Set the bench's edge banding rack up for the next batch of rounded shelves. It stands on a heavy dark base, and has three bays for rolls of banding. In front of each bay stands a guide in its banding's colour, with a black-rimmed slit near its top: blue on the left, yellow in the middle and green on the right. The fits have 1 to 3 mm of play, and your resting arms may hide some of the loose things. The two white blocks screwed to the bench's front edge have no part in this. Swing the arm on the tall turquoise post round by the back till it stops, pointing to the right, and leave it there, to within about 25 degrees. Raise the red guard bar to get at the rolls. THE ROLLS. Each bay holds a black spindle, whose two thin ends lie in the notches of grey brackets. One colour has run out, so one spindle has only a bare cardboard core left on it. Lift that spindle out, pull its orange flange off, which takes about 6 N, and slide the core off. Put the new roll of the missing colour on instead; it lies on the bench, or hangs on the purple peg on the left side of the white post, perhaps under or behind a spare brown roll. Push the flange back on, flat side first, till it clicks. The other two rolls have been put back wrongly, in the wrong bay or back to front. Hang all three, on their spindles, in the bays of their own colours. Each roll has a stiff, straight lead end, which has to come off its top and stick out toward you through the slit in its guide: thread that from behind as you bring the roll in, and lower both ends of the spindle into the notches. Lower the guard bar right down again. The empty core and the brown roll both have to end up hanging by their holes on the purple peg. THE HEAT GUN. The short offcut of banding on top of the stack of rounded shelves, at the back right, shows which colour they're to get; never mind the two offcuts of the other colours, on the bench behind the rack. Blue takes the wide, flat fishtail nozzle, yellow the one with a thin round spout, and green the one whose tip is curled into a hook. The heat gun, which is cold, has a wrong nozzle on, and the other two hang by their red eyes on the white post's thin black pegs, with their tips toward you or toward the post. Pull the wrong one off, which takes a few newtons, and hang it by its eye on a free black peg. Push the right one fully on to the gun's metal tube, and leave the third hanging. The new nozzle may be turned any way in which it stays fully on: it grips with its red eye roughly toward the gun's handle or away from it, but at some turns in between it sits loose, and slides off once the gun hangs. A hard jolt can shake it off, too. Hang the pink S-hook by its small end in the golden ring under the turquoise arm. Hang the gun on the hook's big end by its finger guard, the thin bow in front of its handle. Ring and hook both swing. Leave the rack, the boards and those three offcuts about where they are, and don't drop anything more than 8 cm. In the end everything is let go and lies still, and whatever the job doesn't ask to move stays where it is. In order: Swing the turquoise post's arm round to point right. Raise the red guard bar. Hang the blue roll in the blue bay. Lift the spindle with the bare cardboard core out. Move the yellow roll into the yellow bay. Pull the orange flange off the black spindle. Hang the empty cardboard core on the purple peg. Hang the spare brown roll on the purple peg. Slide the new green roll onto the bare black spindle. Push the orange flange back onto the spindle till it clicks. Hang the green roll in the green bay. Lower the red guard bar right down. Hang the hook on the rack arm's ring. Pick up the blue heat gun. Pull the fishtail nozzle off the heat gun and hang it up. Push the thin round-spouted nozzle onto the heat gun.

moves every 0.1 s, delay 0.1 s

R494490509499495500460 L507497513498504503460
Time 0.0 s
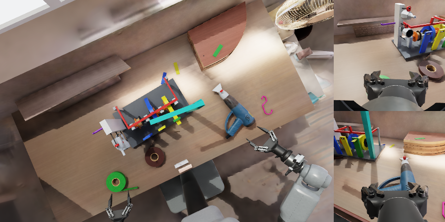C588 R615734229440559554568502573090e639713106 L437733148487558580599499517089e497691018

R489480517498490500460 L515494525497508507460
R486473524499487499460e554476541 L521488534497510508460
R492482517500491498460e544474524 L515492522498507505476e464495501
R493487514498491497460 L515491523499507505488e458492503
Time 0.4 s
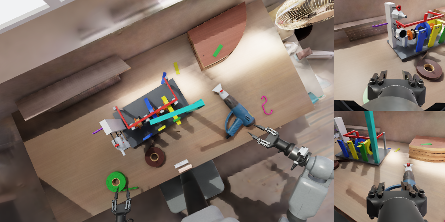C588 R611726236434560545558503581038e651708116 L442730158489561579599509507040e483690020

R489482517497489499463 L518494526496509507500
R486474524498487499479e542465549 L523490533496511508500
R492482518499491498494e534465531 L516493521498507505500
R493487515498491497500 L517496518497507505500
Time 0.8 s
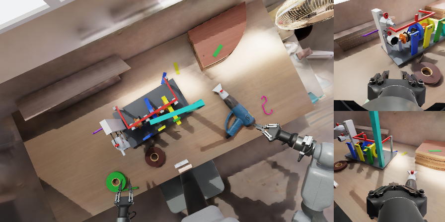C588 R606718243429561534546505589000e663698130 L447727168492564577598518496037e457680025

R488483516498489498500 L518494525496508506500e422454538
R486475522499487499500e526456550 L523491531496512509500
R491482516499491499500e522459532 L515495519498508506500
R491487513499491497500 L514495519497507505500e452451550
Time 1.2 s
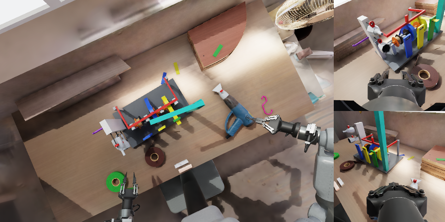C588 R602711249425561523534506594000e671687143 L453725177494566575596525486037e433664040

R484482512499488498500 L516494526496508507500e433381600
R481474516500487499500e510452544 L513492531496511511500
R478473515502487499500e508449540 L513498529494511511500e480404607
R477478510502487497500 L514497532495511510500
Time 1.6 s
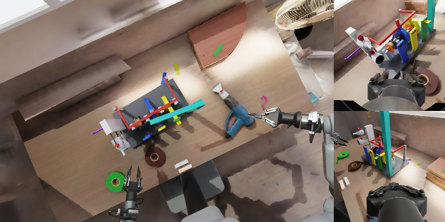C588 R594701254422561510516506598000e675670159 L461722189496570571589534471037e415629074

R475479507502487498500 L512495531497509509500
R473478503504487499500 L510494531498509509500
R472479500505488499500 L509496529497509509500e514471551
R470479497505489500500 L508497530497509509500e518470549
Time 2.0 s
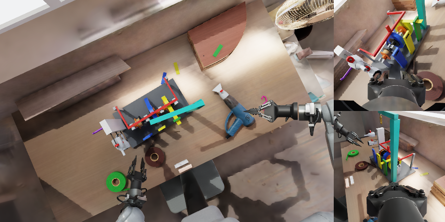C588 R583692255421562499499501600000e675656170 L466721200497574567580543457037e417614099

R481487499503493500500 L504497520498506505500
R481489496504493500500 L502497519498505505500
R475486492506492501500 L503498523498507507500e519479532
R469482489507490501500 L505497529498509509500e526475539
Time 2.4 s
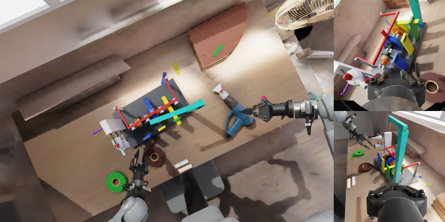C588 R574686253421561494488494599000e673649175 L469720209498576565571547447037e423606113

R479488492504493500500 L500498519499505506500
R480490492504494500500 L499498519499505506500
R474488488506493501500 L501500521498508508500e523483526
R468485484507491501500 L502499527498509509500e529481530
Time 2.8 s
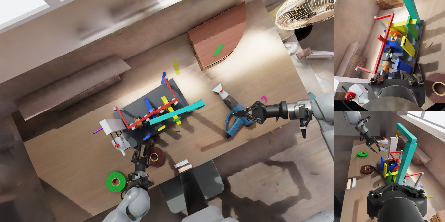C588 R564681250421560491478486597000e672645178 L471720216497578563560552439037e430600124

R479489489505494501500 L499498518499505506500
R479489490505494501500 L497498519499505506500
R474487487507493502500 L499500521498508507500
R468485483508491502500 L499500526498509509500e528488524
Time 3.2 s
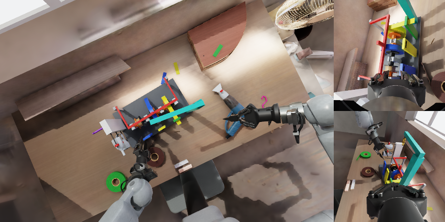C588 R555676245420560489470478593000e670641181 L471720224496579561548555432037e439595133

R479491488505494501500 L499500517499505506500e523490518
R480492489505494501500 L498499518499506506500
R474488487506493502500 L498501521498507507500
R469485483507492501500 L499500526498508509500
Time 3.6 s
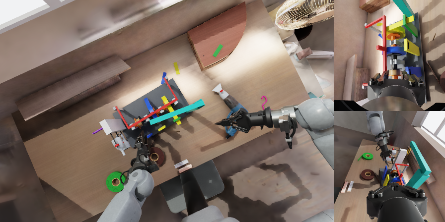C588 R545671240420558486462469587000e668637183 L472721231494580559535557426037e447592140

R479491488505494500500 L499500517499505506500
R479491489505494501500 L498501518499505506500e505506510
R473489489506493502500 L498505521497508507500e506509514
R467486484507492502500 L501504528498509508500
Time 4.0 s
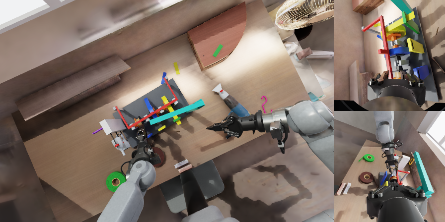C588 R535667236420557484456461581000e665631187 L472723238492582557521557421037e451593145

R479492489505494500500 L500501520500505505500
R478495496503496500500 L498512518e496518512
R471495504503497500500e480483518 L496524520499501501500e491530516
R467496504503496500500 L496529522
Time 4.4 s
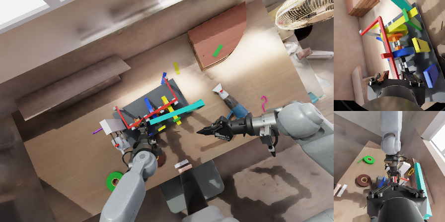C588 R525663234420558482452456575000e660625191 L472728246491582556514557419037e453598151

R475497502502497500500 L497518518
R480501505 L499507509
R482500508 L499501504e492508499
R484501509 Le490508497
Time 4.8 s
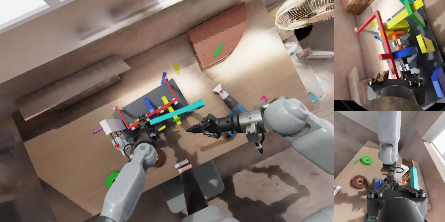C588 R516662236420558482450454573000e653620197 L471732250491582556513557419037e452605155

R487500507
R489500506
R490500505
R492500504
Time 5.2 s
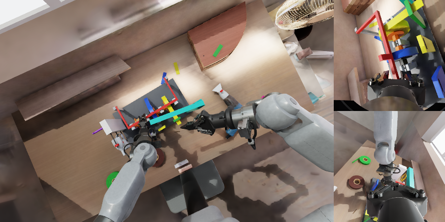C588 R512662238421558481450454573000e649617200 L471732250491582556514557419037e450606155

R494500503
R495500502
R495500503 Le494505498
R494500503 Le493505498
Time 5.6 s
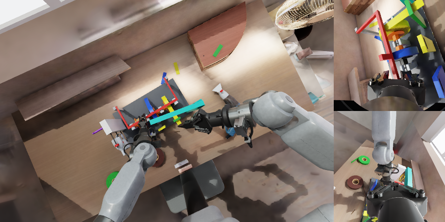C588 R510663239421558481450454573000e647616201 L471732250491582556514557419037e450607155

R495499503
R497499501
hold
hold
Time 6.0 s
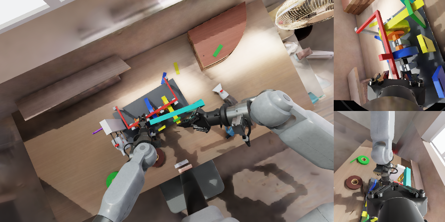C588 R509663240421558481450454573000e645615202 L471732251491582556514557419037e449608154

hold
hold
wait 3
R492500513499506496500 L501500500500501500489
R485500526498512492500 L502500500500501500489
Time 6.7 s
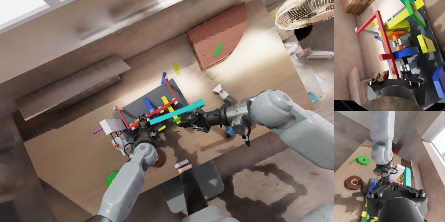C588 R508663242421559484452456576000e643614203 L471732251491582556514557419034e449608154

R486499521499508494500 L502500500500500500492
R489499522499508493500
R490502533498513491500
R492502528500511493500
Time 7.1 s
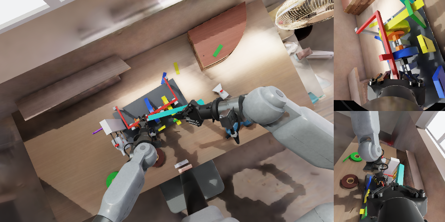C588 R502662252426567493459464584000e636608205 L471732251491582556514557419026e449608154

R497502529499511493500
R501503535497513491500
R502503531498511493500
R505503531499510494500
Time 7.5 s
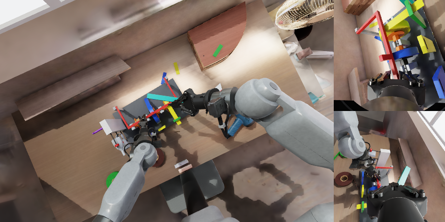C588 R501662263432573502469469590000e627603207 L471732251491582556514557419026e449608154

R510504535498511493500
R510504530498509494500
R513504529498507495500
R519505532498507495500
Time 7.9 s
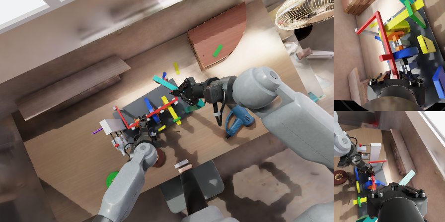C588 R503661272437578506476474594000e622601208 L471732251491582556514557419026e449607154

R518505529500507496500
R522506526500504497500 L499486501
R527506526 L497473503
R526506525500503498500 L497473505
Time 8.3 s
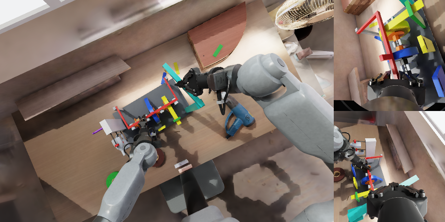C588 R510661281440579507479475595000e620601209 L471728250491583555514556418026e449606153

R530507521500503499500e510509502 L495472509e497489490
R535507518e513510501 L493467513e497489489
R531507516 L493471513
R533507513 L490472518
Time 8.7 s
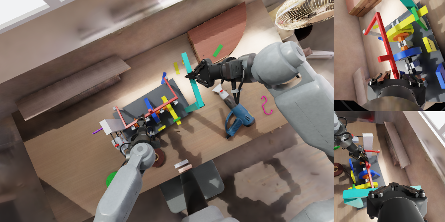C588 R518661287439579509480475595000e622604209 L471720252492583555514555418026e449601150

R538507510 L487470520
R535507509 L487472519
R536507505 L486475521
R540507500 L486478522
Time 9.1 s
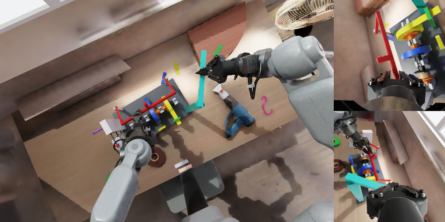C588 R529661290439579509481474595000e628605207 L468711257492583555514556418026e450598148

R535507499 L486479520e497502499
R534507495 L484481522e495506501
R537507489 L484484524
R532507490 L486485522
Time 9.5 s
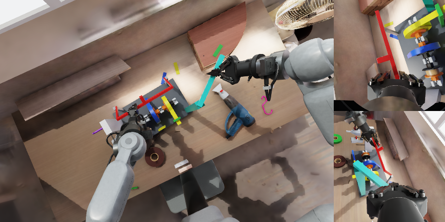C588 R539661289440579510481474595000e635606204 L463705264491583555513556418026e450599149

R530507487 L485487524
R532507481 L483491527e497516510
R528507483 L484492523e494517507
R516507492 L485495522
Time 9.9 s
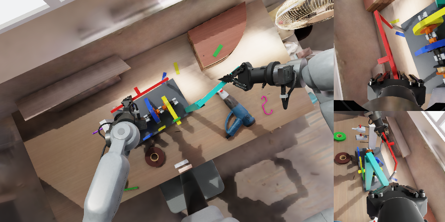C588 R551661283440579510482474595000e644608199 L457701274491582556513557419026e451604153

R507507497 L485497522
R505507498 L484497523
R505507498 L488497514e496514505
R505507498e499495498 L490499511e494515504
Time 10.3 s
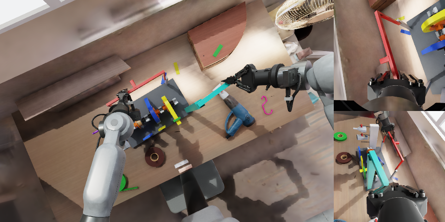C588 R551661283440579510482474595000e646609198 L453700281491582556513557419026e451609157

R504506498e498494498 L492501511
R503506499 L491501511
R501503499 L493500509
R501503499 L493499508
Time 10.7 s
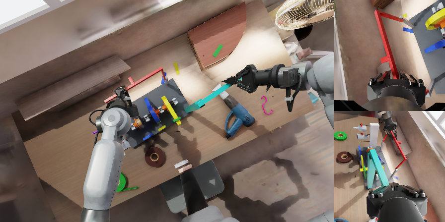C588 R552662283440580510482475595000e646608197 L451701285491582556514557419026e450614159

R501503499 L494499507e496511502
R501503499 L494499506e494512501
R501503499 L495499505
R501503499 L494499505
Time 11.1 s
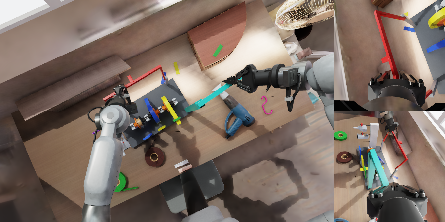C588 R552662283440580510482475595000e646608197 L450702287491582556514557419026e450617160

R501503499 L495499505
R501503499e498494498 L497499504
R501503499e498494498 L497499502
R501503499 L498498501e496503499
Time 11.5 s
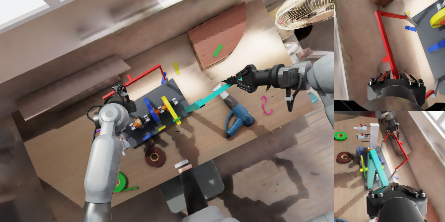C588 R552662283440580510482475595000e646607197 L449702288491582556514557419026e450618160

R501503499 L498498500
R501503499 L497499500
R501503499 L497499500
R501503499 L498499500
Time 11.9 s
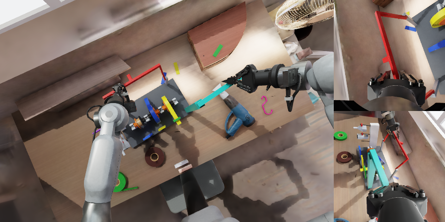C588 R552662283440580510482475595000e645607197 L449702288491582556514557419026e450619160

R501503499 L498499500
R501503499 L499499500
R501503499
R501503499
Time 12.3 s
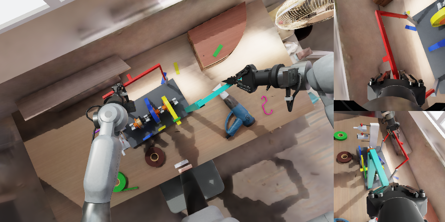C588 R552662283440580510482475595000e645606197 L449702288491582556514557419026e449617159

R501503499
R501503499
R500481500 L502481486500501500520
R499458502 L505462473501501501520
R504455493 L508467472504506505514
R509465481 L515489475506513509500
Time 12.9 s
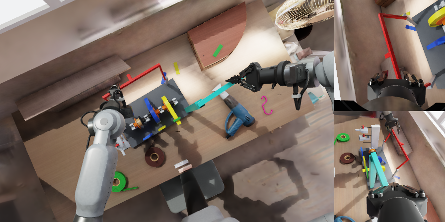C588 R554652281442581508482477596000e645604196 L448689282489579560510561421045e445612153

R509482482 L513508478503510506500e483495481
R510492479 L510507482502508505500e485499484
R512499472500501501500 L510502486504509506500
R514499466500502502500e530511473 L511503483505510507500
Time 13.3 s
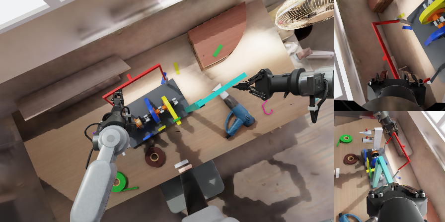C588 R558650273442581509482477596000e650604191 L451690276490575565495565424045e439608145

R508496480e518504481 L507504487502506504500
R498503481500504502500 L507505487502506504500
R491512477500509501500 L507501487504508506500
R488518468499509501500 L508504482504509507500
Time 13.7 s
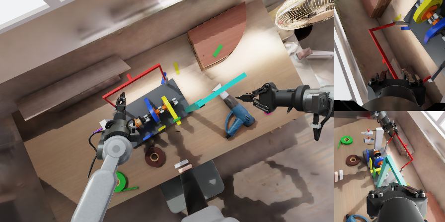C588 R560652264442581512489478597000e658608184 L453690272491570571482569430045e436606140

R486517469499509502500 L509505482504510507500
R484518471498509502500e514509485 L509505481504510507500
R483519470498509502500e509495481 L509504481504510507500
R491511482499506501500 L507504487502506504500
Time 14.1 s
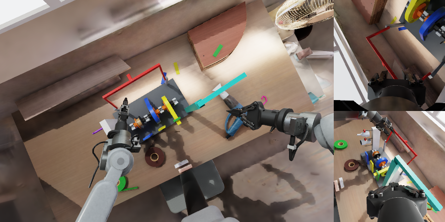C588 R555661253443580518504481598000e665613178 L456690266494563577466571439045e433604134

R491510482499506500500 L506504488502505504500
R488514480499509501500e495466475 L506502487505508506500
R488522472499510499500 L507504482505509507500
R495512483500507499500 L505505486502505504500
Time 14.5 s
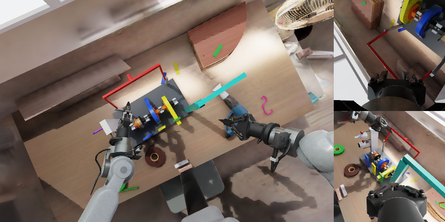C588 R550668244445580524518483597000e664604171 L458690260497557582453571448045e431603129

R491513484499506500500e491479489 L507503487502506504500
R485517485498510501500e488477493 L507501487504508506500
R483525478497511499500 L506504482504509507500
R489516485499507499500 L506505487502506504500
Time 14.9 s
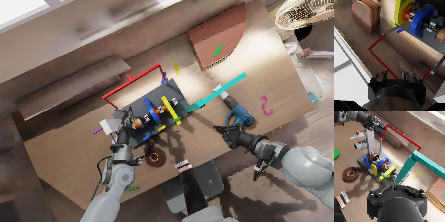C588 R545675238448580529531486594000e660596168 L460690256501552585442570458045e429602125

R486516488499506500500e478472498 L505504488502505504500
R479519492498510501500e465461501 L507501487504508506500
R480529489497512498500 L507503482505509507500
R487518492499506499500 L504504487503505504500
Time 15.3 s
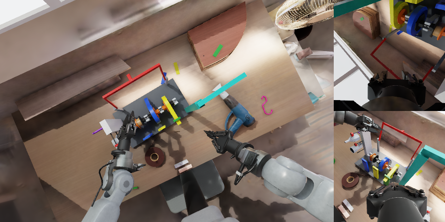C588 R538681234450580532541489591000e652588169 L462690252505548587434567467045e428602122

R485517496499505499500e463474507 L505505487502506504500
R477518503499509501500e452471515 L507501487504508506500
R475526502499510498500 L506504483504509506500
R484519499499506499500 L505504488502506504500e494505491
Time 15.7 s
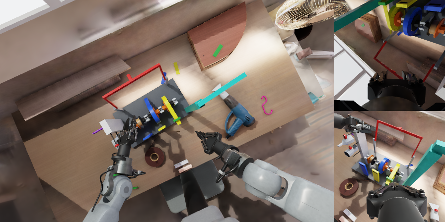C588 R529690234454580537553492584000e636579175 L464690247512543590425563480045e427602119

R483516503499505499500 L503504488502505504500e493505491
R476517510499508501500 L508502486504508505500
R470520511499508501500 L507504483505509506500
R482515506499505500500 L504503488503505504500
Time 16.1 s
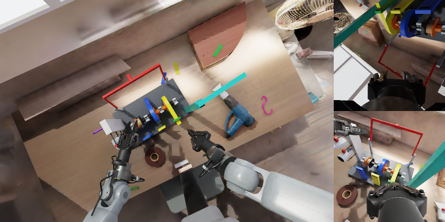C588 R520697236456581540561494579000e622577184 L465690242517538591418557492045e425603115

R482514507499505500500 L504503488502505504500
R476515512499508501500e470512527 L507501486504508506500
R470519513499508500500e465517532 L506503484505508507500e492508486
R479513507499505500500 L504503489502505504500e491511487
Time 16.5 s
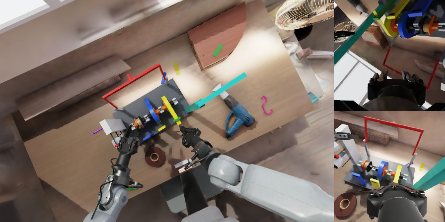C588 R513702239460581542567495574000e611579192 L467691238522535591414551501045e424603113

R479514507499505501500 L505503489502505503500
R475516512499508501500e475520524 L508501487504508505500
R471520513498509501500e472528530 L506503483505509506500
R479513506498505502500 L504502489503505504500e492510487
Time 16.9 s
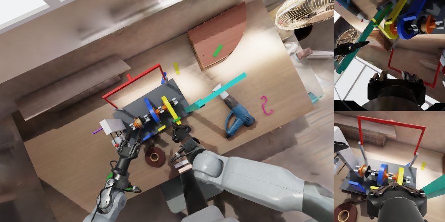C588 R503709244463582545574497567000e600587202 L469691233530531590411543515045e421606108

R480513507499505501500 L504502489502505504500e491512484
R475515512499508501500e478529522 L508501486504508505500
R469519512499509501500e475538527 L508502484505509506500
R479514505498506501500 L504502489502505504500
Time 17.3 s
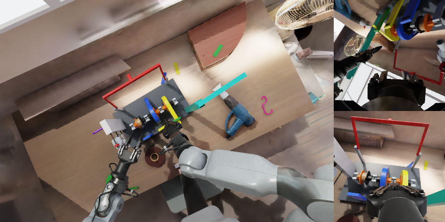C588 R494715248466582547580498560000e592596209 L471691228536528589410534526045e419609103

R480514506498505501500 L504502489502505504500e492513483
R475516511499507501500e480533516 L507501486504508506500e490518479
R470520513499509501500e476543519 L506502485505508506500
R479515504498506502500 L505502491503505503500
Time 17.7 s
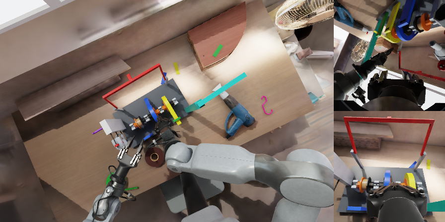C588 R485721252470582549585500553000e585607215 L473691223543527586410525537045e417613097

R491506500 L504501487504507505500e495512485
Re507517508 L507501481507512509500e493515478
R499497502e511522510 L504502479508512510500
L505501480508512511500
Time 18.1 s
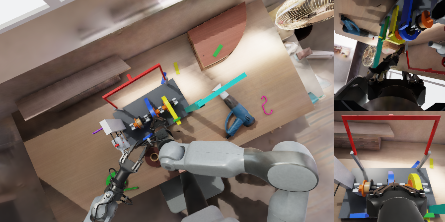C588 R483723251470582548586501551000e584615218 L476692216553525581415511551045e415617091

R501499502 L505501479508513511500e496513479
R501498502e508518507 L505500479508513511500e495519476
R501499502e510523508 L503501481508512510500
L506500480508513510500
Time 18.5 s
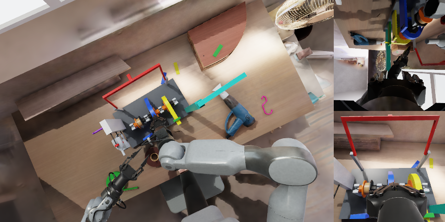C588 R483723251470582549586501551000e586619220 L479692207564525573427491568045e414621084

L501500489505507506500e498514485
R500498501 L500500490504506505500e497518483
R500498501e507517505 L503500488505508506500
Re507519505 L503500489505508507500
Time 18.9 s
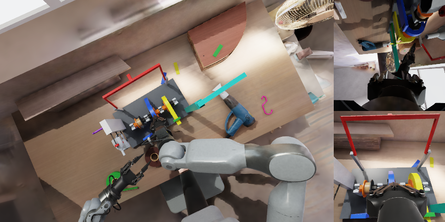C588 R483722252470582549586501551000e587622221 L481692201570526566437479575045e414626079

R500502499 L501499494503504504500e499511490
L501499495502503503500e499514489
L502501494502504503500
Re504513503 L502500494503504503500
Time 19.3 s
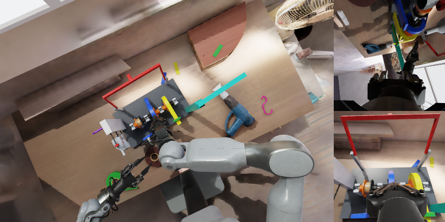C588 R483723251470582549586502551000e588625222 L482692199573528562444472578045e414629076

Re505514503 L501501495502503502500
L501501495502503502500e500510493
L501500495502503503500e500511492
L500500496501502502500
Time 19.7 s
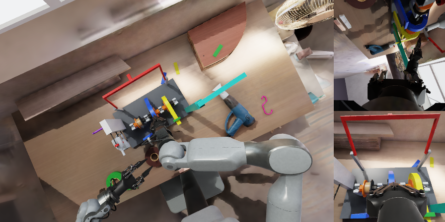C588 R483723251470582549586502551000e589628223 L483692197575528560449468580045e414630075

L501500497501502502500
hold
Re502508502
Re502507501
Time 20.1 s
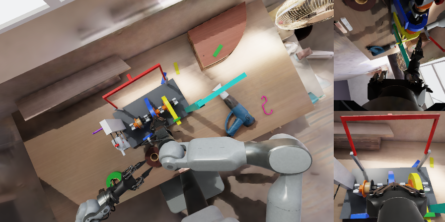C588 R483723252470582549586501551000e590629223 L483693196575530559451466580045e414632074

hold
hold
hold
R500499500500500500540
R500500500500500500540
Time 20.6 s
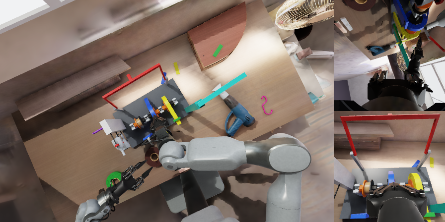C588 R483723251470582549586501551007e590630223 L483692196576529559451466580045e414632074

R500500500500500500537
R501500500500500499518
R501500500500500499506
R499499500
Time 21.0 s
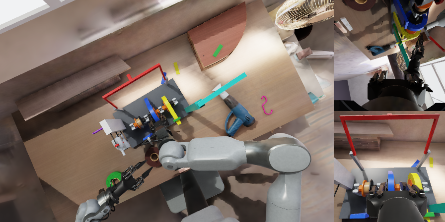C588 R483723252471582549586501551043e590630223 L483692196576529559451466580045e414632074

hold
hold
hold
R498509502
R496518505
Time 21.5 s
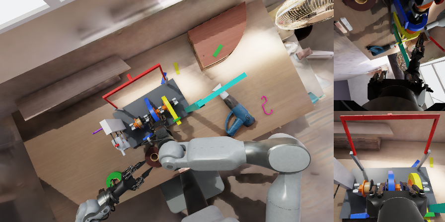C588 R483723252470582549586501551044e589630223 L483692196576529559451466580045e414632074

R499517503
R500516502
R498515503
R499517502
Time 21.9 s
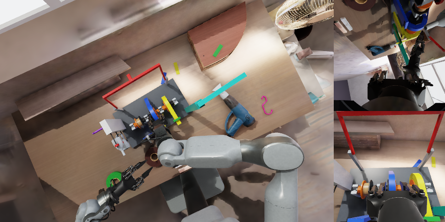C588 R481728253470582549586501551044e588633223 L483692196576529559451466580045e414632074

R500512501
R499509501
R499509502
R500510501
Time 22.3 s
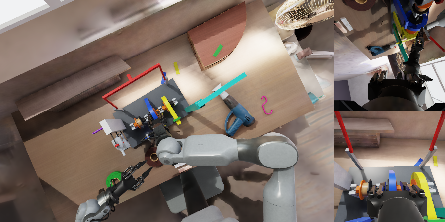C588 R480732254470582549586501551044e586635224 L483692196576529559451466580045e414632074

R500509501
R500507501
R500507501
R500507501
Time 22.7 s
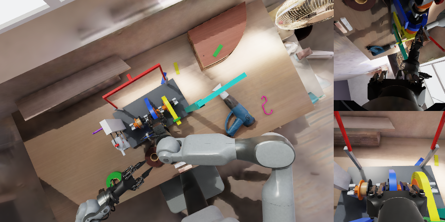C588 R480734255470582549586501551044e585636224 L483692196576529559451466580045e414632074

R500507501
R500505501
R501504500e502505501
R501503500e503505501
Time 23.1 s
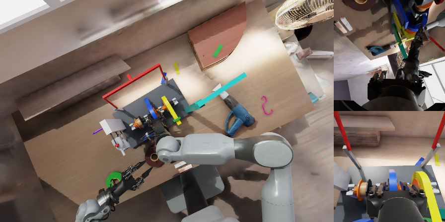C588 R480736255471582549586501551044e585637224 L483692196576529559451466580045e414632074

R501502500
hold
hold
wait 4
R500500500500500500460
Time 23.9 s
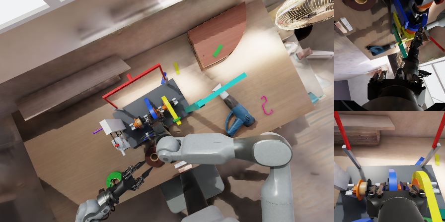C588 R480736255471582549586501551044e585638224 L483692196576529559451466580045e414632074

R500500500500500501460
R500500500500500501467
R500500499500500500480
R500500499500500500480
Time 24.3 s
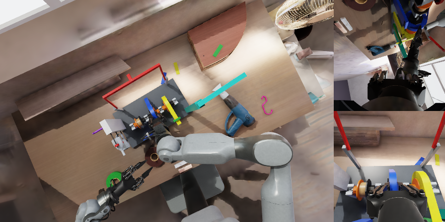C588 R480736255470582549586501551022e585638224 L483692196576529559451466580045e414632074

R500500499500500500479
hold
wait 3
R500488500
R501475500
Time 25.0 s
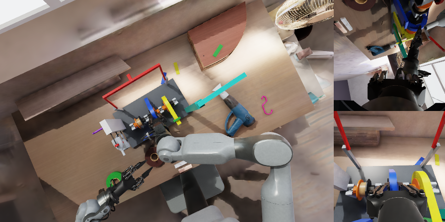C588 R480736255471582549586501551022e586638224 L483692196576529559451466580045e414632074

R500464501
R498458503
R497456504 Le500508496
R497469504 Le500510495
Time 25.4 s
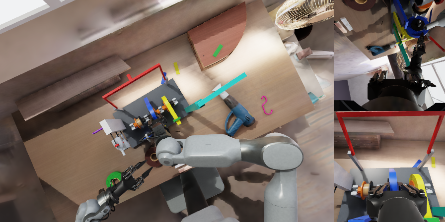C588 R481722254471583548586501551022e588632223 L483692196576529558451466580045e414632073

R498470502501499501490
R501466500501498501490e511493499
R499456501502498502490e514492499
R499469502
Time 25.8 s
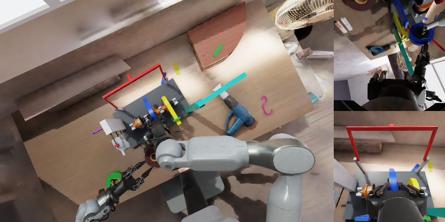C588 R481713253470583548585500553022e591628223 L483692196576529559451466580045e414634073

R504475493503493503490
R511475483505486504490
R516479479506483506490 Le500508496
R518486481506483506490 Le500508496
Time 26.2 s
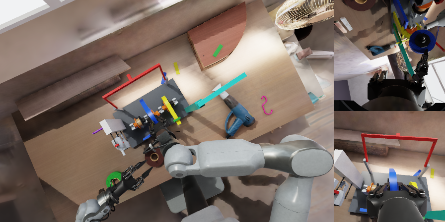C588 R482703248460579547577501564022e601626222 L483692196576530558451466580045e414634072

R520494480506483505490
R520495481506483505490
R519496481505483505490
R519496483505483505490
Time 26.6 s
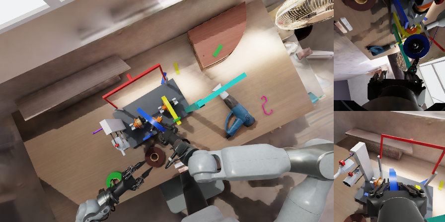C588 R489700238440570538553500584022e622628218 L483692196576529559451466580045e414636072

R518497486506484505490
R517498487506484505490e540503480
R515500487505484504490e536502480
R515498490505484504490
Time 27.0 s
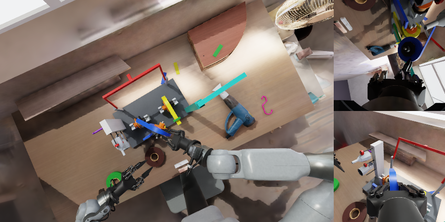C588 R494700230427563526530496595022e638632211 L483692196576529559451466580045e414636071

R513498492506484505490 Le500506497
R513499493506484506490 Le500507497
R512501493505484505490
R512503495505485505490
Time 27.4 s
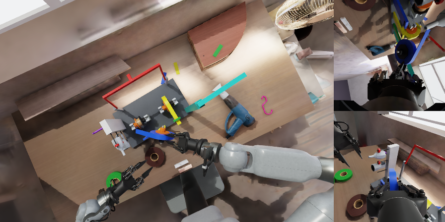C588 R497699224419557512507489599022e648634206 L483692196576529559451466580045e414637071

R510502495505484505490
R510503494505484504490
R510502496506484505490 L510504508
R509502496505486504490 L518507514
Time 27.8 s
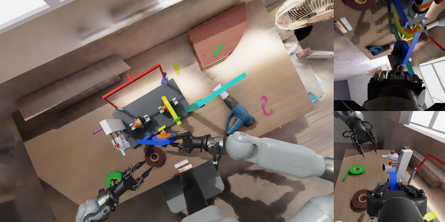C588 R500700220414550494483481597022e652636202 L483693196575529559451466580045e413637072

R507503500503492502490 L518506510
R504501499503493502490 L517504507
R504501498503492503490 L516504507
R503501499502493502490 L517503506e498504514
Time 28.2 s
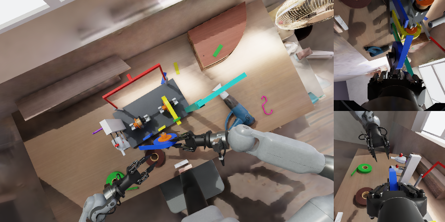C588 R503700217413547484469475592022e653637202 L488695201575530559450466580045e412635080

R502502499502494501490 L513502505e498506510
R501500499502495502490 L511502504
R501500500501497501490 L509501503
R502501499501496501490 L506501501
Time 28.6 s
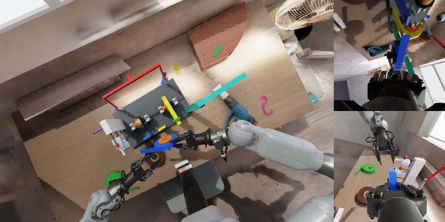C588 R504701216414546477462473588022e652637203 L493696204575530559451466580045e411635085

R502500497502494502490 L504500499
R503501498503494502490 L503499499
R503501498503493502490 L502499499
R503501497502493502490 L503499499e500506497
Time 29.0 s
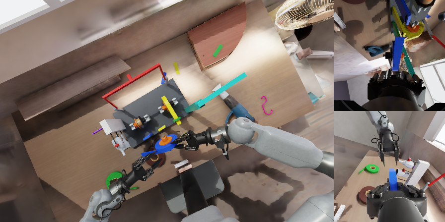C588 R505701214415544470455468583022e651637203 L493697204575530559451466580045e411635085

R501501500501496501490 L503499499e500507497
L502499498
hold
hold
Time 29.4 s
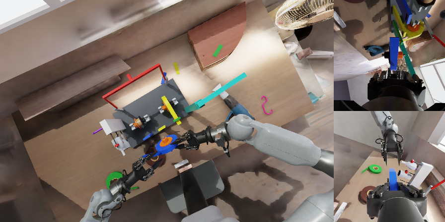C588 R506701214416544468452468581022e650637204 L493696204575529559451466580045e411637085

hold
hold
hold
hold
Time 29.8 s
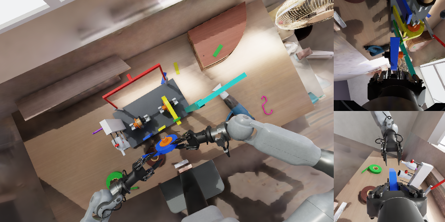C588 R505701214416544468452467581022e650637204 L494696204576529559451466580045e411637085

hold
L506505505
L510508508
L511509508499500501500
L504504506
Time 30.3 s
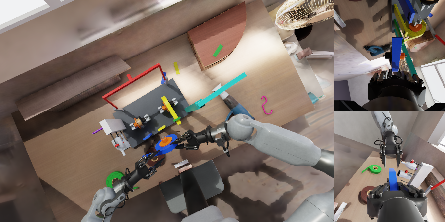C588 R505701214416544468452467581022e650637204 L497698205576530558451466581045e411637088

L503503506
L504504506
L504505506500499501500
L502505506
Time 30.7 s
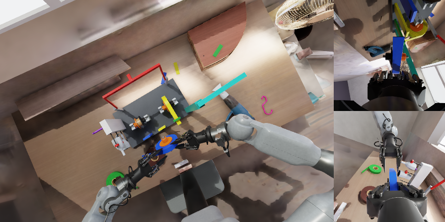C588 R505701214416544468452467581022e650637204 L499700207575531559451466580045e411636092

L502503505
L503503504e500505504
L502503505e500505504
L501503505
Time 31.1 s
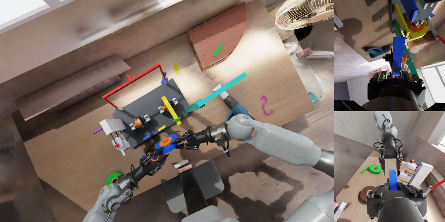C588 R505701214416544468452467581022e650637204 L501701208575531559451466580045e411637094

L499502504
L497501503
L496501503
L496501503
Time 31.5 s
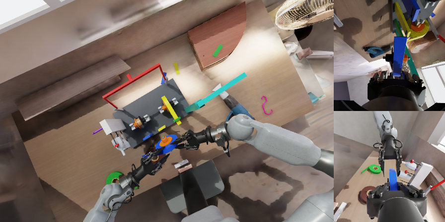C588 R505701214416544468452467581022e650637204 L502701209575531559451466580045e411638095

L497501502
hold
hold
L500500501500500501460
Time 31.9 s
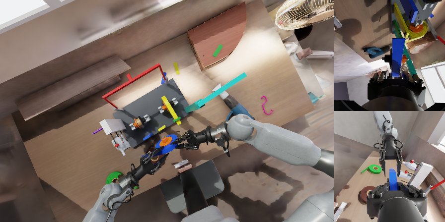C588 R505701214416544468452467581022e650637204 L501702209575531559451466580045e411638095

L500500501500500501460
L500499500500500500466
L501499499500500500478
L501499499500500500478
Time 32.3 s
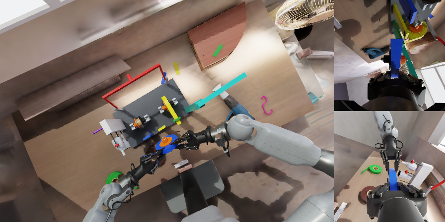C588 R505701214416544468452467581022e650637204 L500702210574532559451466580022e411637095

L501499499500500500478
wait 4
R500500500500500500522
R500500500500500500521
R501501500500500500519
R502502499500499499506
R501502499
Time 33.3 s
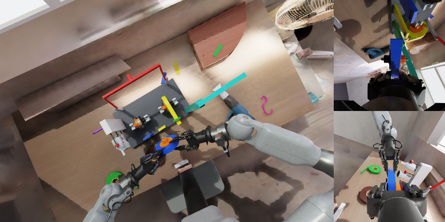C588 R505701214416544468452467581042e650637204 L501702209574532559451466580022e411637094

R500501499
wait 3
R512495507501501497500 L490498495497494498490
R523490516502502495500 L480496488494488497490
R518489516502502497500 L485497489495491497490
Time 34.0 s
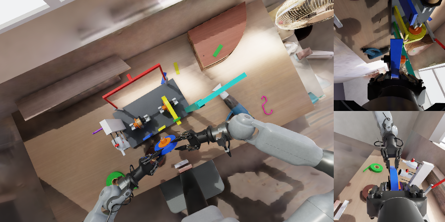C588 R510700216418548468450469581042e650636204 L496702208569533564443470577022e411638089

R496501515504503493500 L489495487495491497490
R478514515505504487500 L482496485493488497490
R479508507504502490500 L487496488496491497490
R478509506505501490500 L489495489496491497490
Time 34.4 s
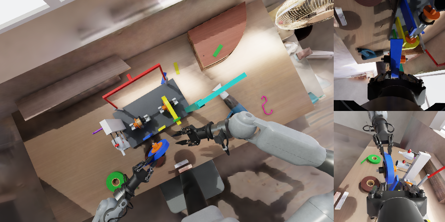C588 R506703222424560475451471582042e646633206 L490700203561535571432478570022e413641074

R474515512506503487500 L482496486494488496490
R478510507504501490500 L487496488496491497490
R477509507504501490500 L489496488496491497490
R475515514505503487500 L484496486494489497490
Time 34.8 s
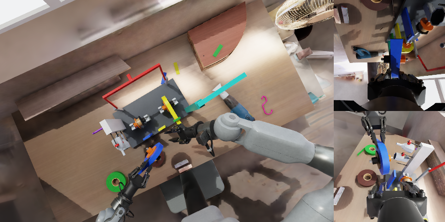C588 R499709227434573482450475583042e633627213 L484699198552539576422486561022e417645061

R476510508504502490500 L486495489496491497490
R476511509504502490500 L488493490497491497490
R475515514505503487500 L484495488495489497490
R474514512505501489500 L486494489495491497490
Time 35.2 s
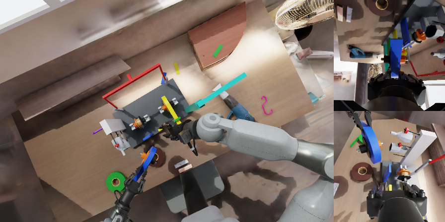C588 R490714232447584491451478584042e617622218 L476698193541543580413494548022e422650049

R474515511504501490500 L488494490496492498490
R475518516504503489500 L486495489496490498490
R473519516504502488500 L486495489496490497490
R473523514503502489500 L494495494498495498490
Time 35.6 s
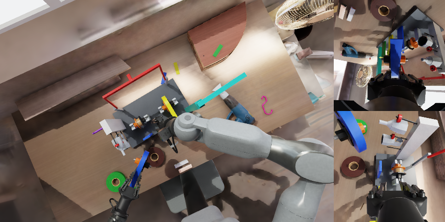C588 R481720238460591497450481584042e596619220 L470697189532547582407500536022e428654041

R474526514503502490500 L499497498
R477528511503501491500e447503494
R484519507502501495500e463500494
R491518503
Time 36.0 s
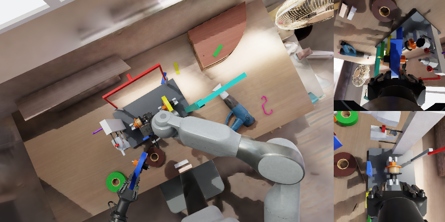C588 R472728243470595501450483585042e578620219 L470696189531547583406500535022e429655039

R494518503
R496520501
R496517500
R497513500
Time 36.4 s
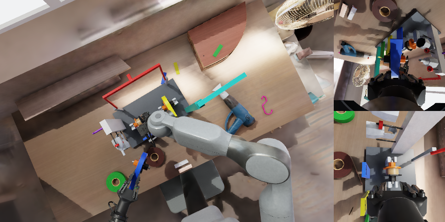C588 R470734244470595502451483585042e573623219 L470696188531547583406501535022e429655039

R497511500500500499500
R498509501
R498508500
R499507500
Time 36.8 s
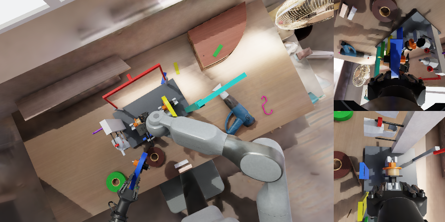C588 R469737244471596502450483585042e571625219 L470696188531547583406500535022e429655039

R499507501
R499507501
R499506501
R499504500
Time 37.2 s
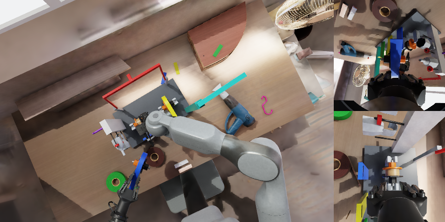C588 R468739244471596502450483585042e570626219 L470696188531547583406500535022e429655039

R500502501
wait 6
R498507500
R496512500
R496514499
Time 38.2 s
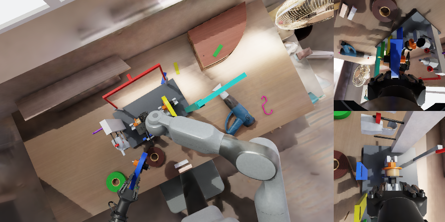C588 R467742244471596502450483585042e569628219 L470696188531547583406500535022e429655039

R497509499
R497507499
R497506500
R498507499
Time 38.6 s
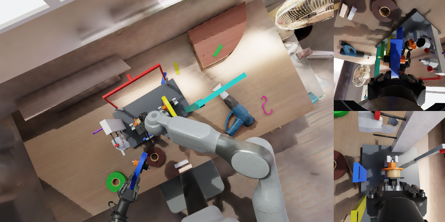C588 R466745244471596502450483585042e568630219 L470696188531547583406500535022e429655039

R498506500
R498505500
R498505500
R498505499
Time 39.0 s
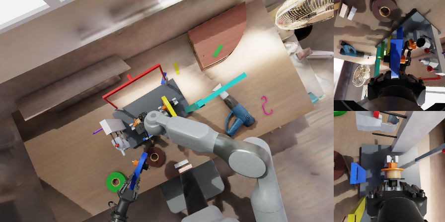C588 R466747244471596502450483585042e567632219 L470696188531547583406500535022e429655039

R499504499
R499502500
hold
hold
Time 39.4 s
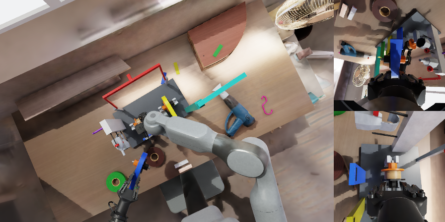C588 R465748244471596502450483585042e566633219 L470696188531547583406500535022e429655039

hold
hold
R500500499500500500460
R500500499500500500460
R500500499500500500469
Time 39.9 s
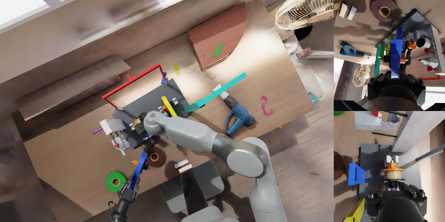C588 R465748244471596502450483585027e566633219 L470696188531547583406500535022e429655039

R500500500500500500474
R500500500500500500474
R500500500500500500474
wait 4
R500487500
R500475500
R500463501
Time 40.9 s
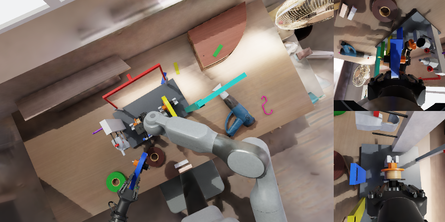C588 R466745243472596501450484585027e567630219 L470696188531547583406500535022e429655039

R500459504
R500457505
R499470504
R500470503
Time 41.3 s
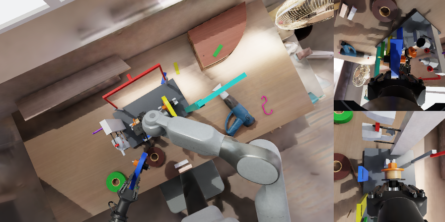C588 R466731244471596502450483585027e569622218 L470696188531547583406500535022e429655039

R503466501
R501457503
R499468504
R508476496499504509490
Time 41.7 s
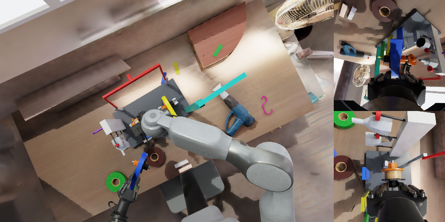C588 R467720245471596502450483585027e576617217 L470696188531547583406500535022e429655039

R519479488496507514490
R529486485494508517490
R528494487494509518490
R530502482493509518490e570512500
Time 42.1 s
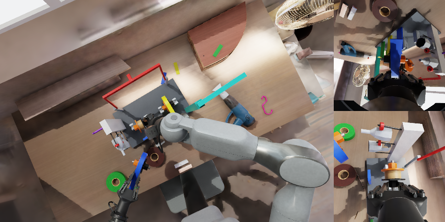C588 R475715239451587501463478590027e597618219 L470696188531547583406500535022e429655039

R530503482493509518490e566513495
R532504484494509517490
R531503485494509518490
R531506483494509517490 L499498515498493500490
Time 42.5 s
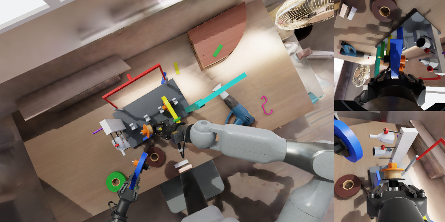C588 R485716232430572501479478595027e621625217 L470696188531547583406500535022e427654042

R530506484494509516490 L498496530497486500490
R520504489495506510490 L506497522498491500490
R520505490495506510490 L506498522498491500490
R520501489496508515490 L500497530497486500490
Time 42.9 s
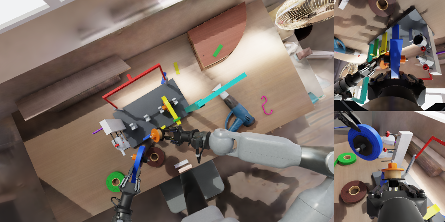C588 R492717227420560504491481598027e637634213 L469695198518549585402502519022e420648053

R521507489496506510490 L504496523498492501490
R522507489495506509490 L503497523498491501490
R521501489496507514490 L497497531498485500490
R520506490496506510490 L501496526499491501490
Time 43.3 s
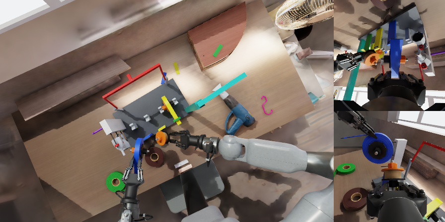C588 R499717223411544508502485599027e648640206 L469694208503553585400503502022e413637075

R520509490495506509490 L495500526498491501490
R519502489496506513490 L489502533498486500490
R520508489496506510490 L492500533499488501490
R519511490496506508490 L489503531499489501490
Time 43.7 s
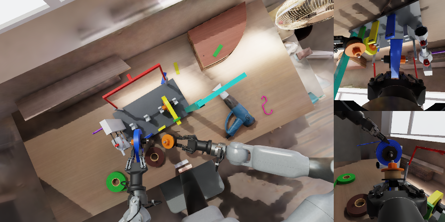C588 R507719218405529514513492599027e655646200 L468694220488555582401502484022e413628102

R518509489496506510490 L486506534498488500490
R520513487495506511490 L485506537498488500490
R516526491496504507490 L483506536499489500490
R511538494497503504490 L481508535499490500490
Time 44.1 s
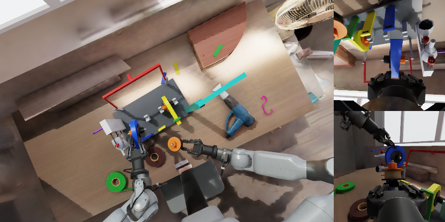C588 R514723215403515520521499598027e656651199 L464696233476558578405502470022e417626119

R506541494498502503490 L480510534499489500490
R503530493e492523504 L486505524500492501490
R501529495e495523500 L487506523499493501490
R500530502 L485510526499492500490
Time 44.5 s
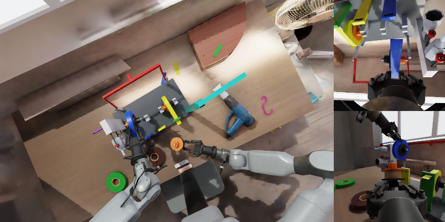C588 R515735213403513522522501598027e651659203 L460700243468560573409500460022e422627131

R500539501 L482511532499490500490
R498526498 L485508522499493500490
R498510498e502515494 L488514518500495500490
Re509510489 L488526516500495500490
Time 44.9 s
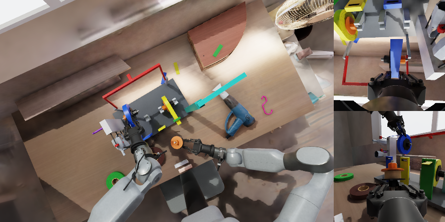C588 R515746212403514521521502598027e648665204 L455704252462561570413501451022e426630139

R501498504 L491528514499495501490
R501500502 L491530508499497501490e509510514
R500499502 L494529506
R500498502e506506492 L493530502
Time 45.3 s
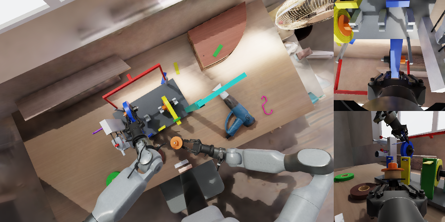C588 R515746213403514522522502598027e650668201 L454716255459561568414500449022e429634144

R500498502e508507490 L495517502
R501500502 L496513502
L496513503
L496516502
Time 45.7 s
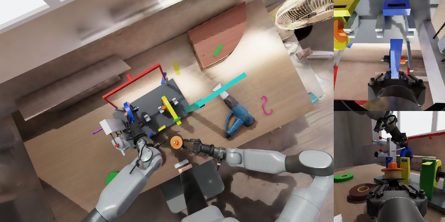C588 R515746213403513522522502597027e651669200 L454722256459561568414500449022e430637146

L496513502
Re507507491 L496509502
Re508507490 L496508502
R502500502 L496506502
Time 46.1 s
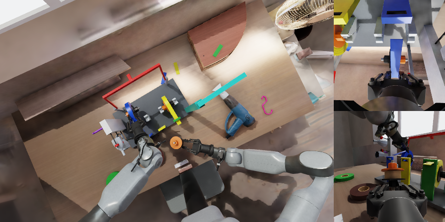C588 R515746213403513522522502597027e652670198 L453727256459561568414500448022e430640147

L497505502
L497505502
L496506502
Re506506491 L496505502
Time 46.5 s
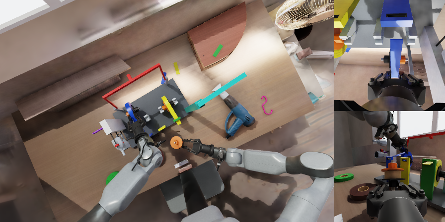C588 R515746213403513522522502597027e653670197 L453729256459561568414500448022e431641147

Re505506492 L497503502
L497501502
L497500502
L497500502
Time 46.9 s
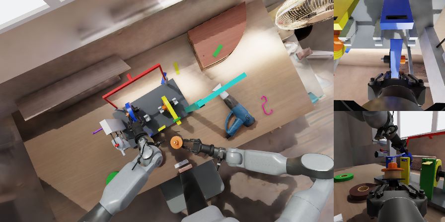C588 R515746213403513522522502597027e654671196 L453730256459561567414500448022e431642148

L497500502
L498500501
hold
hold
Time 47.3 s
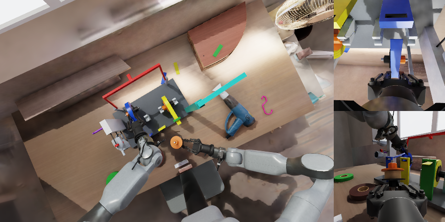C588 R515746213403513522522502597027e654671195 L453730256459561567415499448022e431642148

hold
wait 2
L502501496
L505502493
L506502493
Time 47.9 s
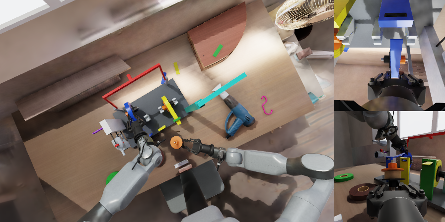C588 R515746213403513522522502597027e654671195 L452730255458561568415499447022e431642148

L507502493
L506501493
L506502492500500499490
L505502495
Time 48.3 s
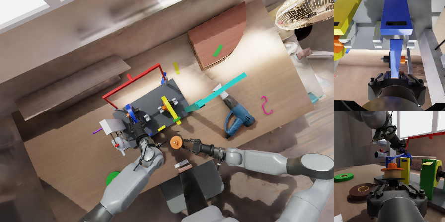C588 R515746213403513522522502597027e654671195 L454730253458561568415500447022e431642148

L505502495
L505501494
L507501493
L506502493
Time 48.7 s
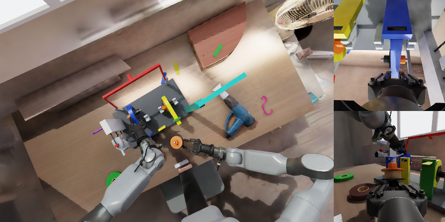C588 R515746213403513522522502597027e654671195 L455731252458561568415500447022e431642148

L504501496
L502501497
L502501498
L502501498
L502501498
L503501498
L502500498
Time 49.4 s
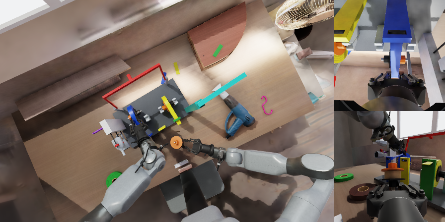C588 R515746213403513522522502597027e654671195 L456731251458561568415500447022e431642147

hold
hold
L500500499
L501499498
L503499496
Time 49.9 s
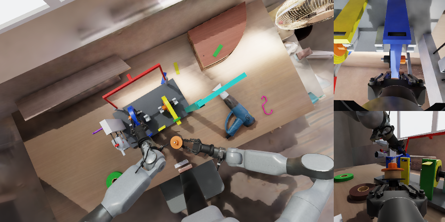C588 R515746213403513522522502597027e654671195 L456731250459561567415500448022e430642147

L503499496501499500490
L502500497
L503500497
L505501495501501500490
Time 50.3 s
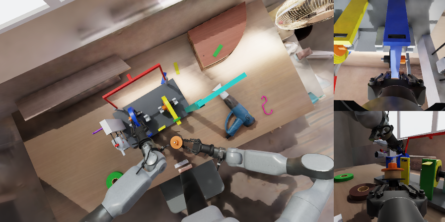C588 R515746213403513522522502597027e654671195 L457731249458561567415500447022e430642147

L505500495
L504501494501500501490
L502501496
L504501496
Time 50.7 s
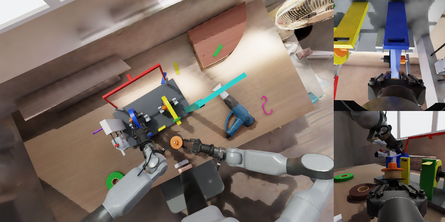C588 R515746213403513522522502597027e654671195 L458730247457559569415501447022e430642147

L504501495
L505501494501500501490
L504500495
L505502496
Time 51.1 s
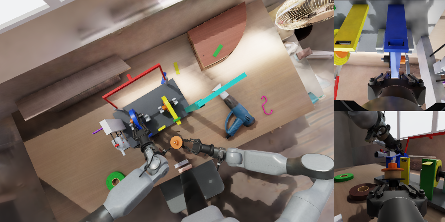C588 R515746213403513522522502597027e654671195 L459730246457558569415500447022e430642147

L504501496501501500490
L504501495
L504502494
L504501494501500500490e498507498
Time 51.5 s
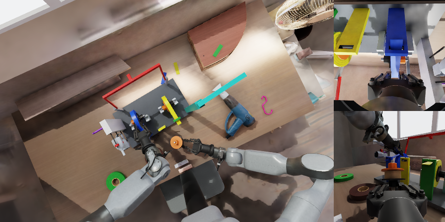C588 R515746213403513522522502597027e654671195 L461731244457557570415500447022e430643147

L503501496e498508498
L503503496
L504501496
L504501494501500501490
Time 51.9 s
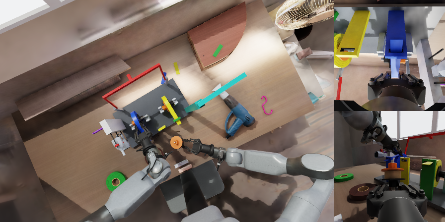C588 R515746213403513522522502597027e654671195 L461731242457556570415501447022e430644147

L504501494
L504503496
L503504499497500498490
L501506501495500497490
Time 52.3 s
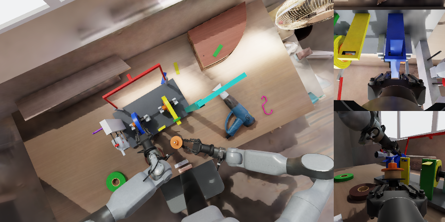C588 R515746213403513522522502597027e654671195 L463732240457557570415500447022e430645147

L498505503494500496490
L497504504494500496490
L496502504496499498490
L496502504497499498490
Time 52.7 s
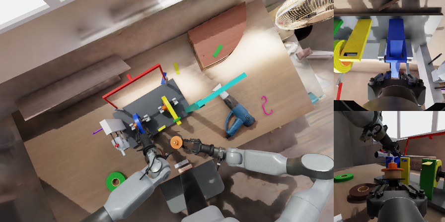C588 R515746213403513522522502597027e654671195 L462734241460564565415500447022e429644146

L497504504496500497490
L497504504496500497490
L497505504495499497490
L497506503495499497490
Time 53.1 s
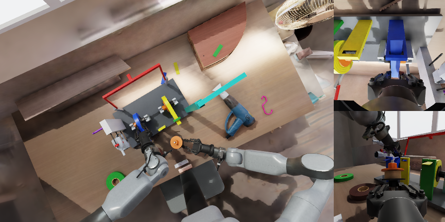C588 R515746213403513522522502597027e654671195 L462736242463570561415501447022e429644145

L497505503495500497490
L498503502
L499502501
hold
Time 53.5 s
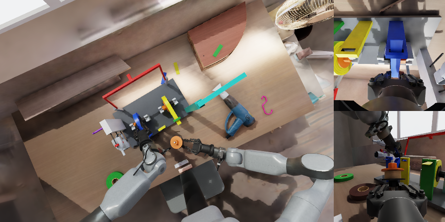C588 R515746213403513522522502597027e654671195 L462737242465573558415501448022e428644145

hold
hold
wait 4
L500501500500500500525
L500501500500500500525
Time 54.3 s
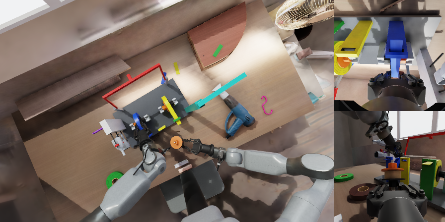C588 R515746213403513522522502597027e654671195 L462737243465573558415501447024e428644145

L499501500500500500521
L499500500500500501506
hold
hold
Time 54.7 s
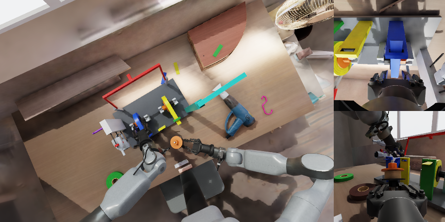C588 R515746213403513522522502597027e654671195 L462737243464573558415500448045e428643145

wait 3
L504477494
L508456488
L523457498
L533474507
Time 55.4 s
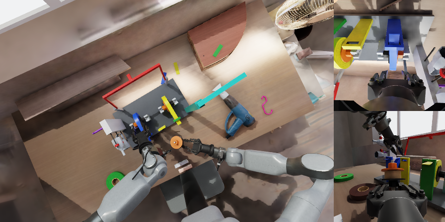C588 R515746213403513522522502597027e654671195 L463725241463573558416500446045e429638145

L534485510
L530490515e522488523
L529495519e526489526
L531498521
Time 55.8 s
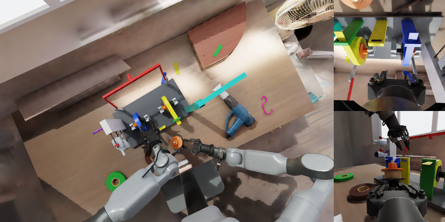C588 R515746213403513522522502597027e654671195 L477722246465573558415500448045e436635152

L517499513
L519500513
L525500516499499499500
L535499520
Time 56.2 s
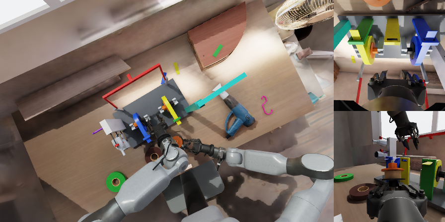C588 R515746213403513522522502597027e654671195 L487721252464574558415500448045e444635160

L519499513e519497513
L519501513e519498512
L523500517
L533500520
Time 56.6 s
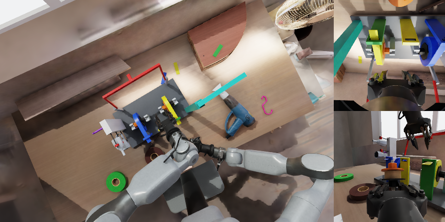C588 R515746213403513522522502597027e654671195 L494721257464574557415500447045e452635166

L519501512
L510511512
L505521512
L508524511
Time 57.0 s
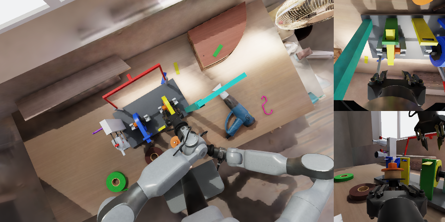C588 R515746213403513522522502597027e654671195 L503725264465574558415500447045e460639171

L503514507
L500511505e500515500
L498512504e498516499
L498515501
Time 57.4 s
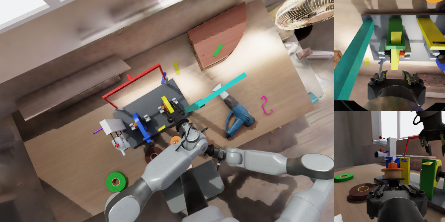C588 R515746213403513522522502597027e654671195 L503731266464574557415500447045e463644172

L498511503
L498509503
L500508501
L501507501
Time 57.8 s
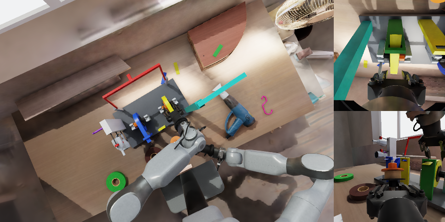C588 R515746213403513522522502597027e654671195 L502734267464574557415500447045e463647172

L500507501
L500507501
L500506502
L501504501
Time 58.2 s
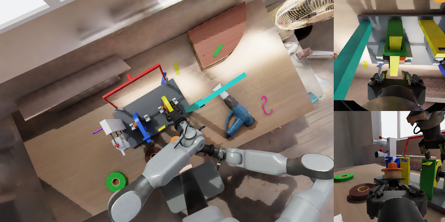C588 R515746213403513522522502597027e654671195 L501736267464574557415500447045e463649172

L502501500
L502500500
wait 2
L503499500
L505498500
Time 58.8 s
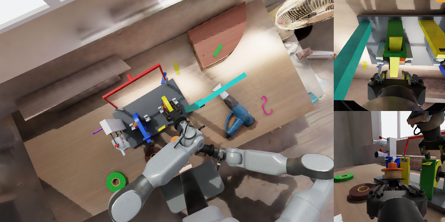C588 R515746213403513522522502597027e654671195 L502736268464574557415500447045e464650172

L504499500
hold
hold
hold
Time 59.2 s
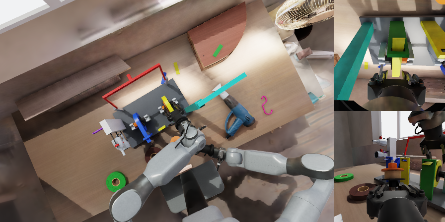C588 R515746213403513522522502597027e654671195 L503736268465574557415500447045e464652172

hold
L499500500500500500460
L499500500500501500460
L499500500500501500466
L500500499499500500478
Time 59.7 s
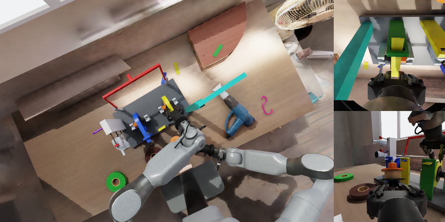C588 R515746213403513522522502597027e654671195 L503736268465574558415500448022e464652172

L500500499499500500478
L500500500500500500478
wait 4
L501494498504500502490
L502487497507500504490
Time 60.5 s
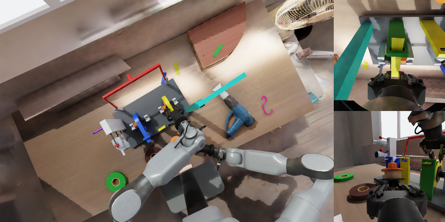C588 R515746213403513522522502597027e654671195 L503736268464573559415500447022e464651172

L504485496509501505490
L504486497510501506490
L506489496509501506490
L507492494509501505490
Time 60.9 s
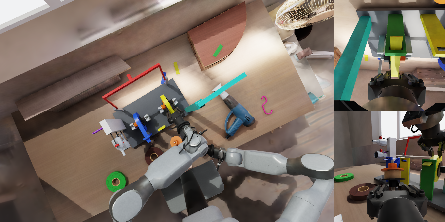C588 R515746213403513522522502597027e654671195 L503730266458561567415499447022e464652172

L504494500506501503490
L501496504
L496495511
L491494517499500499490
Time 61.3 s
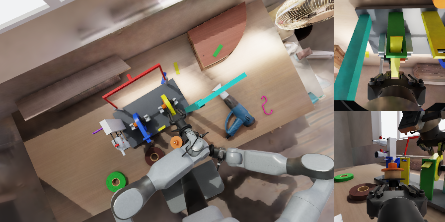C588 R515746213403513522522502597027e654671195 L503730267457557571414500449022e464655172

L486495523498499498490
L481493530499499497490e500491501
L481495529498499497490e501492501
L480494529497499499490
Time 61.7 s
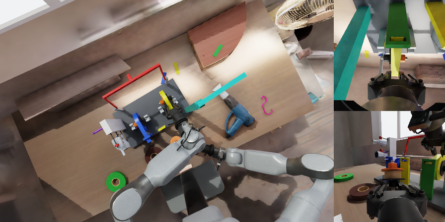C588 R515746213403513522522502597027e654671195 L498730276460562568414500449022e463653172

L480483523
L480470518499499499490
L473469507
L467474498
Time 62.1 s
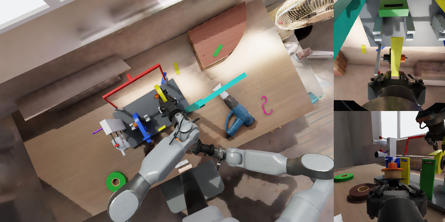C588 R515746213403513522522502597027e654671195 L490722282460564566414500448022e460650170

L473485491
L480494487
L480501483
L477505482
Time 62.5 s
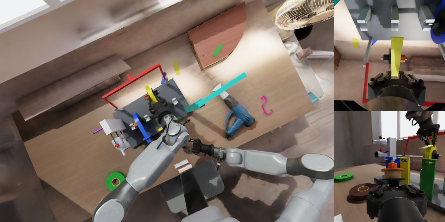C588 R515746213403513522522502597027e654671195 L478720277460564565415500448022e451647165

L488501489
L499505493
L502509494
L501513492
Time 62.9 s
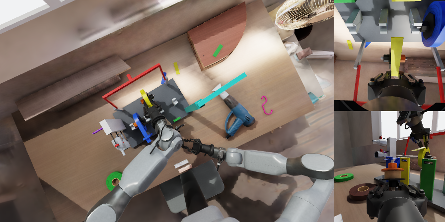C588 R515746213403513522522502597027e654671195 L474723273460564566415500448022e446648162

L501511493
L501507495
L501506496
L501504497
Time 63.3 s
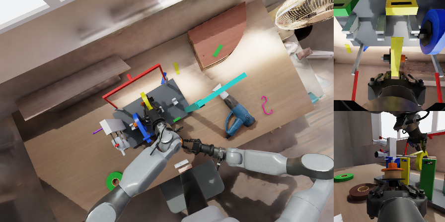C588 R515746213403513522522502597027e654671195 L474727270460564565415499448022e445649161

L502504497
L501504497
L501504497
L501503498e501496501
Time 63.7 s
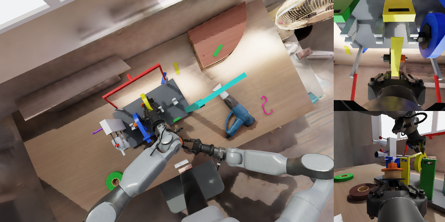C588 R515746213403513522522502597027e654671195 L474729269460564565415499448022e445650161

Le501495501
L502497501
L503496502
L503496501
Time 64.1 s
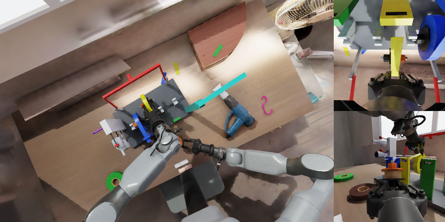C588 R515746213403513522522502597027e654671195 L473730268460564565415499448022e445649161

L502497501
L502498501
hold
hold
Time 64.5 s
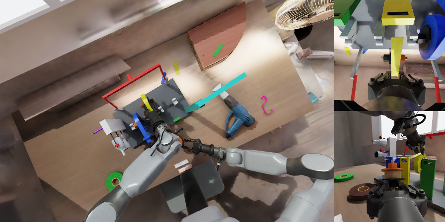C588 R515746213403513522522502597027e654671195 L474730269460564566414500448022e445649161

hold
hold
L501500497501499500490
L503501493
L504503493
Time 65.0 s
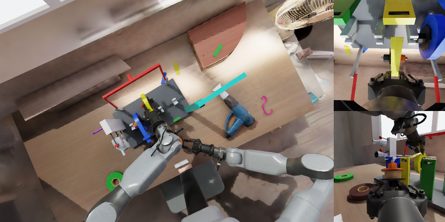C588 R515746213403513522522502597027e654671195 L475729268459563566415501448022e445649161

L503504493
L502504493
L503504492500500500490
L503504492
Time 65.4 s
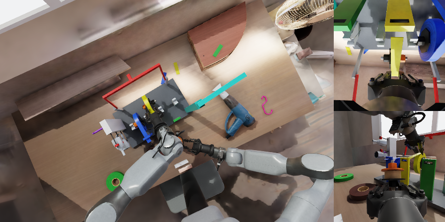C588 R515746213403513522522502597027e654671195 L476729266460563567415501448022e445649161

L502505492500499500490
L502505493e502496502
L503504494e502495502
L502501497
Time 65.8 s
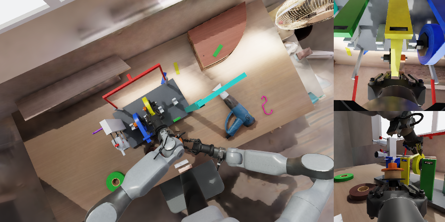C588 R515746213403513522522502597027e654671195 L477730264459562566415501447022e445649161

L501501499
L500502499
L500502499
L500502499
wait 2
L500501498
L500502497
L502502496
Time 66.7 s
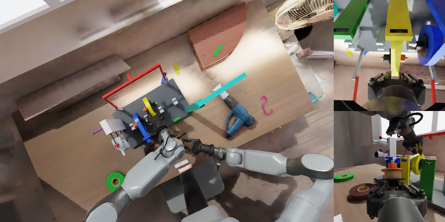C588 R515746213403513522522502597027e654671195 L477730263459563566415501447022e445648161

L502501495501501500490
L503501495
L503501494501500501490
L504500494
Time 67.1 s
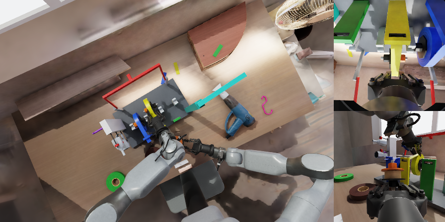C588 R515746213403513522522502597027e654671195 L478730262459562567415501447022e444648161

L505501494
L504501496e502494502
L503500496501501501490e503493502
L504499495
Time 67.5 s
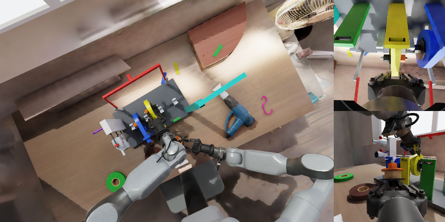C588 R515746213403513522522502597027e654671195 L479730260458560568415501447022e445647161

L505500494501501501490
L505499495
L504499497
L504499497501500500490
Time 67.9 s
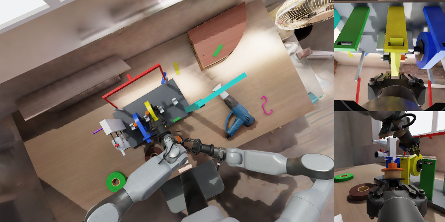C588 R515746213403513522522502597027e654671195 L480730258458560568415501447022e445647162

L504499496
L505500495501501501490
L505501494
L504501496
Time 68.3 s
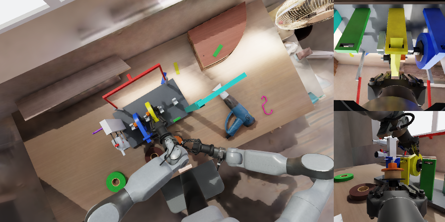C588 R515746213403513522522502597027e654671195 L481730256457558569415501447022e446647162

L504501496501500500490
L504500495
L505502494
L505501494501501501490
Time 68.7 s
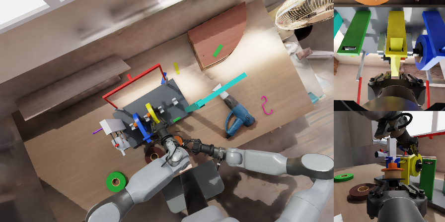C588 R515746213403513522522502597027e654671195 L482730254457557570415501447022e446647162

L504501496
L503504498497501499490
L501505500495500497490
L499504502495500496490
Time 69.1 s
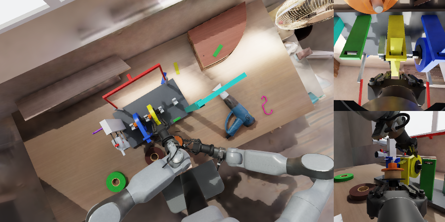C588 R515746213403513522522502597027e654671195 L483732253458560568415500447022e446647162

L499505503494500496490
L499505503495500497490
L500505503496500497490
L498505503495500497490
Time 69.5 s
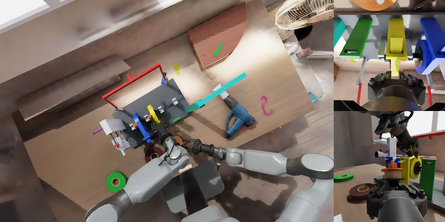C588 R515746213403513522522502597027e654671195 L483733254461566564415501448022e445647161

L497506503495500497490
L497506503495499497490
L498507502495499497490e501497501
L498508502495500497490
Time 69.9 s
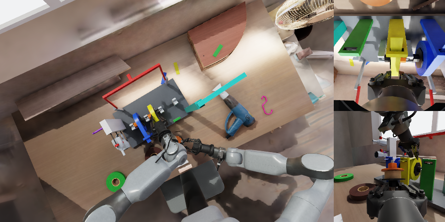C588 R515746213403513522522502597027e654671195 L482735255464572559415501447022e444647161

L499505501497500498490
L500503500
L500502499
L500502499
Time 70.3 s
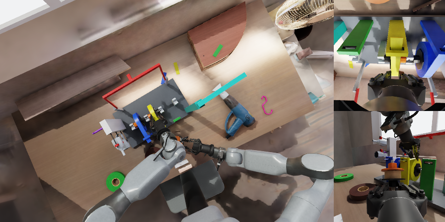C588 R515746213403513522522502597027e654671195 L482736255465574557415501447022e444646161

L500502499
L500502499
L500502499
L500502499
L500502499
L500502499
L500502499499500500529
L500502500499500500529
L500501501500501501525
L499498502501501501508
L499498501
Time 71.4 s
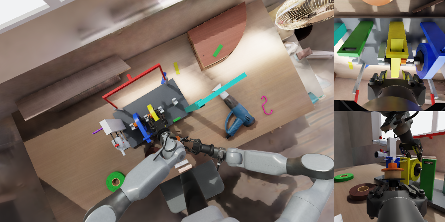C588 R515746213403513522522502597027e654671195 L482737255465574557415501447049e444646161

hold
hold
hold
hold
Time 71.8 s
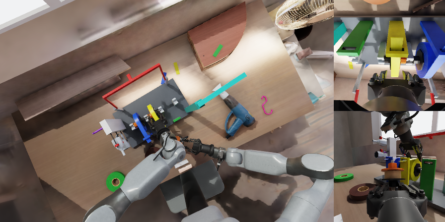C588 R515746213403513522522502597027e654671195 L482736255465574557415501447049e443645160

hold
L504479493
L507458487
L513457482505504498500
L516471475509509496500
L515493467510512494500
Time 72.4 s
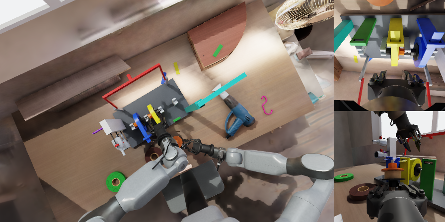C588 R515746213403513522522502597027e654671195 L484723250468572562414504450049e439639156

L516503466511513494500e474498472
L516510462510512495500e477504474
L518510461510512495500
L513509472506508496500
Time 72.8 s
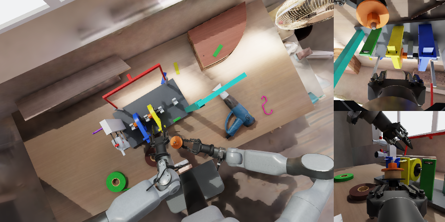C588 R515746213403513522522502597027e654671195 L490722238485561578407518467049e429640145

L513511472505507497500
L516506471509509496500e484524475
L512512469505508496500e483528472
L512512469505507495500
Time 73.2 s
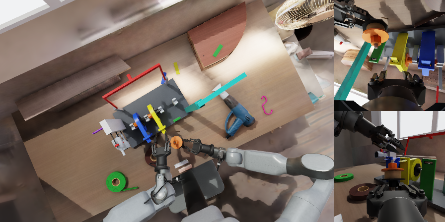C588 R515746213403513522522502597027e654671195 L495725226498552586405526482049e422647135

L516507470509509495500
L513513469506507496500
L513512470505507496500e491524473
L516508468508509496500e490526468
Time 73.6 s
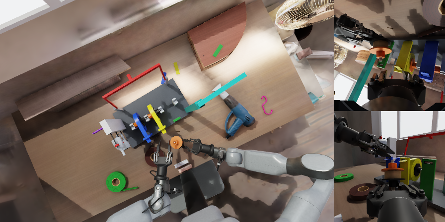C588 R515746213403513522522502597027e654671195 L502726216512539591406533498049e418654126

L511512470506507496500
L515513472506508496500
L517511472509510495500
L509514479506506497500e498522477
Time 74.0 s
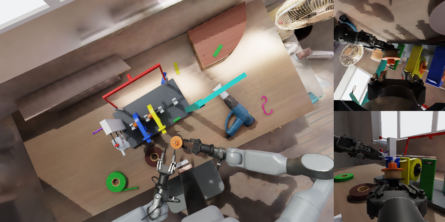C588 R515746213403513522522502597027e654671195 L510728203528526593409538517049e417662118

L503515502
L507508520501500500500
L507507523502501500500
L502506514
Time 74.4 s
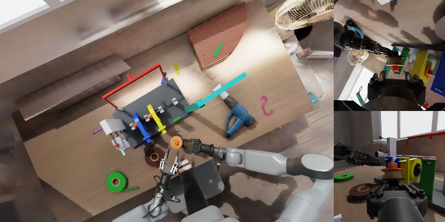C588 R515746213403513522522502597027e654671195 L512732205529524593410539519049e418667117

L500506512
L501504512
L502503512
L500504510
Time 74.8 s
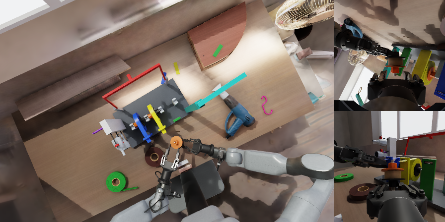C588 R515746213403513522522502597027e654671195 L513733210530523593410539519049e419669121

L500504509
L500504508
L501503508
L500503507
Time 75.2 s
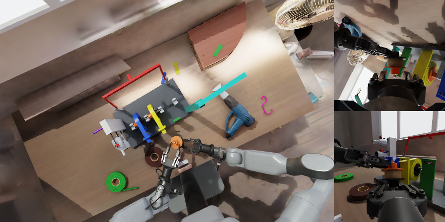C588 R515746213403513522522502597027e654671195 L514734213530523593410539519049e420670123

L500503507
L499503505
L499502503
L499503502
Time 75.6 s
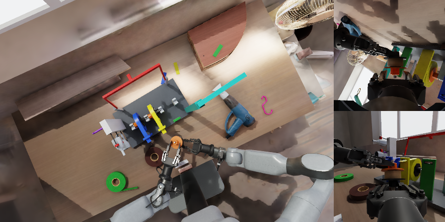C588 R515746213403513522522502597027e654671195 L515734214530523593410539519049e421670124

L499502502
L499502502
L498502501
hold
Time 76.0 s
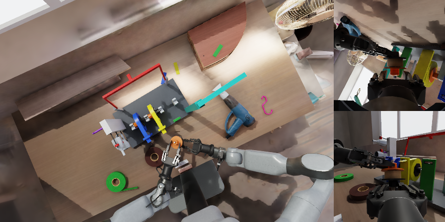C588 R515746213403513522522502597027e654671195 L514734215529523593410539519049e421670124

hold
hold
hold
L500500500500500500460
L500500500500500500460
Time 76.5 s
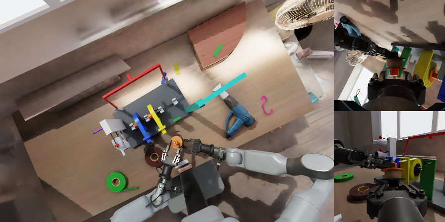C588 R515746213403513522522502597027e654671195 L514735215529523593410538519039e421670124

L500500500500500500461
L500500500500500500474
L500500500500500500474
L500500500500500500474
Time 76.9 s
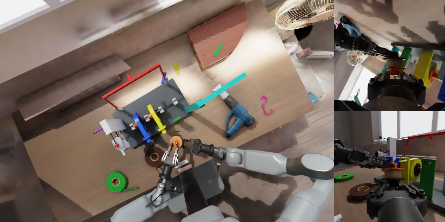C588 R515746213403513522522502597027e654671195 L514735215530523593410538519027e421670124

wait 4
L498495501
L496490501
L493482501
L492477502
R502504501 L488468504
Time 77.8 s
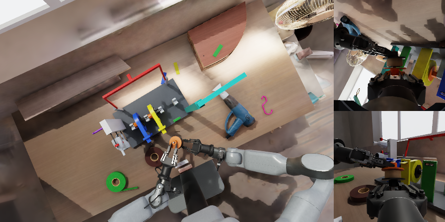C588 R514744213403511521522502598027e654671195 L513732214530525592410538519027e419667122

R505509501 L485459506
R508514503499501497490 L489466507503499499490
R509517503499501497490 L496478506503499499490
R501503499 L505496498
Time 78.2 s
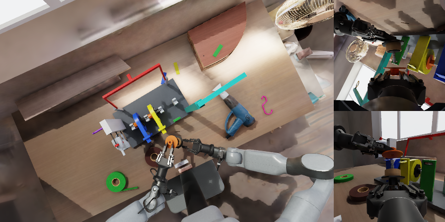C588 R515746214403513522522502597026e654671195 L508722216529524593409538518027e416660117

R499499498 L504497498
L504497499
L504497499
L503498499
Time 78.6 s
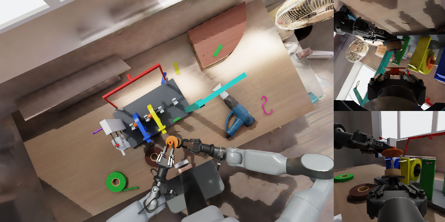C588 R515746213403513522522502598026e654672195 L508722216529524593409538518027e416660118

L502498499
hold
hold
hold
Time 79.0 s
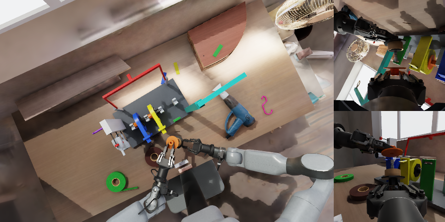C588 R515746213403512522522502598026e654672195 L509721216529524593410539519027e415659115

hold
L487502493499500503490
L473503486499500506490
L465505483498500506490
L478504488498500504490
L477503488498499504490
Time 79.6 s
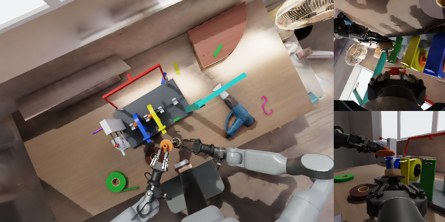C588 R515746213403512522522502598026e654672195 L498722211528527592407532518027e412654105

L473503484498500505490
L465505482498500507490
L478503489499500504490
L478503489499499504490
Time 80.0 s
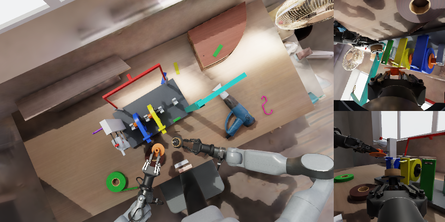C588 R515746213403512522522502598026e654672195 L489723205527531591405526519027e411650093

L473504485498500506490
L465506482497500506490
L477503488499500504490
L476508489499499504490
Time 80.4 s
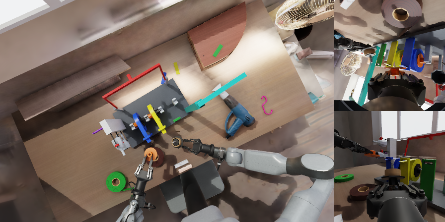C588 R515746213403512522522502598026e654672195 L479724199525535590404519519027e412647079

L472514486498500505490
L462518485497499507490
L473512491498498505490
L476516491499498504490
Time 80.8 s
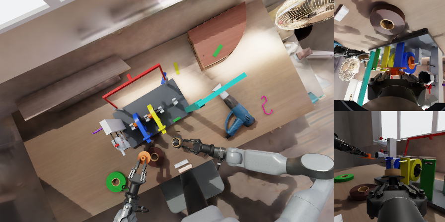C588 R515746213403512522522502598026e654672195 L469729194523539589403513519027e414646069

L475522488499500505490
L468530485498499505490
L477520491498499503490
L479521490498499504490
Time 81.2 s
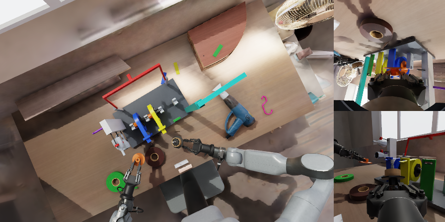C588 R515746213403512522522502598026e654672195 L462735190522540589402509520027e415647066

L476525488498499505490
L470532485498499505490
L479522490498499503490
L480523491498499504490
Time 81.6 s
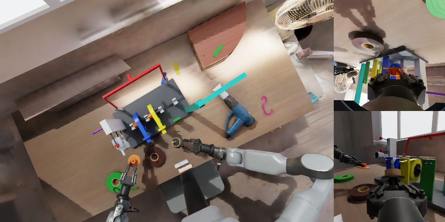C588 R515746213403512522522502598026e654672195 L455744186519543588402504520027e415647066

L479526489499500504490
L475531487498499504490
L481531490498499503490
L488527494
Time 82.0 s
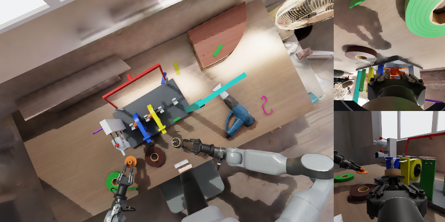C588 R515746213403512522522502598026e654672195 L447754183517545588402499519027e413648071

L492524495499500502490
L492517496
L495514497
L495513498e498502516
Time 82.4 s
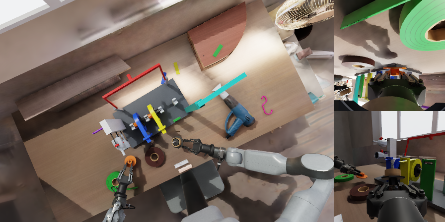C588 R515746213403512522522502598026e654672195 L446760182517545587402498520027e412650077

L496512498e498502515
L495510498
L495509499
L496509498
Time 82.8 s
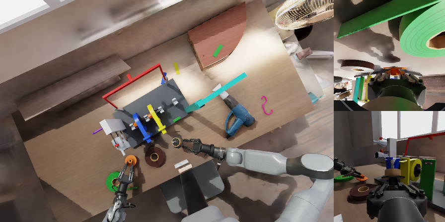C588 R515746213403512522522502598026e654672195 L446763182517545587402498520027e412651082

L496508499
L495508499
L495505499
L495503499
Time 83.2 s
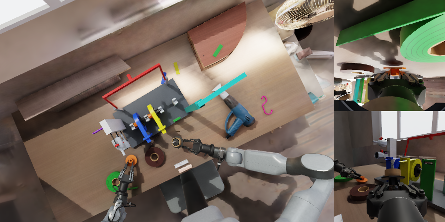C588 R515746213403512522522502598026e654672195 L446766182517546587402498520027e411653084

L496502500
L496502500
L496501500
L495501499
L497501499
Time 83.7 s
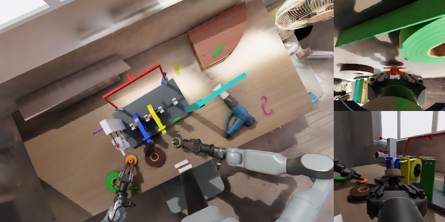C588 R515746213403512522522502598026e654672195 L446766182517546587402498520027e411653085

L498501499
hold
hold
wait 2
L500500500500500500540
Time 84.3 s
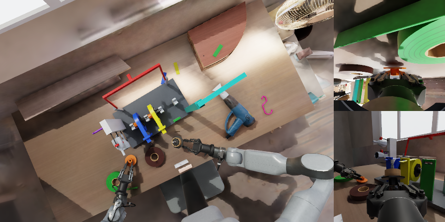C588 R515746213403512522522502598026e654672195 L445766182516546587402498519027e411653085

L500500500500500500540
L500500500500500500540
L500500500500500500523
L500500500500500500509
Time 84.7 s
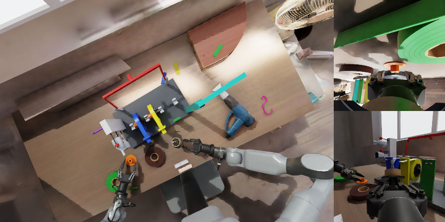C588 R515746213403512522522502598026e654672195 L445766182516546587402498519070e411653085

hold
hold
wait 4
L501479497
L503458494499501499500
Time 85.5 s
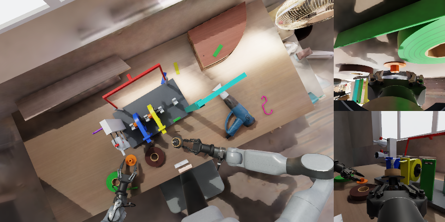C588 R515746213403512522522502598026e654672195 L444764181516547587402497519073e412652081

L520460503499502495500
L534472513500504492500
L538481514500505492500
L536484514499505493500
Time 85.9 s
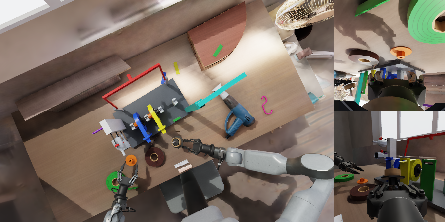C588 R515746213403512522522502598026e654672195 L452753183522547586403505522073e413647072

L539485514499506492500
L538484514499506492500
L537486514499505493500
L538485514499505493500
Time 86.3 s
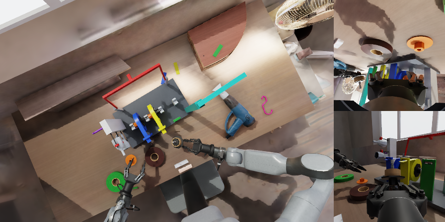C588 R515746213403512522522502598026e654672195 L464749187531546583405515528073e412647076

L538486513498506492500
L537486512498506492500
L537485514499505493500
L538486513499505493500
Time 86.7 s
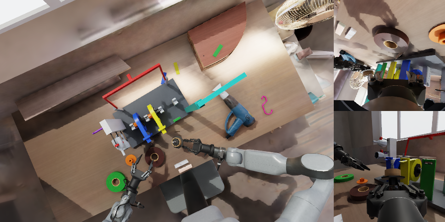C588 R515746213403512522522502598026e654672195 L478743193542544580409526533073e411647085

L539487511499506492500
L539487511498506492500
L537487511498505493500
L538486511499506493500
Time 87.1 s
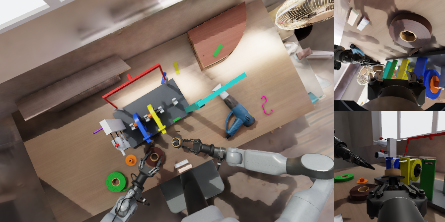C588 R515746213403512522522502598026e654672195 L491739199551541576414536538073e411647095

L538488511498506492500
L535489511498505493500
L530496515499503496500
L525502517500502497500
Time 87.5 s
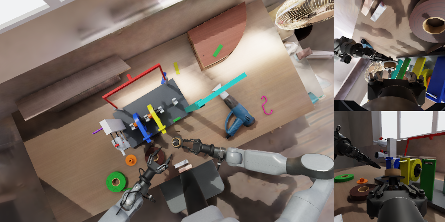C588 R515746213403512522522502598026e654672195 L503735203558538572420544541073e412648104

L521503516
L512503510
L510503509
L508504510
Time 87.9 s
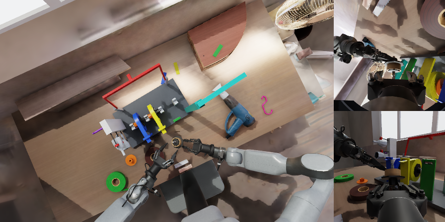C588 R515746213403512522522502598026e654672195 L511737209560537571422545542073e414652114

L509503509
L506503507
L505503506e504498513
L505502506e504497513
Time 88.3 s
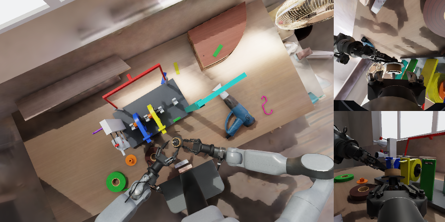C588 R515746213403512522522502598026e654672195 L513738212560536571422546542073e415653118

L505502504
L504502504
L504502504
L504501504
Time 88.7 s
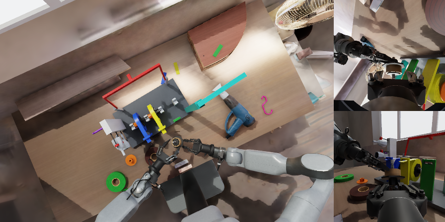C588 R515746213403512522522502598026e654672195 L515739213560537571422545542073e416653122

L502500502
hold
hold
hold
L501500500500501500467
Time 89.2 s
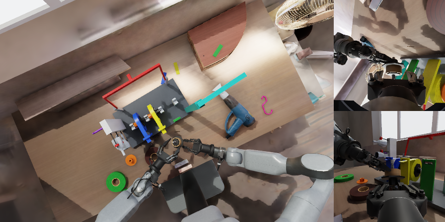C588 R515746213403512522522502598026e654672195 L515739214560537571422545542073e417653122

L501500500500501500467
L501500501500501500476
L499500501499500500491
L499500501499500500491
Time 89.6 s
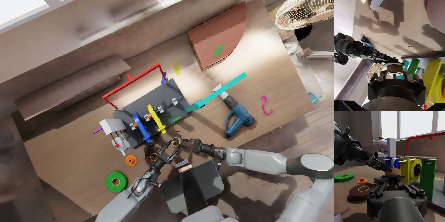C588 R516746213403512522522502598026e654672195 L515739214561536571422546543049e417653123

L499500500500500500491
hold
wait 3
L494490502
L489479503
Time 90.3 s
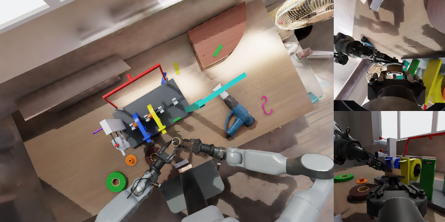C588 R515745213403512521522502598026e654672195 L515738214561537570423546543049e416651120

L480464505
R501503501 L477454505
R501502501 L476468494499497496490
L477487483498495492490
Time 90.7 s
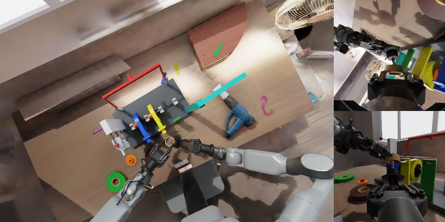C588 R515746213403512521522502598026e654672195 L503725216559536573421547540049e413645110

L479501478497495492490
L479502479497495492490
L478502478496494491490
L475504477496493491490
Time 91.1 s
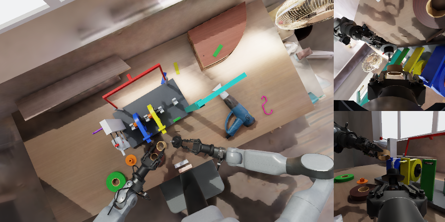C588 R515746213403512521522502598026e654672195 L492725208555533577424557531049e411645096

L487502484497497494490
L488503484497497494490
L481502482498495492490
L473505478497493491490
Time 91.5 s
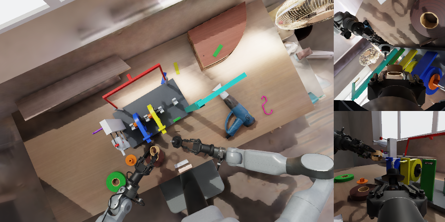C588 R515746213403512521522502598026e654672195 L484726203553531579427564524049e411646086

L483504485497496494490
L482504486497496494490
L478503483497495493490
L470506480496493492490
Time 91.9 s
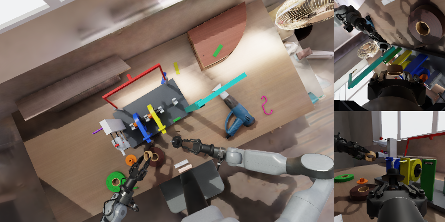C588 R515746213403512521522502598026e654672195 L475727196550528582433572516049e412646075

L482503487498496494490
L481503488498496495490
L477504483497494493490
L469506480496492492490
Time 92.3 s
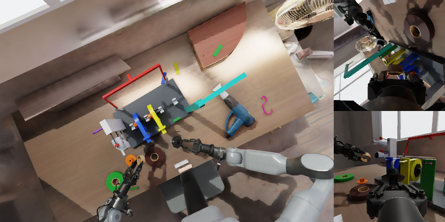C588 R515746213403512521522502598026e654672195 L465729190546527585438578508049e415647066

L482503487498496494490
L481502490498496494490
L475502489497494491490
L467504487496492491490
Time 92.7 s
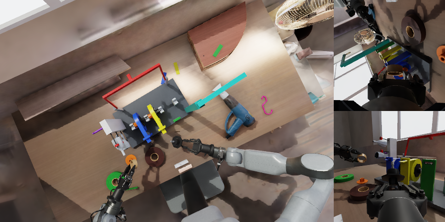C588 R515746213403512521522502598026e654672195 L455730184541526587447585500049e418647058

L466502492496492491490
L465500497496491490490
L470498500497492491490
L471498505497493491490
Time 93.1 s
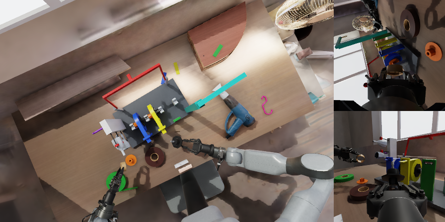C588 R515746213403512521522502598026e654672195 L441731181533527591460591488049e420647053

L469497511497492490490
L472497513498493492490
L476497516497494493490
L475496521496493492490
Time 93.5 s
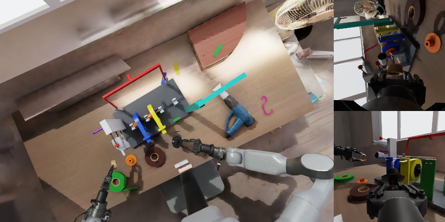C588 R515746213403512521522502598026e654672195 L428731185526527593474594479049e419647054

L474493525497493491490
L477493526498494492490
L478494528497494492490
L479493530497494492490
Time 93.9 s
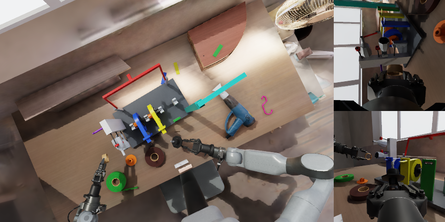C588 R515746213403512521522502598026e654672195 L416730195518530594491595471049e416646061

L487494520499497496490
L488495520499497496490
L483496525497495493490
L481493531497494492490
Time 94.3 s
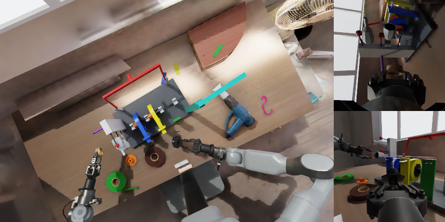C588 R515746213403512521522502598026e654672195 L410729203514531594500595468049e414646067

L487493521499496495490
L488494520499497496490
L483496525497495493490
L481492532497495493490
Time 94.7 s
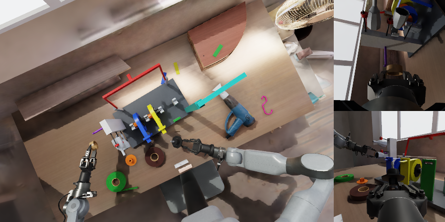C588 R515746213403512521522502598026e654672195 L401727213509534594513593465049e412645076

L488494521499497496490
L502495523500497497490
L514498528499497495490
L518496525499500497490
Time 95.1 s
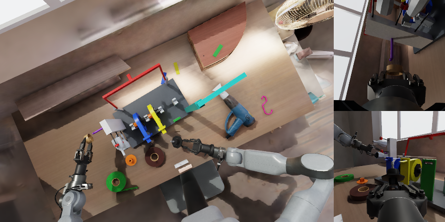C588 R515746213403512521522502598026e654672195 L398725223505536593522591464049e411644084

L523497519e499495517
L530500517e500496517
L531498514
L528499512
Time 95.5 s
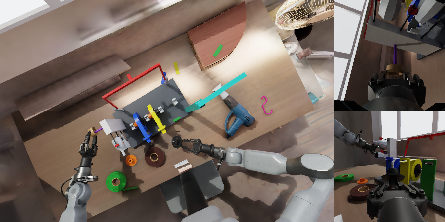C588 R515746213403512521522502598026e654672195 L406725230505537593522590463049e411643091

L525500513
L529499513
L524500510
L520501508
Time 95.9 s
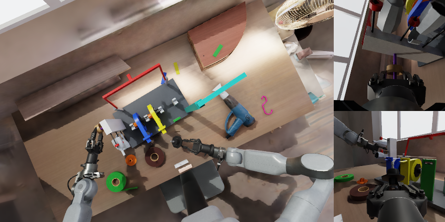C588 R515746213403512521522502598026e654672195 L411725234504537593522590463049e411643094

L522501508
L518500507
L514503504
L510504502
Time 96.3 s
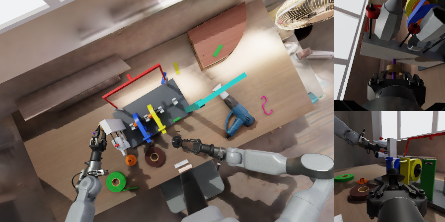C588 R515746213403512521522502598026e654672195 L416726236505536593522591463049e411643097

L507507501
L506506501
L504506501
L504505501
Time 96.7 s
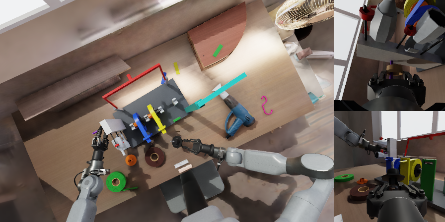C588 R515746213403512521522502598026e654672195 L417728236505536593522590463049e411644098

L504503501
L504502501
L504502500
L504502500
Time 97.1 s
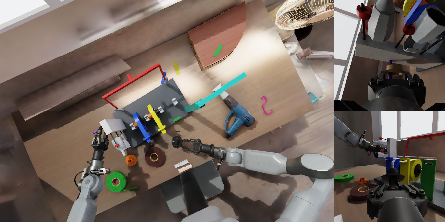C588 R515746213403512521522502598026e654672195 L417729236505536593522591464049e411644099

L504502500
L504502500
L504502500
L504502500
L504502500500500499514
L504501500500500499514
L503501500500501500511
L502498501
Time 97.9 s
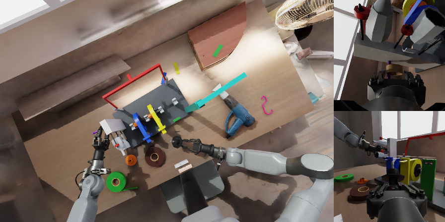C588 R515746213403512521522502598026e654672195 L418730236506536593522590463061e411644099

L501498501
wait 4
L500495486
L499490472
L498489464
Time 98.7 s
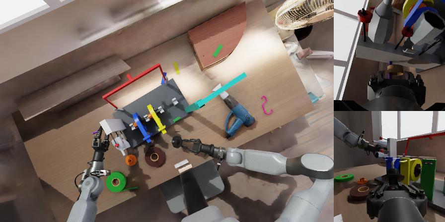C588 R515746213403512521522502598026e654672195 L417728233506536593522591464062e411644095

L506493464502506504500
L512497464505511509500
L507503476503507505500
L508504480503508505500
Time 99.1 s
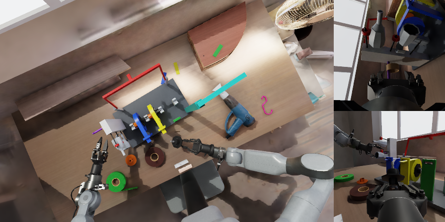C588 R515746213403512521522502598026e654672195 L419725219511533594512593466062e411643081

L511502476506512509500
L507508468506512511500
L506509468505512511500
L509507471505512510500
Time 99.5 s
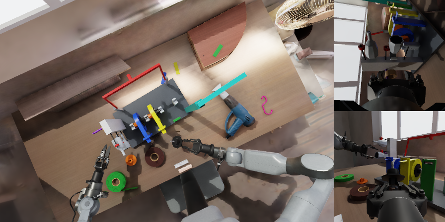C588 R515746213403512521522502598026e654672195 L425726208526527593491596475062e412644075

L510507473506512510500
L517508478506512511500
L520509481505512511500
L526507486506512511500
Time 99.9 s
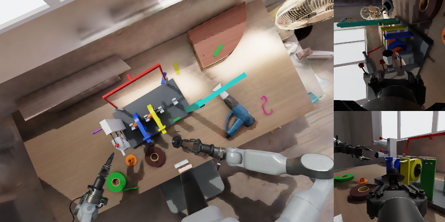C588 R515746213403512521522502598026e654672195 L434728199539523589472595487062e413645072

L528506489506512511500
L533506494505512510500
L537505498505512509500
L531503499504509506500
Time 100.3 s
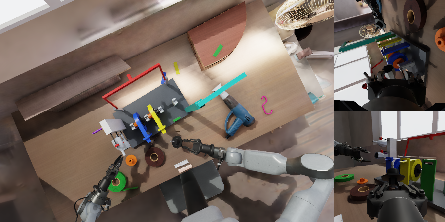C588 R515746213403512521522502598026e654672195 L446730196550523583456590501062e412645075

L530503501504507506500
L534504503504508507500
L538504504504510506500
L536503505504509506500
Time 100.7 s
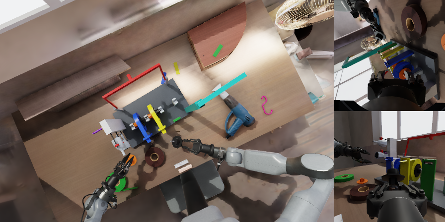C588 R515746213403512521522502598026e654672195 L458732197558524578449585512062e411646082

L537503506504508507500
L539502506504509507500
L539502506504509506500
L538502507505509506500
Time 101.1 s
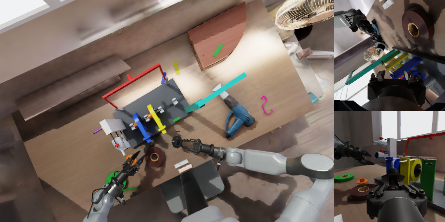C588 R515746213403512521522502598026e654672195 L472733200564526572442578523062e411646091

L539502506505509506500
L538502507504509507500
L539502506504509507500
L539500507505509506500
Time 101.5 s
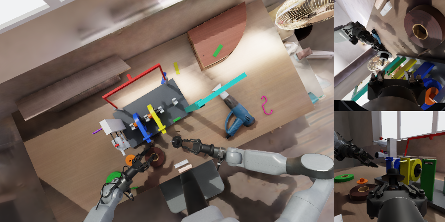C588 R515746213403512521522502598026e654672195 L487735203570529565438570536062e411646102

L538501508504508506500
L537503508504508506500
L536502507504507505500
L531504510502505503500
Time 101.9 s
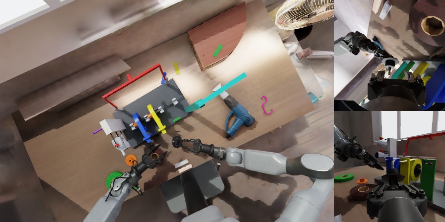C588 R515746213403512521522502598026e654672195 L501736206574532559436562546062e413647113

L526505511501503501500
L520506512
L509506508501500501500
L507505507
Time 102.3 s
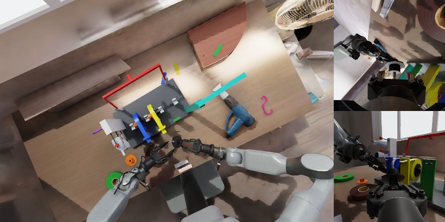C588 R515746213403512521522502598026e654672195 L510738209576532557438561549062e416648121

L506505509
L507504509e506501514
L504503508e505499512
L503504505
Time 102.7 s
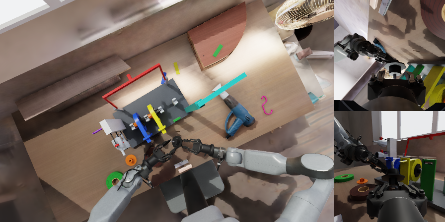C588 R515746213403512521522502598026e654672195 L513739212576532557438561549062e418649126

L502503505
L502503505
L503503506
L503503506
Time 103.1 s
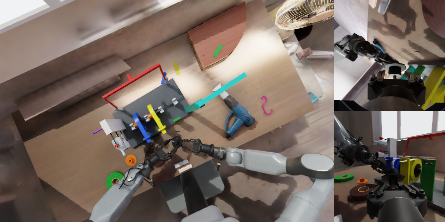C588 R515746213403512521522502598026e654672195 L515740213576532557437560549062e419650128

L501502504
L498501503
L497500503
L498500502
L498500502
L498500502
L498500502
hold
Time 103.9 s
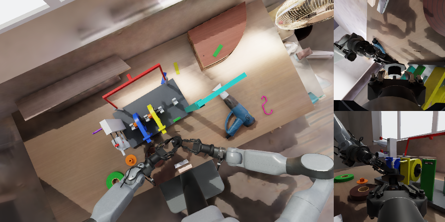C588 R515746213403512521522502598026e654672195 L515740214576532557437560549062e419650129

hold
hold
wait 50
L500500500500500500466
L500500500500500500466
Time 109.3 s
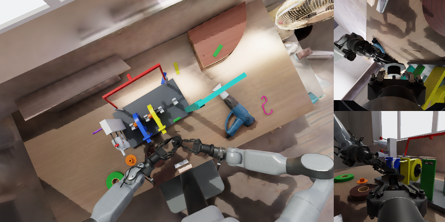C588 R515746213403512521522502598026e654672195 L515740215575532557437560549057e419650129

L500500500500500500476
L500501500500500500489
L500501500500500500489
L500501500500500500489
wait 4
R500500500500500500514
R500500500500500500513
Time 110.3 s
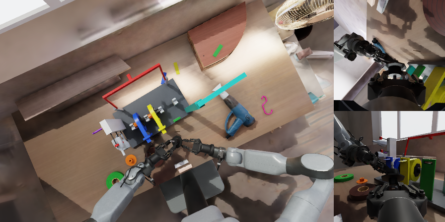C588 R515746213403512522522502598026e654672195 L515740214576532557437560549040e419651129

R500500499500500500511
L502498499
L502498499
L502498499
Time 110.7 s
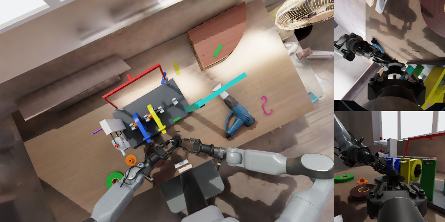C588 R515746213403512521522502598037e654672195 L515741215575532558437560549040e419650129

L501499499
L503498499501500505490
L505498498502500510490
L510495497503500511490
L510496496504500511490
L510497495504501510490
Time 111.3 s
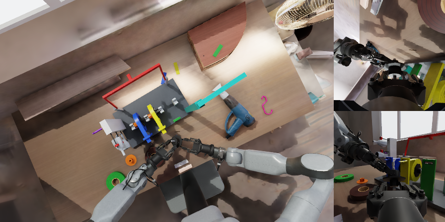C588 R515746213403512522522502598037e654672195 L516741215569540560428549550040e420646131

Re505504493 L509497496503501510490
Re505505492 L507497497502500507490e500496500
L507496497502501507490e499498499
L506498497502500508490
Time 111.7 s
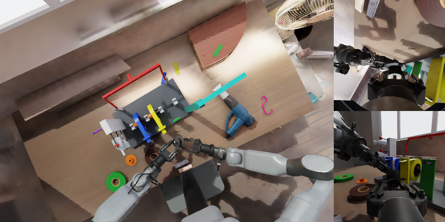C588 R515746213403512522522502598037e655673194 L518741214564547561423537552040e421642133

L507496498502500507490
L506497497
L502500497
L501500498
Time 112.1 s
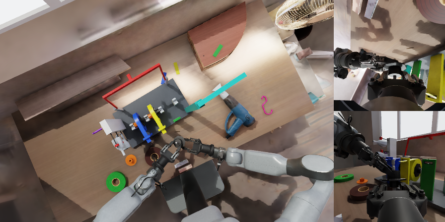C588 R515746213403512522522502598037e655673194 L519740214560551562420530552040e422640134

hold
hold
hold
hold
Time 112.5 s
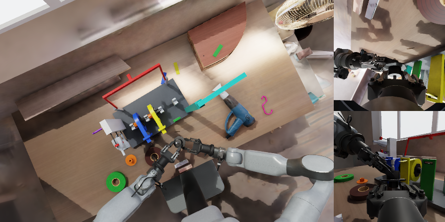C588 R515746213403512522522502598037e655673193 L520740213560551562420530552040e422640134

R500500500500500500464
R500500500500500500464
R500500500500500500474
R500500500500500500476
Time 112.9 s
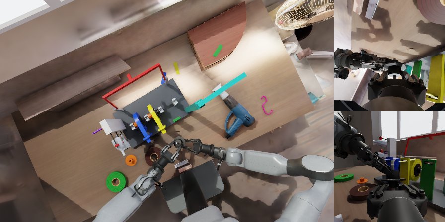C588 R515746213403512522522502598026e655673193 L520740213560551562420530552040e422640134

R500500500500500500476
R500500500500500500476
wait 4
L500500500500500500517
L500500500500500500517
L500500500500500500514
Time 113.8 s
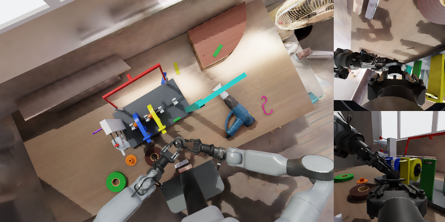C588 R515746213403513522522502598026e655673193 L520740213560551562420530552052e422640134

hold
hold
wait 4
L491493491
L481486482
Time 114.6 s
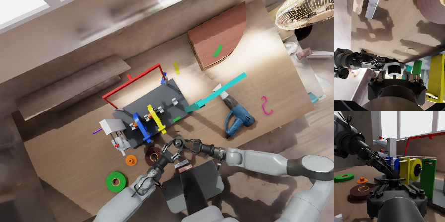C588 R515746213403513522522502598026e655673193 L519740213560551562420530552056e421640133

L478484478
L476495480499501503500
L471504482498502507500
L470508486497501508500
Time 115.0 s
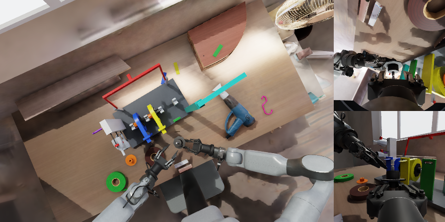C588 R515746213403512522522502598026e655673193 L508737204558554561420527553056e417633121

L471511489498501509500
L471516489498502510500
L469517490497501510500
L467517492497501510500
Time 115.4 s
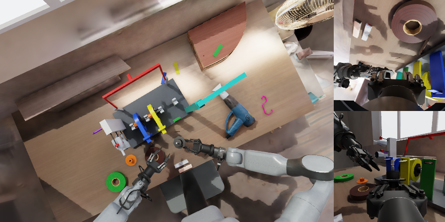C588 R515746213403512522522502598026e655673193 L499741200553562558418519554056e416629116

L464518493498501511500
L465518493498501511500
L465518493497501511500
L466517493497501510500
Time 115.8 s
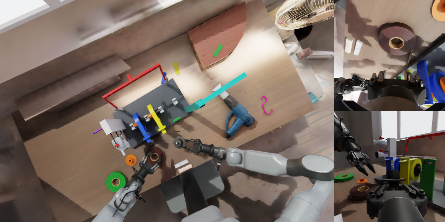C588 R515746213403512522522502598026e655673193 L485748195544572554418508556056e416626114

L470515494498500509500
L478511496499500507500
L486512498499500504500
L490514500
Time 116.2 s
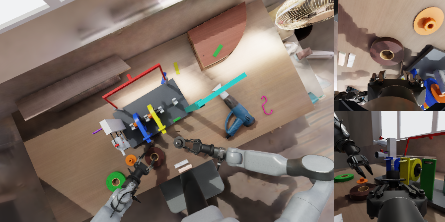C588 R515746213403512522522502598026e655673193 L478753193538576552418502557056e416624114

L492515500500500502500
L493513501
L494510501
L495508502
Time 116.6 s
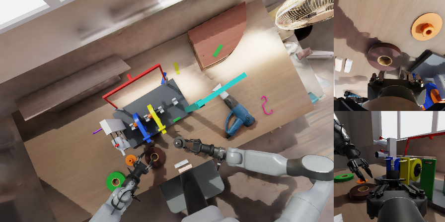C588 R515746213403512522522502598026e655673193 L476758192537577552418501557056e416627116

L495507502
L495507502500500502500
L495507502
L496506501
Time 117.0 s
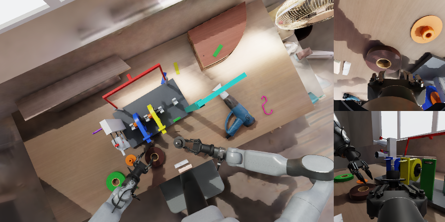C588 R515746213403512522522502598026e655673193 L476760192537577552418500557056e416628117

L495504501
L496502502
L496501502
L497501502
L497501502
L497501502
L498501501
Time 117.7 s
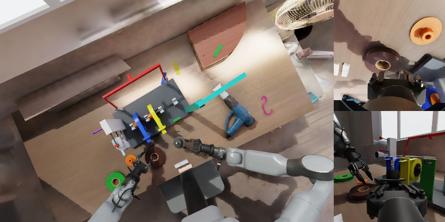C588 R515746213403512522522502598026e655673193 L475761192536578552418500557056e416629118

hold
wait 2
L500505500
L500510500
L500512499
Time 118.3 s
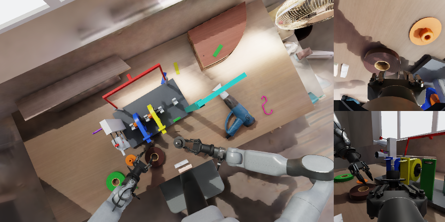C588 R515746213403512522522502598026e655673193 L475762193536578552418500557056e416630119

L500507500
L500505500
L500505500
L500506499
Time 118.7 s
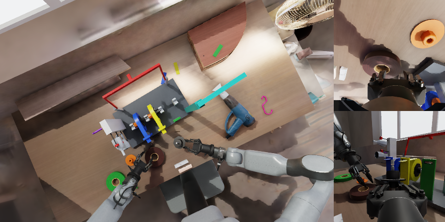C588 R515746213403512522522502598026e655673193 L475766192536578552418500557056e416632121

L500506500
L500506500
L499506500
L499503500
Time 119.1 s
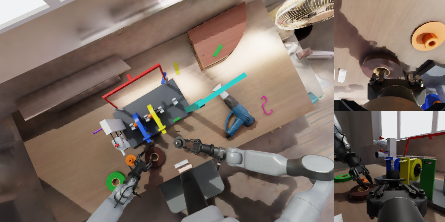C588 R515746213403512522522502598026e655673193 L475768192536578552418500557056e417634122

L500501500
hold
hold
L500500499500500500460
L500500499500500500460
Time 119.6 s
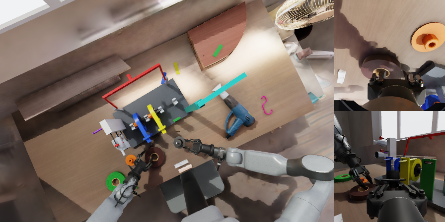C588 R515746213403512522522502598026e655673193 L475768192536578552418500557050e417634122

L500500500500500500460
L500501499499500500461
L500501499499500500461
L500501499499501500461
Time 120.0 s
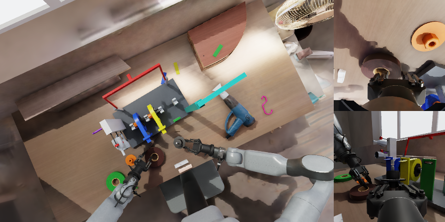C588 R515746213403512522522502598026e655673193 L475768193536578552418500557040e417634122

hold
hold
hold
hold
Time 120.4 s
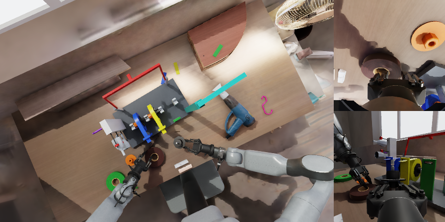C588 R515746213403512522522502598026e655673193 L475768193536578551418500558040e416632120

L498478498500499500490
L495455496500499499490
L489459493503496494490
L480479488504494491490
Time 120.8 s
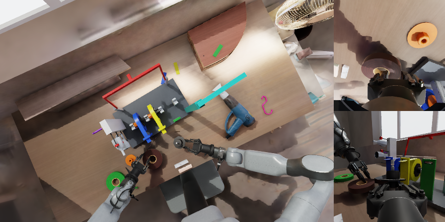C588 R515746213403512522522502598026e655673193 L471757191537577553417501556039e415628112

L471495479503492490490
L480494492503495494490
L478495494503494495490
L476494490504493492490
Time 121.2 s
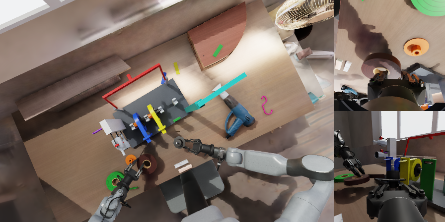C588 R515746213403512522522502598026e655673193 L464756184540572557413509549039e413628099

L466498484503491491490
L477497491502495495490
L476495494503495495490
L474493490505493492490
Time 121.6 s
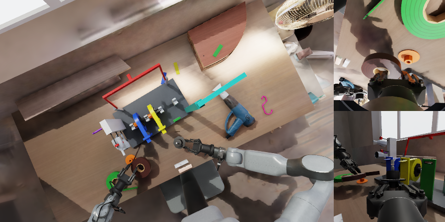C588 R515746213403512522522502598026e655673193 L455756178541567562411516542039e412631087

L464498484504491491490
L477498491503495495490
L475496494503494495490e504512474
L472493492504492491490e505516468
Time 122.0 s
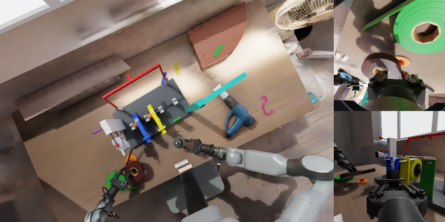C588 R515746213403512522522502598026e655673193 L445755172543559568410526535039e413636075

L465496489504491491490
L464494492505491490490
L462493493505489488490
L470496495503492493490e502509492
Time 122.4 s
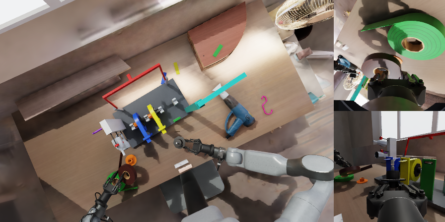C588 R515746213403512522522502598026e655673193 L431754167542549577411540523039e414641068

L473495499503493492490
L472491504504491487490
L468492509504489486490
L472492513504489486490
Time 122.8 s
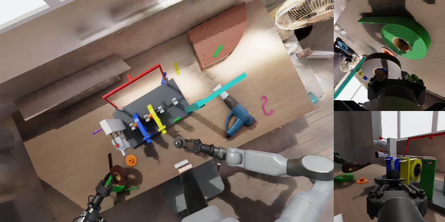C588 R515746213403512522522502598026e655673193 L421752167538539584417554513039e413644072

L478491521504490486490
L480490525504491485490
L484488531504491485490
L485488534504491485490
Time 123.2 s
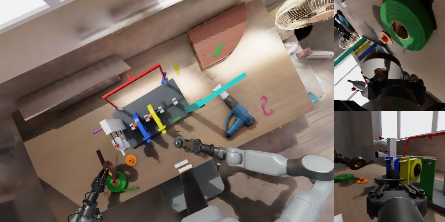C588 R515746213403512522522502598026e655673193 L412749177532527591430571504039e412648080

L488487536504491484490
L488487536504491485490
L488486536504491485490
L487485536504491484490
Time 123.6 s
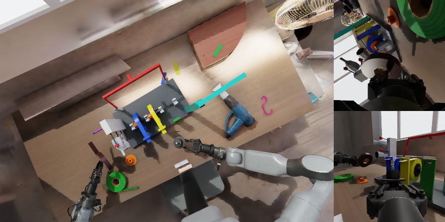C588 R515746213403512522522502598026e655673193 L408745189526518595446584499039e411651087

L487484536505490484490e500504525
L487484536505490485490e501502526
L490486536504492485490
L486485536504491485490
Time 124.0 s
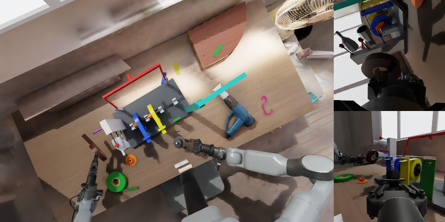C588 R515746213403512522522502598026e655673193 L402740204514508599470595496039e411654096

L491489523503494492490
L492488523503494491490
L487487528503491486490e502499521
L495483539505492485490e503498528
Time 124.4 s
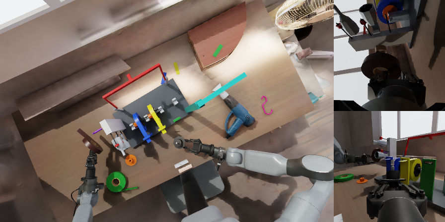C588 R515746213403512522522502598026e655673193 L397738214503504600489599496039e412655101

L501483540505493487490
L500489525503495493490
L513492517502502498490
L521496515501506499490e504495519
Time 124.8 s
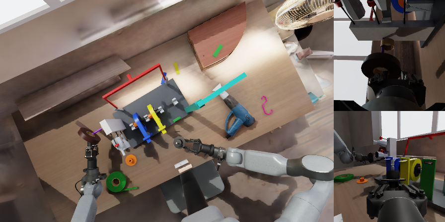C588 R515746213403512522522502598026e655673193 L399735224498501600500600499039e413655110

L523495516501507499490e505495522
L516493514502509501490
L510494511502509501490
L507496510501508501490
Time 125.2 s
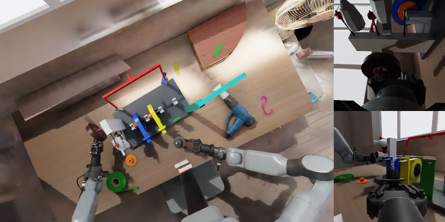C588 R515746213403512522522502598026e655673193 L408735229511501599501600499039e415655116

L505496508501506501490
L500498505502503501490e504501513
L498500503e504502513
L498502502
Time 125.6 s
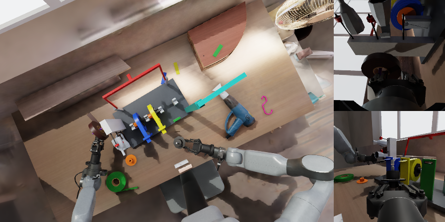C588 R515746213403512522522502598026e655673193 L410737231517501598500600499039e416656120

L497501502
L497500502
L498500503
L498499503
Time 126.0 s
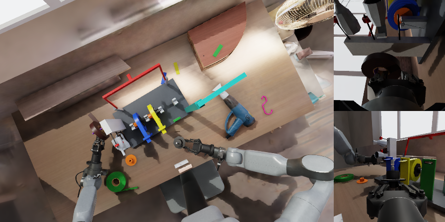C588 R515746213403512522522502598026e655673193 L410738231517501598500600499039e417657121

L498498502
L498498501e502498505
L498498501e502498505
L498498501
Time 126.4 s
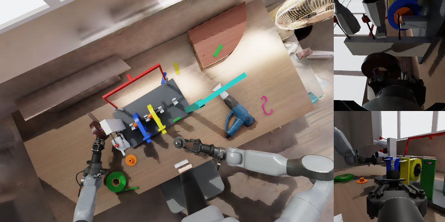C588 R515746213403512522522502598026e655673193 L410738231517500599501600500039e417658122

L498498501
L498498501
L498498501
L498499501
hold
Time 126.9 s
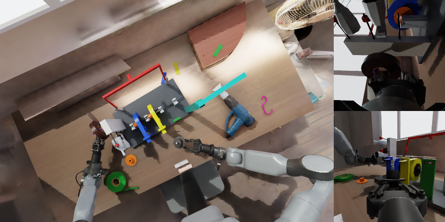C588 R515746213403512522522502598026e655673193 L409738231517500599500600499039e417657123

hold
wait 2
L501499500500500500514
L501499500500500500513
L501499500500500500512
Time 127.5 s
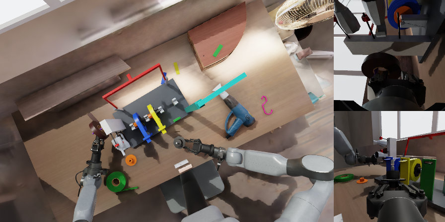C588 R515746213403512522522502598026e655673193 L409737232517500599500600500048e417657123

L501502499
L502503499
L502503499
L501502499
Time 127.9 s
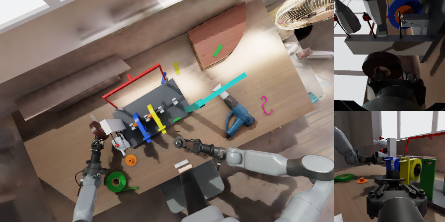C588 R515746213403512522522502598026e655673193 L409738232517500599500600500051e417657122

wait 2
L493501486
L486501473498500500500
L480502466497499500500
L495501468491498500500
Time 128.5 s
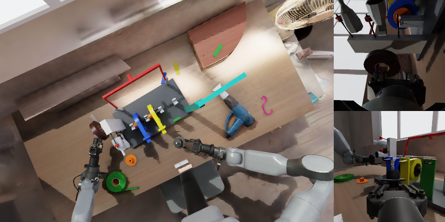C588 R515746213403512522522502598026e655673193 L405738224517502599500600498051e416655119

L510504468485498499500
L513498480490499498500
L514500479490499499500
L514504472485498500500
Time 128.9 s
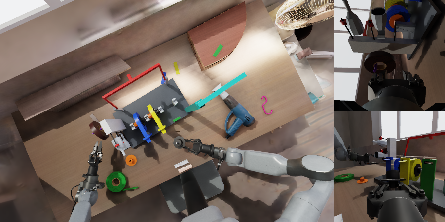C588 R515746213403512522522502598026e655673193 L408741213514520597500598479051e412643108

L510500478489498499500
L513499480490498499500
L514503472486497500500
L512500478490498499500e501482472
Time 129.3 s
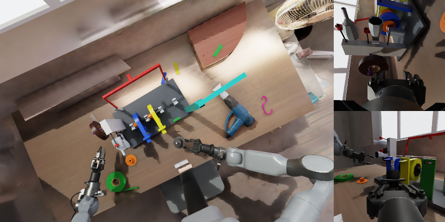C588 R515746213403512522522502598026e655673193 L411742203510537592501593463051e412634100

L513499479490499499500e502483473
L512502473486497500500
L511499480490498500500
L513500479489499499500
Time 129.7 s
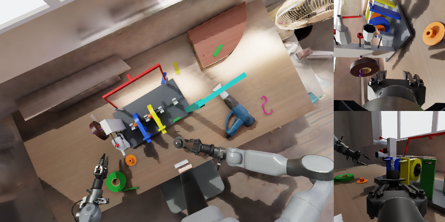C588 R515746213403512522522502598026e655673193 L416744193508553584503584446051e413624090

L512504471485497500500
L511500480490498500500
L513500479489499500500e507481495
L512504470485498500500e509476498
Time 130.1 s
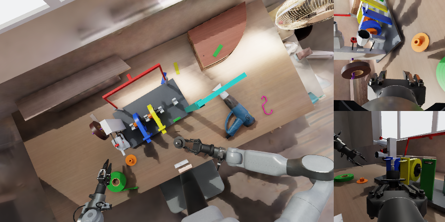C588 R515746213403512522522502598026e655673193 L420746182505568573506573431051e416616088

L511499481490499500500
L510501478489498500500
L511504470485497500500
L511501479489499500500
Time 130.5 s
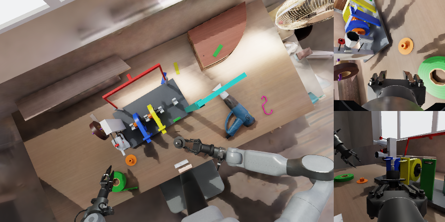C588 R515746213403512522522502598026e655673193 L424747172503581558509558419051e419608090

L511501479489499500500
L511504471485497500500
L510502479490498500500e506490503
L510502479490499500500e505492503
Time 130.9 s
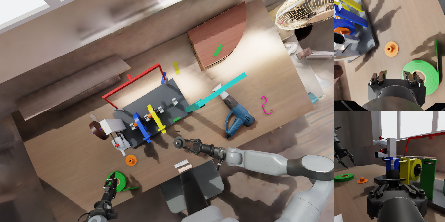C588 R515746213403512522522502598026e655673193 L429749163502590544511544411051e422601094

L512503471485498500500
L510501480489499501500
L511501481490499500500
L513504471485497500500
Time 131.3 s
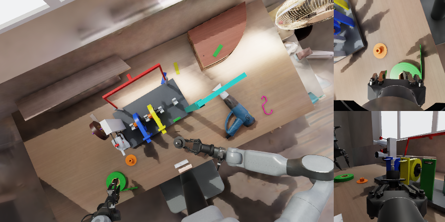C588 R515746213403512522522502598026e655673193 L433750152501596528514527405051e424598097

L510502480489498500500
L510502482490499500500e501499507
L509503477488498500500e501500509
L511502479489499500500
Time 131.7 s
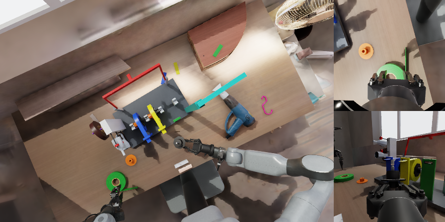C588 R515746213403512522522502598026e655673193 L436752144500599512517512402051e426596101

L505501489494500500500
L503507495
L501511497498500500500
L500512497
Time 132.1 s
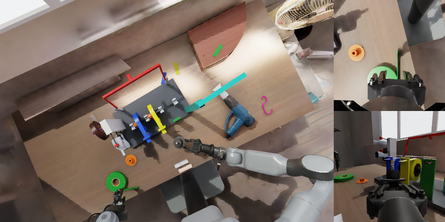C588 R515746213403512522522502598026e655673193 L440754138501600503517503402051e425598105

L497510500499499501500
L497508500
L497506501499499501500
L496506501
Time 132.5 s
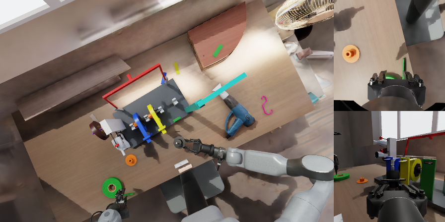C588 R515746213403512522522502598026e655673193 L440757137501600502518501402051e424601107

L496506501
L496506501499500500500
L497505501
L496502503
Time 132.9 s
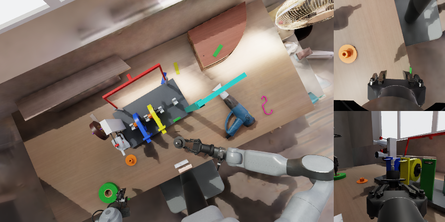C588 R515746213403512522522502598026e655673193 L440760136501600499518499402051e423603109

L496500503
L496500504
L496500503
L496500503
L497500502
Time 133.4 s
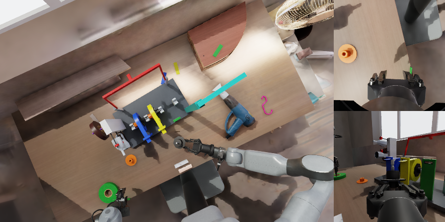C588 R515746213403512522522502598026e655673193 L440760136501600500518499402051e423603109

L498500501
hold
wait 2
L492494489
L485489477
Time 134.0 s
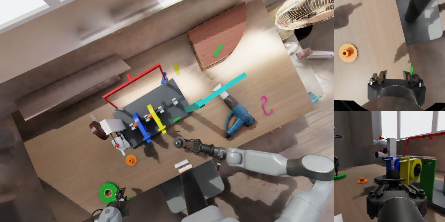C588 R515746213403512522522502598026e655673193 L438759136500600500518500402051e424602108

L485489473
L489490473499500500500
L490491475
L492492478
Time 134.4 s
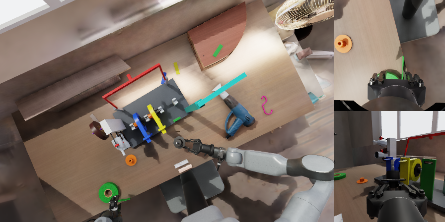C588 R515746213403512522522502598026e655673193 L431755126500600500518500402051e426596101

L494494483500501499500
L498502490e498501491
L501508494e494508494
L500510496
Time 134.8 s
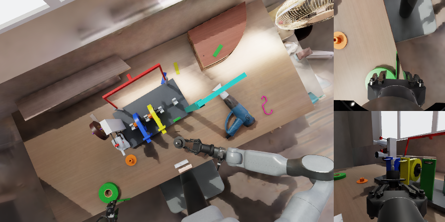C588 R515746213403512522522502598026e655673193 L429755121500600500517500401051e427594099

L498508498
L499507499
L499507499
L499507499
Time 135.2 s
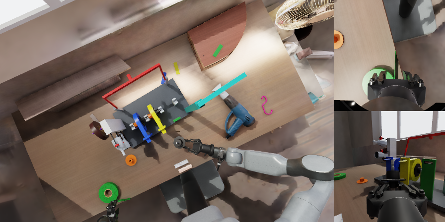C588 R515746213403512522522502598026e655673193 L429758120501600500517500401051e425598098

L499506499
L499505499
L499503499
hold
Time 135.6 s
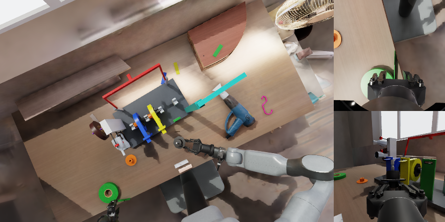C588 R515746213403512522522502598026e655673193 L429760120501600500517500401051e424599099

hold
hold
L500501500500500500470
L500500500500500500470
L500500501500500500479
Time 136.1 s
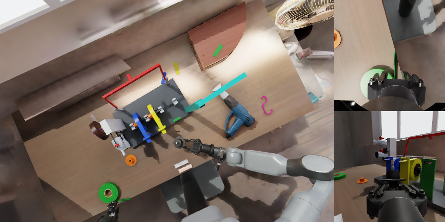C588 R515746213403512522522502598026e655673193 L429760120501600500517500401027e423600098

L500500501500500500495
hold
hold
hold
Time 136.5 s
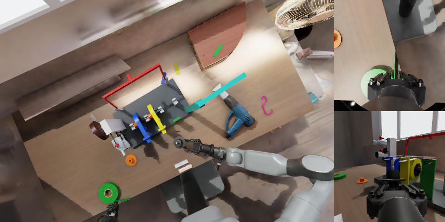C588 R515746213403512522522502598026e655673193 L428760120501600500517500401022e423601099

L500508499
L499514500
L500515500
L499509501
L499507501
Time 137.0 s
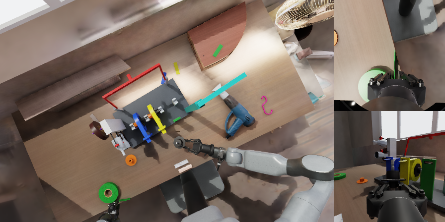C588 R515746213403512522522502598026e655673193 L428765120501600499517499401022e421605099

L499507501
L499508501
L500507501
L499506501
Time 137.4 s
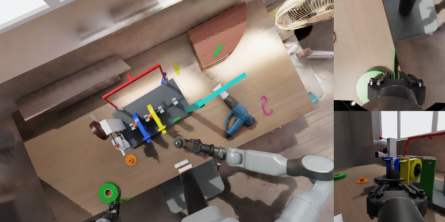C588 R515746213403512522522502598026e655673193 L428768120501600500517499401022e419607100

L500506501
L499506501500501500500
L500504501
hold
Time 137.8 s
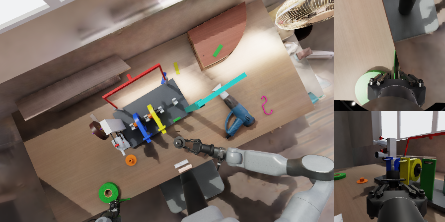C588 R515746213403512522522502598026e655673193 L428770120501600499516499401022e418609100

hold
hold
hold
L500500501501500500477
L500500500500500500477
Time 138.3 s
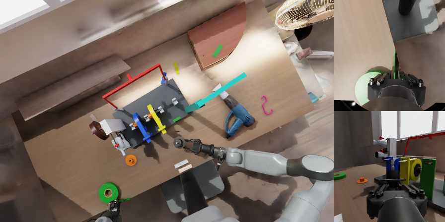C588 R515746213403512522522502598026e655673193 L428770120501600500516500401018e418610100

L500500499500500500487
hold
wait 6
L503478503500501500499
L506455505500502500499
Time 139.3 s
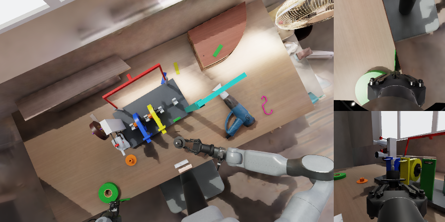C588 R515746213403512522522502598026e655673193 L428767120500600500516500401002e420606100

L516460515501507498499
L525476519501510496499
L528484522501511496499
L518490515501507498499e504495499
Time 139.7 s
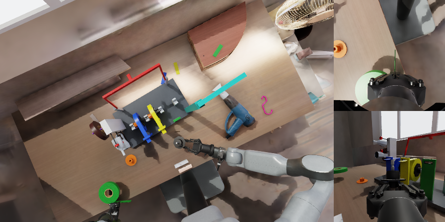C588 R515746213403512522522502598026e655673193 L435755127503600501505501400002e426596100

L519491515501507497499e502497499
L524488519501509496499
L528485526501512496499
L519491516500508498499
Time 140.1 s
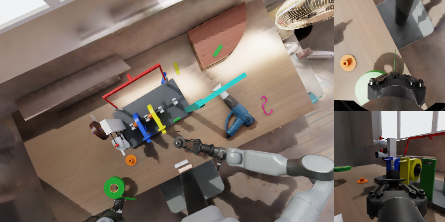C588 R515746213403512522522502598026e655673193 L443750135508600501493502400002e428594102

L519492515501508498499
L524489517501510496499e503497503
L529486523501512496499e503497505
L518491516501507498499
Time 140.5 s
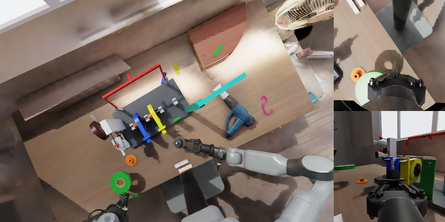C588 R515746213403512522522502598026e655673193 L449747141511599502482504402002e429592104

L519491515501507497499
L524489517500510496499
L527486524501512496499
L517491516500507498499
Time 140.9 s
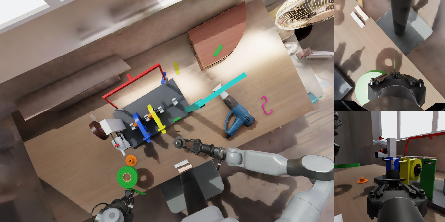C588 R515746213403512522522502598026e655673193 L460742149516599501468506405002e431591107

L515492517501507498499
L520489520501509497499
L524486526501511497499
L515491518501507498499e501501506
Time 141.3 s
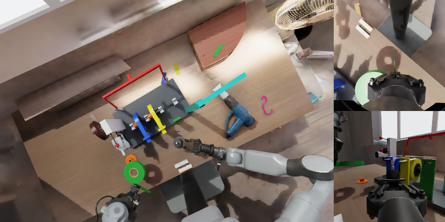C588 R515746213403512522522502598026e655673193 L468737156520598499457508410002e433590111

L515492518501507498499e499503505
L520489520501509497499
L525486527502512497499
L515491518501507498499
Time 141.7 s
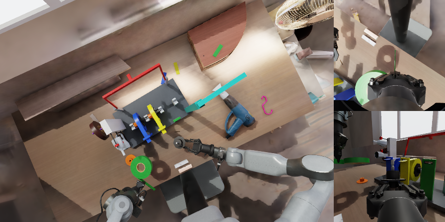C588 R515746213403512522522502598026e655673193 L475733163524597498447511416002e434589115

L515491518501507498499
L520489521501509497499
L525486527502511497499
L515492518501507498499
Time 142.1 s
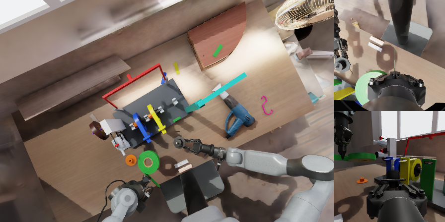C588 R515746213403512522522502598026e655673193 L483729170527596496437515423002e437589121

L515492518501507498499e501504510
L520490521501509497499e503505513
L527486527502511496499
L516491518501506498499
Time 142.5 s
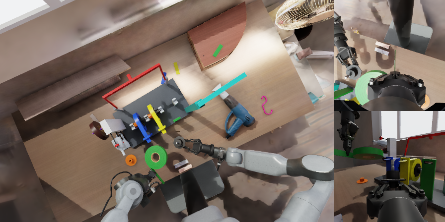C588 R515746213403512522522502598026e655673193 L491725178530595494429518432002e439590126

L517495518501504499499
L524497520501505499499
L528496523501506498499
L519497517500503498499e503509514
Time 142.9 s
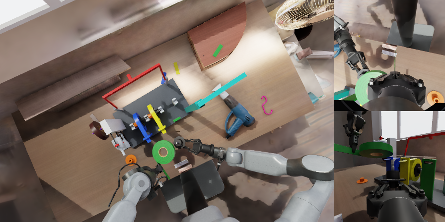C588 R515746213403512522522502598026e655673193 L499723185531595493425520437002e443590133

L515500514e500510512
L516502514
L515502513
L512501510
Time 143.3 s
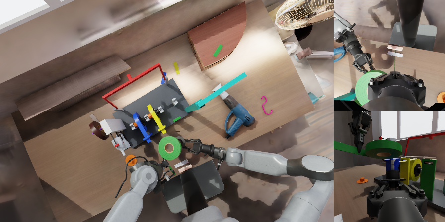C588 R515746213403512522522502598026e655673193 L505723189532594492425520438002e444593138

L510501508e498509507
L508501507e495511505
L507501507
L506500507
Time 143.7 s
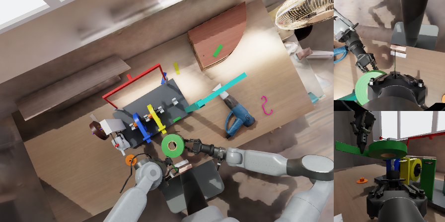C588 R515746213403512522522502598026e655673193 L508724191532594492425520438002e445596141

L506500506
L506500505e496508503
L505501505e494510503
L504500504
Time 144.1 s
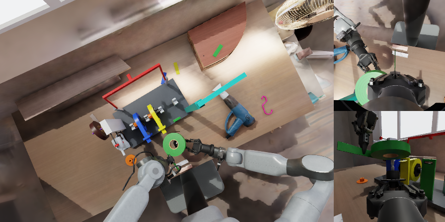C588 R515746213403512522522502598026e655673193 L510724193532594492424520438002e445597142

L502500503
L501499502
L500499502
L500499502
L500500502
hold
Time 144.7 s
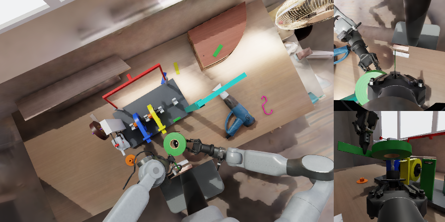C588 R515746213403512522522502598026e655673193 L511724193532594492425520438002e444599143

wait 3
L504512499
L508522498
L507518496
L505516496e494517507
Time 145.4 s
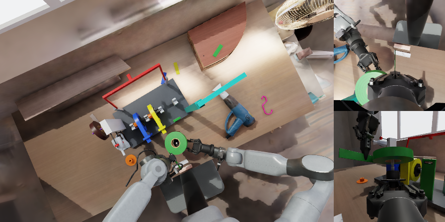C588 R515746213403512522522502598026e655673193 L513730193532594492425521438002e444602146

L505516499e492520507
L506514497
L504510499
L504510499
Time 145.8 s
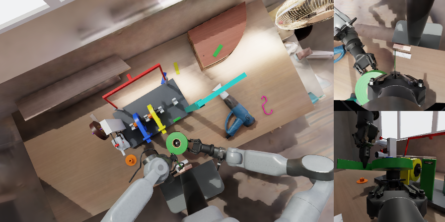C588 R515746213403512522522502598026e655673193 L514735193532594493425521437002e443607148

L504510498
L502507498e494512502
L501505499e492513500
L502505499
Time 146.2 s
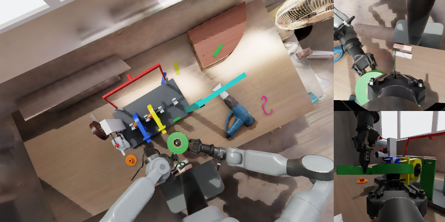C588 R515746213403513522522502598026e655673193 L515738192532594493425521438002e442610150

L502506499
L501507499
L502507499
L501505499e495510501
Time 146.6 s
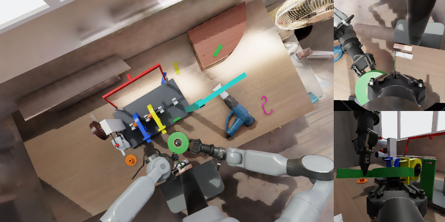C588 R515746213403513522522502598026e655673193 L516740192532594493425521437002e441613150

L500502499e495509499
hold
hold
hold
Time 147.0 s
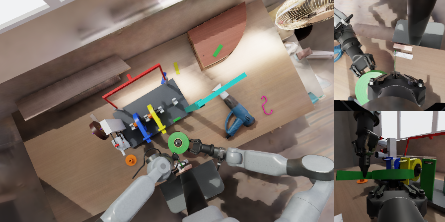C588 R515746213403512522522502598026e655673193 L516740192532594492425521438002e440615150

L500501500500500501540
L500501500500500500540
L501500499500501500536
L500500499500500500517
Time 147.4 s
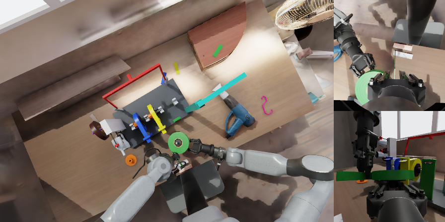C588 R515746213403513522522502598026e655673193 L516741192532594493425521438040e440615150

L500500499500500500506
hold
hold
hold
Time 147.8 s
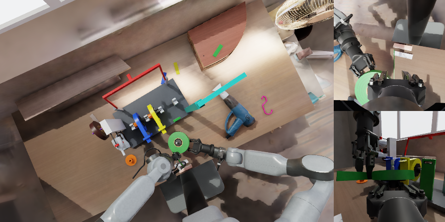C588 R516746213403513522522502598026e655673193 L516740192532594493425521438045e439614149

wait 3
L491483501500499501500
L482466502
L472478501500495502500
L468500496500491504500
L468511490498490505500
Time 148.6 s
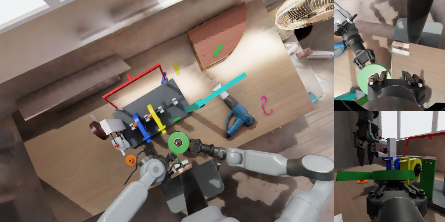C588 R515746213403513522522502598026e655673193 L506734193529596495429518432045e436610142

L469510491498490505500
L467511492499489505500e486505485
L466512491499489504500e485507484
L467513490498490504500
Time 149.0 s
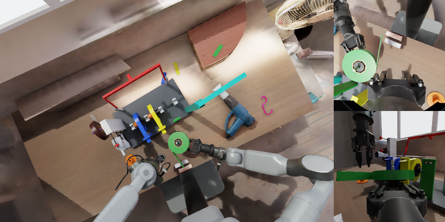C588 R515746213403513522522502598026e655673193 L492738190523597498439513421045e431610137

L466513490498490505500
L466512492499490505500
L466512492499490505500
L466512492499489505500
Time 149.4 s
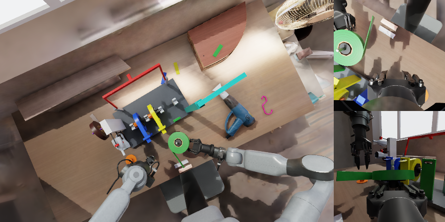C588 R515746213403513522522502598026e655673193 L479743187517599499451508413045e427612132

L466511492499489505500
L465511493499489505500
L464512494499489505500e490509488
L463512496499489505500e490510488
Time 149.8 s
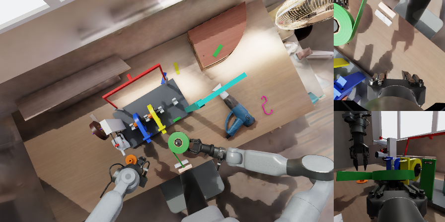C588 R515746213403513522522502598026e655673193 L465747184509600500464504407045e424613127

L464513494499489504500
L465512495499489505500
L468511495499490504500
L477508497500493503500
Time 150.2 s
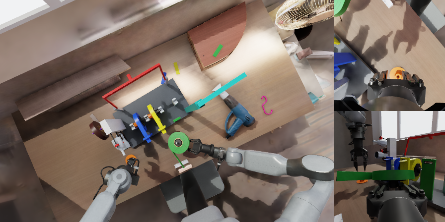C588 R515746213403513522522502598026e655673193 L453751182504600500477501403045e422616124

L484511498500495502500
L490513499
L491513499499498501500
L493511500
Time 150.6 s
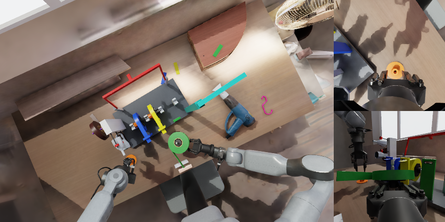C588 R515746213403513522522502598026e655673193 L448756181502600500482500402045e421618124

L494509500500498501500
L495507500
L495506500
L495507500
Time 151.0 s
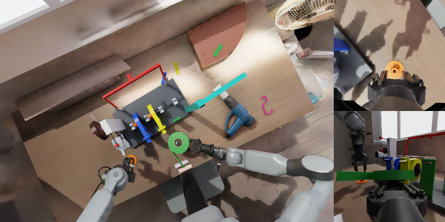C588 R515746213403513522522502598026e655673193 L447759181501600500484500401045e421620125

L495507500500499501500
L495506500
L496504500
L497502501
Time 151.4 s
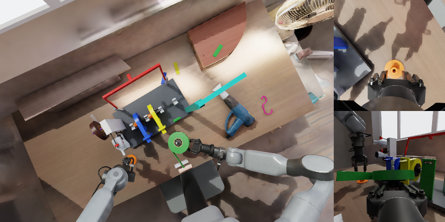C588 R515746213403513522522502598026e655673193 L446760181501600500485500401045e421621125

L498501501
L498501501
L498501501
L498501501
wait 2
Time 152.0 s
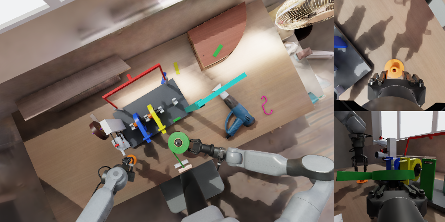C588 R515746213403513522522502598026e655673193 L445761181500600500485500401045e421622125

hold
L500505500
L501510500
L502511500
L501506500
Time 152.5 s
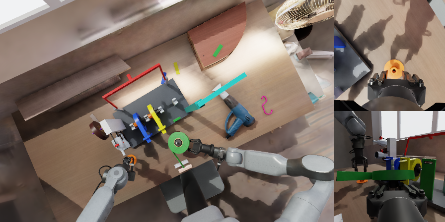C588 R515746213403513522522502598026e655673193 L446764181501600500485500401045e421623127

L500504501
L500505502
L500506501
L500506501
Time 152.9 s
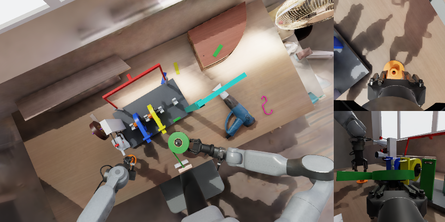C588 R515746213403513522522502598026e655673193 L446766181501600500485500401045e421625128

L500506501
L500505501
L500502502
L500500502
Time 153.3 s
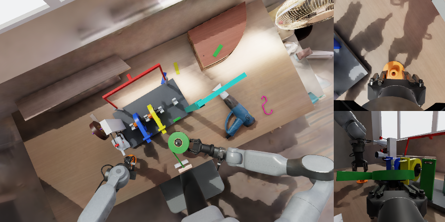C588 R515746213403513522522502598026e655673193 L446768180501600500485500401045e421626129

hold
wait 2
L500500501500499500460
L500500501500499500460
L500500500500500500466
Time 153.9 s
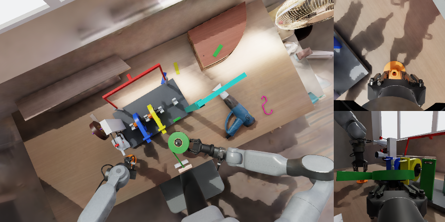C588 R515746213403513522522502598026e655673193 L446768181500600500485500401026e421626129

L500500499500500500475
L500500499500500500475
L500500499500500500475
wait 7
L508488504499500498490
L515476508499500497490
L526465518500501495490
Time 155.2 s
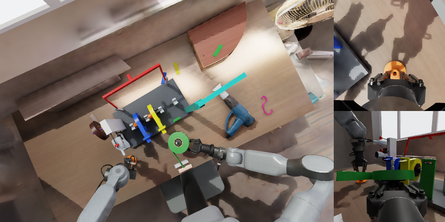C588 R515746213403513522522502598026e655673193 L448764182502600499486499401026e421624128

L534462519499501493490
L535461521499501492490
L534461521499501492490
L533461523499500493490
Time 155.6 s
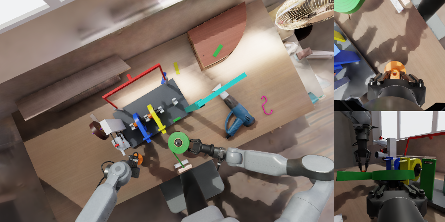C588 R515746213403513522522502598026e655673193 L462749188513599496485498401026e423618129

L531461525500500493490
L531461524500500493490e505494505
L531461523500500493490
L534463525500500493490
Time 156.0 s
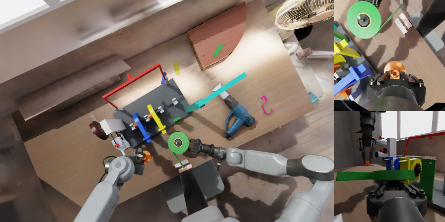C588 R515746213403513522522502598026e655673193 L475733195523597494485497401026e426615132

L534465525500500493490
L533474523500500495490
L531483521500500497490
L529489518
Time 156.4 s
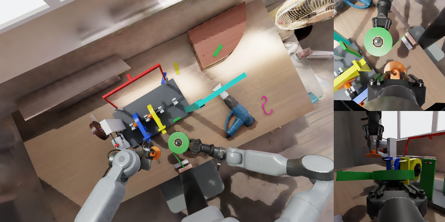C588 R515746213403513522522502598026e655673193 L489723203530595493485497401026e431613137

L530495517
L531499517
L530501516500500499490
L519500512
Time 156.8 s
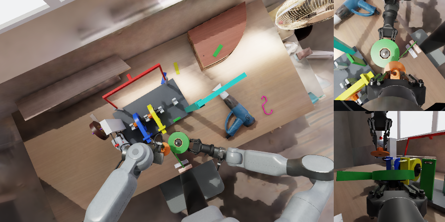C588 R515746213403513522522502598026e655673193 L500722208530595492484497401026e436613144

L515500510
L515500510
L516500509e505508510
L512500509e503508507
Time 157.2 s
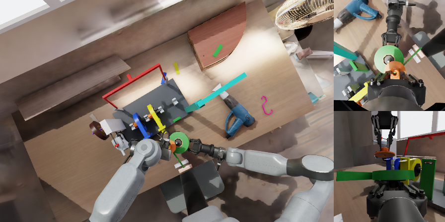C588 R515746213403513522522502598026e655673193 L507722211531595492484497401026e440614149

L510500507
L509500506
L507499506
L506499506
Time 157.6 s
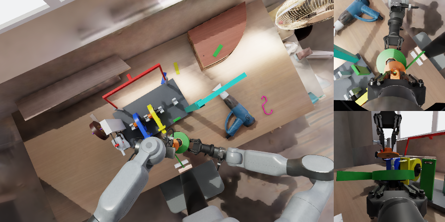C588 R515746213403513522522502598026e655673193 L510723213531595492484497401026e441616152

L506499506
L507500505e500508503
L506500505e499509503
L504499504
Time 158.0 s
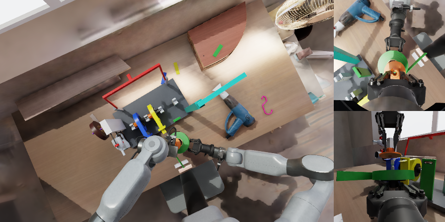C588 R515746213403513522522502598026e655673193 L512723214531595492484497401026e442617153

L500499504
L500499503
L500499502
L500499502
L500499502
hold
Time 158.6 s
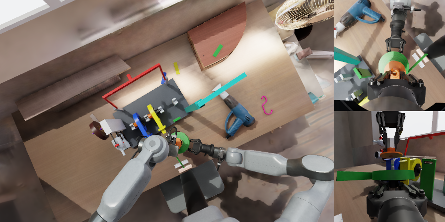C588 R515746213403513522522502598026e655673193 L513723214531595492485497401026e442618153

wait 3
L502502500
L503504500501500499490
L504506500
L502504498
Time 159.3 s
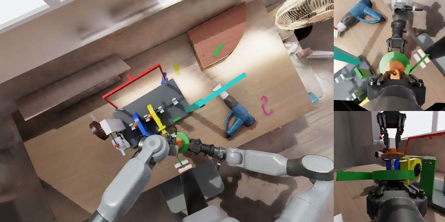C588 R515746213403513522522502598026e655673193 L513724215532595494486498401026e441619154

L503504497
L504505497e497509501
L504507497e497511501
L504504496
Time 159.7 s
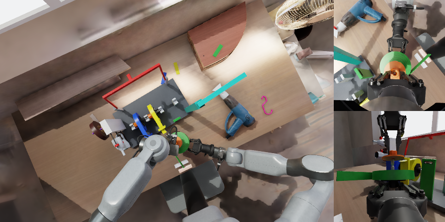C588 R515746213403513522522502598026e655673193 L514726215532595494485498401026e441621154

L503504497
L503505497
L503507497
L502506497
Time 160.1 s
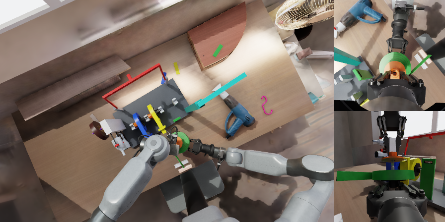C588 R516747213403513522522502597026e655673193 L515727215532594494485498401026e441623154

R499498500 L502507497
R499498500 L502507497e497509500
R499498499 L502509497e497510501
L501505498
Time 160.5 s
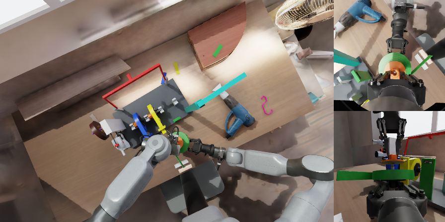C588 R516746213403513522522502598026e655673193 L516729214532594493485498401026e441625155

L501504499
L501506499
L502508498
L501506498
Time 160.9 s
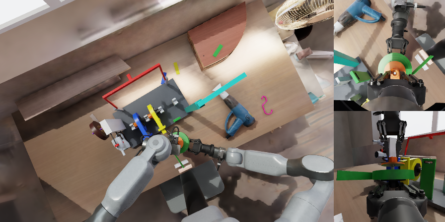C588 R516747213403513522522501597026e655673193 L516730215532594494485499401026e440626155

R499498500 L501507497
R499498500 L502508497
R499498499 L502510497e498510501
R499498499 L502508497e498510500
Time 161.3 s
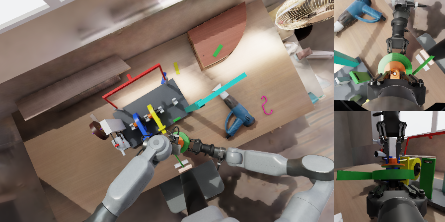C588 R516746213403513522522502597026e655673193 L517732215532595494485499401026e440627156

L502506497
L502507498
L502508498
L502506498
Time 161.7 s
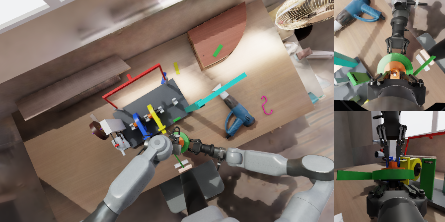C588 R516746213403513522522502598026e656673193 L517734214532594494485498401026e440630156

L500500500
hold
hold
hold
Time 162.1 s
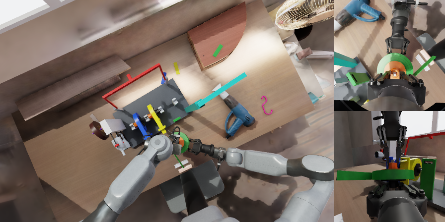C588 R516746213403513522522502598026e655673193 L517734214532594493485498401026e440630156

hold
L500501500500500500521
L500501500500500500521
L500500500500500500518
R502505501 L500500500500500500505
R502504501
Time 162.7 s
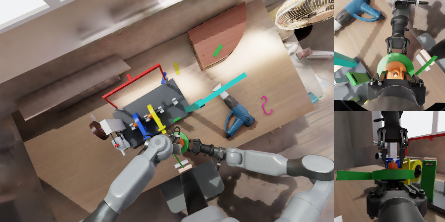C588 R515745213403512521522502598026e655673193 L517734214532595493485498401045e440630156

R502504501
R501503500
R501502500
hold
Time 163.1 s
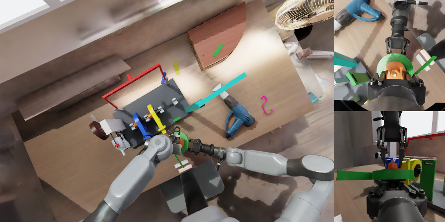C588 R515746213403512522522501598026e655673193 L517734214532595493485498401045e440629155

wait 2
R497497498496502502490 L496486500502500499500
R493494496493504504490 L491471500503499499500
R489490492492504506490 L489462500504499499500
R486488490490505507490 L494467494510498497500
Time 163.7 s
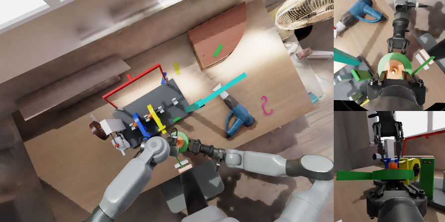C588 R514744213404510525526510596026e655675193 L514725215533594497486502401045e435626149

R485486490489506508490e497516494 L496474488516496495500
R483484488488506509490e497519491 L497477482517496495500
R484485489488506509490 L500477480517497495500
R489491491493503505490 L500479481518497495500
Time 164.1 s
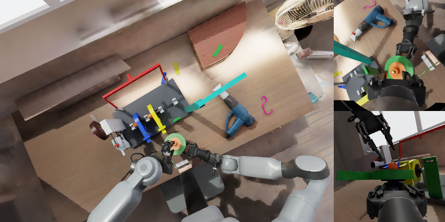C588 R508739209406505533533528590026e653680191 L511715212538589523495527404045e424624133

R494495495 L498482481518497495500
R498497500e504505491 L497487479518497496500e480505449
R499497501e506506489 L495491479518496496500e483507449
R500498500 L493500477518496497500
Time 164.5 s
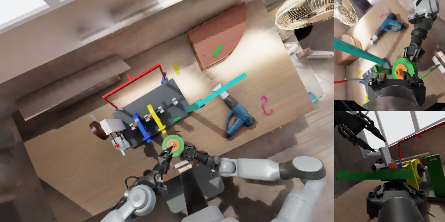C588 R507738208406504534533531589026e653683190 L507708207541577549504553415045e415629112

L491505477518496497500
L490514474516496497500
L489518474516495498500
Re506506488 L488524474516495498500
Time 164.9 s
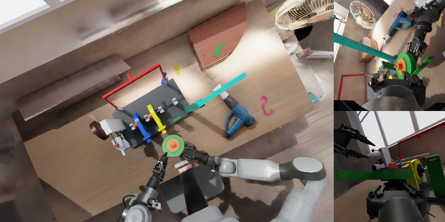C588 R507738208406504534533531589026e654683189 L501710202538561569510572431045e411636094

Re506507487 L487528474515495498500
L492522481508497498500
L492521483508497499500
L487517489512496500500
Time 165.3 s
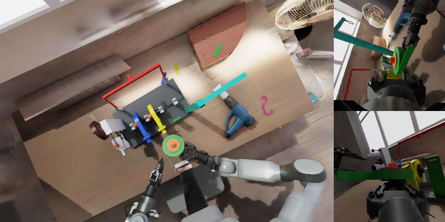C588 R507738208406504534533531589026e655685186 L497718194535542584514586451045e411646081

L485526484508495500500
Re505506489 L493519497505497500500
Re505506488 L499515507503498500500
L503509511e498502535
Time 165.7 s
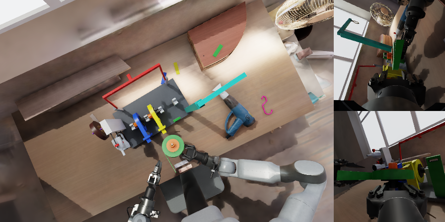C588 R507738208406504533533530589026e656686185 L494725191531535589517590459045e411649082

L502507509502499501500e499499531
L501505507
L500505506
Re504505490 L499504505501499500500
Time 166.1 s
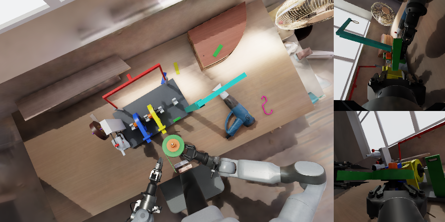C588 R507738208406504534533531589026e656686183 L495727194530533590517591461045e411650093

Re504506489 L500502505e501499518
L500504505e501497520
L500503505502500501500
L498503504
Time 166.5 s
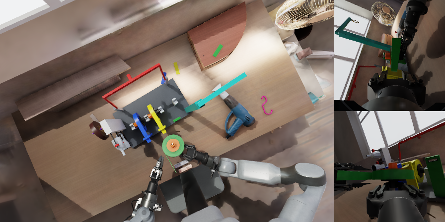C588 R507738208406504534533531589026e657688181 L495729197530531590518591463045e411650099

L499503502
Re502503493 L499499502e500497506
Re502503494 L499499501e500497505
hold
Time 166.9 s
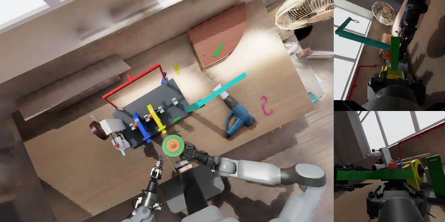C588 R507738208406504534533531589026e657688180 L495729197530531590517591463045e411651101

hold
hold
L503501507
L506503512
L508502514
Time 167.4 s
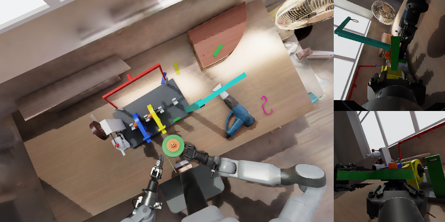C588 R507738208406504534533531589026e658688180 L497730199529531591517591463045e412651104

L504502508e503497520
L503501506e504495521
L503503506
L503502507
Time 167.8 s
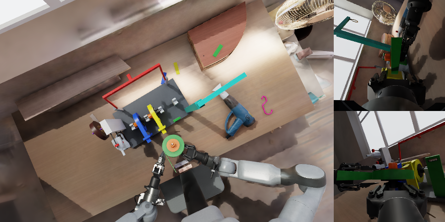C588 R507738208406504534533531589026e658688180 L498730202529531591517591463045e413651110

L503501506
L503501506e504496516
L503502506e505495518
L503502506
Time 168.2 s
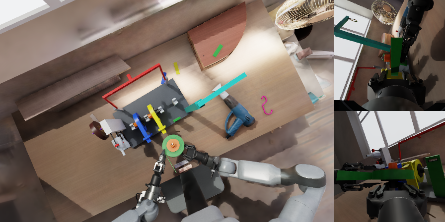C588 R507738208406504534533531589026e658688180 L499731204529531591518591464045e414651115

L501501503
hold
Le502496506
Le502496506
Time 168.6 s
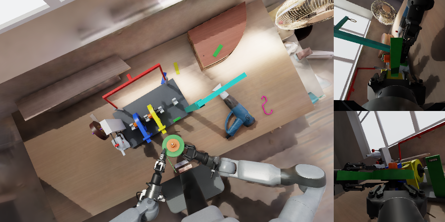C588 R507738208406504534533531589026e658688180 L500731205529531591517592464045e415650117

hold
hold
L500500500500501500460
L500500500500501500460
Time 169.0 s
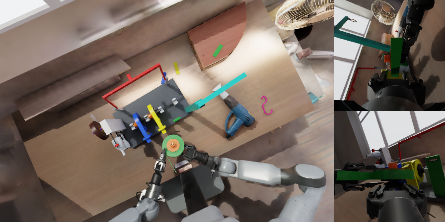C588 R507738208406504534533531589026e658688180 L500731205530531590517592464034e415650118

L499500500500500501466
L500501500500500501479
L500501500500500500479
L500501500500500500479
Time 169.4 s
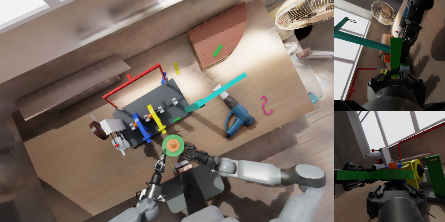C588 R507738208406504534533531589026e658688180 L500731205530531590516592464022e415649119

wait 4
R500499500500500500514
R500499500500500500514
R500499500500500500512
hold
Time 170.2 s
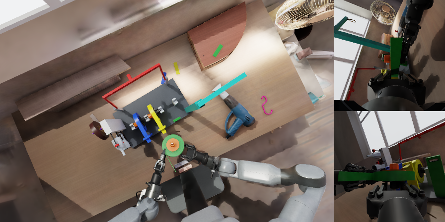C588 R507738208406504533533531589037e658688179 L500732205529531591516592464022e415649119

R501501501
R501501501
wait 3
R512500496
R521500493
R522501491
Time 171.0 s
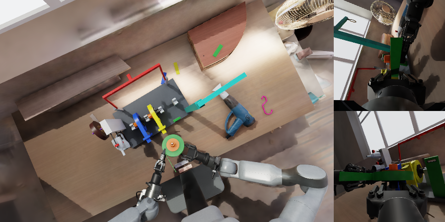C588 R511737208406503534533530589038e659686179 L500732205529531591516592464022e415649119

R513502493
R511502493
R511502493e508496490
R511503492e509496489
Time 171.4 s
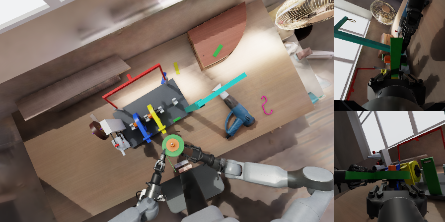C588 R515737206406503534533530589038e662682178 L500732205529531590516592463022e415649119

R510503495
R508502495
R506502496
R505501496
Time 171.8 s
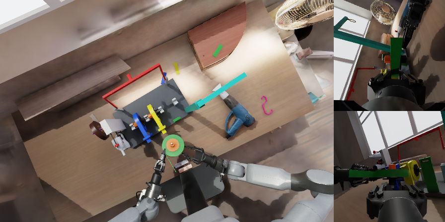C588 R519737205406504534534530589038e665681175 L500732205529531590516592463022e415649119

R505501496e505500491
R505502496e505500490
R506503496
R503502496
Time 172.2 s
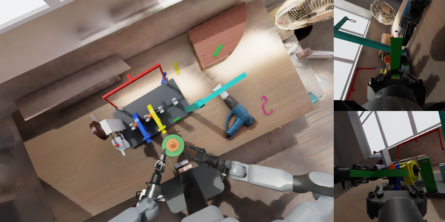C588 R521737204406504534533530589038e666680173 L500732205529531590516592464022e415649119

R501501498
hold
R500501498
R500501498
R500501499
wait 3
L500478503499500503490
L501457507498501507490
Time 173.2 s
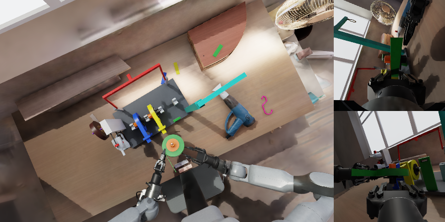C588 R521737203406504534533531589038e666680173 L500731205529532590515592463022e415648119

L504455514498502512490
L505468517497503517490
L506474519496503519490
L505473521497503519490
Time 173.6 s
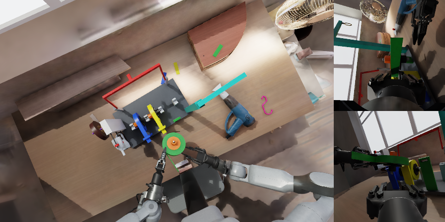C588 R521737203406504534533531589038e666680173 L501717211523544587495590456022e422626125

L505473521497505520490
L501475520496504521490
L501474522497503520490e564431516
L502472525498503520490
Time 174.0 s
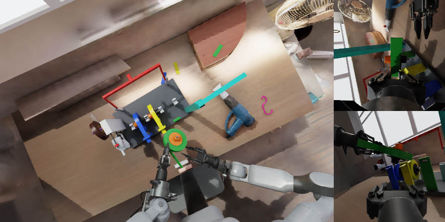C588 R521737203406504534533531589038e666680173 L504708218515556582468581451022e444597139

L499474528497502520490
L499474530498502520490
L497477537498502519490
L495481541498502519490
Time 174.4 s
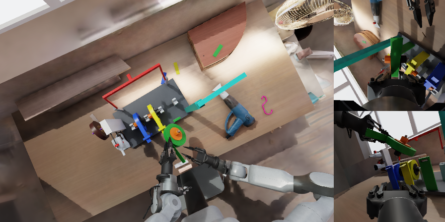C588 R521737203406504534533531589038e666680173 L505702226501564577445564447022e465581142

L493485545499502518490
L492490545498502516490e499513516
L492494537499500511490
L493495537500499509490
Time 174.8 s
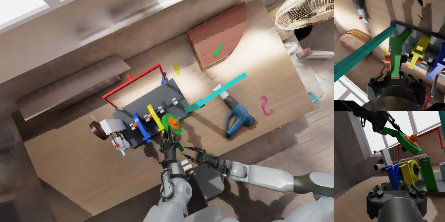C588 R521737203406504534533531589038e666680173 L502700241490566574429548447022e473582147

L493498539498500512490e487527522
L492499541498500512490e485531524
L492498542499500511490
L491499541498500511490
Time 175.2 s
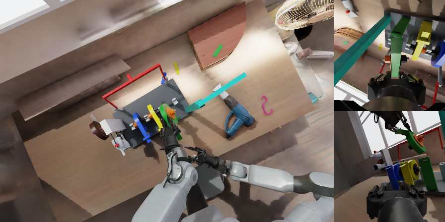C588 R521737203406504534533531589038e666680173 L500701254479567572420531448022e469592155

L491498540498500511490e488538522
L490498541499499511490e487544523
L490500541498499511490
L490501539498499511490
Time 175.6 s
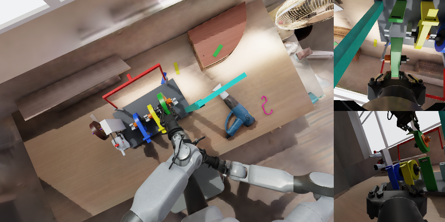C588 R521737203406504534533531589038e666680173 L498702267470565570415515449022e466606163

L491511533499499508490e492557519
L491524527499499506490
L491528519498498505490
L492528512499497502490e497547507
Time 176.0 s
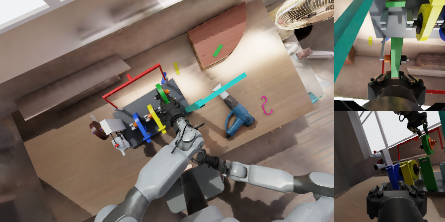C588 R521737203406504534533531589038e666680173 L496708278463562569413503451022e464626170

L495531506
L493531502
L493517502
L494513502
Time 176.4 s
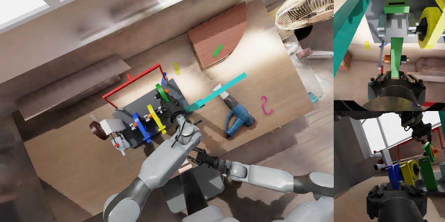C588 R521737203406504534533531589038e666680173 L495720280462563568413502450022e463641172

L495513503e498521499
L495515502e498522499
L494513501
L492508502
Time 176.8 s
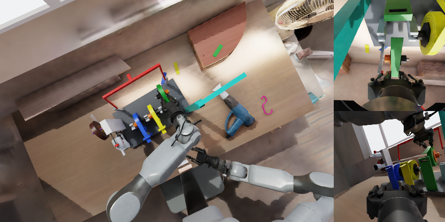C588 R521737203406504534533531589038e666680173 L496726281462563568413502450022e463647172

L493507502
L494506501
L494506501e499511499
L494505502e498512498
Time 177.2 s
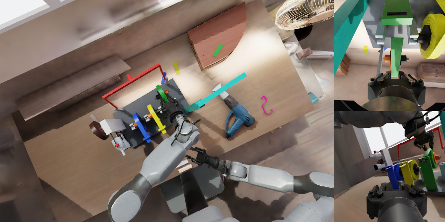C588 R521737203406504534533531589038e666680173 L496728281463563568413502451022e463650172

L493507501
L493503502
L494501502
L495499501
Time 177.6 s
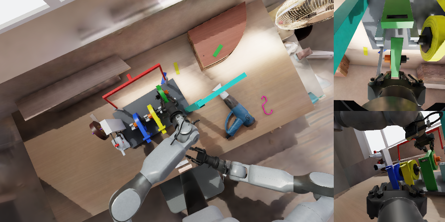C588 R521737203406504534533531589038e666680173 L495730281462563568413502450022e463653172

L495499501
L495499501
L495499501
L497499501
L498500500
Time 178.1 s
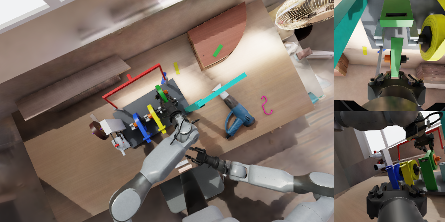C588 R521737203406504534533531589038e666680173 L494730281462563568414502449022e463653172

hold
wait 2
L502501496
L505501493
L508502491
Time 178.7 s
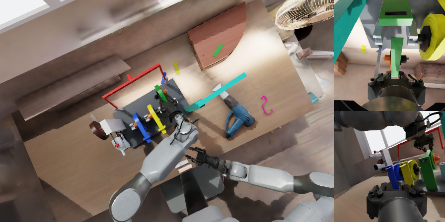C588 R521737203406504534533531589038e666680173 L494730280460562567415502448022e463653172

L509502491
L507501492
L505501495
L505500496500500501490
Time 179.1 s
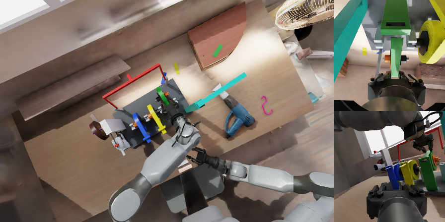C588 R521737203406504534533531589038e666680173 L496730278461563567414502448022e463653172

L506500495
L509501494
L508501495
L505501496
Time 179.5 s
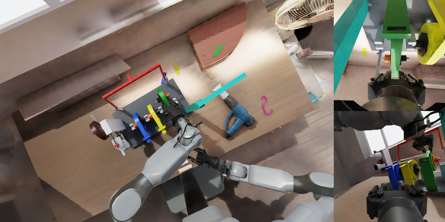C588 R521737203406504534533531589038e666680173 L497730276460562567415501448022e463653172

L504501498
L504501499
L503500499
L503500499
L503501499
hold
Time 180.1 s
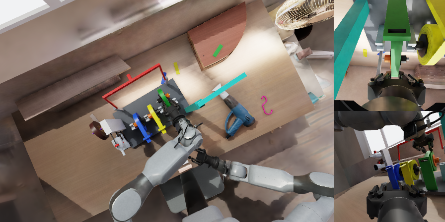C588 R521737203406504534533531589038e666680173 L497730276460562567415501448022e463653172

hold
L501500499499500499490
L502499498
L502499497
L502499497
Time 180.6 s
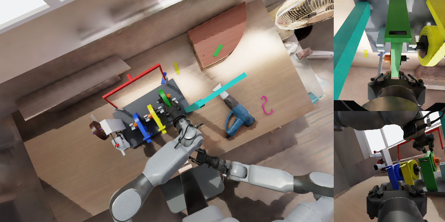C588 R521737203406504534533531589038e666680173 L498731275461563567414501448022e463653172

L502499496
L502499495501499500490
L502499495
L502499495501500501490
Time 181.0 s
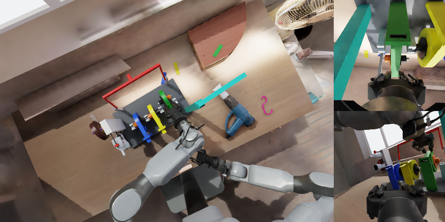C588 R521737203406504534533531589038e666680173 L499730273460563567415502448022e463653172

L502499495
L503500495501500501490
L502499496
L503499495501500501490
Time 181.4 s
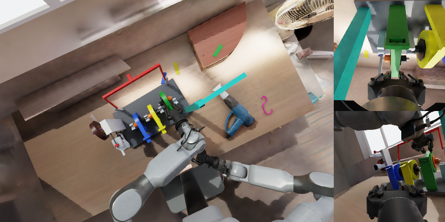C588 R521737203406504534533531589038e666680173 L500730271459561568415501448022e463653172

L502499496
L503500496
L503499496501500500490
L503499495
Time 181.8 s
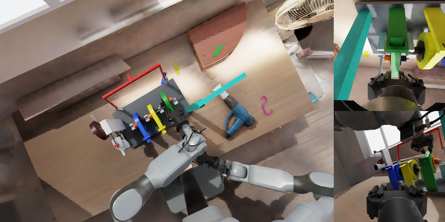C588 R521737203406504534533531589038e666680173 L501730270459560568415501448022e464653172

L503500495501500501490
L501500496
L502501496
L503501495501500500490
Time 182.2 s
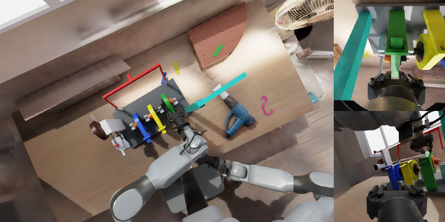C588 R521737203406504534533531589038e666680173 L503730268458559569415501448022e464653172

L503501494
L504502494
L502501496
L502503497498500499490
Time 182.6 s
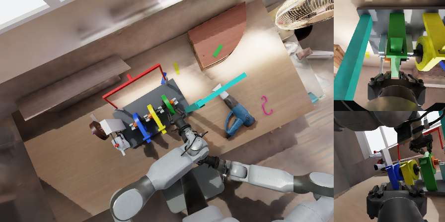C588 R521737203406504534533531589038e666680173 L504730266458558570415502448022e464653172

L502505498496500498490
L500506500495500497490
L497505503495500496490
L496503504496499497490
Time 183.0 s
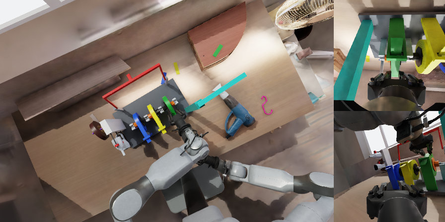C588 R521737203406504534533531589038e666680173 L504733265461564566414501449022e463653172

L496503504496499497490e501494501
L497505504495499497490e501493501
L497504504495500498490
L497505504495500497490
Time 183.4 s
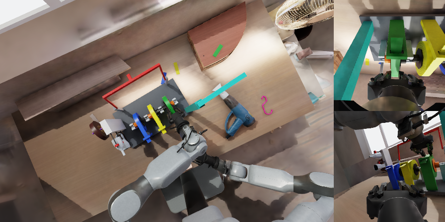C588 R521737203406504534533531589038e666680173 L504734266463569562415501448022e463652172

L497506503495499496490
L497506503495499497490
L498505502496499498490
L499502501
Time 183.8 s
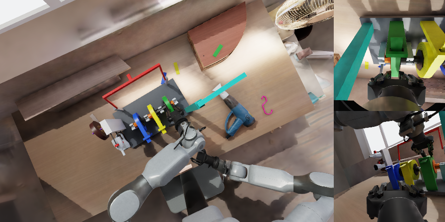C588 R521737203406504534533531589038e666680173 L503736267466574557415501448022e462652171

hold
hold
hold
R500500500500500500481 L499501500500500500515
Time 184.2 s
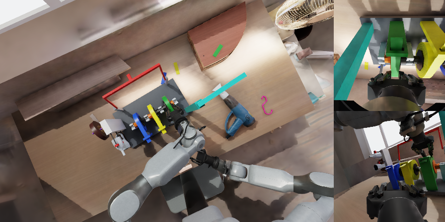C588 R521737203406504534533531589038e666680173 L503736267466575557415501448022e462652171

R500500500500500500481 L500501500500500500515
R500500500500500500486 L500501500500500500513
hold
hold
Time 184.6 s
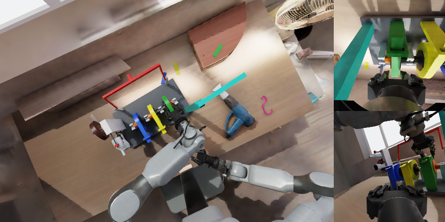C588 R521737203406504534533531589020e667678173 L503736267466575557415501448035e462651171

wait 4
R514501506498502497500 L501486496
R527502512495504493500 L503472492
R535502515495505490500 L508461491
R524499510498503493500 L509474493
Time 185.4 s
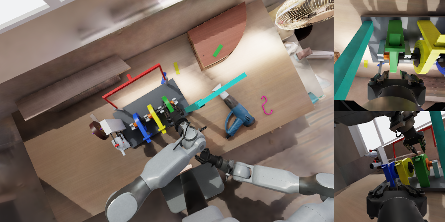C588 R529738207408513538540533586020e669670174 L503728265465575556416501447035e461648171

R524500510497503494500 L500480497501498497500
R530501513495505492500 L492481499501495494500e489486495
R535501516495505490500 L487475502502493492500e486483493
R523499510498503494500 L493482501502496495500
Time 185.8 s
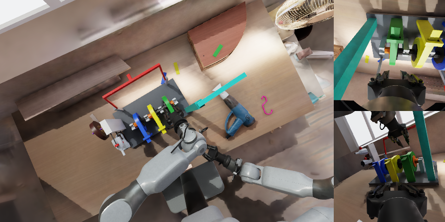C588 R539739211412523542547534581020e672658176 L501721265467576555419506442035e458644170

R523499510498503494500 L492488502502496495500
R529501512495504492500 L489491503502494493500
R535501515495505490500 L483488506503492491500
R524499511498503493500 L488492504502495494500
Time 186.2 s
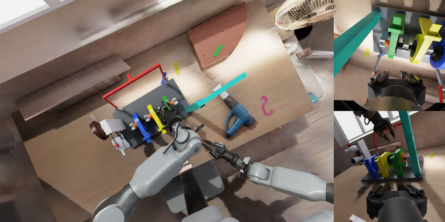C588 R551740217418536545557533576020e672643177 L496716266470578555426517435035e453641167

R523498511498503494500 L487493504502494494500e492493495
R529499514496504493500 L486492505502493492500e491492494
R535500516495505491500 L478486508503491492500
R523499512498503493500 L484490505502494495500
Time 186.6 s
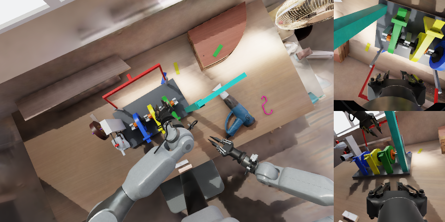C588 R562740222425547547564532570020e671630177 L489713268472579554435526429035e449640164

R522498511498503493500 L487491505502495494500
R528499514496504492500e499474487 L486490506502493492500
R534498517496505491500e499471484 L479488507502491491500
R523495514498504495500 L487493505502494494500
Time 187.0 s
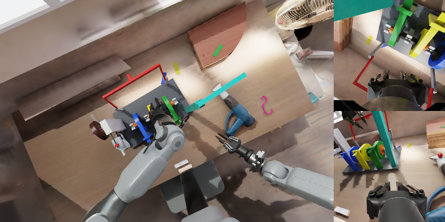C588 R573741226434557548571528564020e669619174 L484709270476581554444534424035e445640162

R523497513498503495500 L487493505502494494500e494495495
R530501513496504493500 L486492505502493492500e494495495
R536500518496505491500 L477487507503491492500
R523498514498503494500 L484490505502494495500
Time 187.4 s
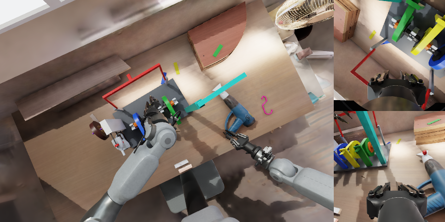C588 R584741231442566548577525559020e668612171 L477706272479582554456541420035e443640160

R523499514499503494500e500491490 L487491505502494495500
R529502514497504493500e501492489 L486491505502493492500
R536501518497505493500 L479489507502491491500
R524500514498503495500 L485493505502494494500
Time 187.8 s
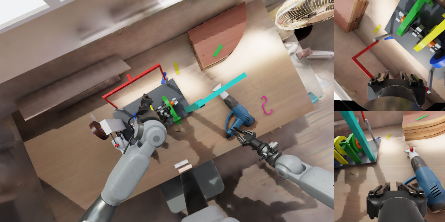C588 R595742236451573547582521554020e667608168 L471703274481582554468547417035e440641157

R523501513498503495500 L487492505502494494500
R528503514497504495500 L485492504502493492500
R535504517497505494500 L479488507502491491500
R524502513499503495500 L485493505501494494500
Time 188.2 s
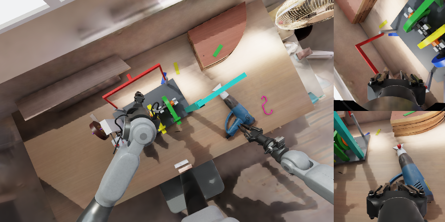C588 R606744240459579546586517548020e667606167 L465699276485583554481552416035e438642156

R523503512499503496500e503503496 L487492505502494494500
R529507512497503495500e504505496 L485492505502492493500
R534507516497504495500 L479489506503491491500
R522504512499503497500 L486492504502494494500
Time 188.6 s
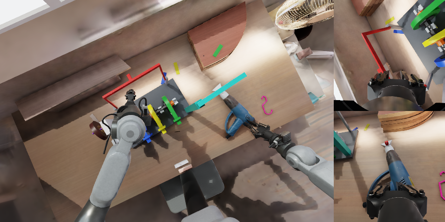C588 R617746245467583545589512544020e667606166 L459696278488582555495555417035e437643155

R521505511499503497500 L485494505501494494500
R527509511497503497500 L485493507502493492500
R534510514497504496500 L479491508503491491500
R523507511499503497500 L485494505501494494500
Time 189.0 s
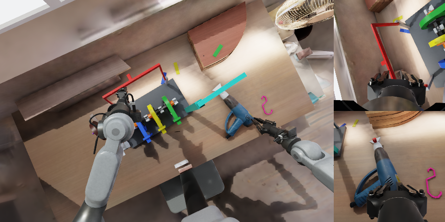C588 R628749249473586544591509540020e668608167 L452693281490582557509557419035e437644154

R521508510499502497500e505511500 L492509511500497498500
R527511511498503497500e507514500 L496522518500499499500
R533511515498504497500 L496531521500499499500
R521508509499502498500 L493521513
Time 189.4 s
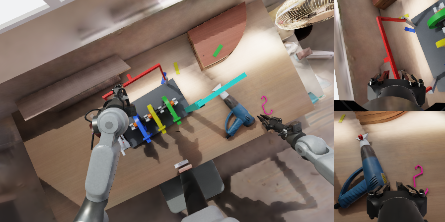C588 R639753253478588542593506536020e669611168 L450700287491582557513558419035e439646157

R521508509499502497500 L496508504e503497503
R526510510498503497500 Le500493500
R529510512498503497500 L499498500
R522509510498502498500
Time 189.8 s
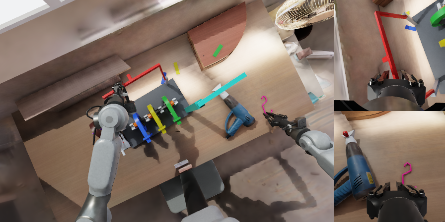C588 R647755257483590541594503533020e670614169 L449702288491582557513557419035e441646158

R513512507499502498500
R508514504
R504515501
R504512501e504513500
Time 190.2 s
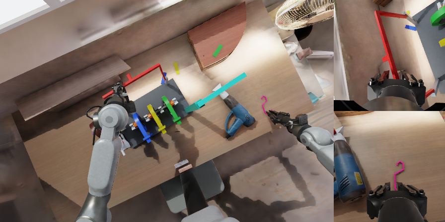C588 R653759259486590541595501531020e671618171 L449702288491582557513557419035e441646158

R504511500e504512500
R502508501
R501506502499501500500
R501506501
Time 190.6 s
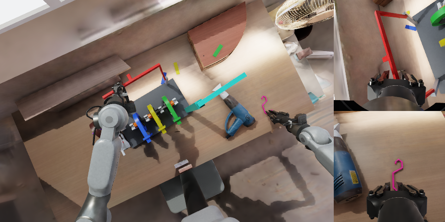C588 R655763259486591540595501530020e672622171 L449702288491582557513557419035e441646158

R500505503
R501505502
R501505501
R501503500
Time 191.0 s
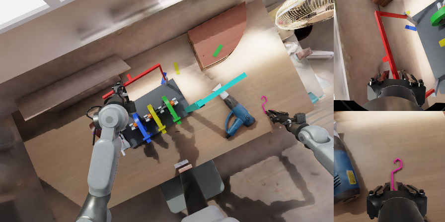C588 R655765260486591540595501530020e672624172 L449702288491582557513557419035e441646158

R500502500
hold
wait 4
L508497488500500499492
L515495475500500499492
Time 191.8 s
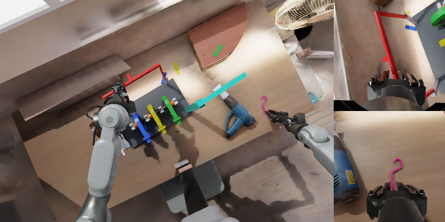C588 R655765260486591540595501530020e672624172 L449702286491582557514557419034e439646157

L517494476500501499494
L520500474
L523504470499502499500
L521506473498502498500
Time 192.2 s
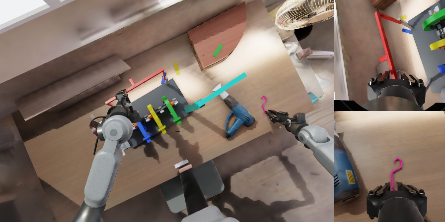C588 R655765260486591540595501530020e672624172 L454699278491581557515558420029e434646151

L520511474498502498500
L519513473
L517512476e490500488
L517516477e492501489
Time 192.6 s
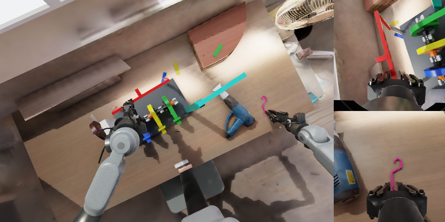C588 R655765260486591540595501530020e672624172 L462704266494583556515556419028e429648145

L515519476499501499500
L514519479
L513523481
L513527482
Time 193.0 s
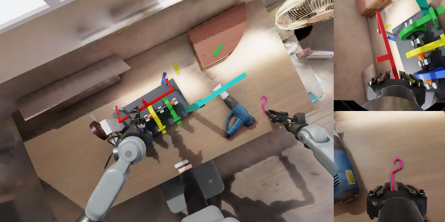C588 R655765260486591540595501530020e672624172 L467710258494583556515556419028e426651141

L511527483
R500505500 L509528487499501499500e497506494
R499509500 L507527490e497504495
R499510499 L504527490
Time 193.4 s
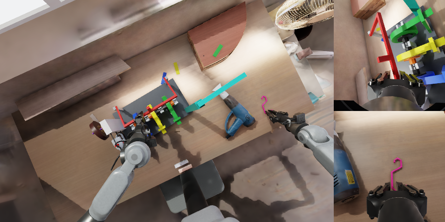C588 R655767260486591540595501530020e672625172 L470721253496583555515555418028e425655138

R499506499 L503516494499500500500
R500505499 L503514496e500505499
R501505499 L502512500e500500500
R500506499 L500514499
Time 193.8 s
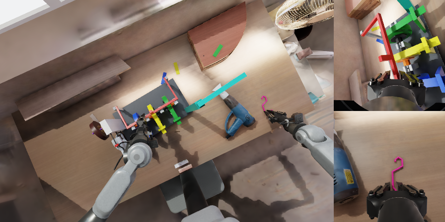C588 R655769260486591540595502530020e672627173 L472728251497584555515554417028e425660137

R501505499 L500512499
R501504499 L500510499e500500500
R501503499 L500508500e499493501
R500503499 L497505501
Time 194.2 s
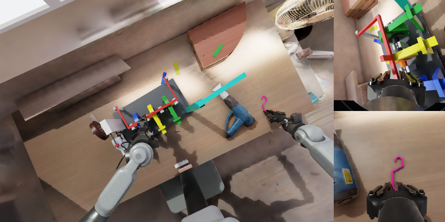C588 R655770260486591540595502530020e672628173 L472732250497584555514554417028e425662137

R500503499 L497505501
R501503499 L499507500e499492502
R501503499 L499507500500499499500e499486503
R501502499 L496505500
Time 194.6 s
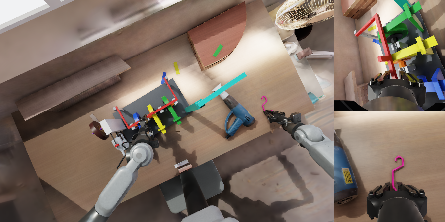C588 R655771260486591540595502530020e672629173 L473733250498583555515555418028e425661137

R501502499 L497504500
L497503500
L497503500
L497503500
L498503500
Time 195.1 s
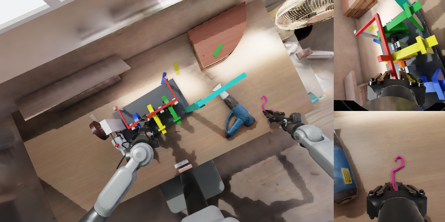C588 R655771260486591540595502530020e673629173 L472734251497583555515555418028e425659137

L499502500
Le500496502
Le500495502
Le500495502
R501500499500500499481 L500500500500500500510
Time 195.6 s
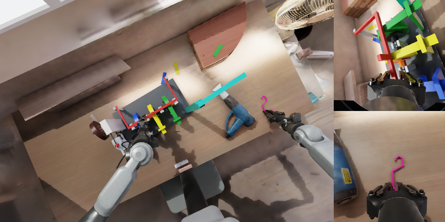C588 R655771260486591540595501530019e673629173 L472734251497584555515555418028e425659137

R501500499500500499481 L500500500500500500510
R498500499500500500489 L500500500500500500507
R498499500
R498499500
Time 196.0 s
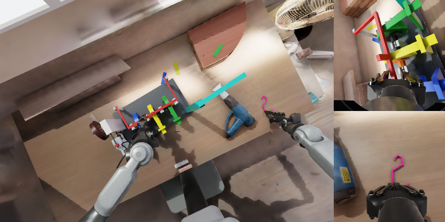C588 R655771260487591540595501530005e673629173 L472735250497584555515554417037e425660137

hold
hold
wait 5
R499476502 L501480488500500500507
R498453502501500500496 L500461476499502498507
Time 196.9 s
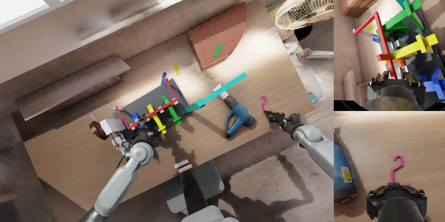C588 R654770259487591539596501529005e672627172 L471734248498585553515553417039e424654137

R500460506 L503466484502500501505e501397505
R490470508509503499496 L510471481504503503500e503395502
R476472508515505500496 L500470467504506508500e499412485
R467471506517505500496 L497467464506511508500
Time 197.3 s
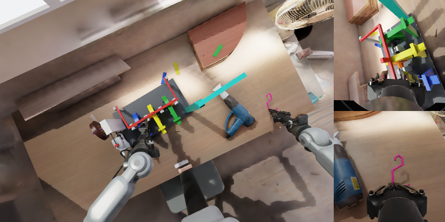C588 R650754263489585551597497525005e672618169 L473718240498582557511557419044e421634132

R469472506517506500496e504497488 L514477465507517505500
R466475505517505500496e505505491 L518482464507518504500
R465474507518505500496 L518481465507517504500
R463476507517505501496 L518480466507517504500e493483462
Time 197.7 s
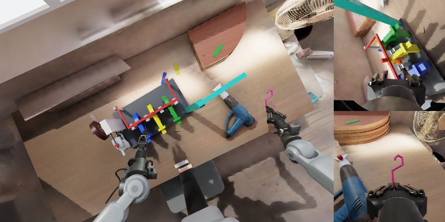C588 R640742267497568573598489514005e672618166 L478709228507575565489566425044e417623117

R463477506517505501496 L517480466508518504500e494485460
R463477507517505501496 L515480466508517505500
R462479506517505501496 L516481465507517505500
R461477508517504501496 L518480465507517504500
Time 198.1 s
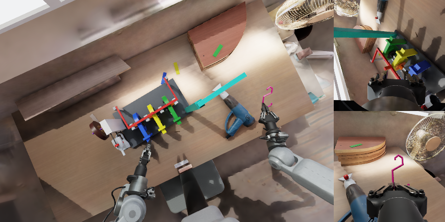C588 R630732271504550587599486503005e673626169 L482702217517569570469571437044e415620102

R460478508517504502496 L516480465507516504500
R461478508517505502496 L517480466507517504500
R461479508517505502496 L517479467508517504500
R462479509517504502496 L510488479505509502500
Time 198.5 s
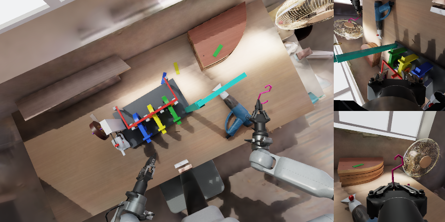C588 R616720275513523597599486490005e672646177 L488692203532562572449575458044e414624083

R465480509517505502496 L506496491
R475488506511503501496 L504500497
R474488507510503501496 L503500498
R475479509514505500496 L503500498
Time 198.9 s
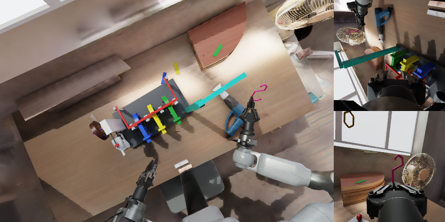C588 R607712277519503598598488482005e666667181 L489691201533561572448575459044e414627077

R476485507511503502496 L503500498
R483494503510505503496 L503500498
R478486506513506500496
R483493504509505502496
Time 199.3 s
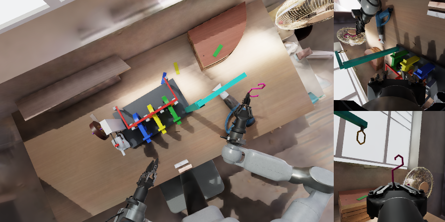C588 R597703281524483596596492475005e658688178 L490691200533561572448575460044e414627077

R481491505510504502496
R477479508515505500496e459547494
R481487507510504501496e464540492
R481492507507504502496
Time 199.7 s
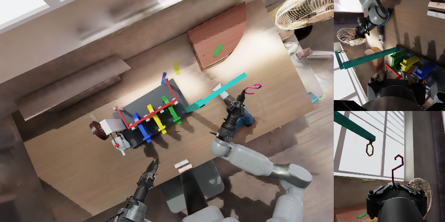C588 R589697283529469591595497469005e646704176 L490691200533561572448575460044e414627077

R479488507509504501496
R477488508509503501496e460527499
R483493506506502500496e469524492
R489500505
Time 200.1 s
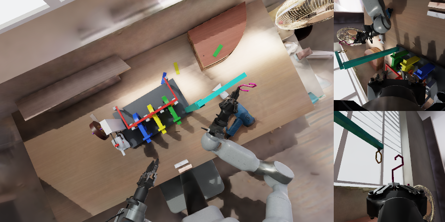C588 R582692285532459586594501466005e635713175 L490691200533561572448575460044e414627077

R488503505
R487499505e479515490
R488499504e478517485
R495504502
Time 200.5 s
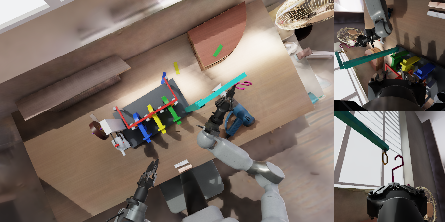C588 R578692287532458585594501465005e627718173 L490691200533561572448575460044e414627077

R495503502
R495500502e483511488
R494498502e480514484
R497504501
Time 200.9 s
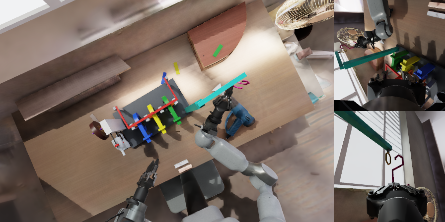C588 R575691288532458585594501465005e621722169 L490691200533561572448575460044e414627077

R496504502
R497501502e486508490
R498499501e487507490
R502503499
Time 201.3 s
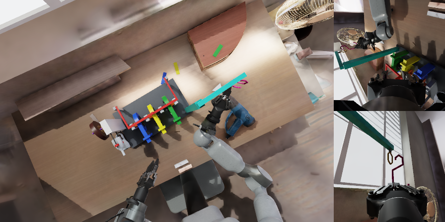C588 R574692288533458585593501464005e617725165 L490691200533561572448575460044e414627077

hold
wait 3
R498500501
R496500501500499500496
R494500501
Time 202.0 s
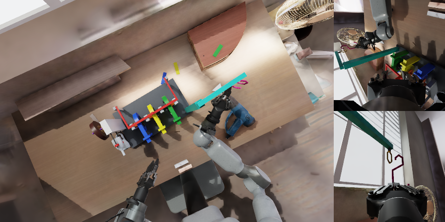C588 R574692288533459585594501465005e615726164 L490691200533561572448575460044e414627077

R494500500e490505491
R494500501e488506490
R497503501500499501496
R496503502
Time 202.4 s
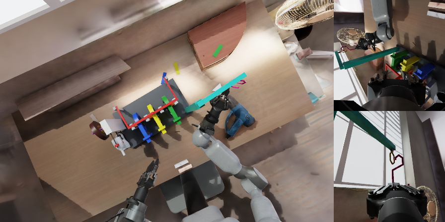C588 R571692288532458585594502466005e613727162 L490691200533561572448575460044e414627077

R496502501
R495501502
R494499502
R494500502e491502499
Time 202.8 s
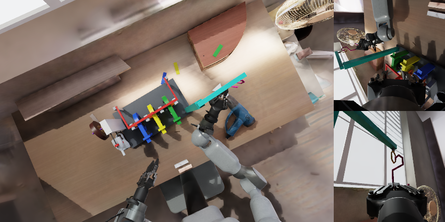C588 R571693289531458585594501466005e612727162 L490691200533561572448575460044e414627077

R494500501e492502498
R496501502
R496500502
R495499502
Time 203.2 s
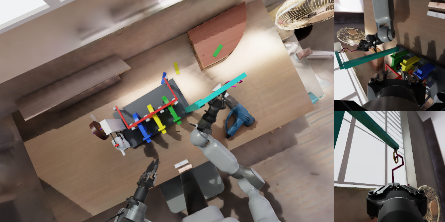C588 R569693290531458585594501466005e609728162 L490691200533561572448575460044e414627077

R495500502
R495502502
R496503501
R496504501
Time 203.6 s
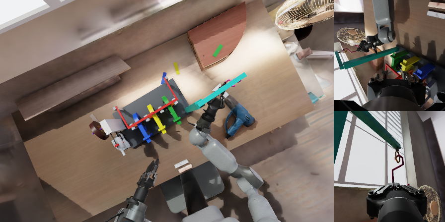C588 R567693290531458585594501466005e608728163 L490691200533561572448575460044e414627077

R497503500
R498503500
R498504500
R498506500
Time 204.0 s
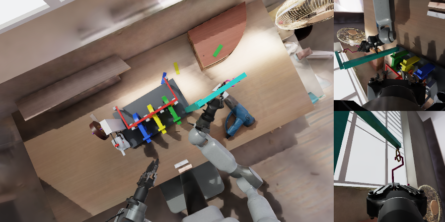C588 R567694290531458585594501466005e607728163 L490691200533561572448575460044e414627077

R498505500
R499504500
R499505500
R499506500
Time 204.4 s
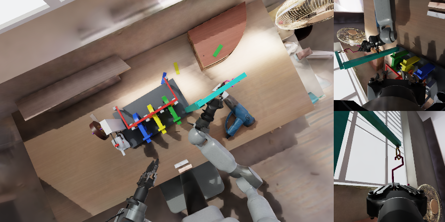C588 R567696290531458585594502466005e607728163 L490691200533561572448575460044e414627077

R498505500
R498505499
R498506499
R499508500
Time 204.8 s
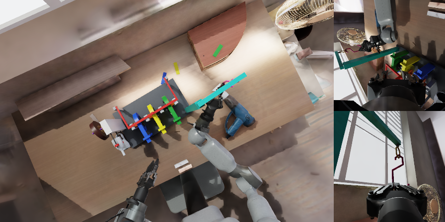C588 R567697290531457585594502466005e607728163 L490691200533561572448575460044e414627077

R500500500
R500500500500500500496
hold
hold
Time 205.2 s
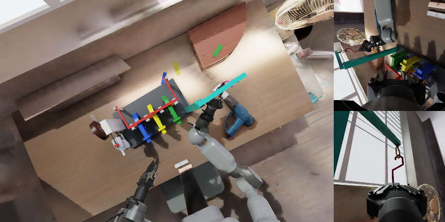C588 R567697290531457585594502466005e607728163 L490691200533561572448575460044e414627077

hold
hold
R500501500500500500540
R500501500500500500540
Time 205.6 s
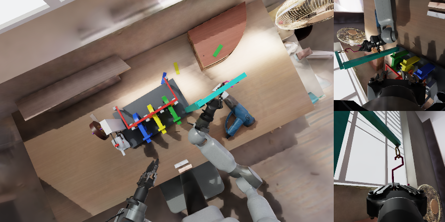C588 R567697290531457585594502466008e607728163 L490691200533561572448575460044e414627077

R500500500500500500540
R500500500500500500540
R500499500500500500540
R500499500500500500535
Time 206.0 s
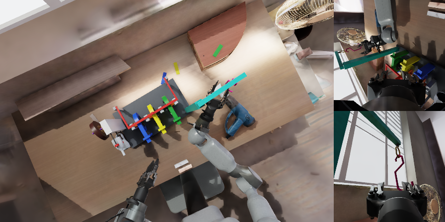C588 R567697290531457585594502466070e607728163 L490691200533561572448575460044e414627077

R500500500500500500519
R500500500500500500507
hold
hold
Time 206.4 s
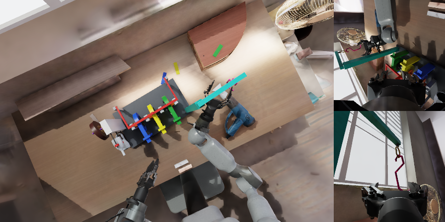C588 R567697290531457585594502466089e608728162 L490691200533561572448575460044e414627077

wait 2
R497500489495495501500
R494499478490490502500
R501491473487488503500
R509483475486489504500
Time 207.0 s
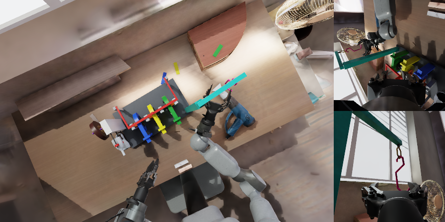C588 R565698286524467591597500475089e614728157 L490691200533561572448575460044e414627077

R513476477487489504500
R512476477486489503500e541487484
R513475477486489503500e538486488
R511472478487489503500
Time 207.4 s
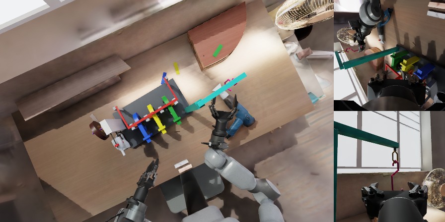C588 R568690276507493599600502493089e630724149 L490691200533561572448575460044e414627077

R512476479486490503500
R513478480486490503500
R514484483486492501500e522486505
R516491486485494500500e525482517
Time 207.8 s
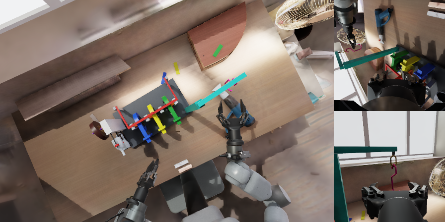C588 R571686269494514599600505506089e638720147 L490691200533561572448575460044e414627077

R515499490485495497500
R516503494485496495500
R515509497485497493500e549445540
R517509498485497492500e542443536
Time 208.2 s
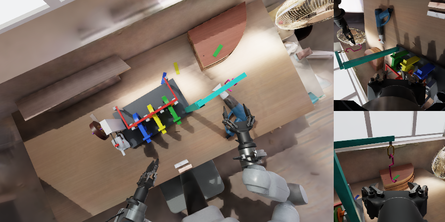C588 R575691263486540591599505513089e651709157 L490691200533561572448575460044e414627077

R517512499485497492500
R518512500485498493500
R516514499484498494500e525445523
R516514499484498493500e525437521
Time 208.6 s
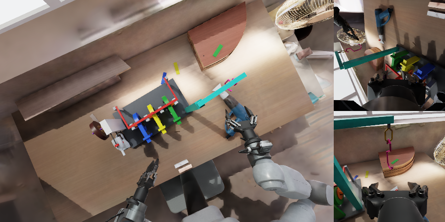C588 R579700260486565575598501518089e664687169 L490691200533561572448575460044e414627077

R518514500484498492500
R518516499483497492500
R519518499484496493500e515426511
R521520499484496492500e512414509
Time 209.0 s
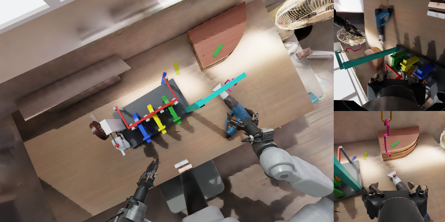C588 R583707258487581558597498524089e670666175 L490691200533561572448575460044e414627077

R527526499485494490500
R528530498485492489500
R526519500490495493500e484402500
R536512507495495490500e478421500
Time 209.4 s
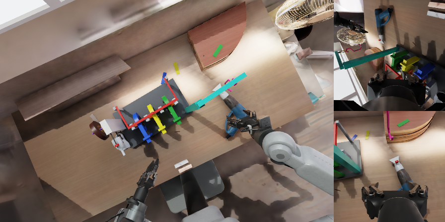C588 R590718256491593536594496534089e669628178 L490691200533561572448575460044e414627077

R528521501493491492500
R528524498493492492500
R528524499494492493500e474463510
R526527498494490494500e474471513
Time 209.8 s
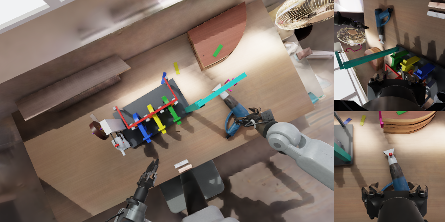C588 R597726255492596528588493547089e661608180 L490691200533561572448575460044e414627077

R529526499494491493500
R526527498494490494500
R523529499495490495500e481493518
R524530498494491495500e476490520
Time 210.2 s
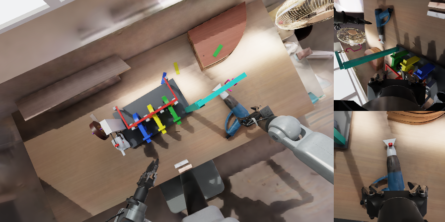C588 R607736255496598520579491560089e654603185 L490691200533561572448575460044e414627077

R518518498496494495500
R510516501499498497500
R503518502e479494517
R502519502499499500500e479496517
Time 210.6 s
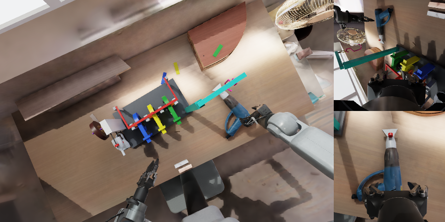C588 R610744256497598517576491564089e648602191 L490691200533561572448575460044e414627077

R507515500498498498500
R504513501
R500510502
R500508501
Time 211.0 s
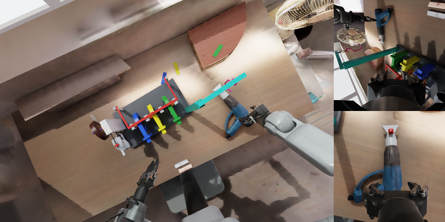C588 R612749256499599515575491566089e644602195 L490691200533561572448575460044e414627077

R500506502
R500506501
R500506502
R500504501
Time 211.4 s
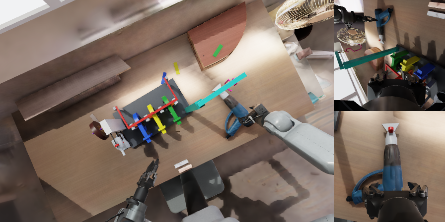C588 R612751256499599515575491566089e644603196 L490691200533561572448575460044e414627077

hold
hold
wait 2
R499512503500499499500
R498521505
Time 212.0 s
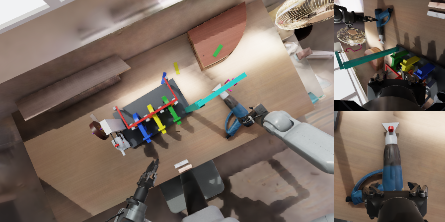C588 R612752257499599516575490566089e644604197 L490691200533561572448575460044e414627077

R499524502e477505521
R501515500e475496516
R505511500
R503511501
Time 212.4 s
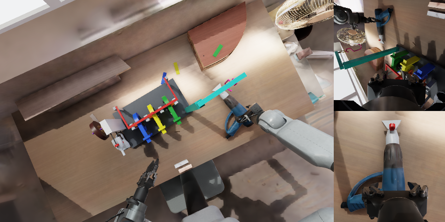C588 R612759258499599516574490566089e637607203 L490691200533561572448575460044e414627077

R500512501
R499510501e485501510
R500508501e484499509
R503506500
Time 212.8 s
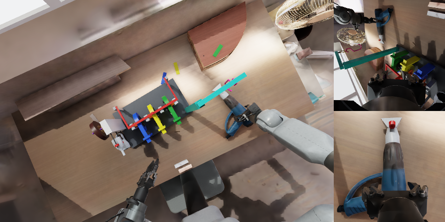C588 R611763259499599516574490566089e634608206 L490691200533561572448575460044e414627077

R502505500
R501505500
R499505501
R499505501
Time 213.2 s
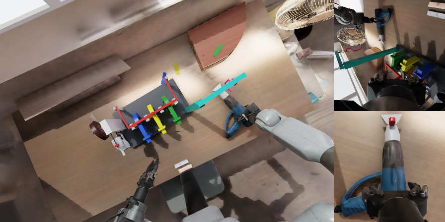C588 R612765259500599515574490566089e632609207 L490691200533561572448575460044e414627077

R499503501e493500504
Re494499503
hold
R502500499
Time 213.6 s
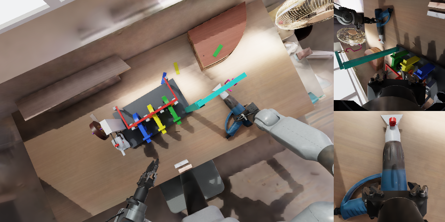C588 R611766259499599516574490566089e631609208 L490691200533561572448575460044e414627077

R502500499
hold
hold
hold
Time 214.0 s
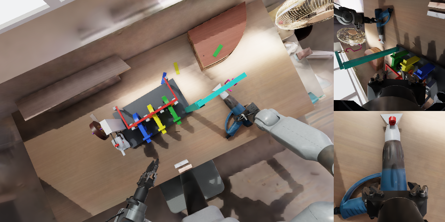C588 R612766259500599515574490566089e630609208 L490691200533561572448575460044e414627077

R500500500500500499460
R500500500500500499460
R499500500500499500460
R499500500500500500460
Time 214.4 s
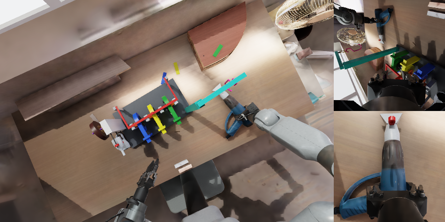C588 R612766259500599515574489567072e630609208 L490691200533561572448575460044e414627077

R499500500500500500460
R499500500500500500460
hold
hold
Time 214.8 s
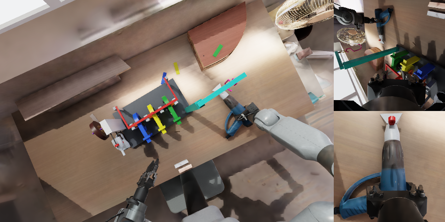C588 R612766259500599515574489566072e630608208 L490691200533561572448575460044e414627077

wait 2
R499485499499499501490 L500500500500500500518
R498470497 L500500500500500500518
R498465502500498500490 L500500500500500500513
R490469495497492503490
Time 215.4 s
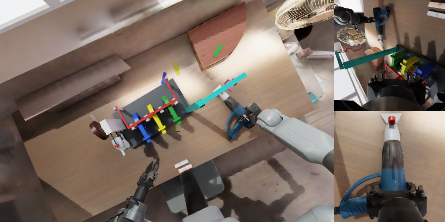C588 R611758257499599513573492568072e630604205 L490691200533561572448575460061e414627077

R484474485494487505490
R490483489496492503490e486482495
R489484489495491503490e483483497
R487481482492486503490
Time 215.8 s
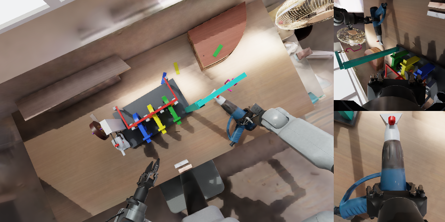C588 R605752251492600505563501578072e629597202 L490691200533561572448575460061e414627077

R492486490496491502490
R490485492497491503490
R485483482493487505490
R489487488495491503490
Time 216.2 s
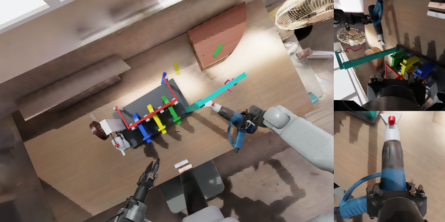C588 R600746244487599493549512586072e626594201 L490691200533561572448575460061e414627077

R489486491495491503490
R484482484493487505490
R487486491496491504490
R487486491496492503490
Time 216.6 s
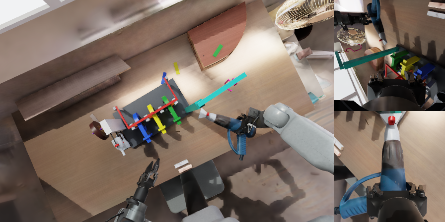C588 R594741236483597481533524591072e623592200 L490691200533561572448575460061e414627077

R483483483493489504490
R484485487494491504490
R484487489495494504490
R480485483493494505490
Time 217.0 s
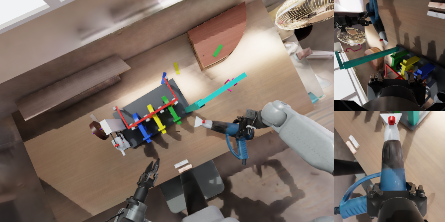C588 R589736230481594470520534592072e621590200 L490691200533561572448575460061e414627077

R475483478491494506490
R475485479492497505490
R473486480492500505490
R472486478491501505490
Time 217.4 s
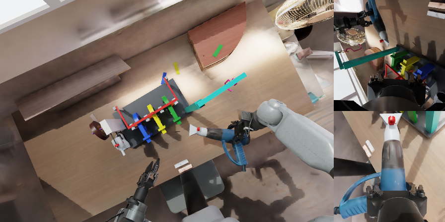C588 R579730220476587458513546588072e620590200 L490691200533561572448575460061e414627077

R482491486494501504490
R481492486494504503490
R475490482492508504490
R469488477491508505490
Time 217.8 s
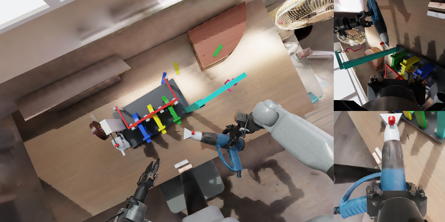C588 R571727215471583452515554583072e620591201 L490691200533561572448575460061e414627077

R470489478491510504490
R469489478491511504490
R474491482492510504490
R474491482492510504490
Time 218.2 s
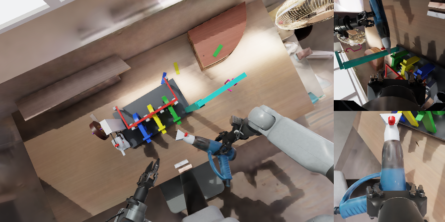C588 R558722205458574447524565572072e621592201 L490691200533561572448575460061e414627077

R471490481492512504490e497497499
R474490482493510503490e493495499
R477491482493509502490 L513504502497498503500
R473491482492511503490 L526508504493495507500
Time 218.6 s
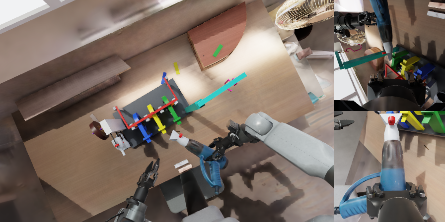C588 R549720199448567447530572562072e621591201 L490692201532562572448575458061e414625080

R475490482492510504490 L531507502493497507500
R476490482492509504490e493497500 L530506502494497506500
R476491484493509503490e490496501 L526506502495496506500
R481494484494508501490 L525505503496498506500
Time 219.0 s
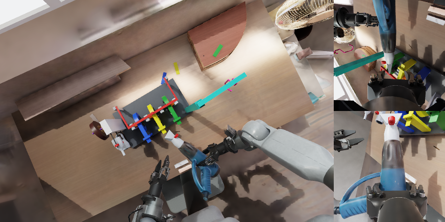C588 R537716192437558449535580548072e620591201 L503695202519572567445564447061e419611105

R486495487495506502490 L518504503496498504500
R492495493497503502490 L511505507498498502500
R496497499e495497500 L507505509499498501500
R498498501e493496500 L505506508
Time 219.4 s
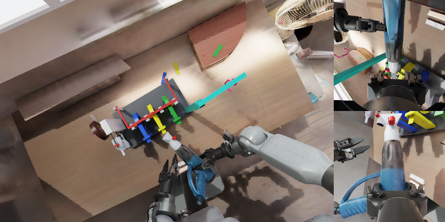C588 R534715189434555450537583543072e619591201 L509698203515576564443559443061e425605120

L503504508500498501500
L502504507e509494513
R499498501 L502503506499499501500e509493510
R499498501 L500502506
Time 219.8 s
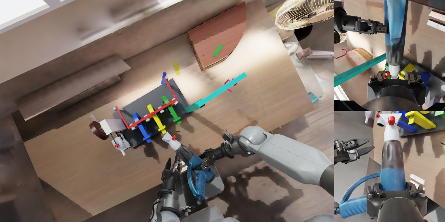C588 R534715188434555450537583542072e618590201 L511700204514577563443558442061e428605126

L500502507
L501502506
L501502505
Re494497499 L500500504e506493504
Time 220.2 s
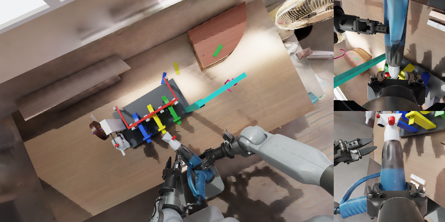C588 R534715188433555450537583542072e617590201 L511701206513577563443557441061e430604128

Re494497500 L499499504e506493502
L497499504
L498499503
L499499503
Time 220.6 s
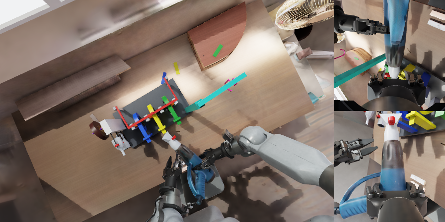C588 R534715189433555450537583542072e616590201 L511701206513577563443558441061e431602128

L499499502
hold
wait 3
L501509507499499500500
L503516513
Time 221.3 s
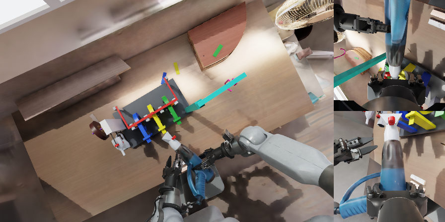C588 R534715189433555450537583542072e616590201 L512702208513577563443558441061e431603130

L502519514
L500511508
L500509506e509497510
L501509507e510495511
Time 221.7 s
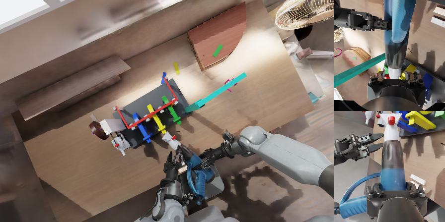C588 R534715189433555450537583542072e616590201 L513707211513577562444558440061e433605135

L499509507
L500508506
L501507504
L500506504
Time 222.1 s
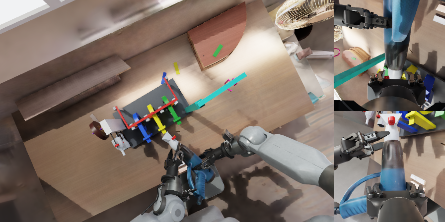C588 R534715189433555450537583542072e616590201 L513710214512577562444557440061e436604138

L500506504e509495507
L500506504e511493508
L499504504
L499503502
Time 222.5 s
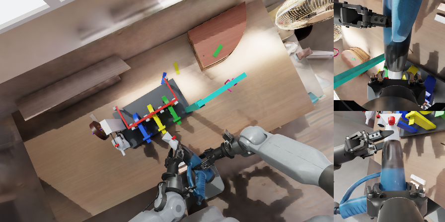C588 R534715189433555450537583542072e616590201 L513712215512577562444557440061e438603140

hold
hold
hold
L500501499500500501460
L500501500500500501460
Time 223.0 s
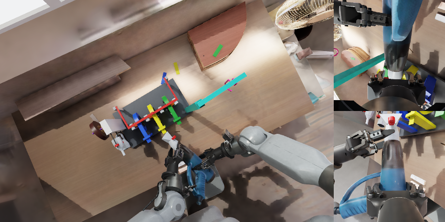C588 R534715189433555450537583542072e616590201 L513712216512577563444557440051e439603141

L500500500500500500460
L500500500500500500460
L500500500500500500460
L500500500500500500460
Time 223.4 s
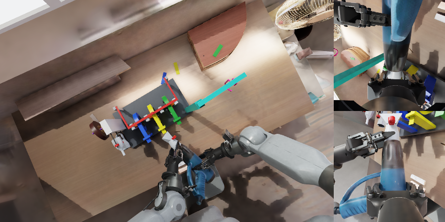C588 R534715189433555450537583542072e616590201 L513712216512577562444557440043e439603141

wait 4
L496500504
L491499508
L486499512
R500500498 L482499515e502492495
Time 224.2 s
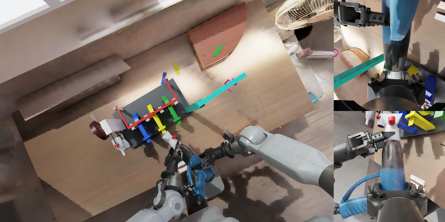C588 R534715189433555450537583542072e616590201 L513712217514578562443557441043e438603140

R501500496 L478498518501497501490e502491495
R502499494 L475497520502497502490
R503500491 L474496521502496502490
R503500490 L474495521502495502490
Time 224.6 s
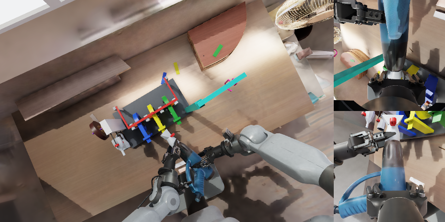C588 R533715192432555452537582543072e616590201 L511713219516578560442557441043e438601139

R504501489498498499490 L474494521503495502490
R505501488498498499490 L473493521503495502490
R506502487498498498490 L474493521503495502490e503491496
R506502487498497498490 L473493522504494503490e505490497
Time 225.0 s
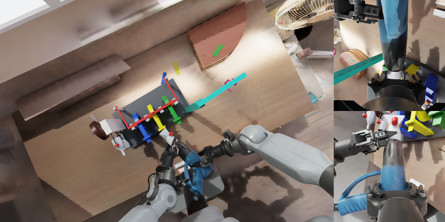C588 R532714193431555453536582544073e616590201 L509713220517579559442557441043e438601138

R506503485497497498490 L472493522504494503490
R507503485497497498490 L471492522504494503490
R507503484497498498490 L473492522504494503490
R507503485497498498490 L475491521504495503490
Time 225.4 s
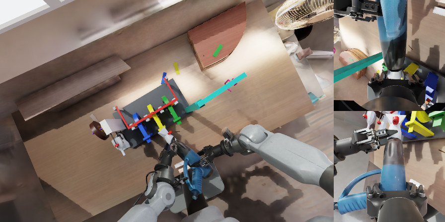C588 R532714191432555452536582544073e616589201 L505714223514579560442556441043e439599138

R506503490498499498490 L485492514503497501490
hold
hold
hold
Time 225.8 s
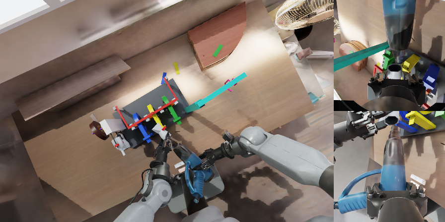C588 R534715189433556450537583542073e616589201 L501711227512577563443557440043e436599134

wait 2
L489495490502500496490
L479491481504501493490
L473491474504501492490
L477492473504502492490
L476492474504502491490
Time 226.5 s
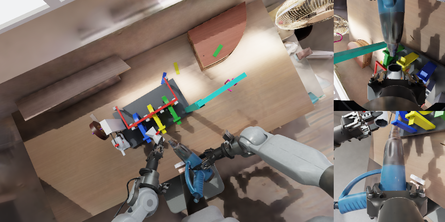C588 R534715189433556450537583542073e616589201 L491707219521570568449567446043e427602118

L476493474504502491490
L475499474505502490490
L476505473506502488490
L480509477505501489490
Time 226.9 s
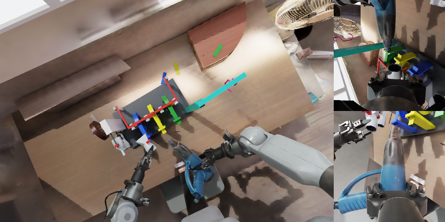C588 R534715189433556450537583542073e616589201 L481705209533561572457578454043e418610095

L483514480505502489490
L481519481506503488490
L480519485504500491490e495534468
L482523486504500491490e496531478
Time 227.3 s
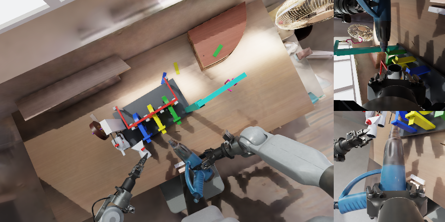C588 R534715189433556450537583542073e616589201 L475711201544549575468587462043e415623079

L486525485506502488490
L483529485503501490490
L484530487504501491490
L486530487506502489490
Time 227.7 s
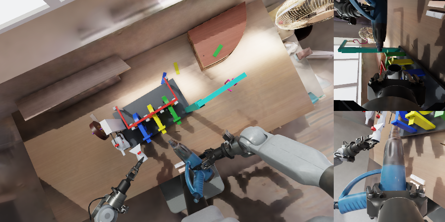C588 R534715189433556450537583542073e616589201 L472718196554533577482594472043e413632077

L486534486503502491490
L486533487504502492490
L487532487506503490490
L487534486503502491490
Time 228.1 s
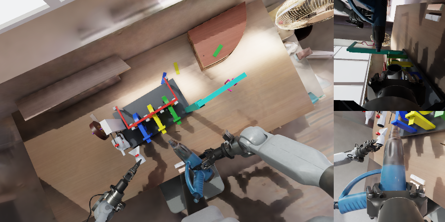C588 R534715189433556450537583542073e616589201 L467729190561517577496598481043e411640088

L483534494503502492490
L480532501505503491490
L482528503503502495490
L483520511
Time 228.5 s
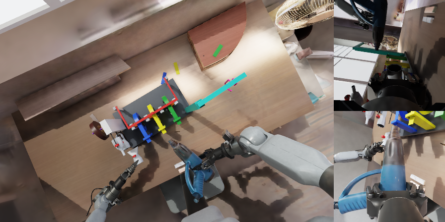C588 R534715189433556450537583542073e616589201 L462740189565506575507599486043e412650102

L485510519501500499490
L487506521
L491506511
L492504509
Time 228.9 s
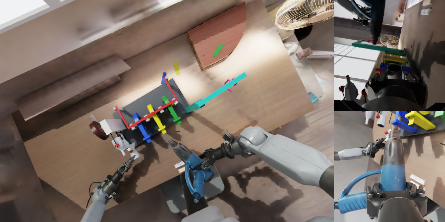C588 R534715189433556450537583542073e616589201 L457743195566504575508599487043e413655108

L493503510
L494502511
L494502509
L495502507
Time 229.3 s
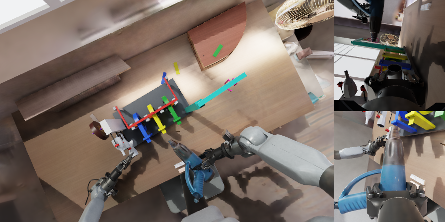C588 R534715189433556450537583542073e616589201 L455744198566504575508599487043e413656111

L496502507
L497502507
L497502506
L496501506
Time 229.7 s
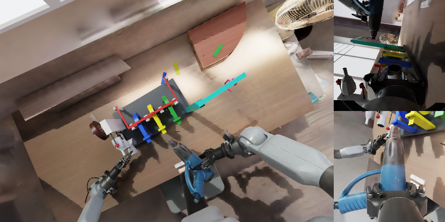C588 R534715189433556450537583542073e616589201 L454745200566504575508599487043e414657112

L497501504
L499500503
hold
hold
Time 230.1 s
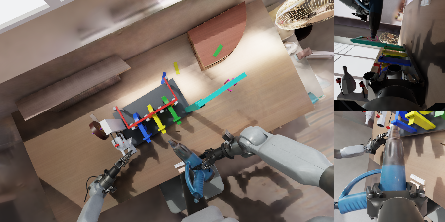C588 R534715189433556450537583542073e616589201 L453745201565505575508599487043e414658113

L499500503
L498501506501499501490
L498501507
L499501505
L498501505500499501490
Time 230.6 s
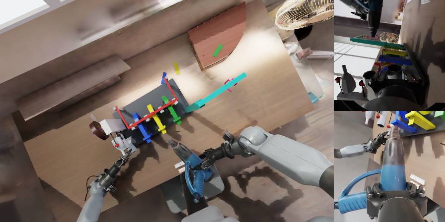C588 R534715189433556450537583542073e616589201 L452745203565504576507599488043e414658114

L497501505
L497500506
L498500505
L498501505
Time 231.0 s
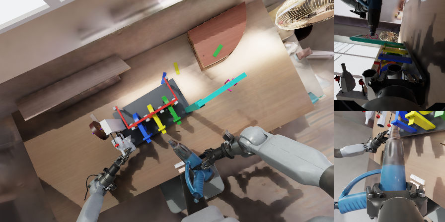C588 R534715189433556450537583542073e616589201 L452745205564505576507599488043e415658114

L497502505
L496501506
L497500504
L498501505
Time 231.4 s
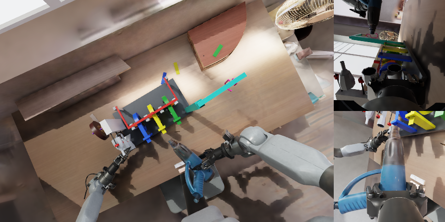C588 R534715189433556450537583542073e616589201 L450746206564505577507599488043e415659115

L497501506
L497501507
L498500505
L498500504
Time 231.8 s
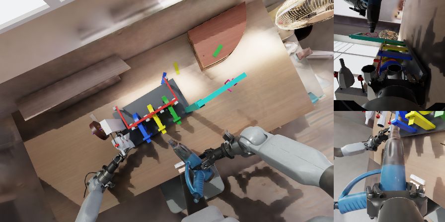C588 R534715189433556450537583542073e616589201 L449746208564505577507599488043e416659117

L498501506
L497501507
L498500505
L499500502
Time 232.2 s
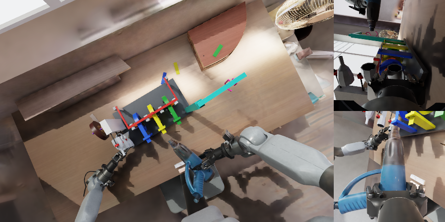C588 R534715189433556450537583542073e616589201 L448746210564505577507599488043e416660118

hold
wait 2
L500500501501500500514
L500500501501500500514
L500500501500500500512
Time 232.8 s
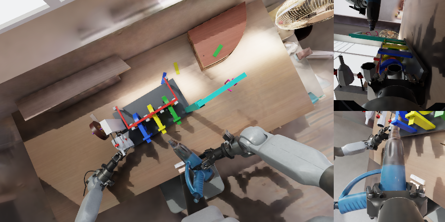C588 R534715189433556450537583542073e616589201 L448746210564504577507599489052e416660118

hold
hold
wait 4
L491499488
L481497477
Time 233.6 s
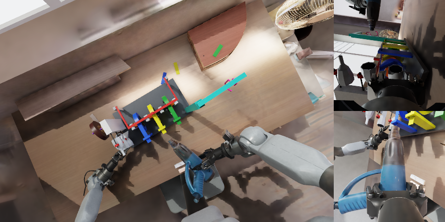C588 R534715189433556450537583542073e616589201 L448746209564504576507599489055e416660117

L474498472
L475482481502502503500
L477465489504504504500
L493451502505502502500
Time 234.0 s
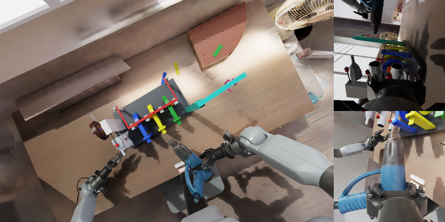C588 R534715189433556450537583542073e616589201 L438739200566505575504600491055e413655110

L514451508504500499500
L519469505503501497500e496486481
L509488501e498498490
L502500499
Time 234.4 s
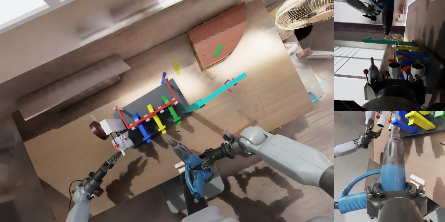C588 R534715189433556450537583542073e616589201 L440726202567501575505600495055e412648104

L502500500
L502500500
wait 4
L505500505
L509501511500499500500
L507500509
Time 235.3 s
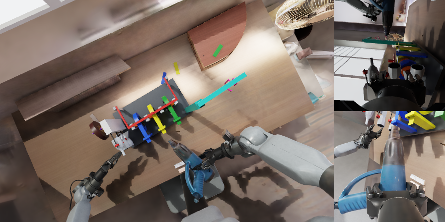C588 R534715189433556450537583542073e616589201 L442727204566501575505600494055e412648105

L507500507
L505500508
L507500510
L503500506
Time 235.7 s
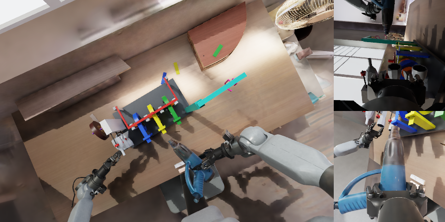C588 R534715189433556450537583542073e616589201 L445727207566501575505600494055e412649107

L502501504
L501500504
L503500506
L503500506
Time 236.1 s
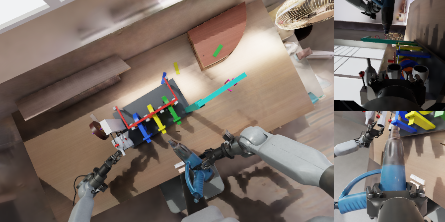C588 R534715189433556450537583542073e616589201 L446727209566501575505600494055e412649108

L504500506500499501500
L503501504
L501498502
L499498501
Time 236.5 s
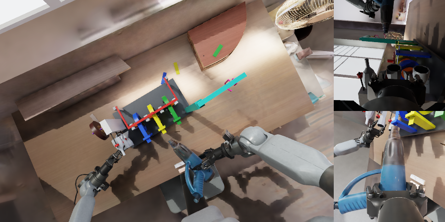C588 R534715189433556450537583542073e616589201 L447727210566502575505600494055e412649109

L499499501
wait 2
L499499501500500500460
L499499501500500500460
L499500501500500500460
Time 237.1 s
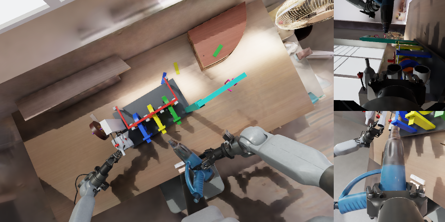C588 R534715189433556450537583542073e616589201 L447727211566501576505600494043e412649109

L500500500500500500460
L499500500500500500460
L499500500500500500460
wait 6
R498498499497501504490 L504499494
R496496497494502507490 L507498488
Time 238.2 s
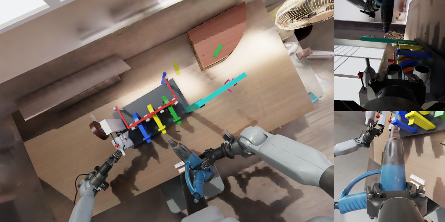C588 R534714188432554450536584541073e617591202 L447727210566502576504600494043e412648107

R496497497493503509490 L513497480
R496496497493503509490 L517496475
R497497497493503508490 L521496471
R496497498494502507490 L524496470
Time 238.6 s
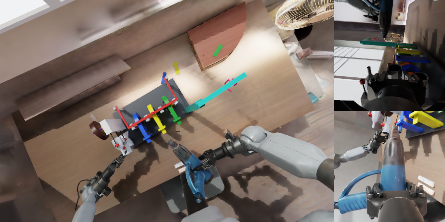C588 R532713187425541448527591532073e621597205 L452726201565502576504600494043e411646100

R497497498495502506490 L522496473
R497497498495502506490 L526490487
R497497497494502507490 L532483500501498500490
R497497498495502506490 L531481504e500498485
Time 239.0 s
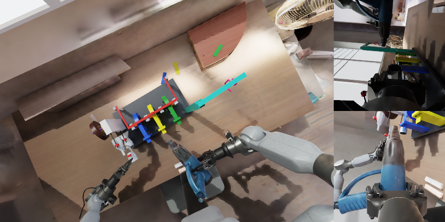C588 R531711186421530447520595524073e624604208 L461723196564503577503600494043e411644093

R498498498496502505490 L530481508501498498490e500500491
R497497498496502505490 L529481515502497499490
R497497498495502506490 L533478517502498499490
R498498499497501504490 L524484510
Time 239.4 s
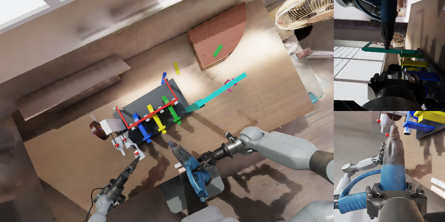C588 R530710185418523448515597519073e626608210 L470718200561502579503600495043e411644091

R498498499497501504490 L521486514502499499490
R497496498496501505490 L522488521502497500490
R498497498495502506490e513520502 L530485524502498500490
R499499499497501504490e514516500 L521490514
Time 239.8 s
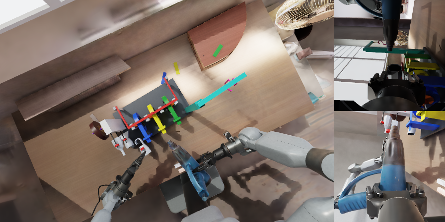C588 R529709184416514448508599513073e628614212 L479712209558500581503600498043e411643097

R498497499497502504490 L519492517501499499490
R497496499496502505490 L518494525501497500490
R497496498495502506490 L525491529501498500490
R498498499497501504490e512516499 L517494518
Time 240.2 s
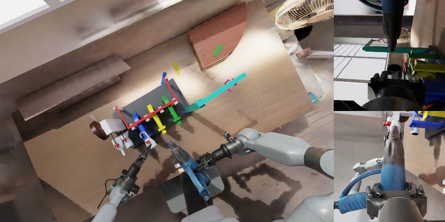C588 R529708184414507449503600508073e631619212 L484710217556499583503600500043e412644104

Re514511496 L517495518501498500490
R500498501 L515496522501497500490
L519494522501498500490
L512497519
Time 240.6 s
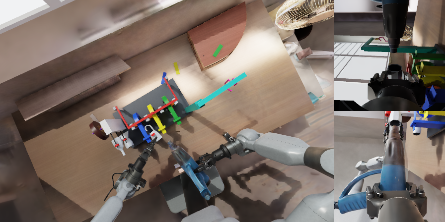C588 R529708183414504450501600507073e635623212 L491708227553498585503600501043e413646113

Re509505497 L507499512501499500490
Re511506496 L507499502
L508500495
L512499493
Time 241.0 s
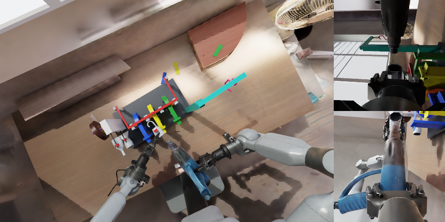C588 R529708184414504450501600507073e637624211 L494707229551497586502600502043e414647117

L512500493
L510500494
Re509506496 L509500494
Re509506496 L508500495500499500490
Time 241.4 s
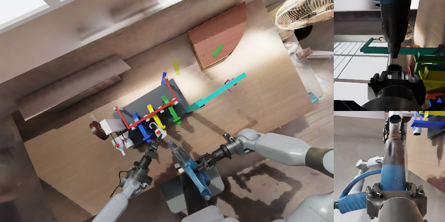C588 R529708183414505449501600507073e637624211 L497707227551497586503600503043e415647118

L508500495
L509499495e502497505
L507499496e502495506
L505499497
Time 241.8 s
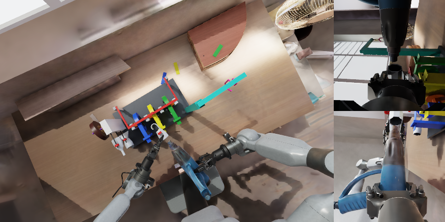C588 R529708184414504450501600507073e639625210 L498707226550497586502600503043e415647118

L503499498
L503499498
L503499498
L503499498
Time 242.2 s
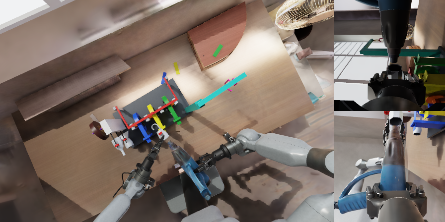C588 R529708183414504450501600507073e639625210 L499707226551497586502600503043e415647119

L502499499
hold
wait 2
L505500494
L508499490500500501490
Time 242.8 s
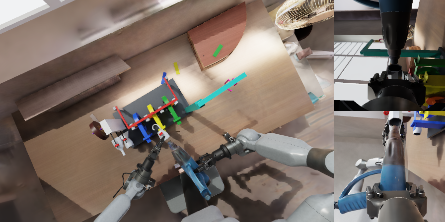C588 R529708183414504450501600507073e639625210 L500707225550497586502600503043e415647119

L510499488
L505499493
L504500495
L504501495
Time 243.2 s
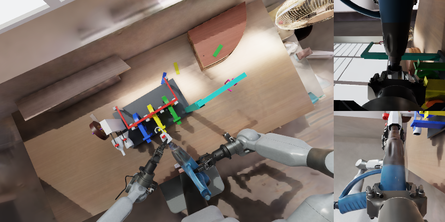C588 R529708183414504450501600507073e639625210 L503706222551497586502600503043e415647119

L505501493
L504501493
L504500494
L504500495
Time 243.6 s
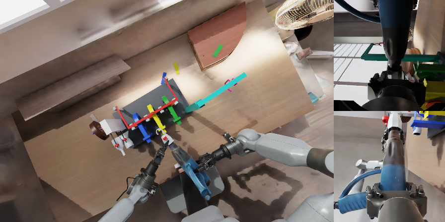C588 R529708183414504450501600507073e639625210 L504707220551497586501600503043e415647119

L504501495
L502501496
L501501498e501497502
Le501496502
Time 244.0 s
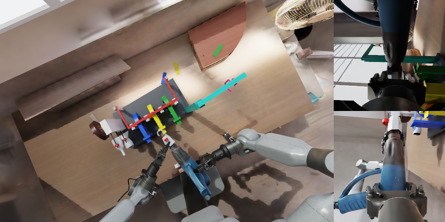C588 R529708183414504450501600507073e639625210 L505707219551497586502600502043e415647119

hold
hold
L501500498
L502500497
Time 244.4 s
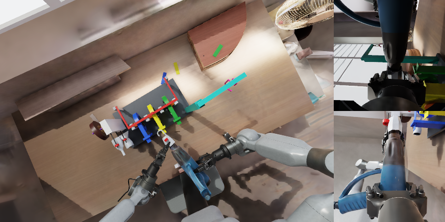C588 R529708183414504450501600507073e639625210 L506707219551497586501600502043e415647119

L504500495
L503500495
L504501495
L504501495
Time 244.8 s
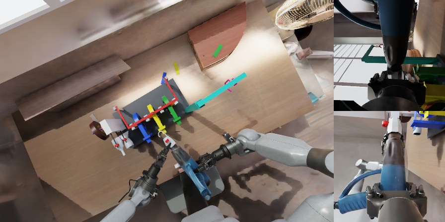C588 R529708183414504450501600507073e639625210 L507706217551497586501600503043e415647119

L505501494
L504500496
L504501496
L504500495500500501490
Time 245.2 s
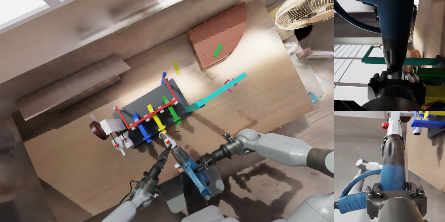C588 R529708183414504449501600507073e639625210 L508707216550497586501600503043e415647119

L506500493
L506500494
R499500502 L507500493
R499500502 L509500492
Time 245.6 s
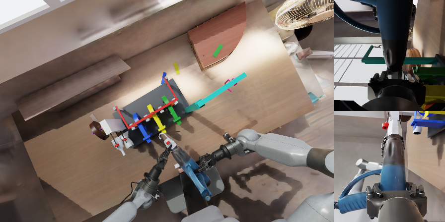C588 R529708183414504449501600506073e639625210 L508707215549498587500600503043e415647119

R499500503 L510500491
R499500503 L510500492
R499500503 L510500491
R499500504 L512499490
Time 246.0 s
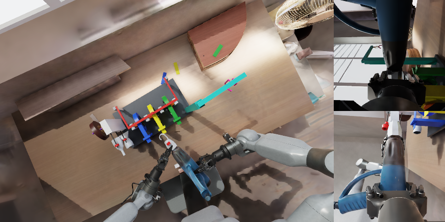C588 R529708182414504449501600506073e639625210 L508707214549498587499600503043e415648119

R499500504 L513499489500503498490
R498500505 L513499490500503498490
R498499505 L514499489499503499490
R498499505 L514499488499503499490
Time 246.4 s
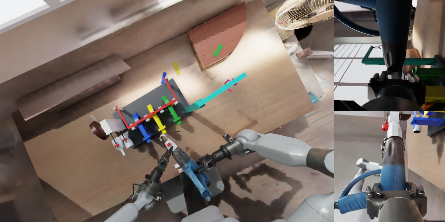C588 R529708182414504448501600506073e639626210 L509707213548498588499600503043e415648119

R498499506 L515498488500503498490
R498499507 L514498489500503498490
R498499507 L516499488499503498490
R498499507 L517498487499503498490
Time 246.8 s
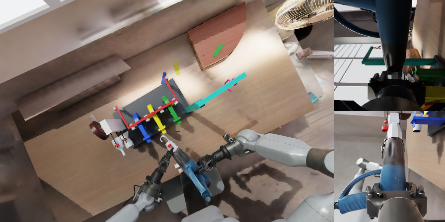C588 R529708181415504448501600506073e639626210 L510707212548498588499600503043e415649119

R498499507 L518499486499504498490
R497499508 L500500500500500500490
R497499508 L500500500
R497498508
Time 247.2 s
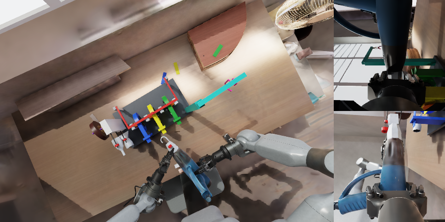C588 R529708181415504448501600506073e639626210 L510707211547498588498600503043e415649119

R498499506 L503501498
R498499506 L503501498
R498499506 L502501499500501499520
R498499506 L501501500500501499520
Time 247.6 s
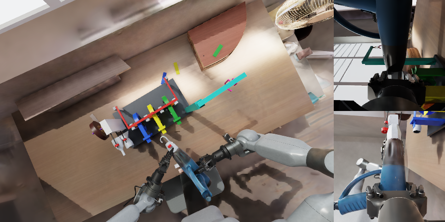C588 R529708182414504449501600506073e639626210 L510707212547498588498600503043e415649119

R498499505 L501501500500501500518
L499501502500500501505
L499501502
L498501501
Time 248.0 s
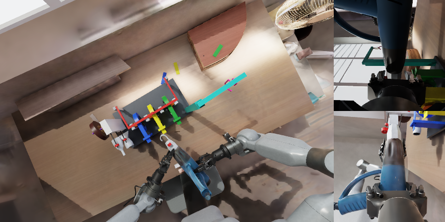C588 R529708183414504450501600506073e639626210 L510707211548498588499600503061e415649118

L498501501
L498501501
L499501501
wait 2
L492501487
L485501474
L488501475
L491499474
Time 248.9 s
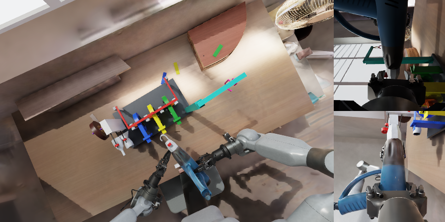C588 R528708183414504450501600507073e639626210 L505708205547499588497600503061e413647112

L489498469
Re506503497 L490500474
Re506503497 L497499488e497500482
L502497496e499502491
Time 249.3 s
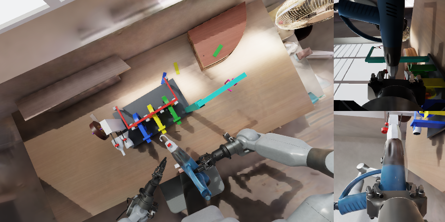C588 R528708183414504449501600507073e641626208 L501708197547498588497600503061e411646103

R512495507499506500490 L503497499
R524489514498511501490 L504497499
R530486518498514502490 L504498499
R529484519498514502490 L503498498
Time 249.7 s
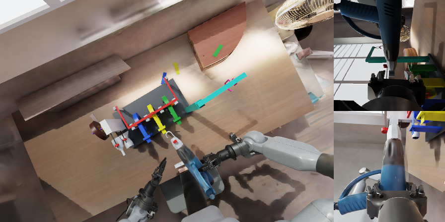C588 R536705187409503459501600505073e650624201 L501708196547498588498600503061e411646102

R529483518498514502490 L502498499
R528483518499513502490 L501499499
R528484518499513502490 Le499503493
R530486516498513501490 Le499504493
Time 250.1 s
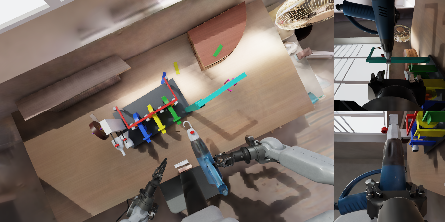C588 R547698195402499478498600502073e659618190 L502708196548498588498600503061e411646102

R530488514498512500490e502477484
R530489514498512500490e505480480
R529486517498513501490
R528487515498512501490
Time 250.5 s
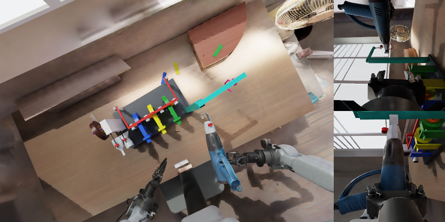C588 R559693202400496497496600500073e659609184 L501708196547498588498600503061e411647100

R529488514498512500490e505485479
R530489515498513500490e510487474
R528487517498513501490
R527489518498513502490
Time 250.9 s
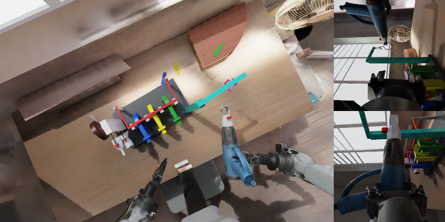C588 R569689207401496513495600498073e659604178 L502708196547498588498600503061e411647100

R528492520497514501490e508493478
R521496515497511500490e513497474
R519497520498513501490
R520499526497516502490
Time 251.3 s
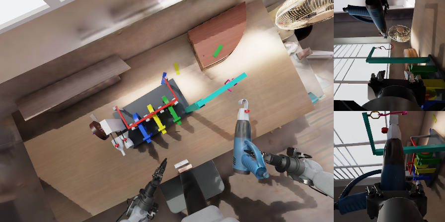C588 R580685217406495534493600495073e662601171 L502708196547498588498600503061e411647100

R513502516497510501490e511505482
R508507517497510501490e516511479 Le500503495
R508509527498515502490 Le500503495
R505507519498510502490
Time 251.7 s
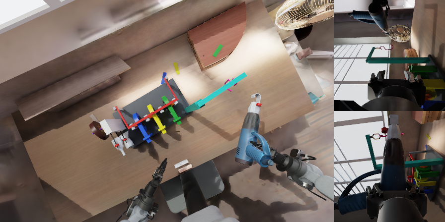C588 R587688227415496553491599493073e666603165 L502708196547498588498600503061e411647099

R499513516496508502490e514519488
R499519525496512501490e518526487
R497514523497511503490
R492515520497509503490
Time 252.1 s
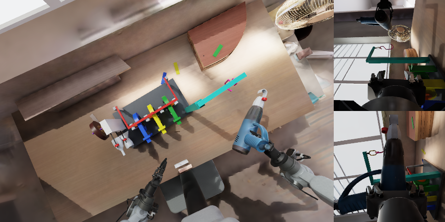C588 R588693235423498564489599491073e670610162 L502708196547498588498600503061e411648099

R491523523497510502490
R488525524496510502490e529561465
R488510518499506503490e521548469
R487509523500507504490e517555471
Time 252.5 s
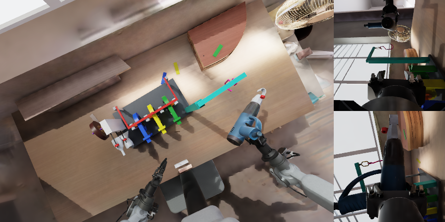C588 R587704243434502575488598487073e677626156 L502708196547498588498600503061e411648099

R486514527499509503490
R485518530498510503490
R486510523499507503490e504558480
R486511525499508503490e500559488
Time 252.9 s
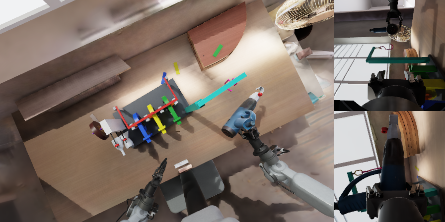C588 R584712251443505582485598484073e681645148 L502708196547498588498600503061e411648099

R488513529500510503490
R486516530499510502490
R487507519500505502490e492544495
R487503520500504502490e490542495
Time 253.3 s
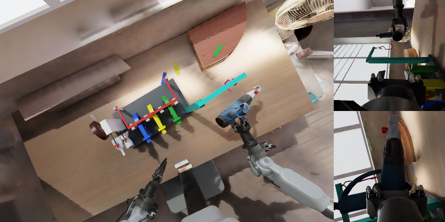C588 R581719260454506589481597483073e679665147 L502708196547498588498600503061e411648099

R491507524500506501490
R489509524500505501490
R489503519500503501490e484540493
R490499516e485537487
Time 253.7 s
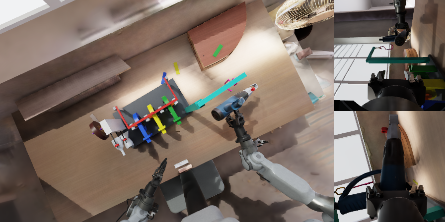C588 R578725268461509592480596482073e675679147 L502708196547498588498600503061e411648099

R494495515
R494494513
R493496510e488523491
R494497508e485526486
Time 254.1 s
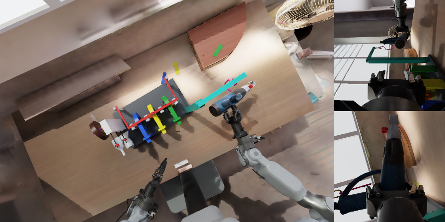C588 R575725272461509592480596482073e670688144 L502708196547498588498600503061e411648099

R498495508
R498495508
R496495507e487519491
R496497506e484522487
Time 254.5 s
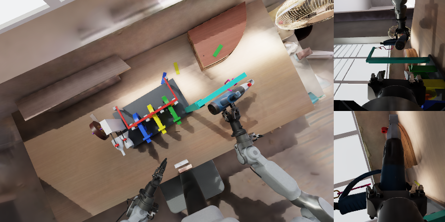C588 R574725274461508592480596482073e666695140 L502708196547498588498600503061e411648099

R500496507
R500495505
R499495503e496505499
R499496501e497504498
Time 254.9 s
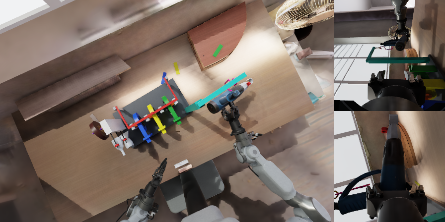C588 R574725275462508592478596483073e663700137 L502708196547498588498600503061e411648099

R500495502
R499495502
R499496501
R499497501
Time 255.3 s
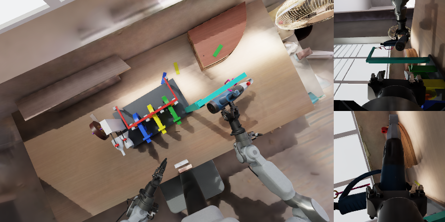C588 R574724276462508592478596483073e662700137 L502708196547498588498600503061e411648099

R500498501
hold
hold
hold
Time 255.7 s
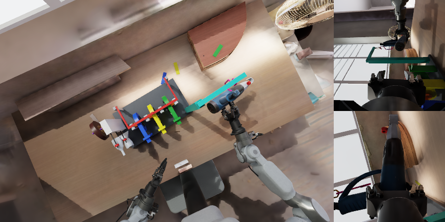C588 R574724276462507592479596484073e661701138 L502708196547498588498600503061e411648099

hold
R493500510
R486500519
R482499524e476526515
R482500523e473528511
R489500515
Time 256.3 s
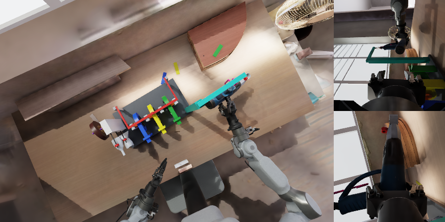C588 R569724283461508592480597484073e658705142 L502708196547498588498600503061e411648099

R494508506498501505490
R495516500497500506490
R496519499496500505490e483515489
R497511499497500503490e485513490
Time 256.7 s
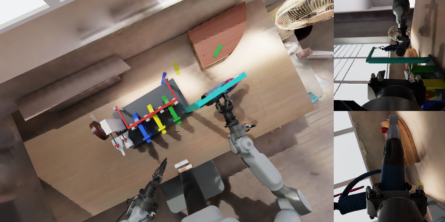C588 R566728285461508592475595480073e651711142 L502708196547498588498600503061e411648099

R500507501498501503490
R500507501499501503490
R500508500498500503490
R498507499498500503490e489508492
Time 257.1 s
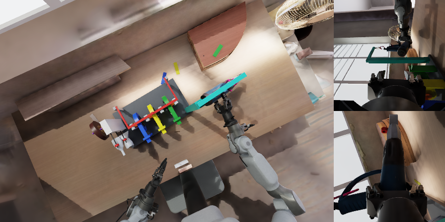C588 R566731286461509592471593479073e647715140 L502708196547498588498600503061e411648099

R499506499e487509491
R500506499499501503490
R499507499499500503490
R499506500499500502490
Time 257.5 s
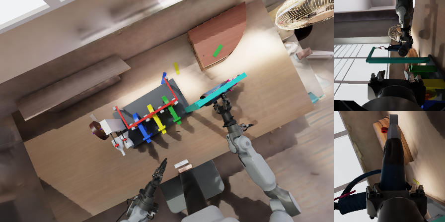C588 R566733285461509591469592477073e645717138 L502708196547498588498600503061e411648099

R500504500
Re495504497
Re495503497
hold
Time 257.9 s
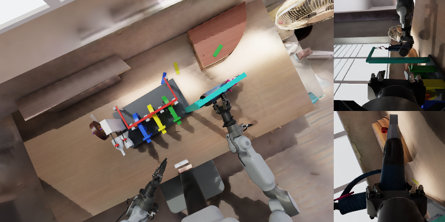C588 R566734285461509591469592477073e644717137 L502708196547498588498600503061e411648099

hold
hold
R498502500499500501490
R497503500
R496505500499500502490
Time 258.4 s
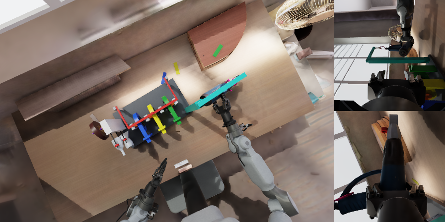C588 R566734286461510592468592477073e643718137 L502708196547498588498600503061e411648099

R496505499
R496506499e490506495
R496505499499500501490e489507495
R498506500
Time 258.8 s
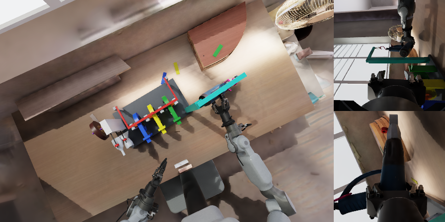C588 R564735285460510591467591476073e641719136 L502708196547498588498600503061e411648099

R499506499499500501490
R499508499
R500500500
R500500500500500500490
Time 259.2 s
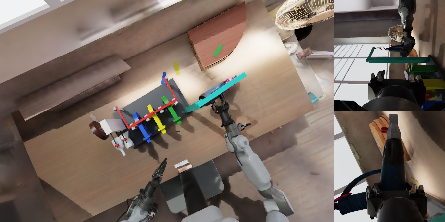C588 R564736286461509591465591476073e639720136 L502708196547498588498600503061e411648099

hold
hold
R499501499
R499501499
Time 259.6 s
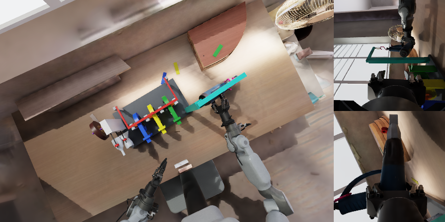C588 R564736286461509592465591476073e639720136 L502708196547498588498600503061e411648099

R499502499500500500518
R499502499500500500518
R499503499500500500516
R499505499499500500506
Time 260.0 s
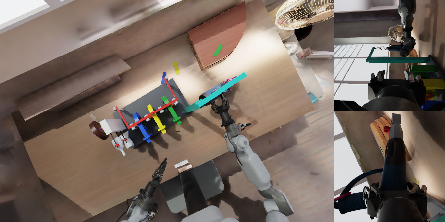C588 R564735286461508592465591477087e639720136 L502708196547498588498600503061e411648099

R499507499
R500507499
R501507496e495503492
R503506492e495502489
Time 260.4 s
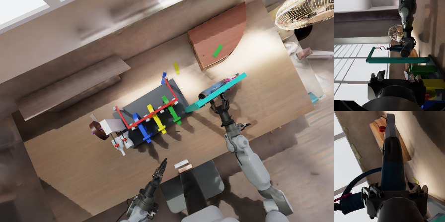C588 R564735286461508592465591477089e639720135 L502708196547498588498600503061e411648099

R508505483
R512504475
R514503469
R514504469
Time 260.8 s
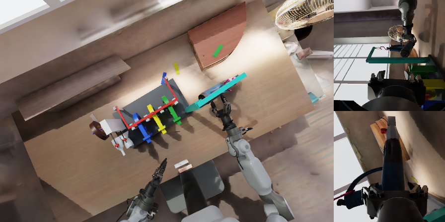C588 R567735278461507592465591477089e640719127 L502708196547498588498600503061e411648099

R512504473
R508505485
R507504488
R507503487
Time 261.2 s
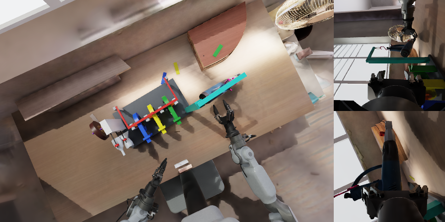C588 R570734271461508592465591477089e643716120 L502708196547498588498600503061e411648099

R507504486e500495484
R506505488e499496486
R505504490
R505504492
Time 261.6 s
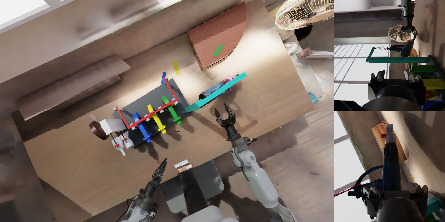C588 R572734266461508592465591477089e644714115 L502708196547498588498600503061e411648099

R504504494
R504504494
R504504494
R504504494
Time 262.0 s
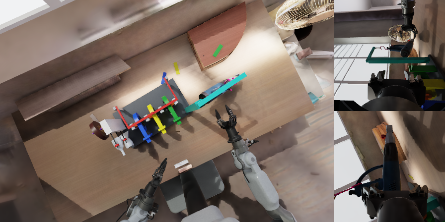C588 R573734264460508592465591477089e645713113 L502708196547498588498600503061e411648099

R503504495
R502504497
R502504499
R502504499
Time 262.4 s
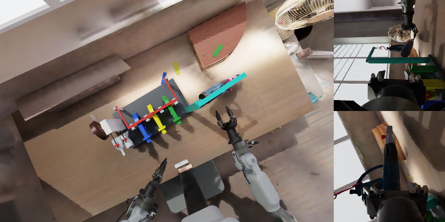C588 R573734263461508592465591477089e645712112 L502708196547498588498600503061e411648099

R502504499
R502504499
R502503499
R501503500
R501502500
hold
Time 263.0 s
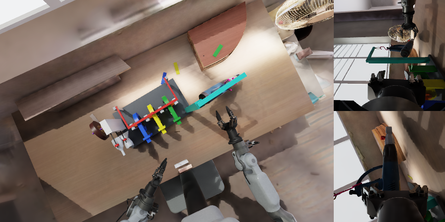C588 R574735263461509592465591476089e645712112 L502708196547498588498600503061e411648099

hold
hold
hold
hold
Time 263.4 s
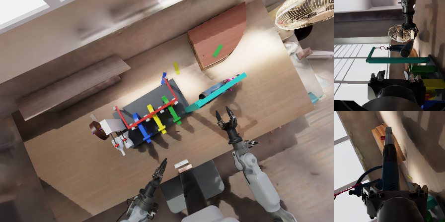C588 R574735263461509592465591476089e645712112 L502708196547498588498600503061e411648099

hold
hold
hold
hold
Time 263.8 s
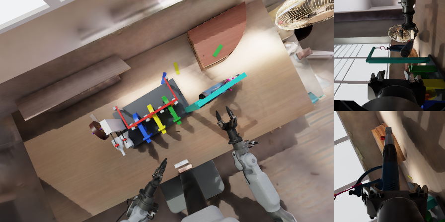C588 R574735263461509592465591476089e645712112 L502708196547498588498600503061e411648099

hold
hold
hold
hold
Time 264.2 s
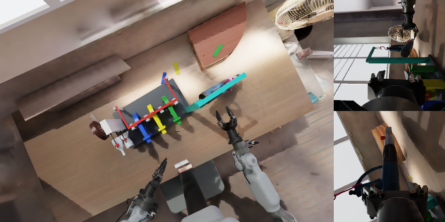C588 R574735263461509592465591476089e645712112 L502708196547498588498600503061e411648099

done
